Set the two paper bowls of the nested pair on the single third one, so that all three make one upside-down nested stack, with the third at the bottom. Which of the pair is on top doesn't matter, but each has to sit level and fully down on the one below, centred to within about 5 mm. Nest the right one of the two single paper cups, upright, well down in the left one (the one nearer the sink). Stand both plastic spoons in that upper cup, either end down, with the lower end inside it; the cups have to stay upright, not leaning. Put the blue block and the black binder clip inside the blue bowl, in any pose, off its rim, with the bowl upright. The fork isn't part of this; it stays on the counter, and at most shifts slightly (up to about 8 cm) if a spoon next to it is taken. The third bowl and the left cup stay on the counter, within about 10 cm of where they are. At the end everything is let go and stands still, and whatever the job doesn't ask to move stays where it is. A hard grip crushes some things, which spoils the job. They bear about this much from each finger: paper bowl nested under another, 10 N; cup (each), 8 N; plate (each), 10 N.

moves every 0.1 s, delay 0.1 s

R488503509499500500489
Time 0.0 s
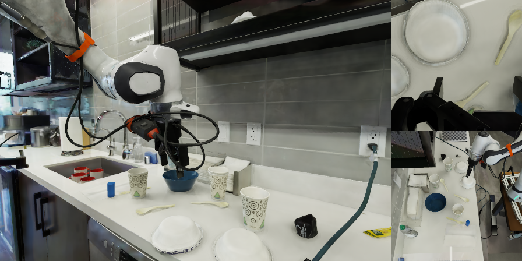C505 R482545391503597523439484578084e399443297

R477506518498501500489
R468508524497501501493
R463510528496502501500
R463511528496502500500
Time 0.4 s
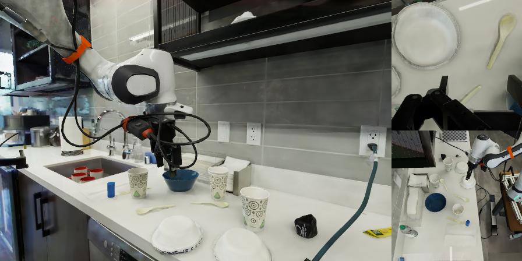C505 R476546396502598522439484577073e399443298

R465511526496503500500
R467510526496503499489
R467510526496503499489
R469509527496503499492
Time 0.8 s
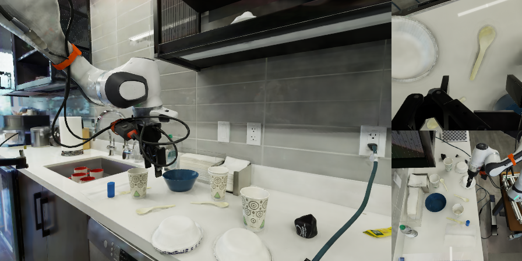C505 R464549404502598518439487578066e399443301

R468509528496503500500
R469509530496503500500
R470509530496503500500
R469509530496503500490
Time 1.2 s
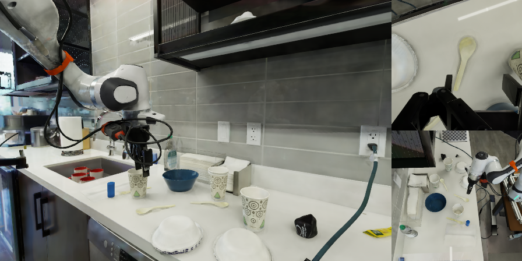C505 R453552412502599515440489579062e400443305

R468509531496503500490
R468509530496503500493
R468510530496503500500
R467510530496502500500
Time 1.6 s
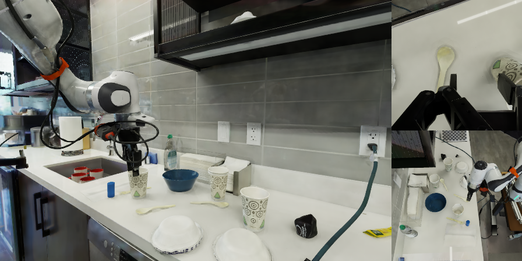C505 R442554421502599512441491580052e402443310

R468511529495502501500
R468512529495503501500
R468514529494503501500
R469514528494503501500
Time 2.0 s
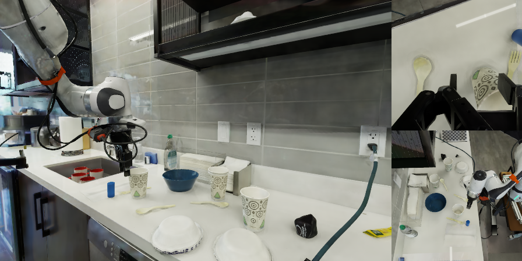C505 R431558430501600510442493581052e404444317

R468516528494503501500
R468517528494503501500
R471517526494503500500
R479513520495502500500
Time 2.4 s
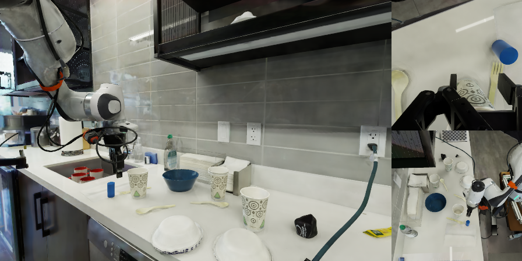C505 R421562437500600506443495582052e408446325

R483512517496502500500
R487510514496502500500
R488509512496502500500
R489507510496502500500
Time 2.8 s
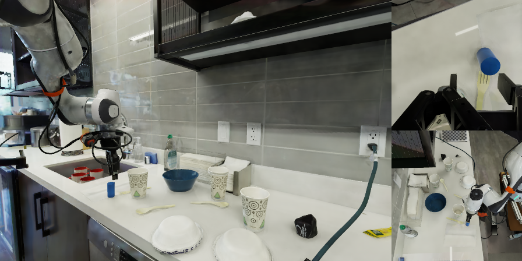C505 R415566443500600504443497582052e410449332

R490506508497502499500
R492505507497502499500
R494504505497502499500
R494504504497502499500
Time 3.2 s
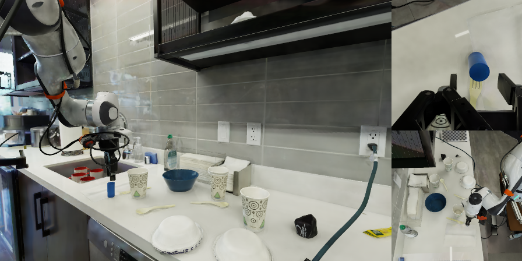C505 R411568446499600503444497582052e411450336

R495504504497502499500
R495504504497502499500
R497502502497502499500
R499501500497502499500
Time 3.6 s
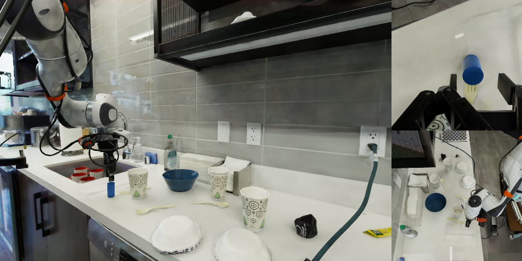C505 R409569447499600502444498583052e412451338

R501500499497502499500
R501500498
R501499498
R501499498
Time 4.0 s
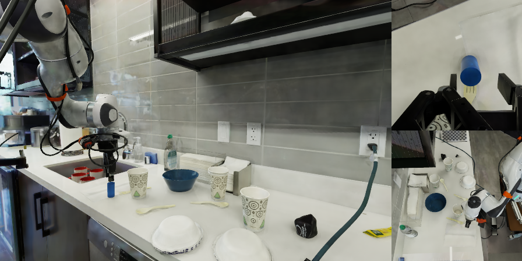C505 R409570448499600501445499583052e412452339

hold
hold
hold
hold
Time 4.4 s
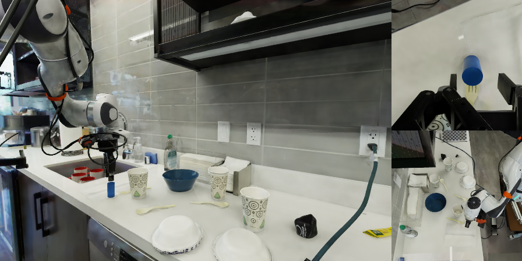C505 R409569447500600500445500584052e412452339

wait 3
R502509500
R503516501
R503521501
R503519503
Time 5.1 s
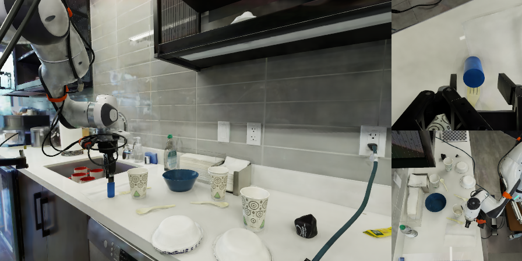C505 R409571447500600498445502584052e413453340

R503517504
R503514504
R503512504
R503511503503500500500
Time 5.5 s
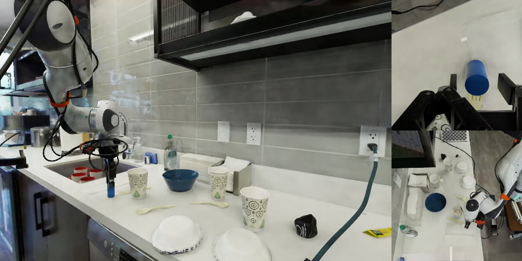C505 R410576447500600497445502584052e414454343

R502511503503500500500
R502512502
R502511501
R502508501
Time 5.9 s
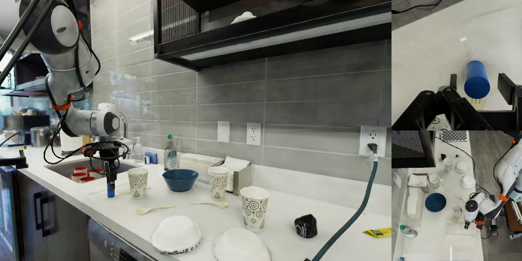C505 R410579448500600498445502584052e415455344

R502505500
R501503500503500499460
R501502500503500499460
R501502500502500499460
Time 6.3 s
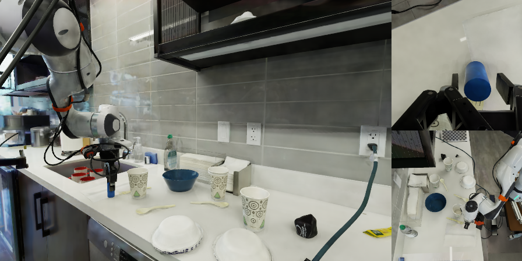C505 R410580448500600498445501584043e415456345

R502502498502500500462
R502501497501500500469
R501501496501500500470
R501501496500500500470
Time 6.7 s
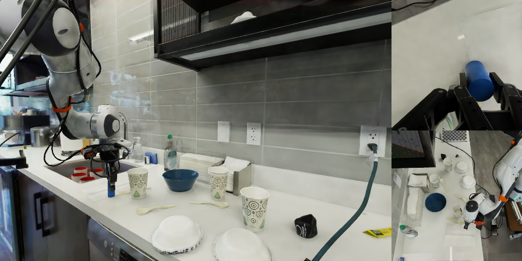C505 R410580449500600500445500584030e415456345

R501501496
R500500496
R500500497
R499500498
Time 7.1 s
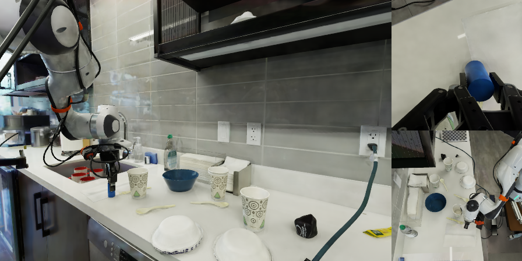C505 R411580448500600500445500584030e415455344

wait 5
R500483499
R501466500499499500490
R504444502500497500490
R507424506500495500490
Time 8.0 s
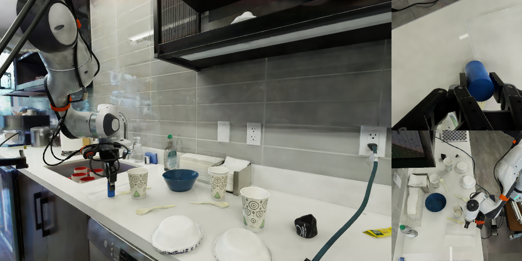C505 R411578447500600499446501584030e414454343

R514415511501494501490
R521413514501493501490
R531432518501493501490
R538451521501493502490
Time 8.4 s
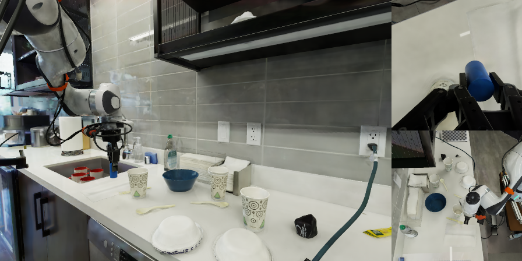C505 R415556448502600499442501581030e411450336

R542468524500494502490
R532481521500495503490
R533490524500495503490
R535495527500495503490
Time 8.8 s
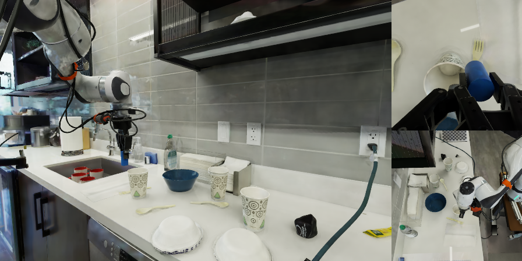C505 R426546451502600500438501579030e413450335

R542496530500495503490
R536496526500496502490
R539498527500496501490
R542500528500495501490
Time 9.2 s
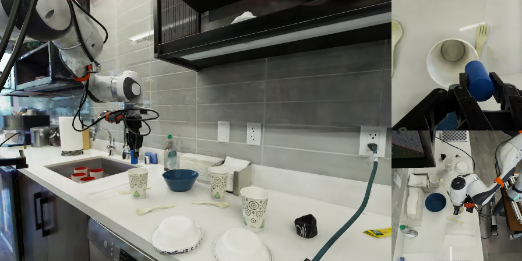C505 R435546455501600500436500577030e417453339

R547501530500495500490
R541501526500496500490
R543504526500496500490
R544506527499495500490
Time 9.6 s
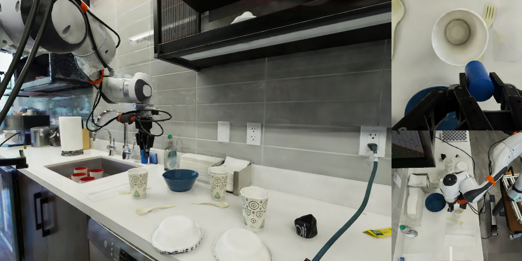C505 R446547461500600500434500575030e422457345

R549508528499495500490
R541507525500496500490
R543510526500496500490
R544513525500495500490
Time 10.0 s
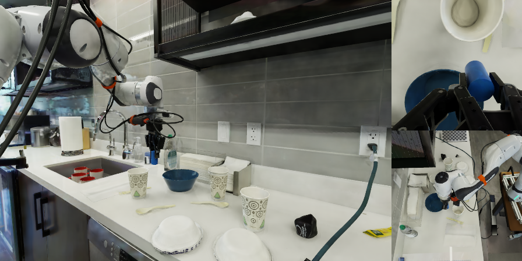C505 R455550465500600500432500573030e426462350

R549515527500495499490
R541512523500496500490
R543514523500496500490
R544516524500496500490
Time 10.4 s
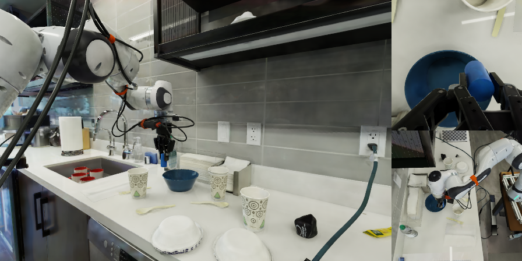C505 R465554469500600500429500570030e430469355

R549518525500496499490
R542515521500497499490
R539523520500497499490
R535530518500497500490
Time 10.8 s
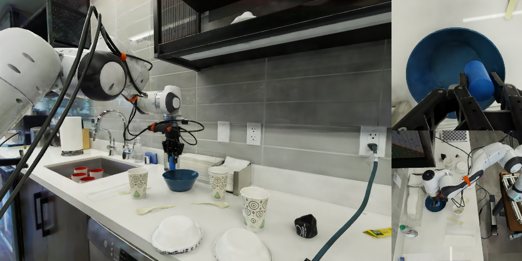C505 R475559474500600499427500568030e435479362

R532531516
R526533513
R521531509
R516527507
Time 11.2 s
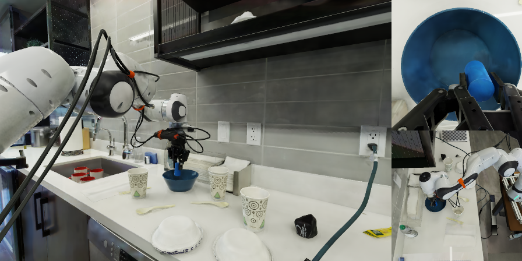C505 R480567476498600499426500567030e437486365

R514522507
R514517507502499498490
R514511507502499497490
R514510506502499497490
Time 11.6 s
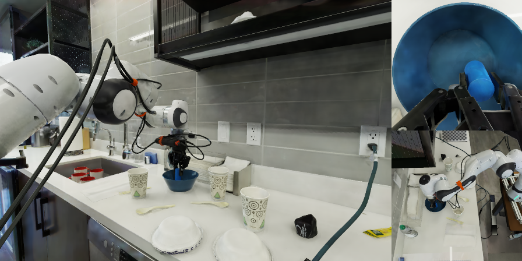C505 R480574477498600498426500567030e438489367

R513510505502499497490
R513511504502499498490
R512513503
R512514503
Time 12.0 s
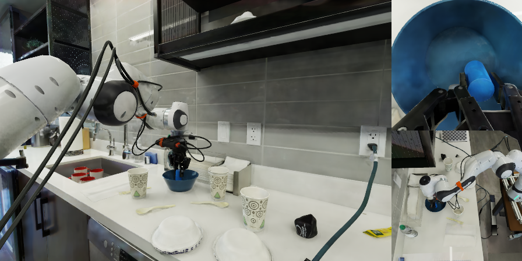C505 R480576477498600499426499567030e438490367

R512513502
R511510502501499498514
R511507502501499498514
R511504502501499498514
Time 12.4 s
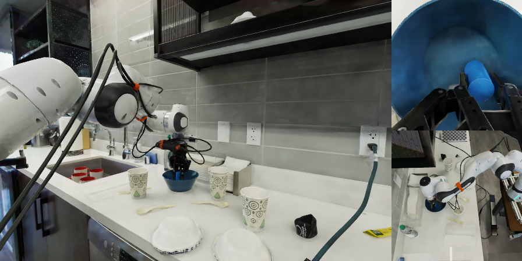C505 R481578477498600499426499567037e439491367

R511503502501499497507
R511503502
R510503501
R507503501
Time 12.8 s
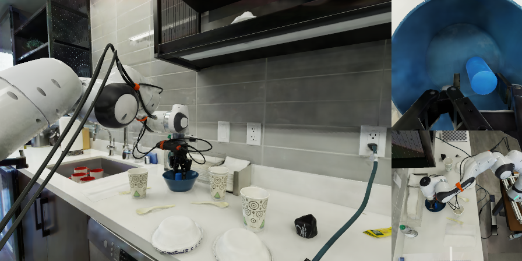C505 R482579478500600499426500567044e439491368

R504502501
R502501501
hold
hold
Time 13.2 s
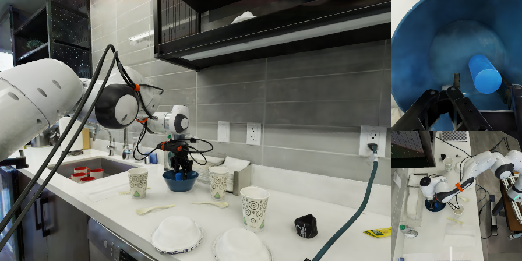C505 R483579478501600500425501567044e439492368

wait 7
R499481500
R499462500
R504446492500500501486
R508437483500500502486
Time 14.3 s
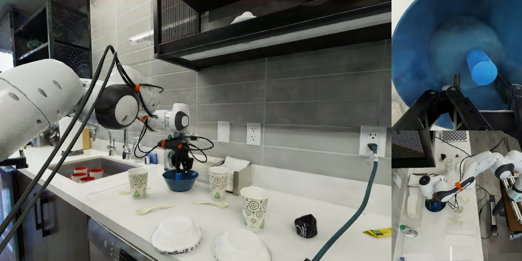C505 R484575479501600501425500567042e439491367

R514444471500500503489
R517455463500500504500
R518467457500500505500
R508482463499500505500
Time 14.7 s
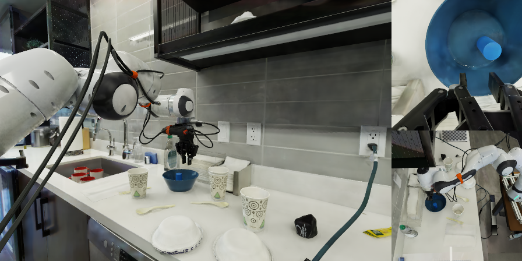C505 R491559475501600503425499566030e440486363

R506485461499500505500
R506485460499500505500
R509482456500500505500
R505485463500500504500
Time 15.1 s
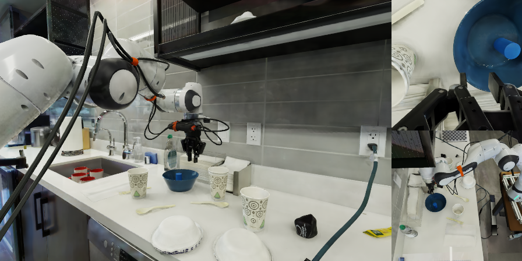C505 R498555467499600503425497566029e443480358

R507486461501500504500
R509489459501500504500
R512490456502500504500
R508492464502501504500
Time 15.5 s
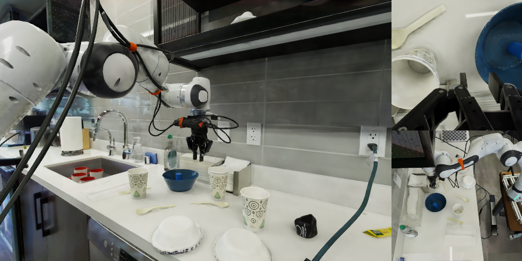C505 R504551457497600504425495566029e444475352

R509494463502501504500
R510496462502501504500
R514498458503500504500
R509498466503501503500
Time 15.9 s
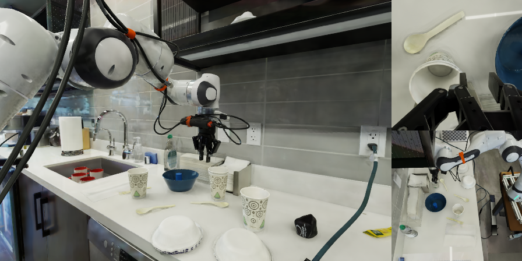C505 R511550448494600505425492566029e446472347

R511499464503501503500
R512499462503501503500
R515500458503501503500
R510499466502501502500
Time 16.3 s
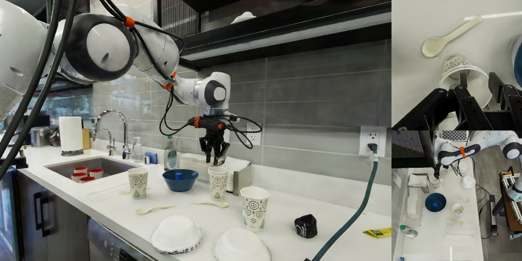C505 R518550439492599507425489565029e448469342

R511499464502501502500
R512500464503501503500
R515500460503501503500
R511499467503501503500
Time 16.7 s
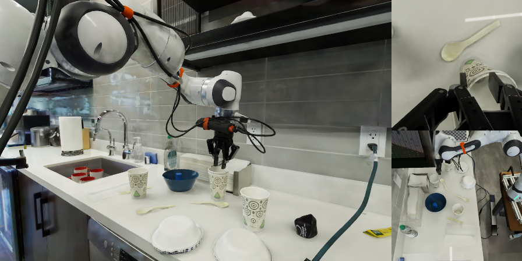C505 R525551430490599508425487565029e449468338

R512499465503501503500
R513499465503501503500
R515499461503501503500
R509499468503502502500
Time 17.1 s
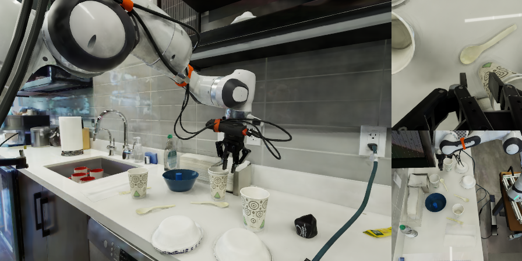C505 R532552421488599509425485565029e451468335

R510499466503502503500
R511499465503501503500
R515498461503501503500
R509498468502501503500
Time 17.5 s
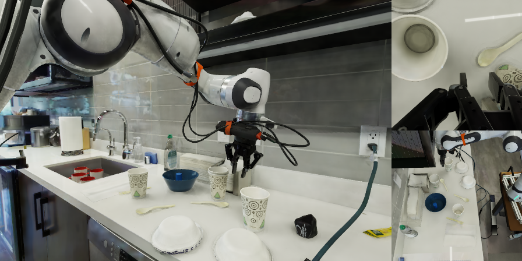C505 R539553412487599511426483565029e453468331

R510498467502501504500
R511499467503501504500
R514499466503501505500
R511499472503501504500
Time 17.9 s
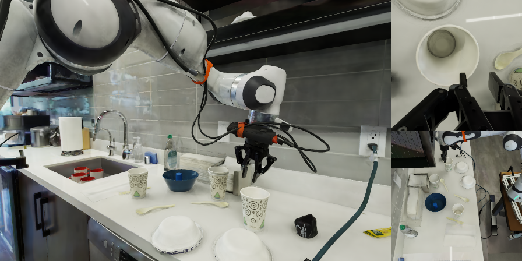C505 R545553402486598513426481565029e455468328

R511499476503501504500
R509499482503501504500
R508499485502501504500
R508498487502501504500
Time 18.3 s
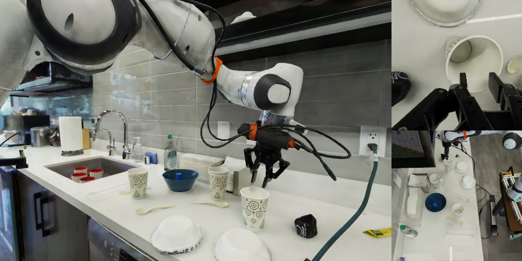C505 R550554393485598514426479564029e457468325

R507498489502501503500
R505498492503501503500
R504498493503501503500
R503498494502501503500
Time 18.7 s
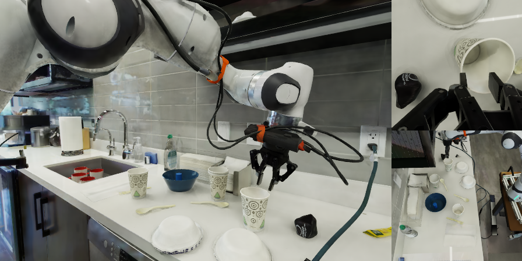C505 R553554389484598515427478564029e459470324

R503497494502501503500
R503497494502501503500
R501497496502501503500
R499497498502501503500
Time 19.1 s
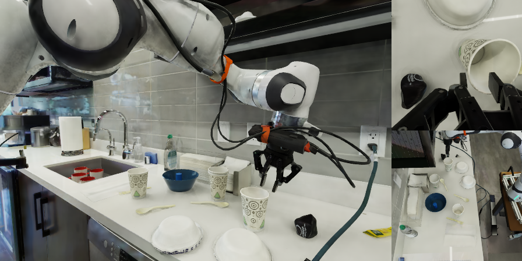C505 R555554388483597515427478564029e460471324

R497497500502501503500
R497497501502500502500
R496497501
R496497500
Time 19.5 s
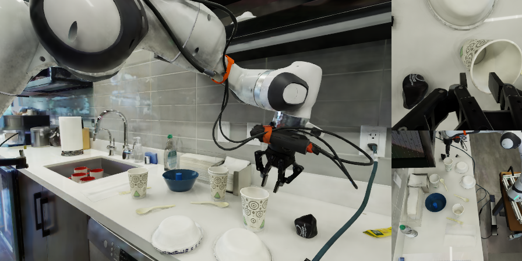C505 R555555387483597515427477564029e460471324

R497497500
R498498499
R498498500
hold
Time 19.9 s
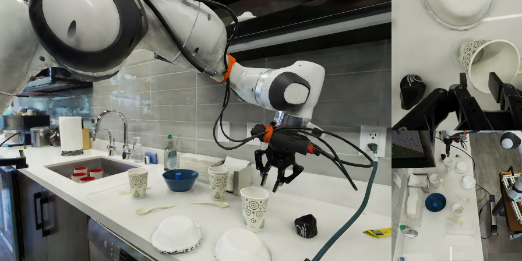C505 R555554387481597517427475564029e460471324

hold
hold
hold
hold
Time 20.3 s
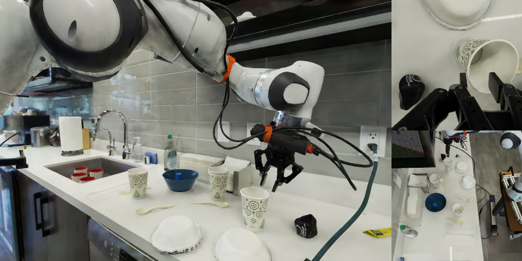C505 R554554388481597517427475564029e460471324

R500499498
R500499498
hold
hold
hold
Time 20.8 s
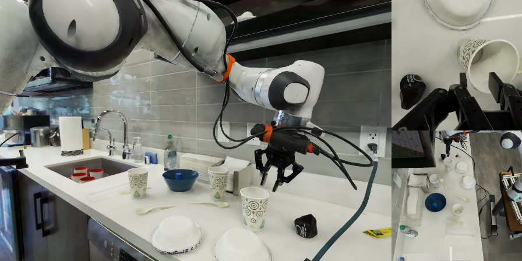C505 R555554387481597517427475564029e460471324

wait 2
R498511500
R498519500
R498525500
R500522500
R502521502
R503520503
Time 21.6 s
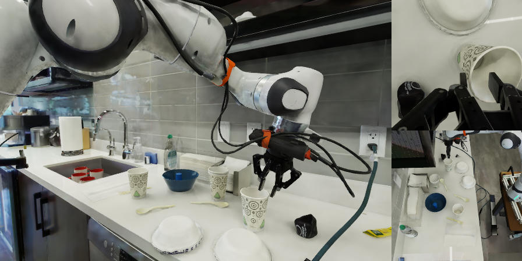C505 R553558387480597516428474564029e460471324

R504519504
R504516504
R505515504
R505515504
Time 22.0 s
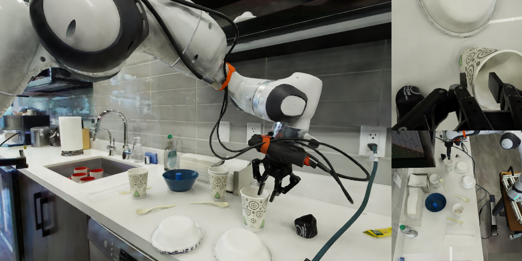C505 R552562386480597516428474564029e460471324

R504515505
R504517505
R504515505
R505512505
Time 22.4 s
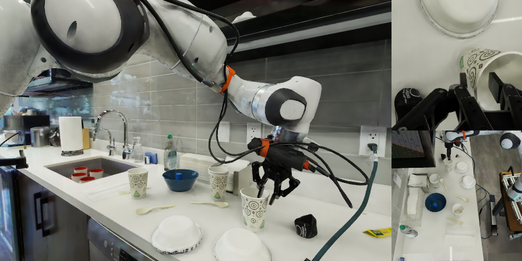C505 R552564386480597516428475564029e461472324

R505509504
R505507504
R505507504
R505507504501501499477
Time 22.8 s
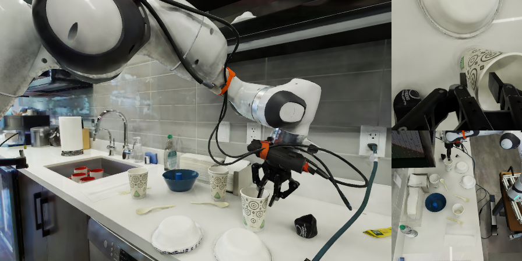C505 R552565387480597516428475564029e461472324

R504506504501501499477
R503505503501500500481
R502503502500500500491
hold
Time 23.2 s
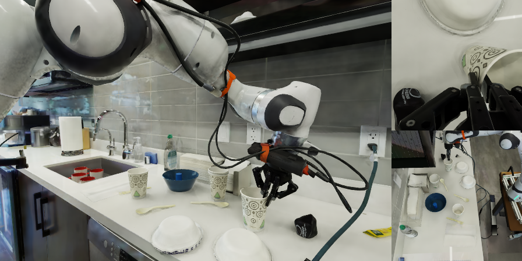C505 R553567387481597516428475564006e461473324

R501499501
R501498501
R502498500
R502498500
R502498500
hold
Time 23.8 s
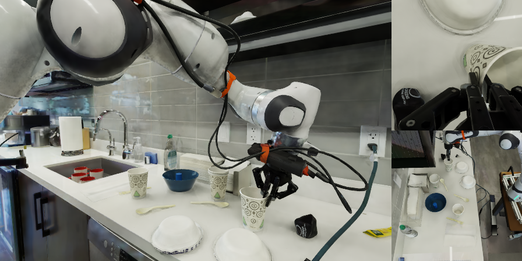C505 R553567388481597516428475564006e461473325

hold
hold
hold
hold
hold
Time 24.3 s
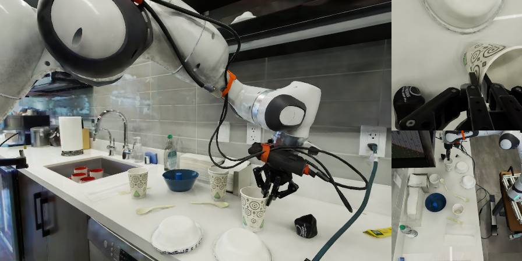C505 R554566388481597517428475564006e462473325

hold
hold
hold
hold
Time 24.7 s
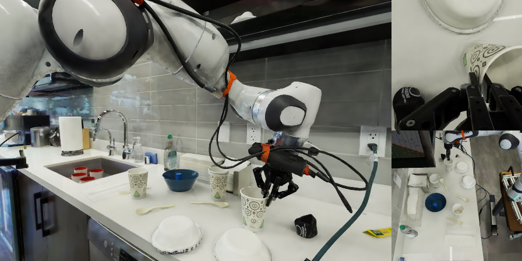C505 R553566388481597516428475564006e462473325

R499500500502500502500
R498499500505500505500
R498499501507501507500
R500499501509500508500
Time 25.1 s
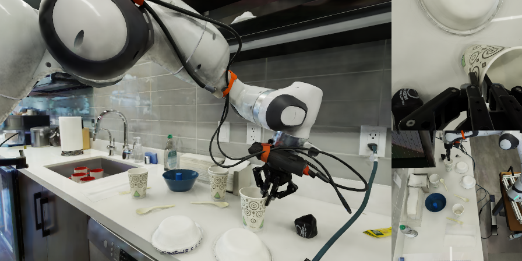C505 R552566388477596518429471564006e463474324

R501499501510500509500
R501499503510499509500
R501497504510499509500
R501494505510499508500
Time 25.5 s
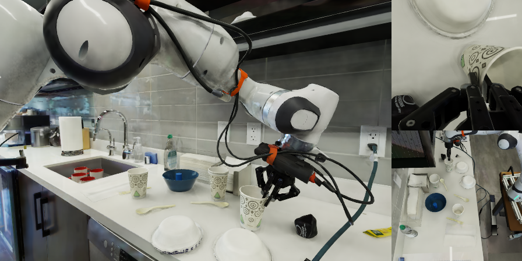C505 R552566387470592524432462562006e465477323

R501492505510500508500
R502490505510500507500
R503473503508500505500
R505456501506500503500
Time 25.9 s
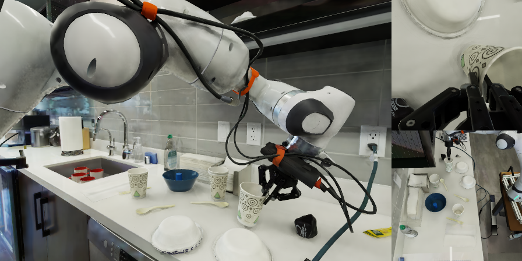C505 R552564388463588530435452560006e468480322

R506440500504500501500
R507429499
R506426498501501500500
R506425497
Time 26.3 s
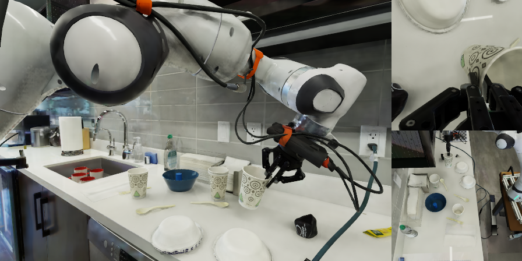C505 R553549387462587532435450557006e469481321

R505448498
R506472500
R506494502
R505505503
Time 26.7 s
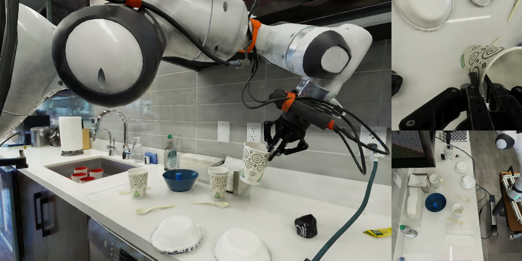C505 R553531386462587532434450556006e469482321

R504506503
R503503502
R503500501
R502498500
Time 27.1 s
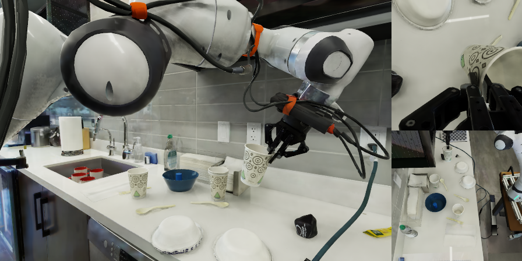C505 R554533387462586533435449557006e471484322

R501498498
R500498497
R500500497
R499501497
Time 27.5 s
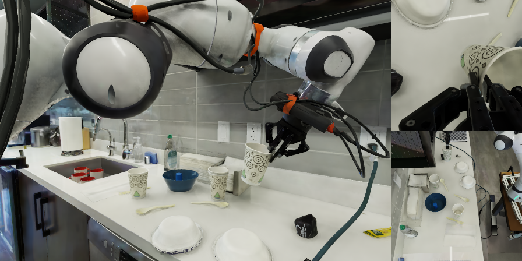C505 R555533387462586534436449558006e471485322

R499501498
hold
hold
hold
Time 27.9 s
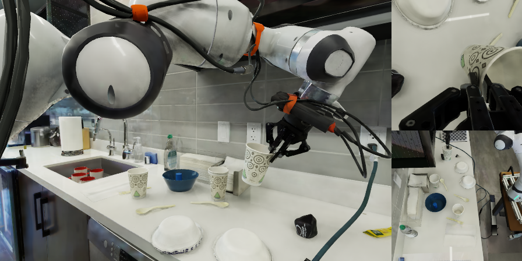C505 R555533387462586533436450558006e471484321

R485501507
R472501513
R460501519
R464498515
R459497514
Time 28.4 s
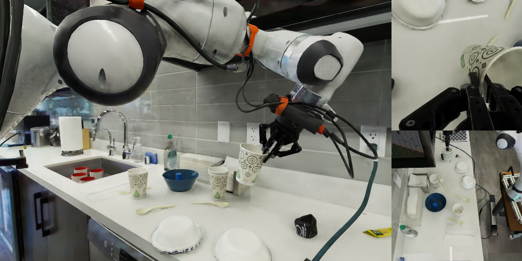C505 R550534391461586533435449557006e467479321

R457497514
R452499517
R461500512501503499500
R460500513501503499500
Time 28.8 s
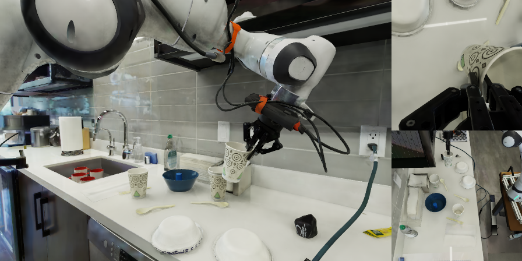C505 R539533396461586531434450556006e460470321

R458500514501503499500
R455499517502504499500
R464499514502504499500
R463498514502504499500
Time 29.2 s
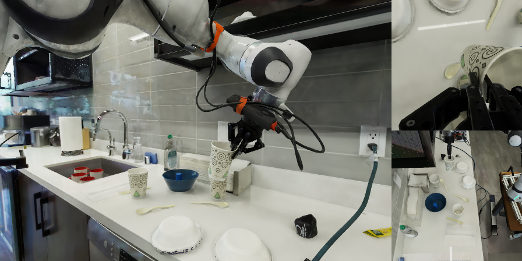C505 R526534402460586531434450556006e451462321

R461498515502504498500
R457499518502504498500
R466498514502503498500
R464498514502503498500
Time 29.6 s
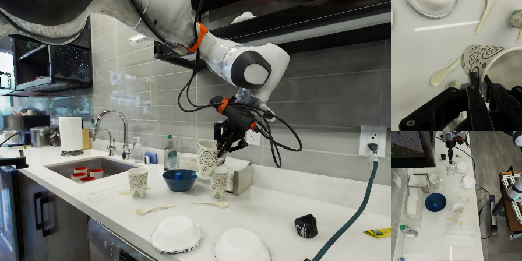C505 R517534406460587531434450556006e445457321

R463497515502504499500
R459498518502504499500
R468497514502504499500
R467497515502504498500
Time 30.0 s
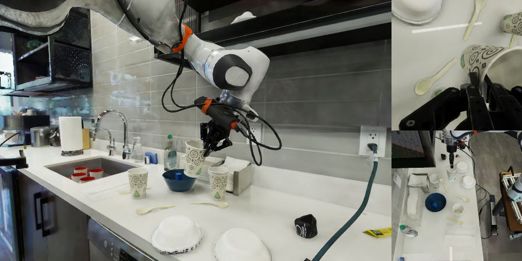C505 R506534411460587530434450556006e439454321

R465497516503504498500
R460497519503504498500
R469497514503504498500
R467496514502504498500
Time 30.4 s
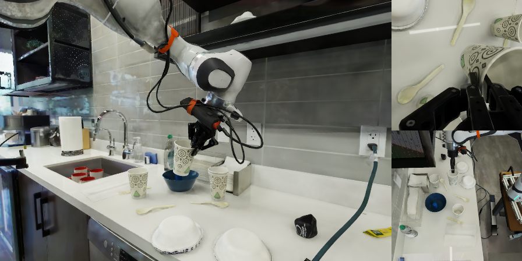C505 R496534417460587530434450556006e433451321

R466496515503504499500
R461496518503504499500
R470496515503504499500
R469496515502504498500
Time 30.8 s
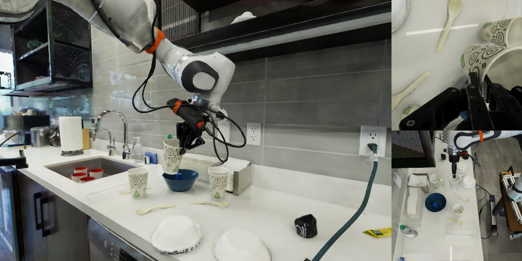C505 R485535422460587530434450556006e428449321

R467495516503505498500
R463495520503505499500
R471495515503504499500
R469495515503504499500
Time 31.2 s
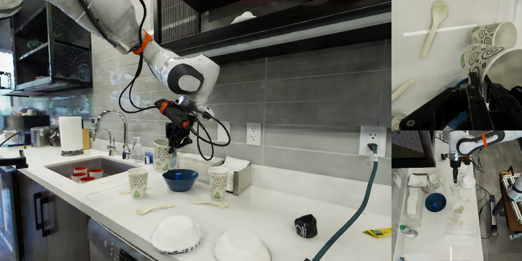C505 R475535427460587530434450557006e423448320

R468495516503504499500
R463496520503504499500
R472496516503504498500
R470495516503504498500
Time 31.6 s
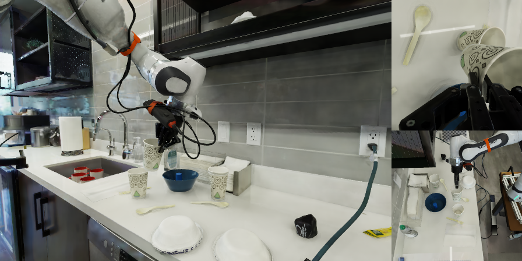C505 R464535432460587529434451556006e419447321

R468495517503504499500
R464494519503505499500
R472494515503504499500
R477506513501504497500
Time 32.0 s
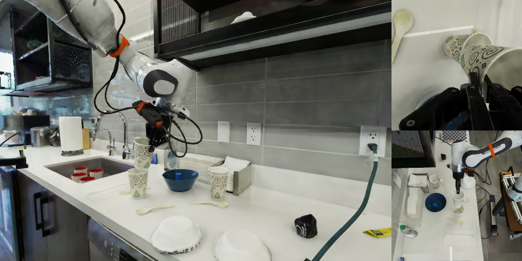C505 R454535437461587529434451557006e416446321

R481516512500504496500
R487529510498504493500
R492534509496503492500
R498528507496503493500
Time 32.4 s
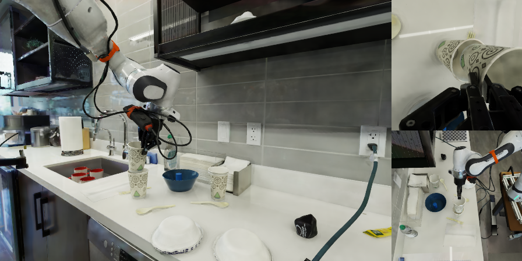C505 R447541440464589528433455558006e415446322

R501524508496503493500
R504520508497503493500
R503518508497503493500
R502515508497502494500
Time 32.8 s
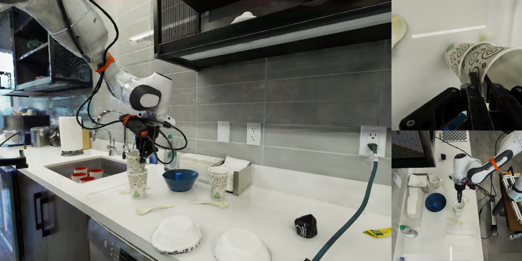C505 R445549441470593523430462561006e416447324

R502513507498502495500
R503508507499502496500
R504506507500502497500
R504506507500502497500
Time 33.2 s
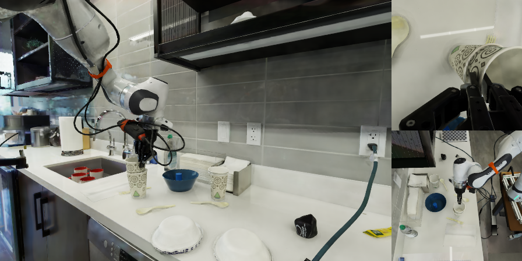C505 R444553441474595519429468562006e418448326

R504506508500502497500
R503507508500502496500
R503505508501502497500
R503502508501502498515
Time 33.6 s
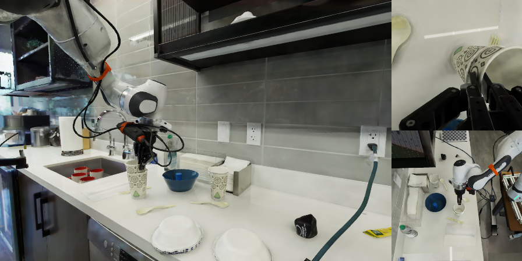C505 R444556442476595517428470563006e419448327

R504500507502502498515
R505499506502502498511
R505498506502502498500
R505498506502502499500
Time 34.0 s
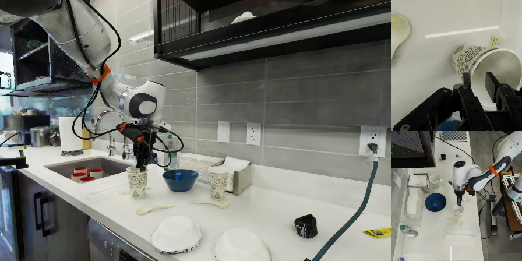C505 R444556442476596517428471563022e419448328

R504499504
R503499503
R502500502
hold
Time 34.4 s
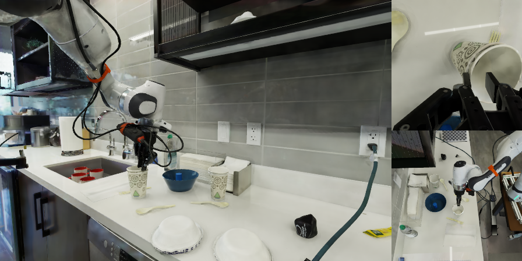C505 R445556443478596519429471564022e419449328

hold
hold
hold
hold
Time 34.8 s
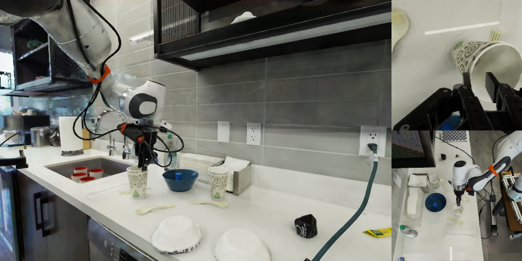C505 R445556443478596519429471564022e419449328

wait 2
R502487498500500500512
R504475495500501499512
R510483487499506495509
R514496476497511491500
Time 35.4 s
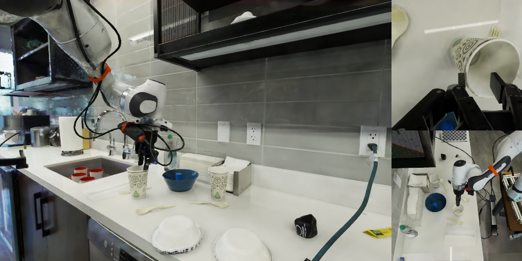C505 R447553444479596520430471565034e418448327

R517512466496515487500
R519526460496517484500
R519532457496518483500
R519533456496518483500
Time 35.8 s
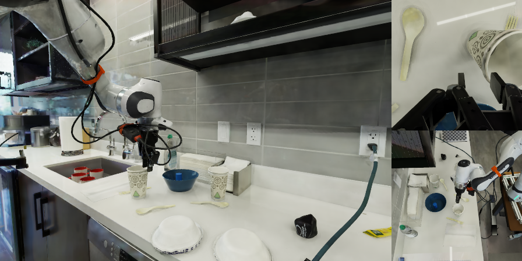C505 R452557439492598520437480575034e415447325

R516532457496517484500
R511537458495514487500
R504539461495512490500
R496534470496507494500
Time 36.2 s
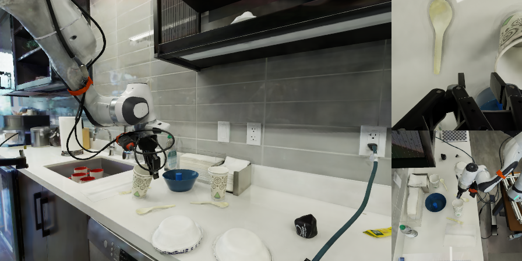C505 R460562431512598517448491585034e413446322

R499524478498506495500
R504514484499506495500
R507510486499506494500
R506509487499505495500
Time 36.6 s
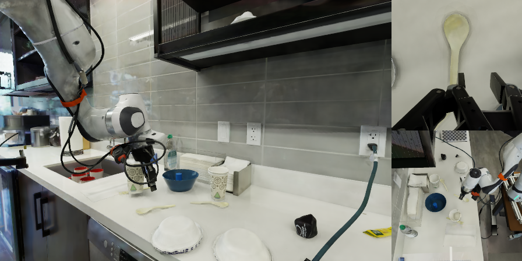C505 R460570425518597513455496589034e413446322

R505509488499504496500
R505508488499503496500
R505508488499503496500
R505508488500503496500
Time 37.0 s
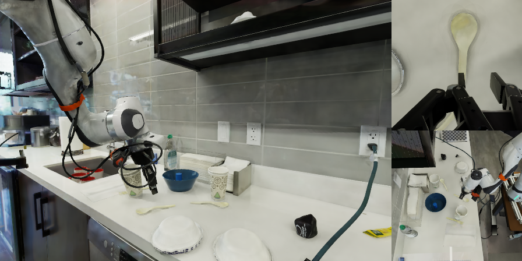C505 R461572423522597512458499591034e414446322

R503507490500502497500
R501505492
R500503494
R500502495
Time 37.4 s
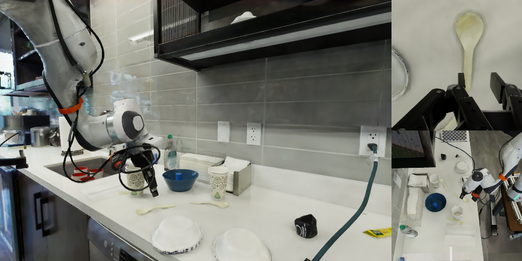C505 R462574421524596511461499592034e414446323

R500502495
R500501495
R501500496
R501499497
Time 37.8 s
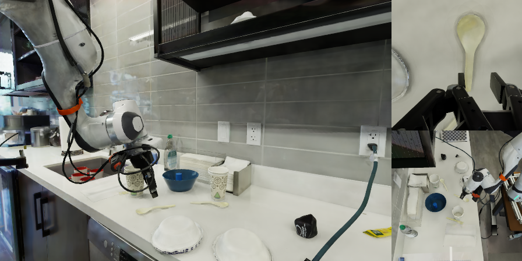C505 R462574421525596511460500592034e414446323

R502498498
R502498498
R502498498
R501498498
R500498499
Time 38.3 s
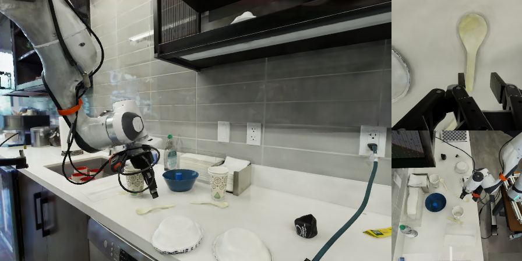C505 R462575420525596511460500592034e414446322

hold
hold
hold
hold
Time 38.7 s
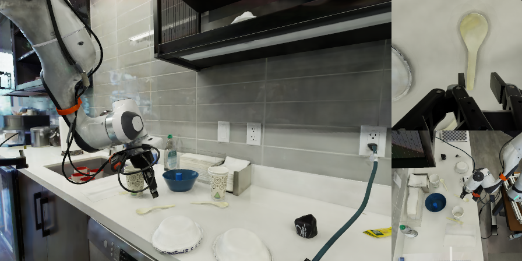C505 R463574420525596511460500592034e414446322

hold
R501511501
R502519502
R503525503
R504528504
R504527505
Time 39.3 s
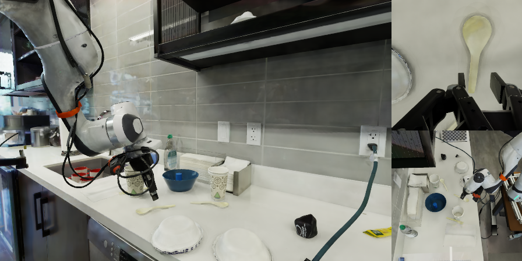C505 R463577419527596511460501592034e415446323

R505523506
R505519507
R505516508
R505515508
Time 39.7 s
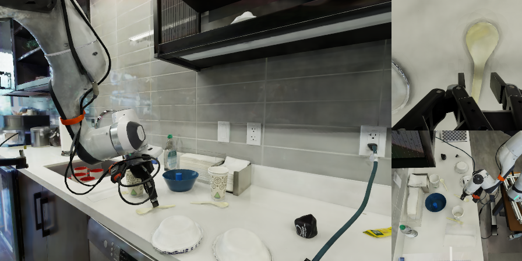C505 R463583419526596511460501592034e419448326

R505515509
R505514510
R504511510
R504509510
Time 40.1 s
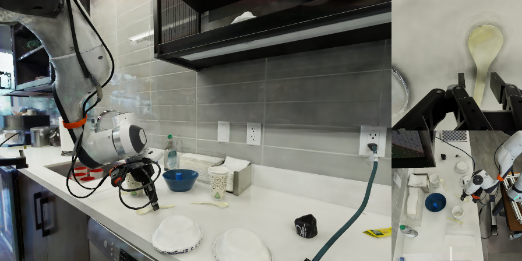C505 R463585419526596511460500592034e421449327

R504507510
R503505509
R503505509500500501466
R503505509500500501466
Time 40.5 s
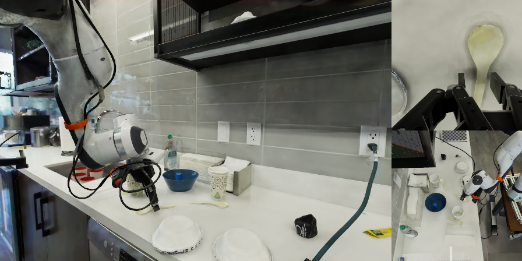C505 R464586419526596511460500592032e422449328

R503505508500500501470
R502505506500500500480
R501504502499500500488
R499504499499500500488
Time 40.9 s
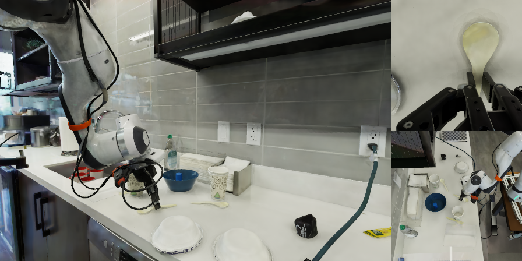C505 R465586421526596512460500592012e423450329

R498504497499500501488
R498504496
R498504496
R498504496
R498503496
R498503496
R498503496
R498503496
R498503496
R498503496
R498503496
R498503496
R498503496
R498503496
R498503496
R498503496
R498503496
R498503496
R497490497499501502490
R497477497498501503490
R487462504497503510490
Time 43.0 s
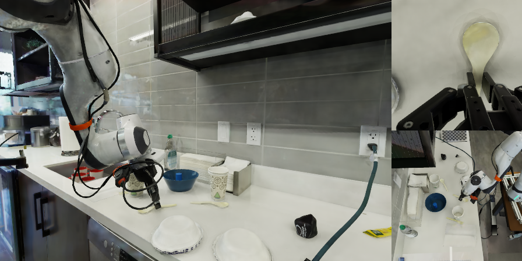C505 R465586422525596512461499592012e423450329

R479448511496505516490
R474436519496506520490
R471431524496506521490
R471431526497505522490
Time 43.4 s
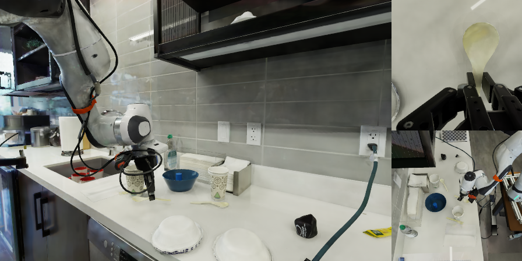C505 R457575426506600504470498595012e420449327

R471434526497505524490
R472437527498506525490
R473439529498506526490
R474442531498507526490
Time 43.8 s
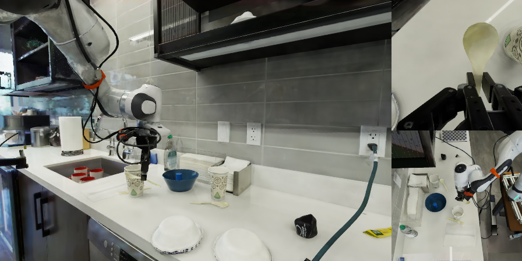C505 R449561431486599500478497598012e419449328

R475444533498507527490
R477448533498508527490
R478450533498509528490
R475453534498509528490
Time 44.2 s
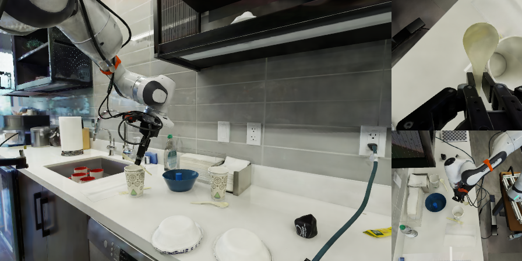C505 R441548437462592497487497599012e424452332

R472454536498509528490
R469464538498510527490
R468472538498510527490
R476494530498508521490
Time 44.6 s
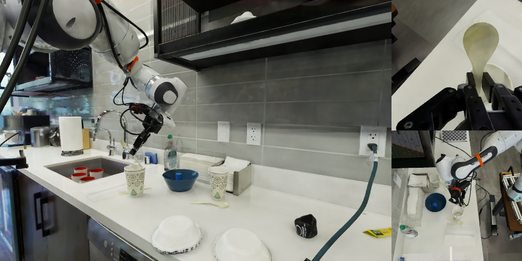C505 R433540446439579499497499600012e432457338

R485511523499505516490
R493522515500503510490
R497522512502502506490
R500518512503502503490
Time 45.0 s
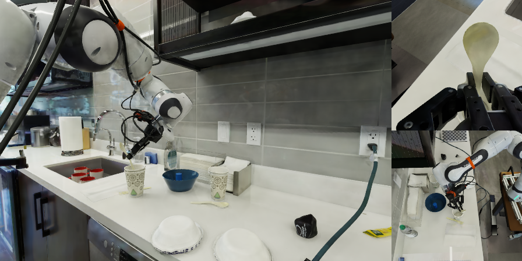C505 R429547450428569498501504600012e439464343

R500506510505501501490
R502502509505501500490
R503500507505500499490
R503500506505500498490
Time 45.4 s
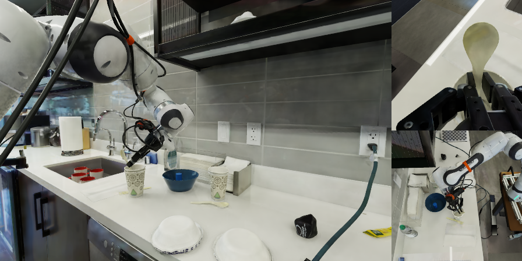C505 R429555451426567498502505600012e442467346

R503499506505500498490
R503499505505500498490
R504499504505500498490
R504500503505500498490
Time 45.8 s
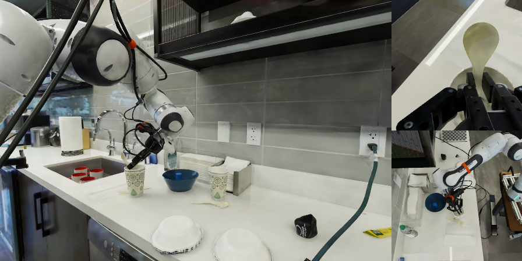C505 R429558452425567499503505600012e442469347

R504500503505500498490
R504501503505500498490
R503498502505500498490
R503495502505499498514
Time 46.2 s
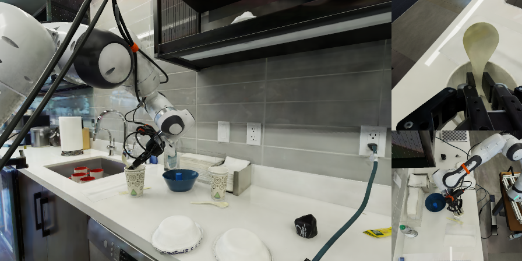C505 R429560452425566499503504600012e443470347

R502492502505499497513
R502491502505500497512
R502490502504500497500
R503490502504500497500
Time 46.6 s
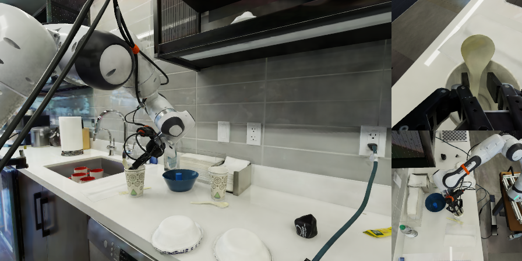C505 R429561452425566500503504600025e443470347

R502490500504500498500
R501490499503500498500
R500493498
R499496498
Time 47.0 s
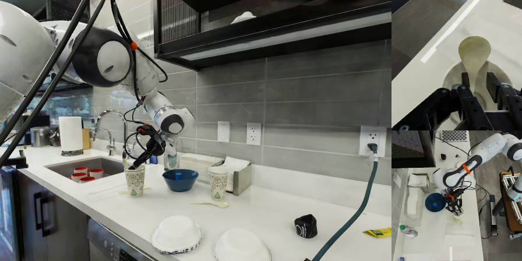C505 R430559453427568501502500600024e442469347

R498499499
R498502500
R499502500
R499502501
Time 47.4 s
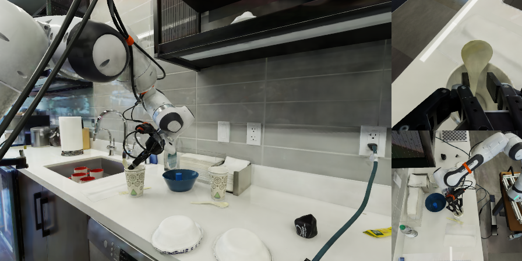C505 R430559452427568502503500600024e441467346

hold
R500500502
R500500502
R500500502
R500500502
R501500502
R501500502
R501500502
R501500502
R501500502
R501500502
R503483502
R505466502
R516455497499500496509
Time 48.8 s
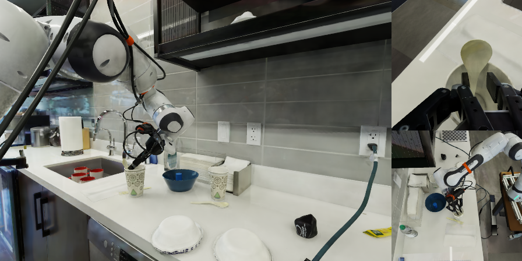C505 R430558453427568503503499600024e441467346

R525449491497501491509
R536455484495502485506
R543465478494502480500
R542475476494502480500
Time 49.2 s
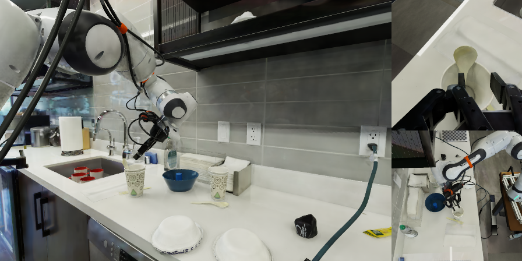C505 R439544454434575505504497600034e439464343

R543488475493503479500
R544498475493503478500
R539503478493503480500
R539511481494504479500
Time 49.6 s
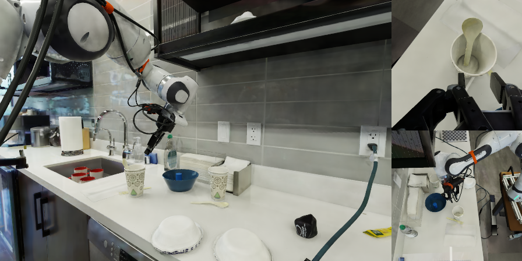C505 R451541449448585503505499600034e436460340

R539517481495504477500
R534519481495504479500
R533522479495504479500
R535524478495504479500
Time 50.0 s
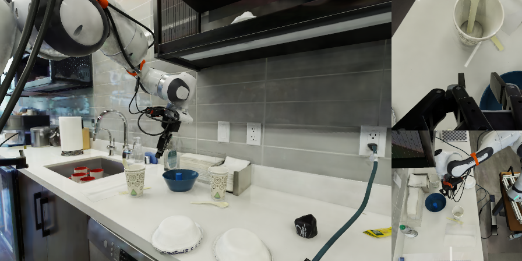C505 R462545447465593502507500600034e434459340

R535524477496504479500
R536525477496504479500
R537526476496504478500
R535524476496504479500
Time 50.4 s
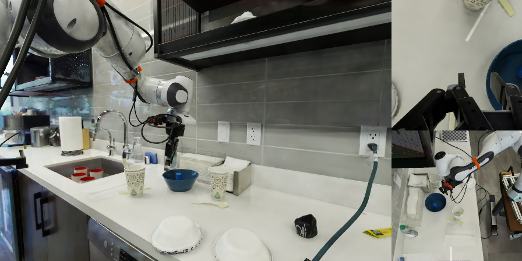C505 R474553444482598501510501600034e433458339

R535524477496504479500
R535524477496504479500
R534522478496503479500
R534523478496503479500
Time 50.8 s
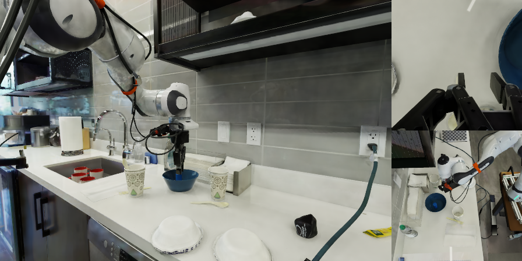C505 R486561440502600498513501599034e432458339

R534523480497503479500
R532522482497503481500
R522517486498502486500
R518516488499502488500
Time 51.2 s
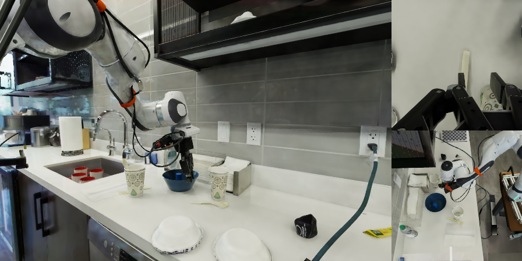C505 R498568435522597495516502599034e432458340

R516514490499502489500
R515513491499502489500
R513512492499501490500
R511510493499501492500
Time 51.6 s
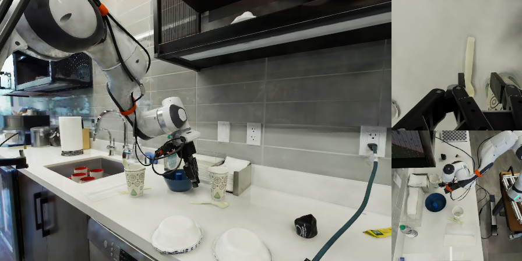C505 R502570433530595494517501598034e432459341

R508509494499501493500
R507508494499501494500
R507508495499500494500
R507508495499500494500
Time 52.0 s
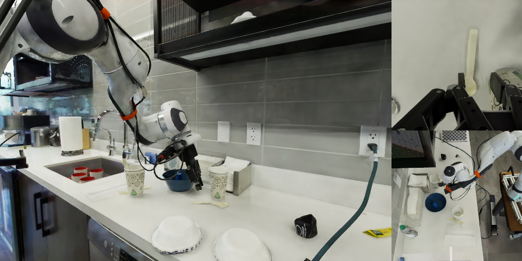C505 R506573432535593493518501598034e432460342

R506507495499500494500
R503506496500500495500
R500504497500500497500
R498503497
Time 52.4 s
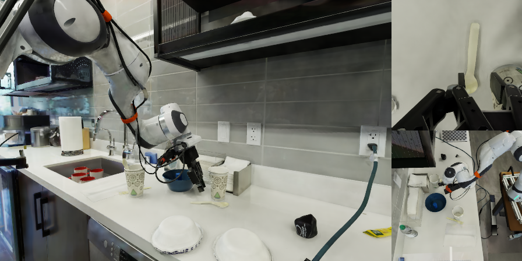C505 R508574432538592492518501598034e433460343

R498502497
R498502497
R498502497
R498501497
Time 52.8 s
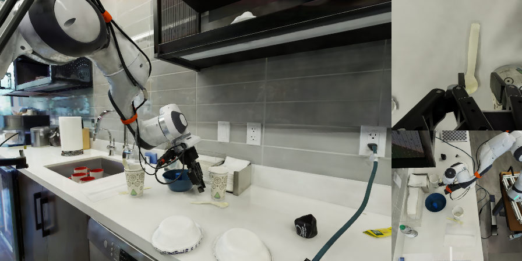C505 R508575432539592492518500598034e433460343

R499500497
R500499498
R500498498
R500497499
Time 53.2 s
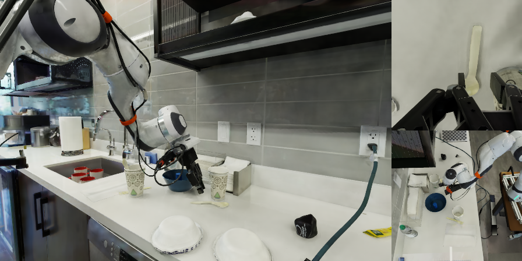C505 R507575431539592492518500598034e433460343

R500497499
R500498499
R500499499
R500500499
hold
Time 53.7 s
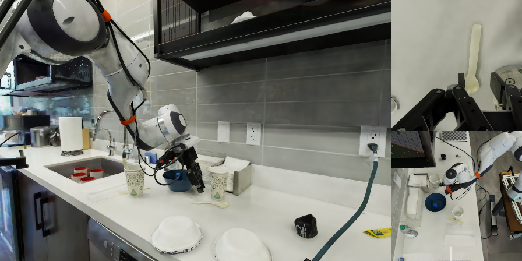C505 R507575431540592492518500598034e432460343

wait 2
R503510500
R505518500
R507523501
R507526503
R507525505
R507522506
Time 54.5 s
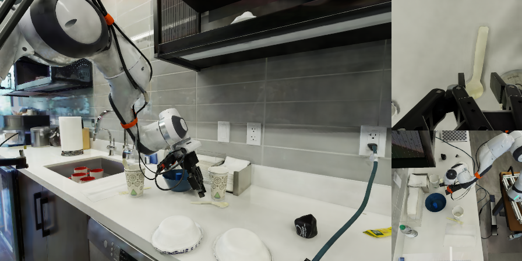C505 R508579430539592492518501598034e433461343

R506518507
R506516507
R507515508
R507515508
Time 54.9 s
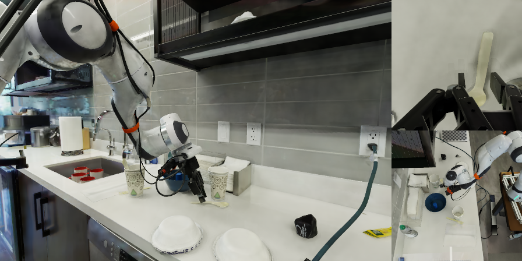C505 R509583429539592492518501598034e435463345

R507514508
R506511508
R506508508
R506506509
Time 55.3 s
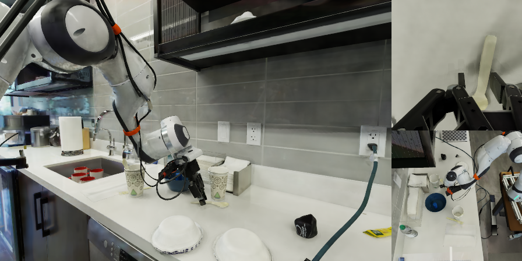C505 R509586429539592492518501598034e436464346

R506505509
R506505509500501499466
R505505508500501499466
R504504506500500499470
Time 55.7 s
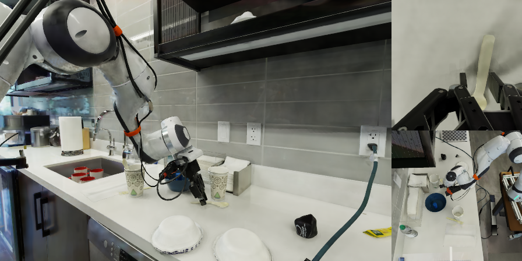C505 R510586430539592492518500598025e436464346

R502503504500500499480
R501501501500500500488
R499501499500500500488
R499501498499500500487
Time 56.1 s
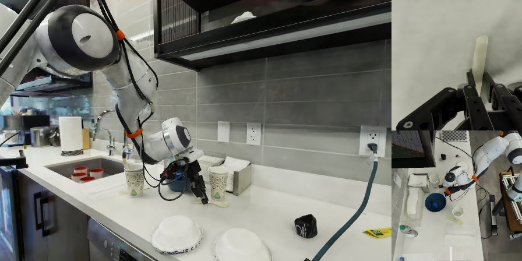C505 R511587432540591493518500598012e437466348

R498501498
R498501498
R499501498
R499501498
R499501498
R499501498
R499501498
R499501498
R499501498
R499501498
R499501498
R499501499
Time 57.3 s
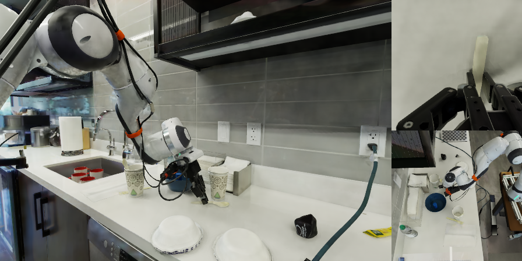C505 R511587432540591492518501598012e436465347

R499501499
R499501499
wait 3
R496487499501500502490
R494473500501500504490
R474460505502499512490
R456447511503497518490
R443437516504496523490
R438433517505495525490
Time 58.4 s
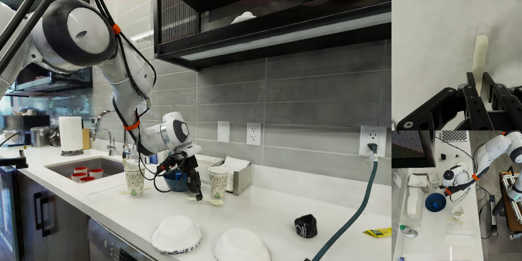C505 R503582433529595491520503598012e435463345

R438433517505494526490
R440436516506494526490
R442440517506494526490
R443442518506494526490
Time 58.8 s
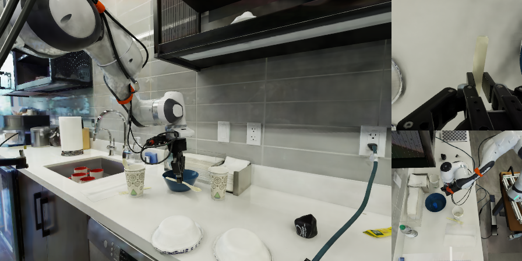C505 R483566437504600494517506598012e431458340

R444444519507494527490
R445445521507494527490
R451450520508495525490
R457455519508495523490
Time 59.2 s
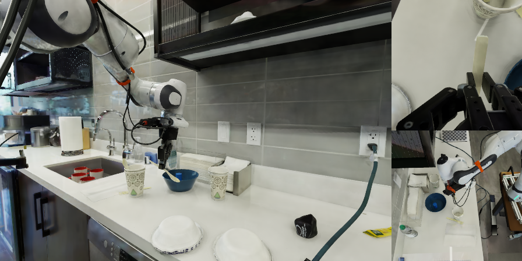C505 R464553441477597496512507599012e429456338

R465462518507496519490
R467464518507496519490
R466466520507496520490
R469468520507497519490
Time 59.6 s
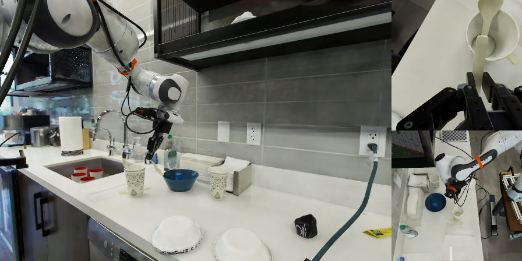C505 R450545444459591497509507599012e430457339

R469468521508497520490
R467467521508497521490
R471468520508498519490
R471473520508498520490
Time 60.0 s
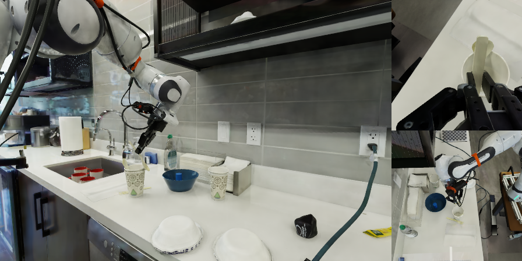C505 R438539447442582498506507600012e432458340

R470477521508498521490
R481496517507498516490
R494515514507499510490
R502519511506499506490
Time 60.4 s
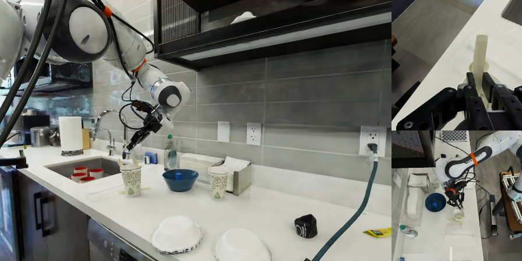C505 R429537450430571498503506600012e434461343

R505525510506500504490
R507526511507501502490
R508525511507501501490
R508517509507501500490
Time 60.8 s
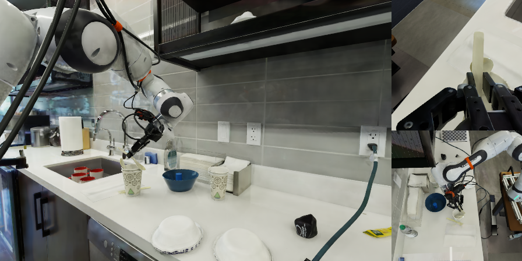C505 R429545451427568497501506600012e437464345

R508515508506502500490
R509515507506502499490
R509513507506502499490
R509507506506501499490
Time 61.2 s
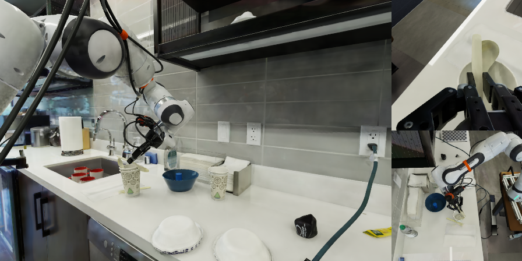C505 R429551451426567497502506600012e439466347

R508506507506501498490
R507508507506501498490
R507509507506501498490
R507510507506501498490
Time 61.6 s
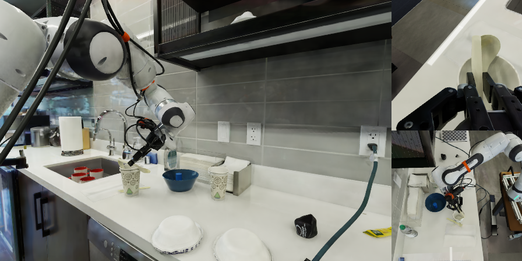C505 R430554451426567498502506600012e439467347

R507510507506501498490
R507510507506501498490
R507510507506501498514
R507509507505501498513
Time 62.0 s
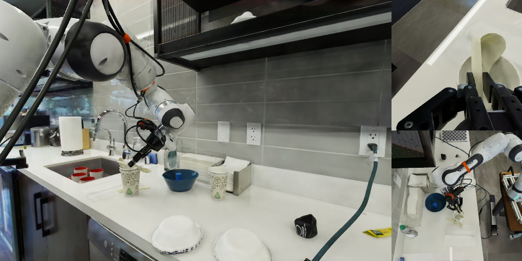C505 R430554451426567498502505600012e440467347

R507508507505501498512
R507504506505501498500
R508499507506501498500
R507495505505501498500
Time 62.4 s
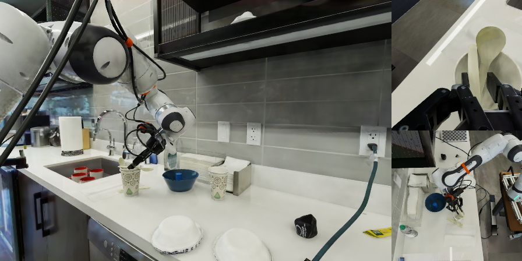C505 R430558452426567499502504600025e440468348

R505494502503501498500
R503493500
R501494499
R500496498
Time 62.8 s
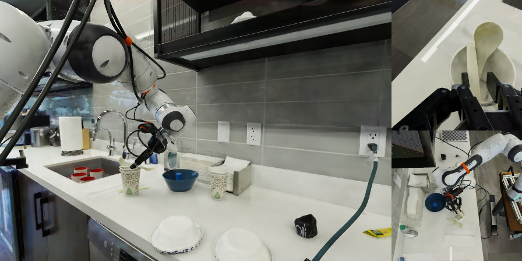C505 R432557453427568501502501600025e440468348

R498499498
R498501498
R498501499
hold
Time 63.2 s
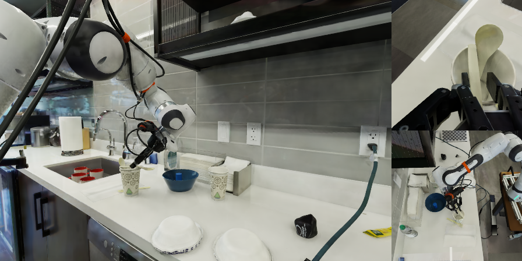C505 R432556453427569502503501600025e439467347

hold
hold
hold
R501500500500500500475
R500500500500500500475
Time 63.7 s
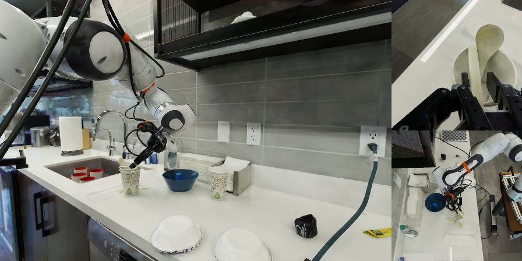C505 R432557453427568502503501600023e439467347

R500500500500500501479
R500500500500500501487
R500500500500500500487
R501500500500500500487
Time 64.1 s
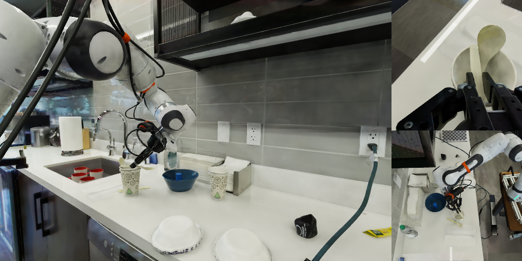C505 R432556453427568502503500600012e438466347

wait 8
R502495499500499494490
R504489498500499487490
R506488498499499479490
R505489497498500474490
R503493496497501471490
R503496495497501471490
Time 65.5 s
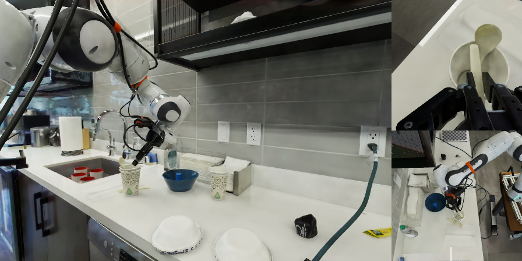C505 R434553454439579502502498600012e435463345

R503499494497502471490
R504501494497502471490
R503503495498502472490
R502504496498502472490
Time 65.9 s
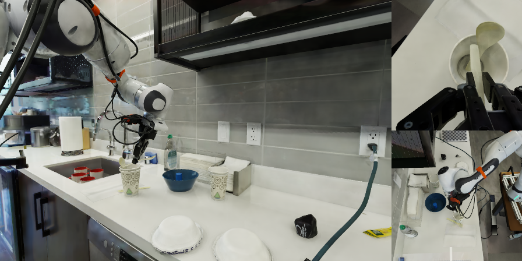C505 R434552453462592501501499600012e426457342

R500506498499503472490
R499507499499503473490
R497507500499502473490
R496507500499502474490
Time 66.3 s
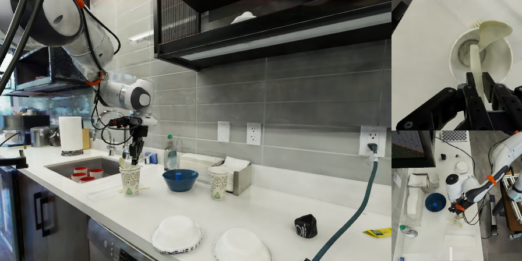C505 R434555453490600499501501600012e419454340

R497508501500502476490
R497509502501502478490
R499509503501502482490
R500509503501502485490
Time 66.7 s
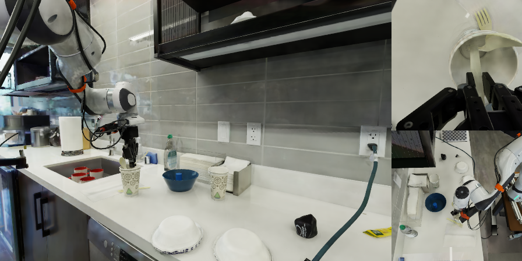C505 R432557453509600498501502600012e415453341

R501507504501502488490
R502508505501501489490
R501509506502501490490
R500510508502501490490
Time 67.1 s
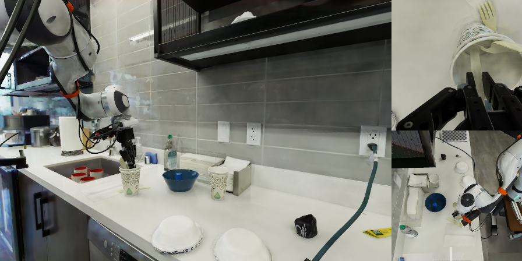C505 R433559452521598498502502600012e413453341

R499508508502501493490
R498506508502501495490
R499504508502501497514
R500503508502501497510
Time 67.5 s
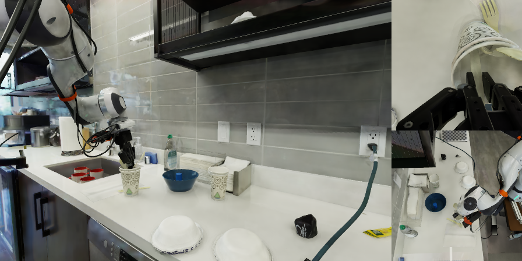C505 R432561452525597498502502600012e412453342

R500502508501501497510
R500502508501501497500
R499503508
R499502507
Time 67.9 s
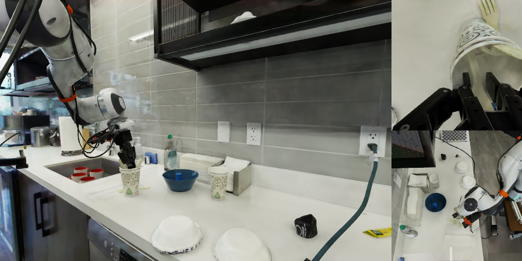C505 R432561453527596498503501600022e412454342

R500501506
R501499505
R501498504
R501498502
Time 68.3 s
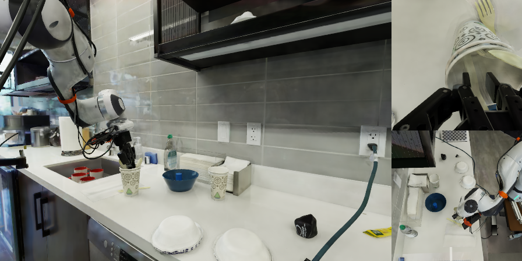C505 R432562455528596499503500600022e412454343

hold
hold
R500500497
R500500497
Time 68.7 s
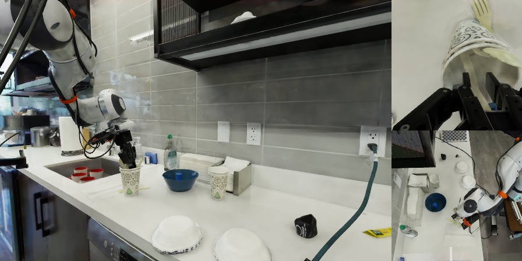C505 R432561455528596499503500600022e412455343

R500500497
R500500497
R499500498
hold
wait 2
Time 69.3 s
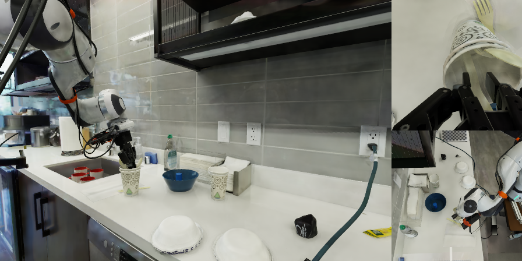C505 R432562455528596498503501600022e412454343

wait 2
R499486500
R497472500
R498456498500496503500
R498445495500493506500
R504443488500486510500
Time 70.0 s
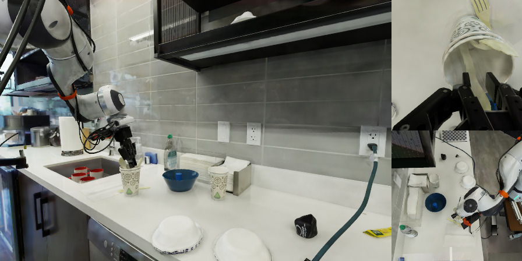C505 R432555455528596498502501600022e412453342

R512445481500481513500
R522460473499477512500
R528475466498474511500
R530491461498473509500
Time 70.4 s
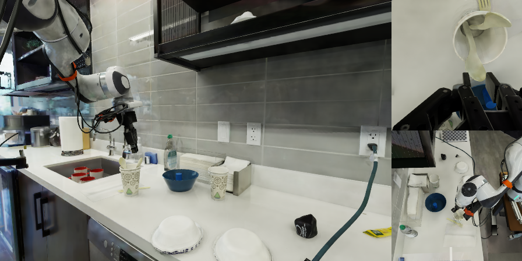C505 R437540452518598502485501599022e411449334

R530500457498473508500
R521503466500480506500
R521506468501482505489
R522508468502482504489
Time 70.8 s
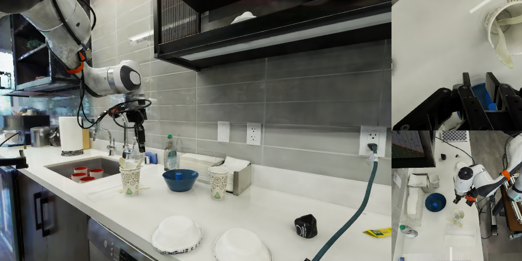C505 R446538442511599501462503592021e411447327

R523509469502482504492
R526513466502483503500
R528515465502484502500
R528518464502484502500
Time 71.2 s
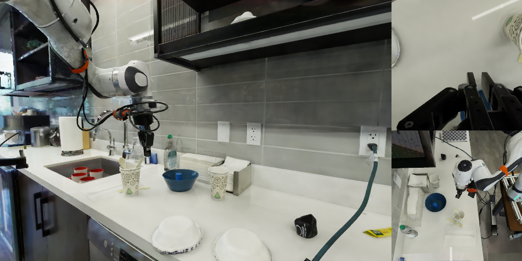C505 R455542433508600500445504583011e411446323

R520514472503487502500
R520514472503487502500
R522515471503487501500
R526517468503485501500
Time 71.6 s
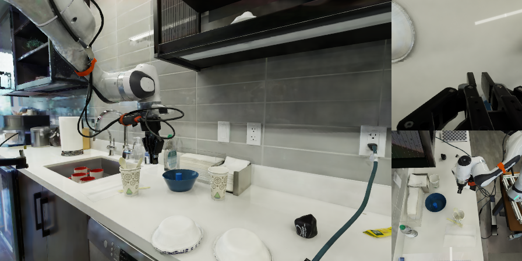C505 R463547425506600500434504575011e412445320

R521514473503488501500
R521514473503488502500
R522514472503487501500
R526516469503485501500
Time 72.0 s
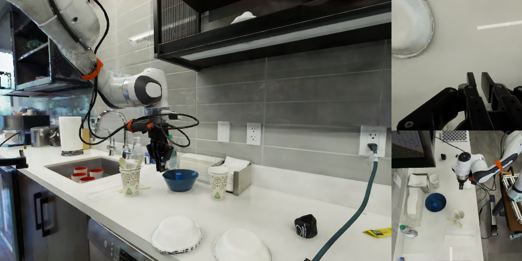C505 R470552418505600499426504567011e412445319

R521513474504489501500
R522514473504488501489
R523514473503487501489
R526516470503485501492
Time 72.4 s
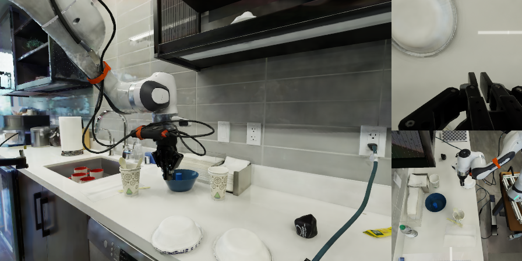C505 R477557410503600499418503557004e414445318

R521513476503489501500
R522515476503488501500
R524517475503487501500
R528520473503485501500
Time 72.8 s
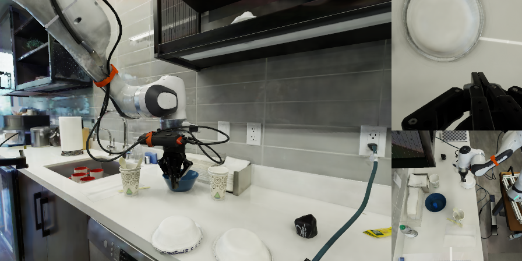C505 R484561402502600498411503546000e415445317

R524517479503489501500
R525518478503489501500
R526519478503487500500
R528520476503486500500
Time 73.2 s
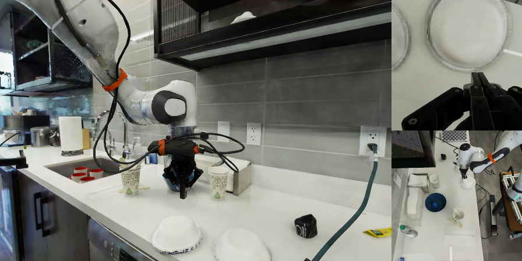C505 R492565394501600498406502534000e418446317

R524517479503489500500
R522516481503490500500
R519513485503491500500
R517512487503492500500
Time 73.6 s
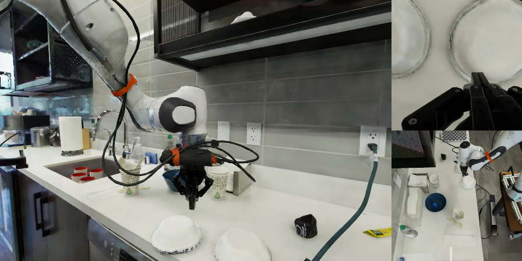C505 R498570387500600497403501523000e421446318

R516510489503493500500
R514509491504494500500
R513507494504495500500
R512506495504496500500
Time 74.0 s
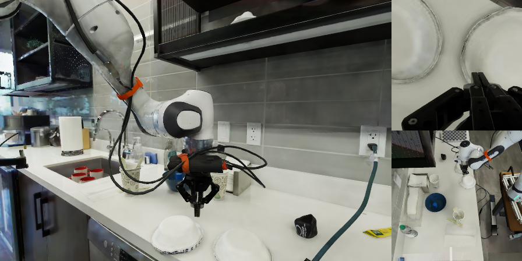C505 R502573382500600497401500516000e423447319

R511505496503497499500
R511505497503497499500
R512505497503497499500
R511504498503497499500
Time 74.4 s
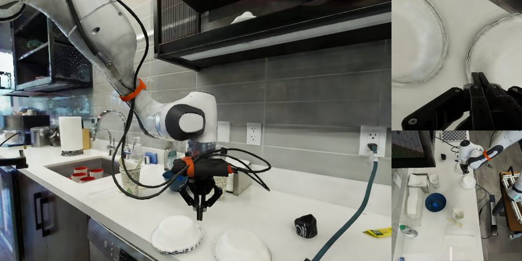C505 R504575380499600497401499512000e424447319

R510503499503498499500
R508501501503499499500
R507500502503500499500
R507500503504500499500
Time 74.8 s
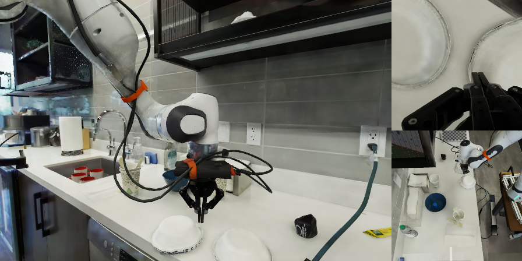C505 R504575379499600497401499511000e425448319

R506500502503500499500
R504501501
hold
hold
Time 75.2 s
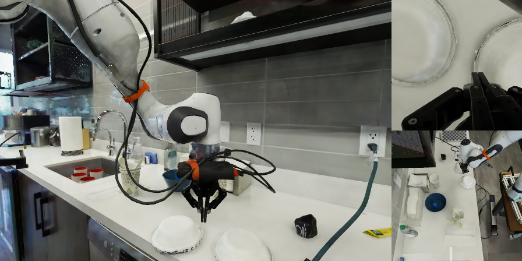C505 R506575380500600499401500511000e425448319

R498500501
R498500501
hold
hold
hold
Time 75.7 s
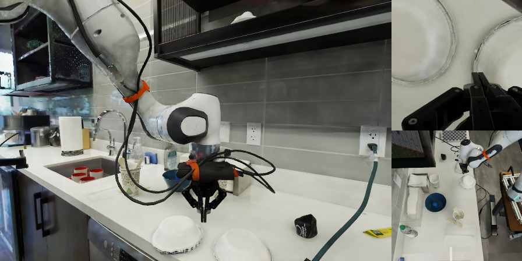C505 R506575380500600500401500510000e425448319

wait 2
R499513497500502500500
R498526494500504500500
R491527495500504500500
R484523497500504500500
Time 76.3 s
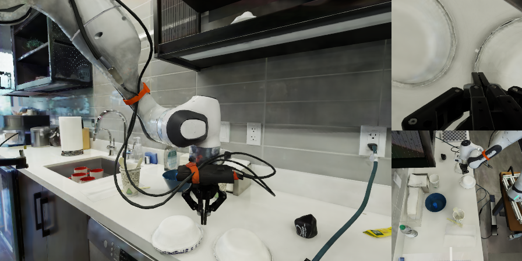C505 R506578380500600500401500511000e426448320

R477513500500503500500
R472504503
R468499504
R466495503
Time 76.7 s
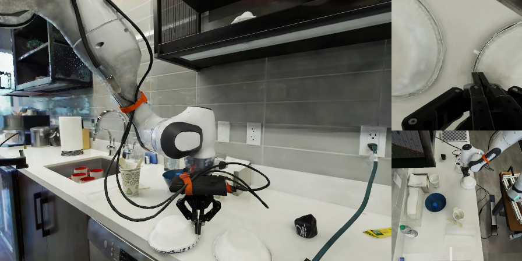C505 R501584380499600500401499512000e427449321

R464494502
R464493501
R465493500
R469494500
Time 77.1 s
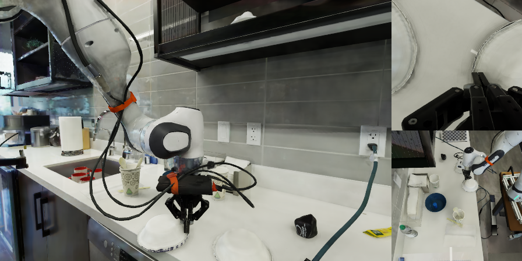C505 R493584382499600500401499512000e423447320

R473494499
R481495498
R484495497
R485495497
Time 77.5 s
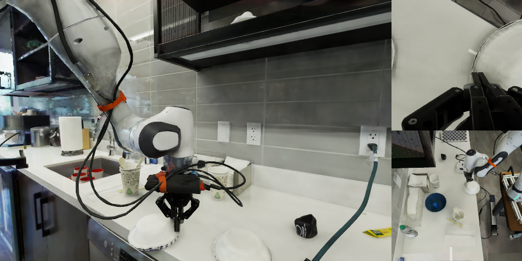C505 R487584382499600500401499512000e420446318

R485495498
R484495499
R484495499
R485495499
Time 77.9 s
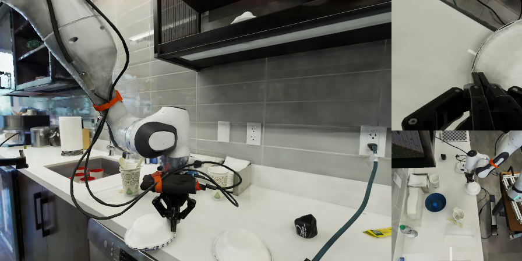C505 R484584383499600500401499513000e419446317

R488495498
R491495498
R494495498
R495496498
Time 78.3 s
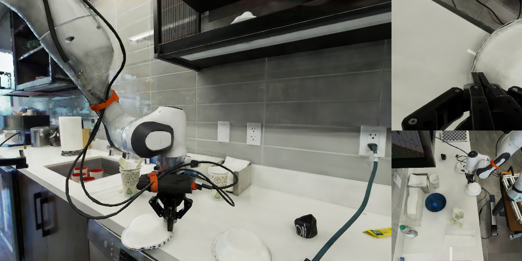C505 R482584383499600500401499513000e418445316

R496496498
R497497497
R500498497
R502499497
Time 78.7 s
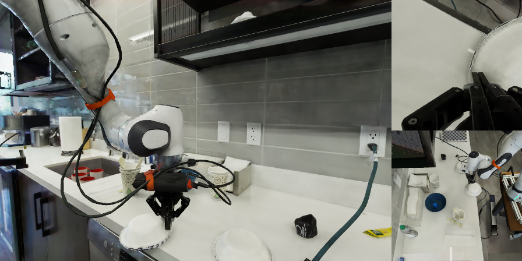C505 R480583383500600501401499514000e416445315

R502500498
R502501499
hold
hold
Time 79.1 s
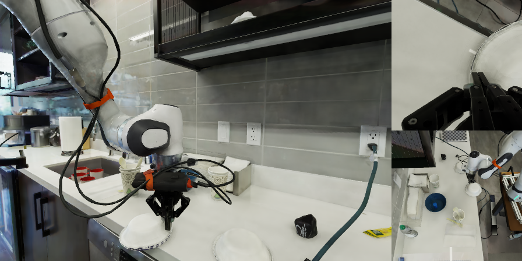C505 R481582382500600500401500514000e416445315

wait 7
R502486501
R503471501
R497464501499500495514
R490460500498500491513
R476469499497500485509
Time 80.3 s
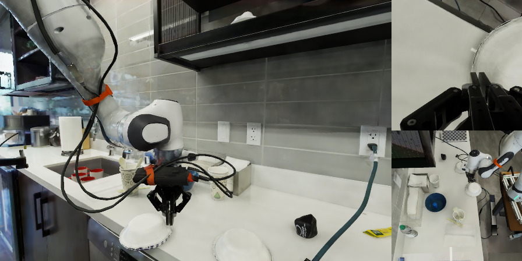C505 R482578383503600501401503514008e413444313

R464479497496500480500
R457489495496501477500
R456493494497501475500
R459494493498501474513
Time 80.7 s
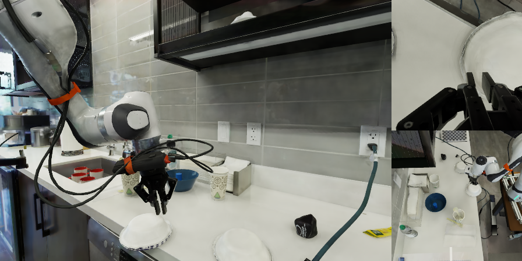C505 R473572385523597496403523512012e404443307

R463493492498501473513
R467493492498501473510
R470492492497501473500
R472491491497502472500
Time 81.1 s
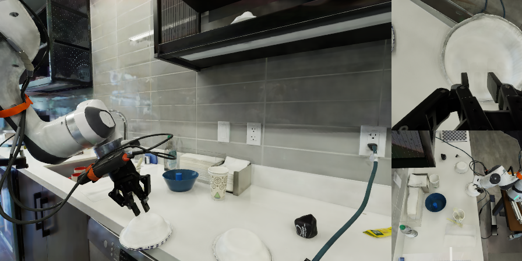C505 R460573386546588494412547510026e393443304

R473489493496502471500
R475490495497502471500
R477492497497502471500
R481498499498501472500
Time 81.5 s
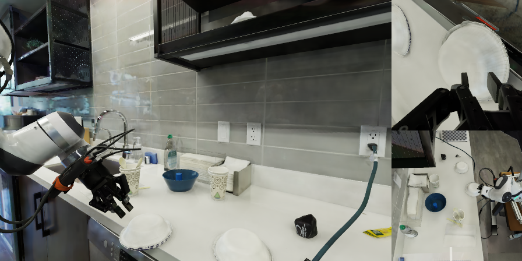C505 R449572384569572492428569508026e386444305

R483505502498500473500
R486512506498499475500
R487519510498499478500
R488528512499499480500
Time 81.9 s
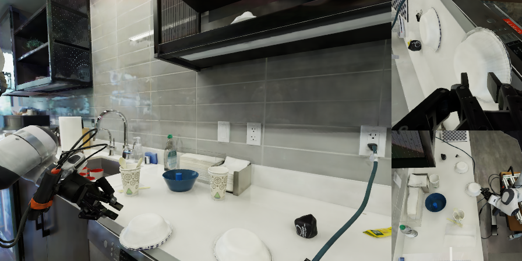C505 R445570382589545493455589504026e391445315

R489536512499499482500
R488543509498500484500e582567616
R489543504497500485500
R491535503497500485500
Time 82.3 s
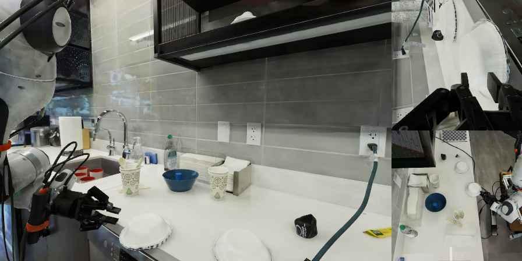C505 R443576384597524499476597503026e414454341

R493522503497501489500
R495514504498501490500
R498509504499502491500
R499507504499501490500
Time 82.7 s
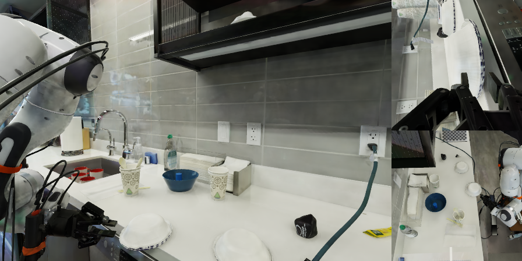C505 R441584384599513500487599501026e419468359

R499507503498501490500
R498509502498501490500
R498508501498501491500
R498506501499501493500
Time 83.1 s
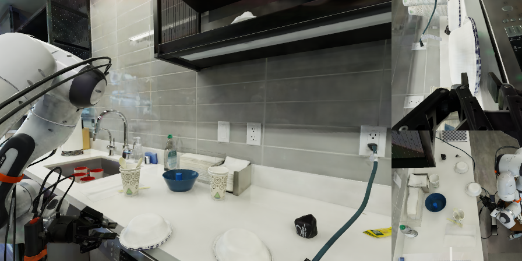C505 R441586385600505502495600501026e418475366

R499503500499502495500
R500500500499502497500
R501498501499503498500
R501497501499502498500
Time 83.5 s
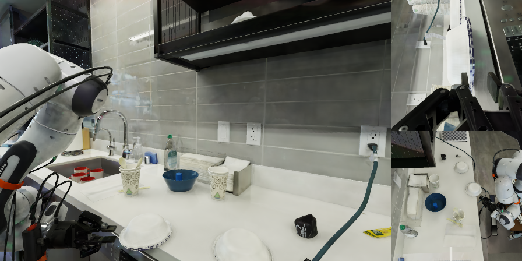C505 R441588385600502503498600501026e417479369

R501496500499502498500
R500498499498502498500
hold
hold
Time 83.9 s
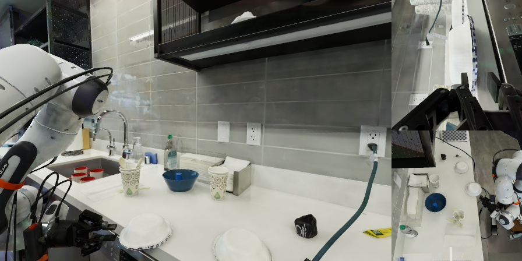C505 R441587385600500502500600501026e418480369

R499500498
R499499498
R500498499
R500498499
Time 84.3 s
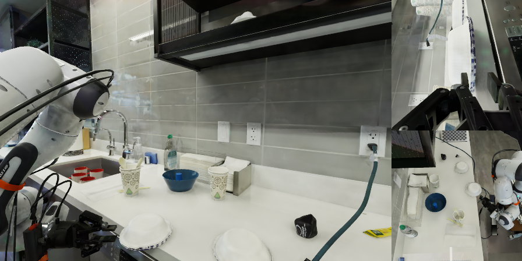C505 R441588385600500501500600500026e418481370

R500498500
hold
hold
R504497500
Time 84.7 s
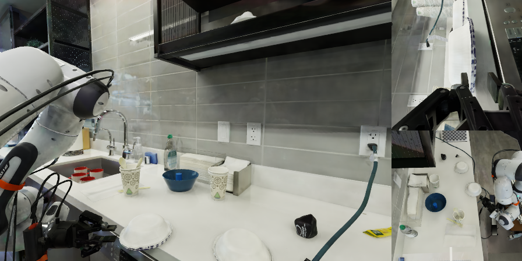C505 R441588384600499500501600499026e418481370

R507496500
R510496500
R513495501
R511496501
R512497501
R513498501
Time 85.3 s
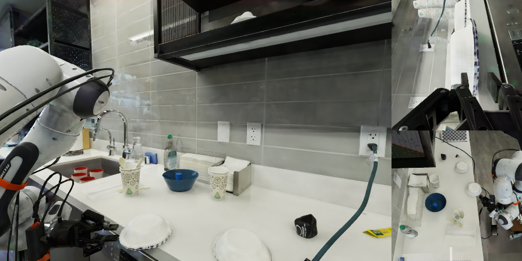C505 R443587384600498499502600499026e418480369

R513499501
R512499502501498502500
R509500502501498502500
R507500502501497503500
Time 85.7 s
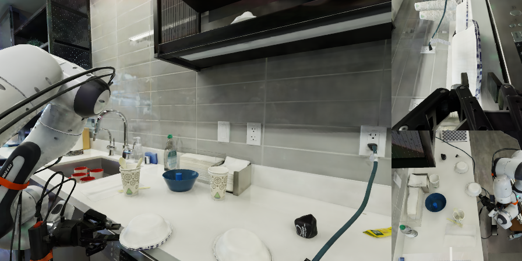C505 R444586384600498498502600499026e419480369

R506501502501497503500
R506501502501497503500
R505501501500497502500
R504500501
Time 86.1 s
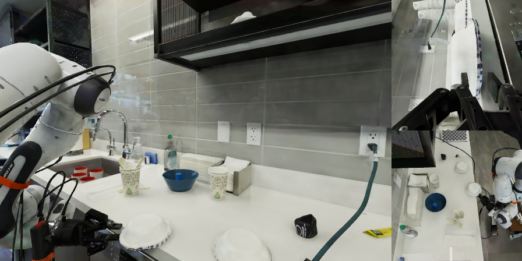C505 R446586384600499499501600500026e420479368

hold
hold
hold
R498501501
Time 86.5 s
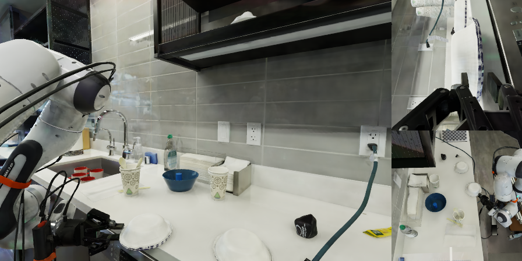C505 R447586384600500501500600500026e420478367

R498501501
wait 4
R499501500500501500481
R499501500500501500481
R499501500500501500485
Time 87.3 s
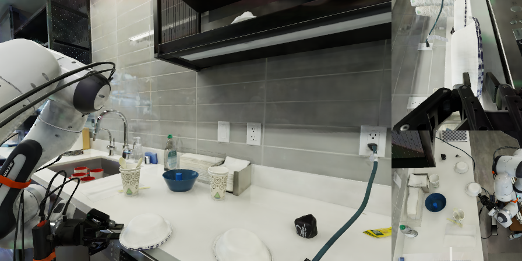C505 R446586385600500501500600500017e420478367

R500501500500501500495
hold
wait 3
R500501498
R500501498
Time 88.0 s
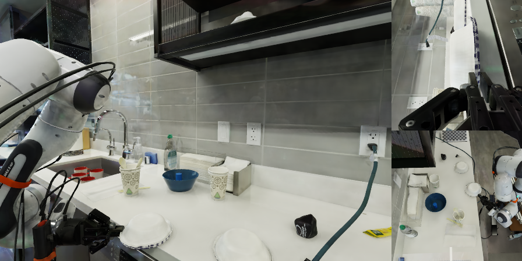C505 R446586385600500501500600500007e420477367

R500501498
R501497498
R502493498
R503484499500500501500
R504475499500500502500
R506465499501500503500
R508458497501499504500
R512453496501499508500
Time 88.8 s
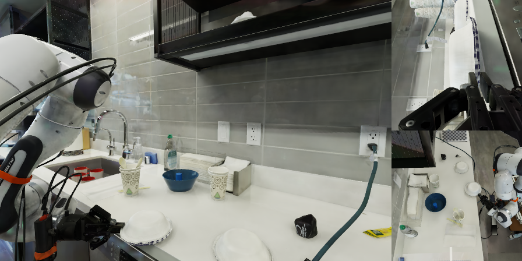C505 R447583386600502499498600499007e421474363

R515450495500498511500
R519447494500498513500
R523443493501497513500
R519453491501497507500
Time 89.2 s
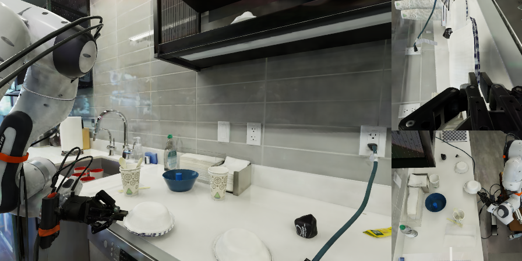C505 R449575387598518497482598499007e419459347

R515460491501496500500
R509471491501496496500
R504485491500497497500
R502493492
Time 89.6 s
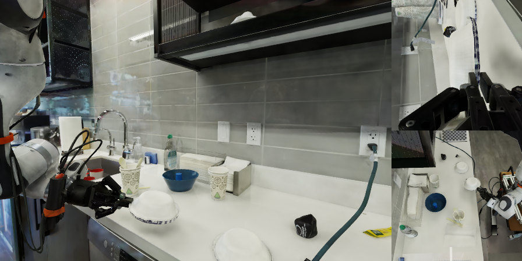C505 R453565386598522499478598500007e407447329

R502496494
R502496496
R501496498
R500496500
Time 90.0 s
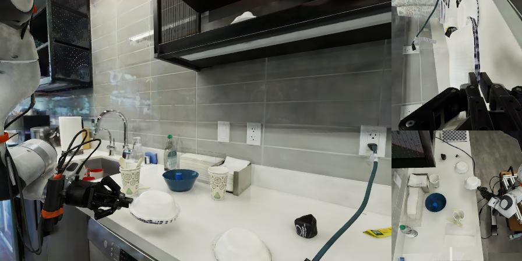C505 R453564385598521500479598499007e404446327

R500498500
R500499501
hold
hold
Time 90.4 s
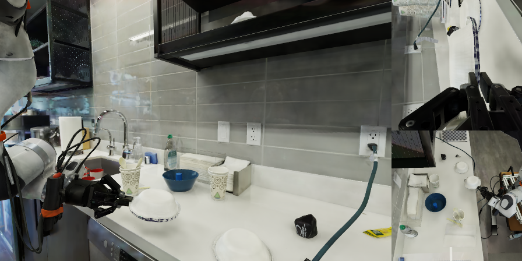C505 R453563385598520501480598500007e403446325

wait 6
R514502496
R528502492
R533501491
R542498489
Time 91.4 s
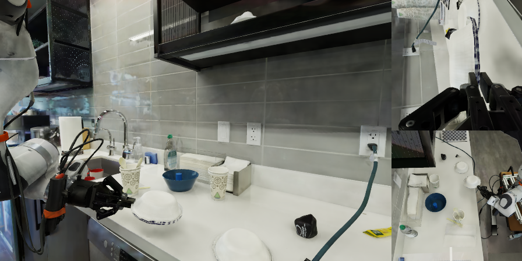C505 R457564383598522499478598500007e403446325

R545496489
R539495490
R541495489
R542495489501497499500
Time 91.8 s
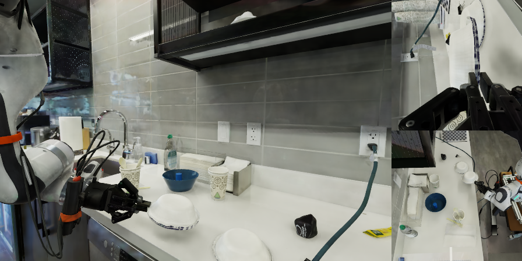C505 R470565379598522498478598500007e404445322

R538496491501497499500
R540496489
R541496489
R537497490
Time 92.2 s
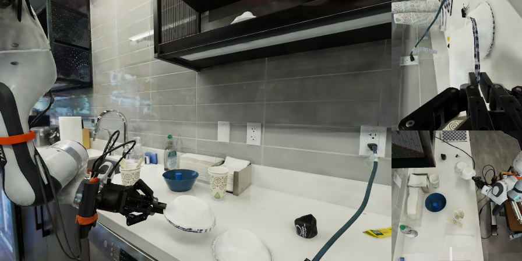C505 R481565376598522498478598499007e405445321

R539498489
R541499489
R536499491
R538500490
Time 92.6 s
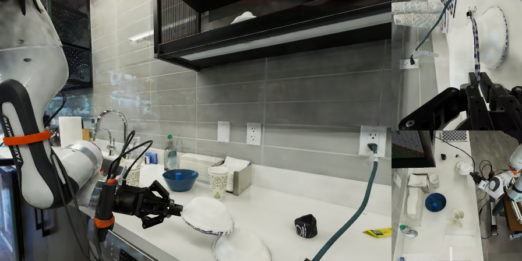C505 R493564372598521498479598498007e408445319

R540500492503498500500
R537501495503498500500
R540504494504499500500
R543507494504499501500
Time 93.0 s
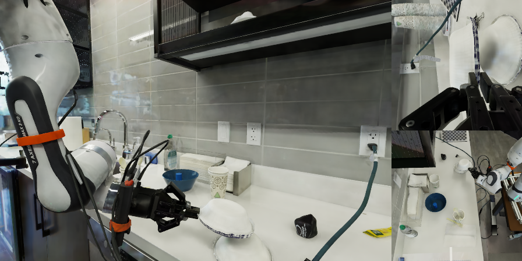C505 R504563368598521499479598497007e411445318

R537510497504499501500
R527522500504499504500
R517532504504499506500
R509530506504498506500
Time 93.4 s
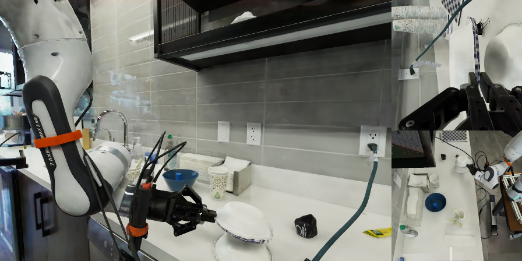C505 R513565365598522498478598497007e417446318

R506531507504498506500
R505529507504499505500
R504527506504499504500
R504520506504499503500
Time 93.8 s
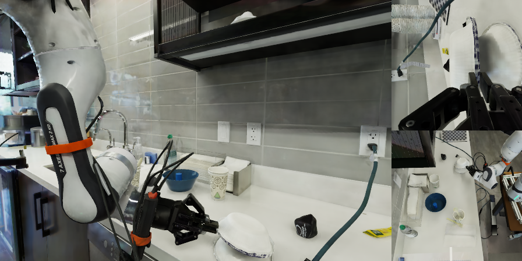C505 R514572365596527498473596497007e423447319

R504514506504499501500
R505509505504499500500
R504506505504499500500
R504505504504499499506
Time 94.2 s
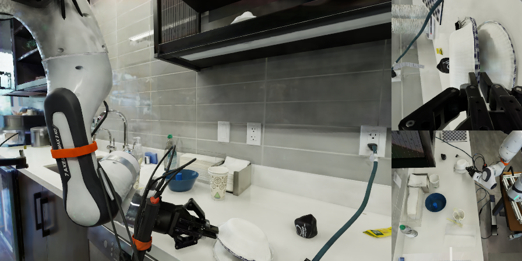C505 R514575365596529498471596497007e426448320

R503504504504498499506
R503504503503499499500
R502503502
R501502502
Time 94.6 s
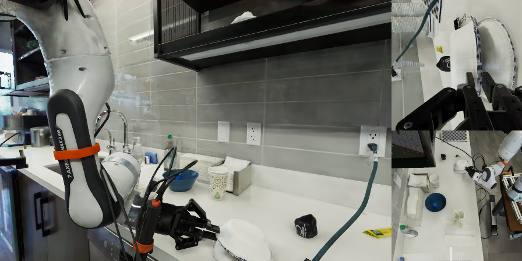C505 R515576366596529500471596500013e427449320

hold
hold
R499498501
R499498501
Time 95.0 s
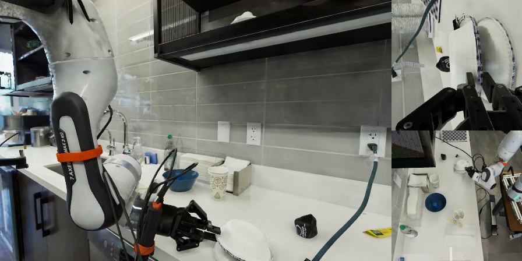C505 R515577366596529500471596500013e429449321

R499498501
R498502500500499504500
R498506500500500508500
R498509499500500510500
R499508498499500511500
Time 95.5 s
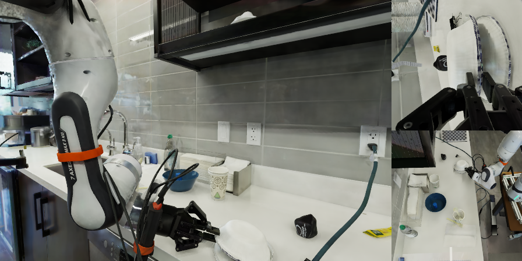C505 R515578367595532501468595501013e429449321

R500507497498500512500
R500507496498500512500
R500504496498500510500
R500501495497500507500
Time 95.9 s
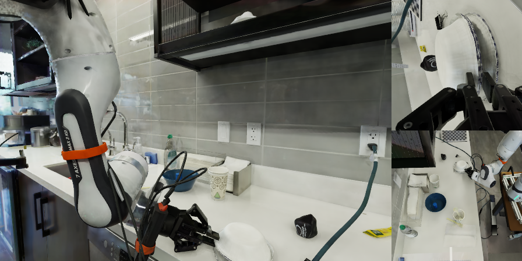C505 R514582367591542501458591502013e429449320

R500499495497500505500
R499498496497500504500
R499497496497500503500
R500496495497500503500
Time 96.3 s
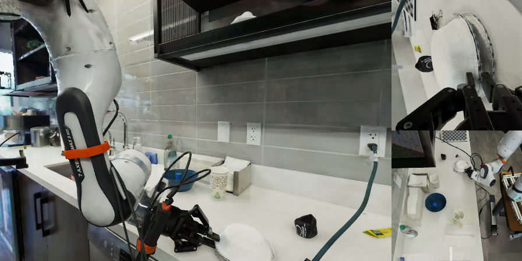C505 R514583367590544502456590501013e429449319

R500496495
R500496496
R499498498
hold
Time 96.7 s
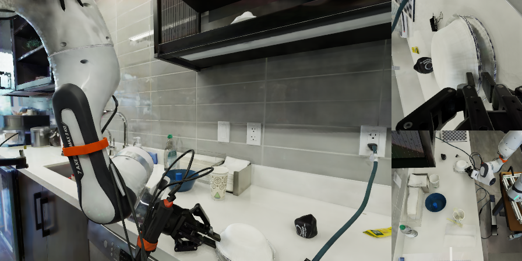C505 R515581366589546501454589499013e427448318

R498501500
R498502500
R498502500
R498502500
R499502500
R499502499
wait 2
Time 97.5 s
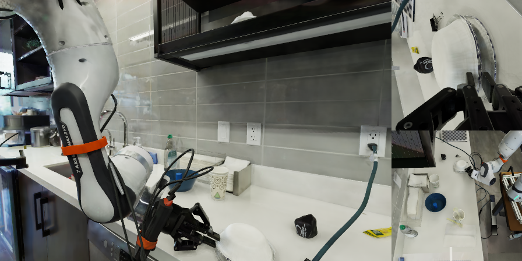C505 R514581366589546500454589499013e427448318

hold
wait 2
R494500500
R487500500
R483494500501501503500
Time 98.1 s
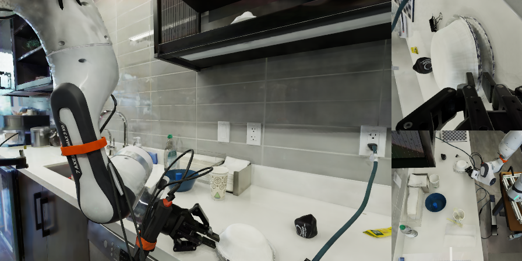C505 R514582366588547500453588499013e426448318

R482486500501501506500
R486473500501500513500
R491460500500499519500
R501454497499499521509
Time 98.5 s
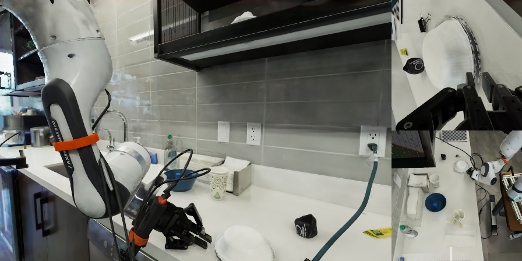C505 R508582366583556499444583500013e421446317

R511451497498498521509
R523460497494496519525
R533470496489493517518
R541481495486492516533
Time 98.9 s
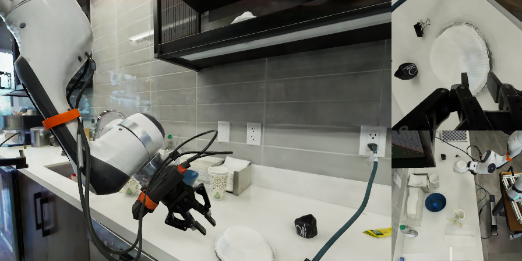C505 R512569364568574495426567496035e410444312

R547488495484491516524
R537495498489492512515
R540501497488493512524
R543505495486494513518
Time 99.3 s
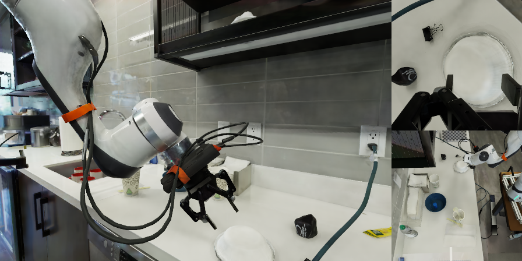C505 R521565362559580489419557484061e413444311

R537505497488495511514
R542507498487494512505
R545510497486494514500
R537510498488495511500
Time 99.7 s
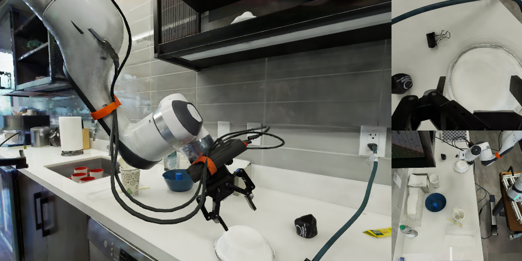C505 R530565360551584481415545474077e422446312

R542513498487495513500
R545516496485494514500
R537514498488495512500
R540517500488495512500
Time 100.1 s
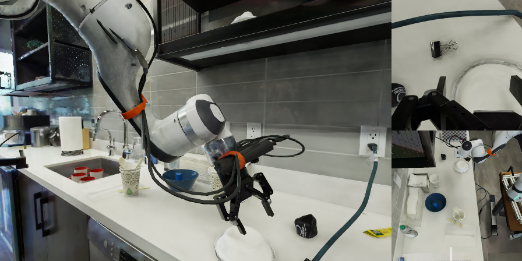C505 R540567357542586472412531465077e433450314

R538518500488496512500
R537518499488496512500
R528515503491497509500
R525514503492497508500
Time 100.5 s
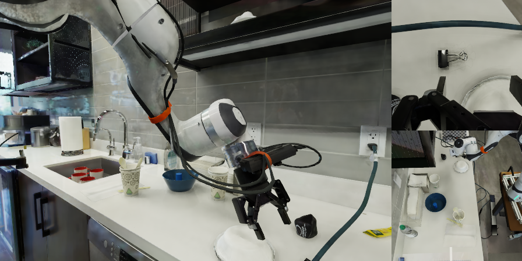C505 R550571355534587463411516458077e444456316

R522512502493498508500
R521510501493498507500
R519509501494498506500
R517510502494498506500
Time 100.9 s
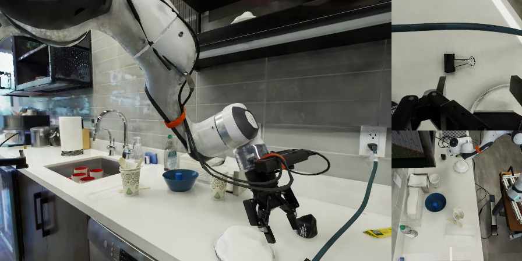C505 R555573354529586459411509455077e451461318

R515510501494499505500
R514509501494499505500
R514509501495499504500
R514508500495499504500
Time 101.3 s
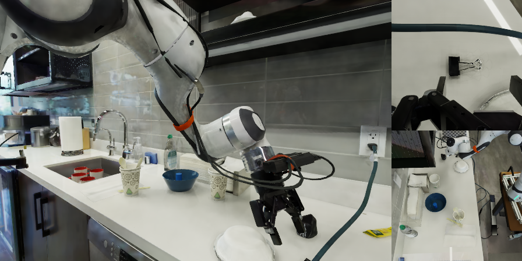C505 R557574354527586456411504454077e454464319

R511507500496499503500
R509505500497499502500
R506504500497499501500
R505503500
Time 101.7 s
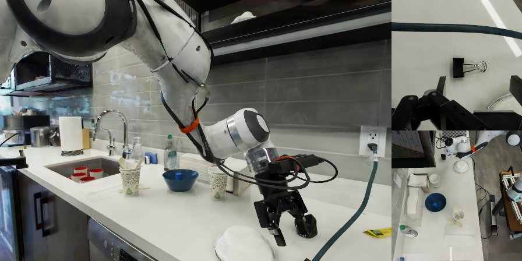C505 R559575354525586455412501453077e457466320

R504503500
R504503499
R504504500
R503503500
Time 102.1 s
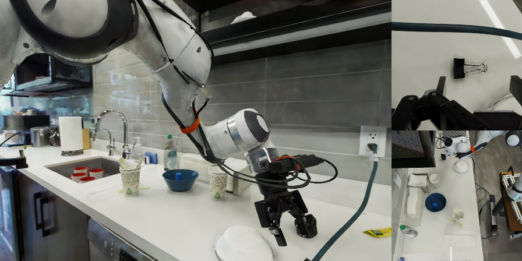C505 R560575354525585454412500453077e457467320

R502502500
hold
hold
hold
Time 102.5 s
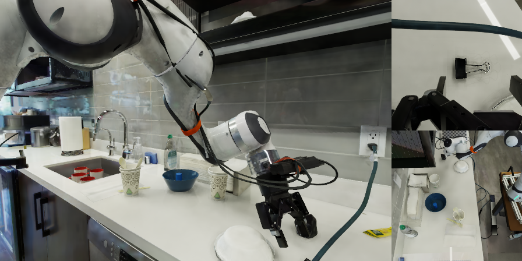C505 R560576355525585453412499453077e458468321

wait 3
R502509494
R504516490
R505519489
R506522490
R506521493502500499500
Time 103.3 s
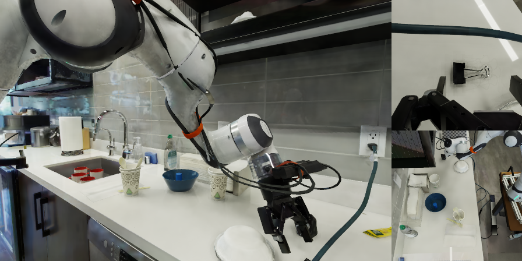C505 R561579352524584451412498453077e459469321

R507519494
R506515496503500498500
R506513497503500498500
R506512498502500498500
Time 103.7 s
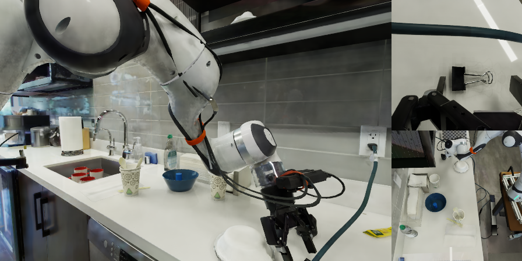C505 R562583350523584451412497453077e461471321

R505512498502500498500
R505513498502501498500
R506512499503501498500
R506509500503501497500
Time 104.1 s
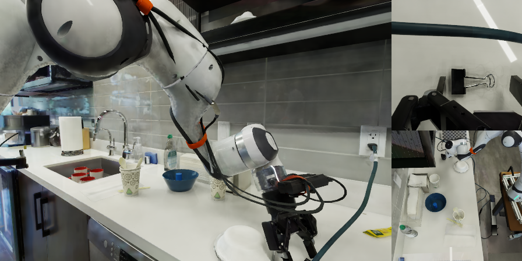C505 R562586348523584451412496453077e462471321

R506507501503501497500
R505505502503501497500
R504504503503501497500
R504504503503501497460
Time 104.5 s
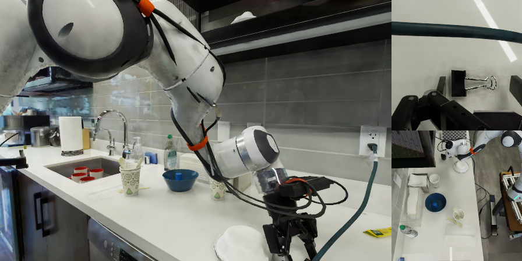C505 R562587348523584451412497453077e462472321

R504504502502501497460
R503504501502501498460
R501503501501501499460
R500502501501500500460
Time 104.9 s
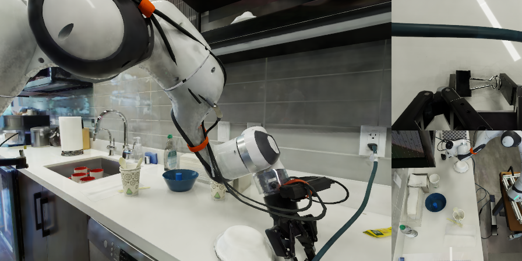C505 R564587348524584452412499453053e462472320

R499502501501500500460
R499502501501500500460
R498502501500500500460
R498502501
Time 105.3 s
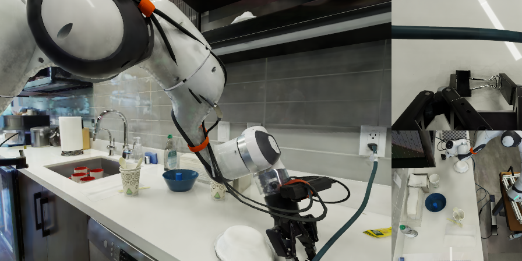C505 R564587348525585453411500454053e462472320

R498502501
R497502500
R497502500
R497502500
R497502500
R497502500
R497502500
R497502500
R497502500
R497502500
R497502500
R497502500
R497502500
R497502500
R497502500
R497502500
R495488505
R492474510
R489460515
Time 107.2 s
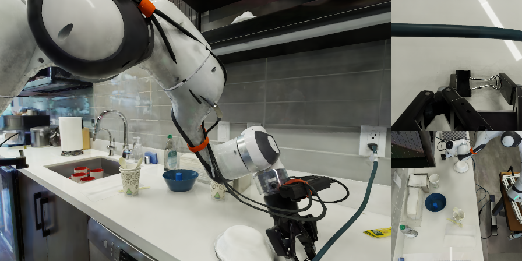C505 R564587349525585453412500453053e462472320

R487447515
R481447519501503501490
R475452523503504501490
R470461526503505502490
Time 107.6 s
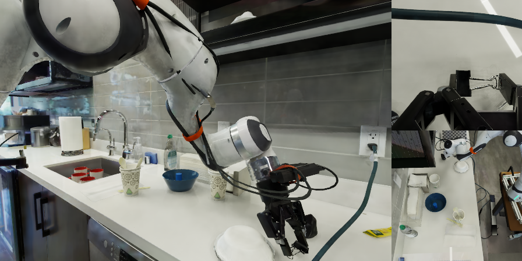C505 R560580356525586454411501454053e459469321

R466470527504505502490
R464475528504506502490
R463478528504506502490
R472479517502505501490e480485507
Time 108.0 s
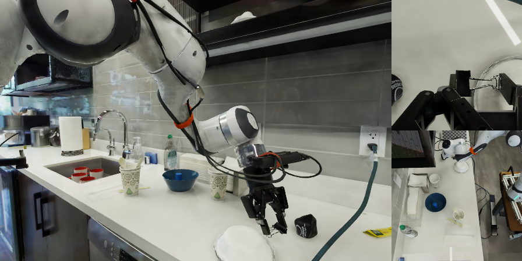C505 R551575367521588458409502458053e456466322

R472478518502505501490e479485507
R471477519503505501490
R468476524504506501490
R475477516502504501490
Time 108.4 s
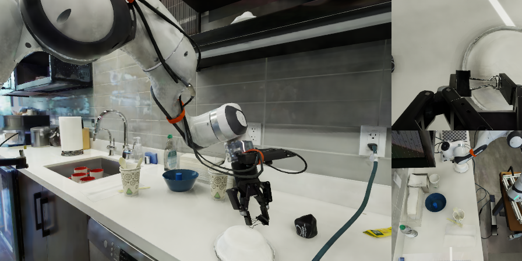C505 R543574376518590461408502462053e453465325

R473476518502504501490
R471477520503505501490
R467477525504506501490
R474478518503504501490
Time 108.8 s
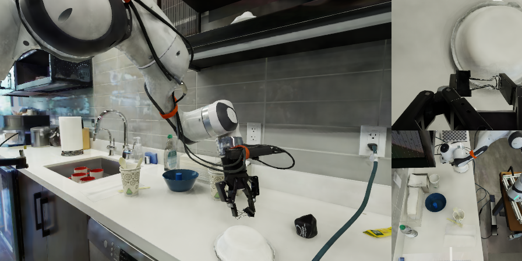C505 R535573384516592464406503466053e451463326

R473477520503504501490
R471477521503505501490
R468477526504506501490
R474478519503504501490
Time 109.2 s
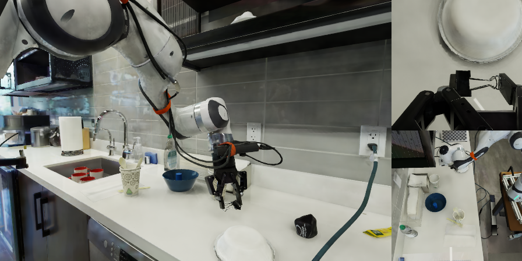C505 R527571392513594468405503470053e449462328

R473478520503504501490
R472478521504505501490
R468477525504505502490
R475478518503504501490
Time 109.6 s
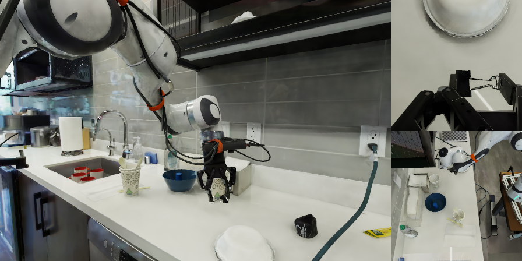C505 R519570401511595471403504475053e447461329

R474478520503504501490
R473478522504504501490
R469478526504505501490
R476478520503504501490
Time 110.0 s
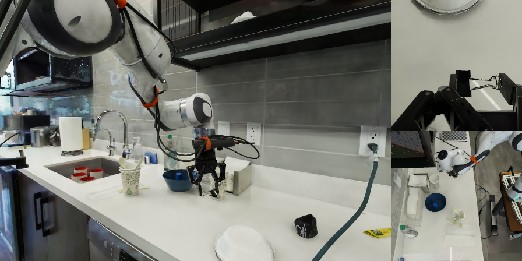C505 R511569409509596475402503479053e445461331

R476478522504504501490
R476478525504504501490
R473477530505505501490
R480478525504504501490
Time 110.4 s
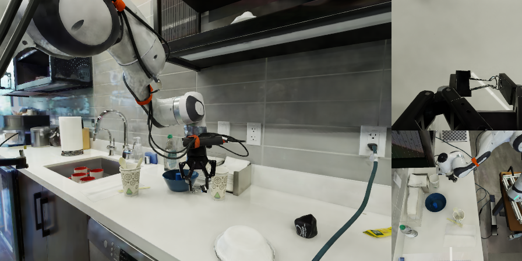C505 R502568416507597478401503483053e443461332

R482478530505504501490
R483479534506504501490e490500511
R482480540506505501490e492502514
R487482533505503501490
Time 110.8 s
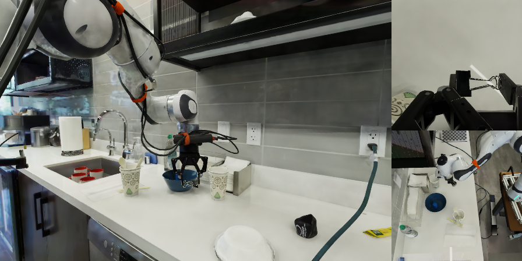C505 R495566424505598482401503488053e442461335

R490484538506504501490
R492486542506504502490
R492488548507505502490
R495489540506504502490
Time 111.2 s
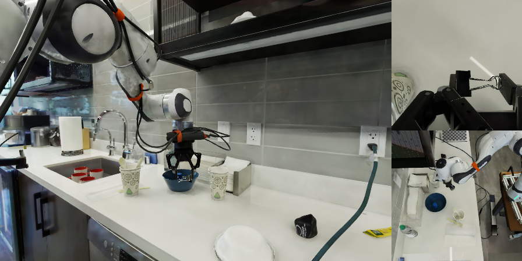C505 R489564434504599486400503492053e441462338

R496490543506504502490
R497489546506504502490
R496489552507505502490
R498489543505503502490
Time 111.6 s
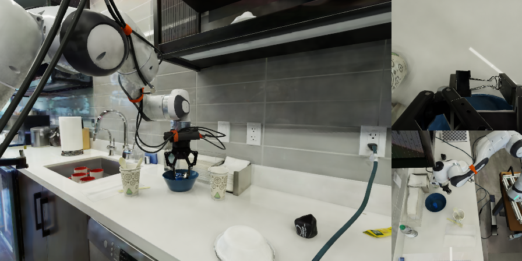C505 R486564446503600491400503497053e442466343

R498491544505503502490
R498492545506504502490
R497492550506505502490
R499492540505504502490
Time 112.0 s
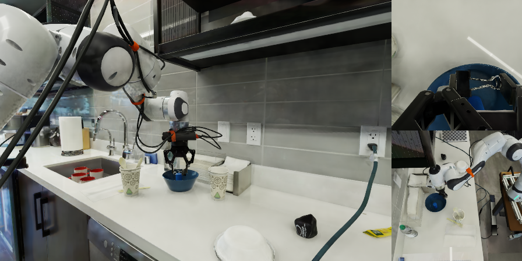C505 R483565456501600496400501501053e444471348

R501505533503502501490
R504516525502501501490
R506517518
R508519514
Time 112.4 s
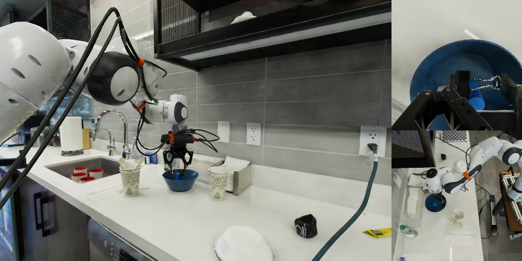C505 R480571465498600498400499504053e445477354

R509516511
R510512508
R510509507501499497490
R510505506501499497490
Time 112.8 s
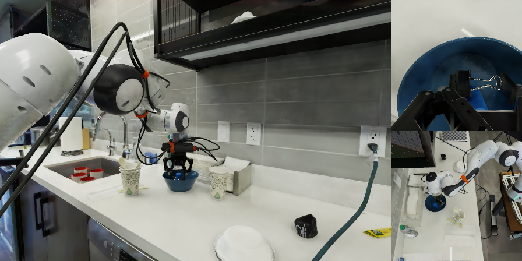C505 R480578466497600499400497505053e446481356

R510499505501499497490
R510498504501499497490
R510497504500499496490
R509498503500499496490
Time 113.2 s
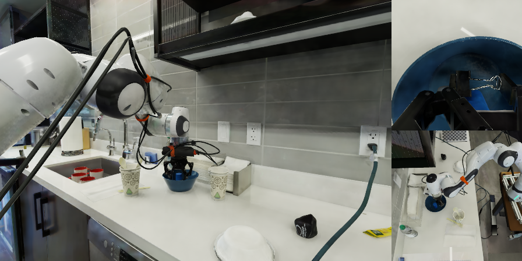C505 R480582466496600499400497505053e447483357

R509499503500499496490
R509500504500499497490
R509498503500498497490
R510495503501498497514
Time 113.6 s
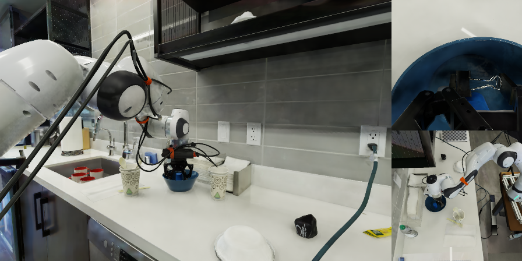C505 R480584466497600499400497505053e447484357

R510492503501498496512
R510491503501498496512
R509491502500498497505
R509491501500498497500
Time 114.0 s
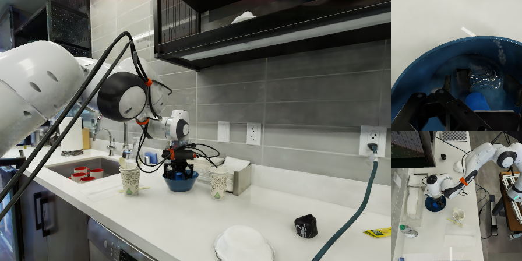C505 R480585467497600500400497505065e447484357

R508491501500498497500
R506491501
R504492501
R502495500
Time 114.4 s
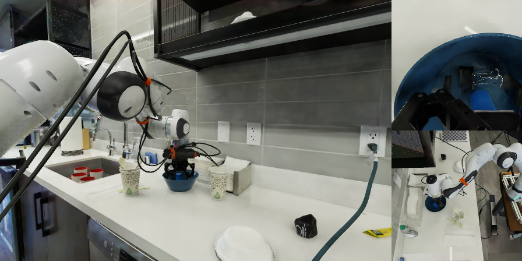C505 R482584467499600500400499505064e447484358

R501497498
R500500497
R499501497
R498501498
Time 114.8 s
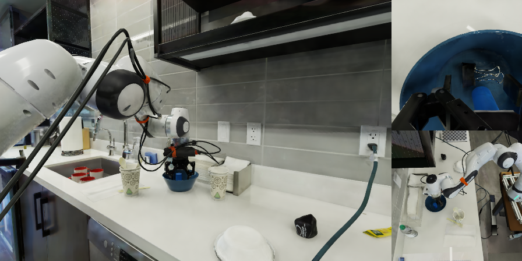C505 R483582468501600500400501504064e446483358

R498501498
R497501498
R498501498
R498501499
R498501500
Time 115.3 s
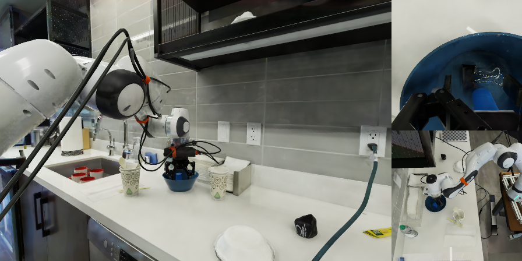C505 R483582467500600500400500503064e446483358

R498500500
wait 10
R500485499
R500468499
R501453497
R502442494
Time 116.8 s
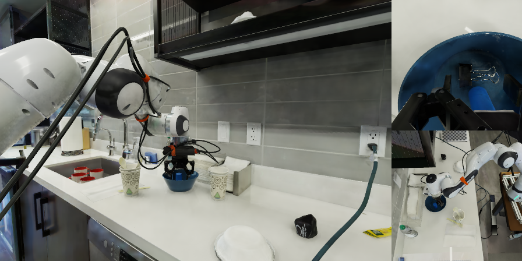C505 R482578467499600499400499504064e446481356

R502442481
R501445468
R501452455
R499457445
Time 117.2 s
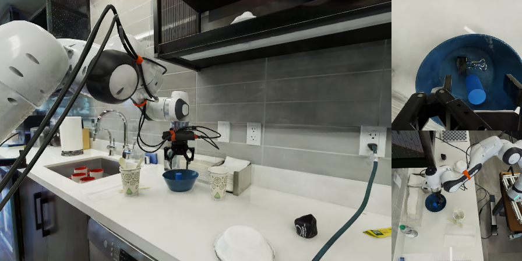C505 R482563464499600500400499504064e443474352

R499471455
R498483469
R497494483
R497500493
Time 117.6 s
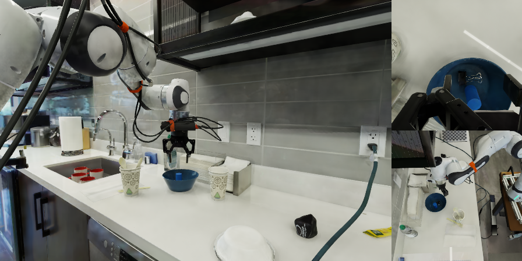C505 R482554453499600499400499504064e440465343

R499501497
hold
R503497501
R503496501
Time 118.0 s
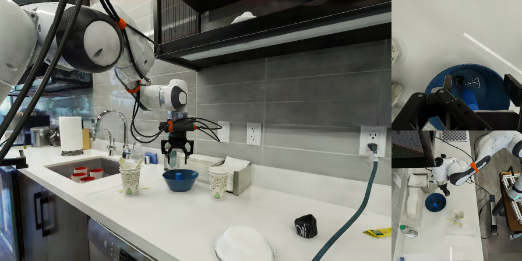C505 R481555451499600498400499504064e440464342

R502497501
hold
hold
hold
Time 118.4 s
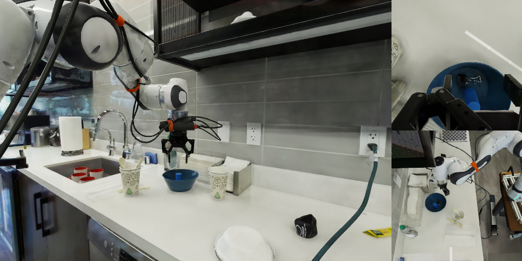C505 R482553451500600500400500504064e439463341

hold
hold
hold
hold
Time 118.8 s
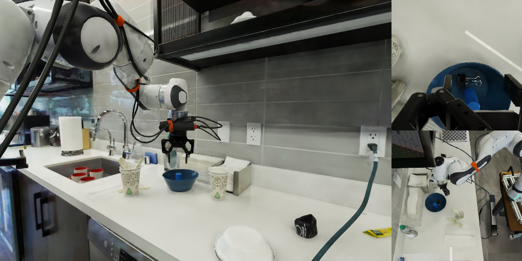C505 R482554451500600500400500504064e439463341

hold
hold
hold
hold
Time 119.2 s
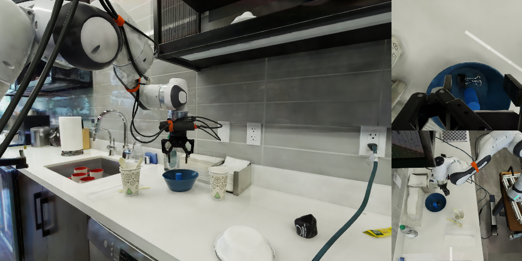C505 R482554451500600500400500504064e439463341

hold
hold
hold
hold
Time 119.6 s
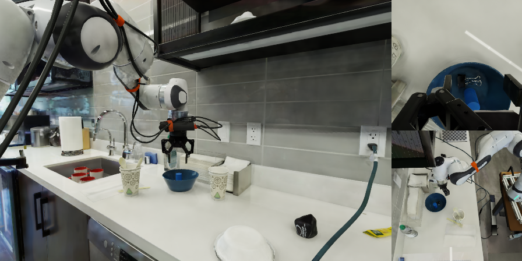C505 R482554451500600500400500504064e439463341

done
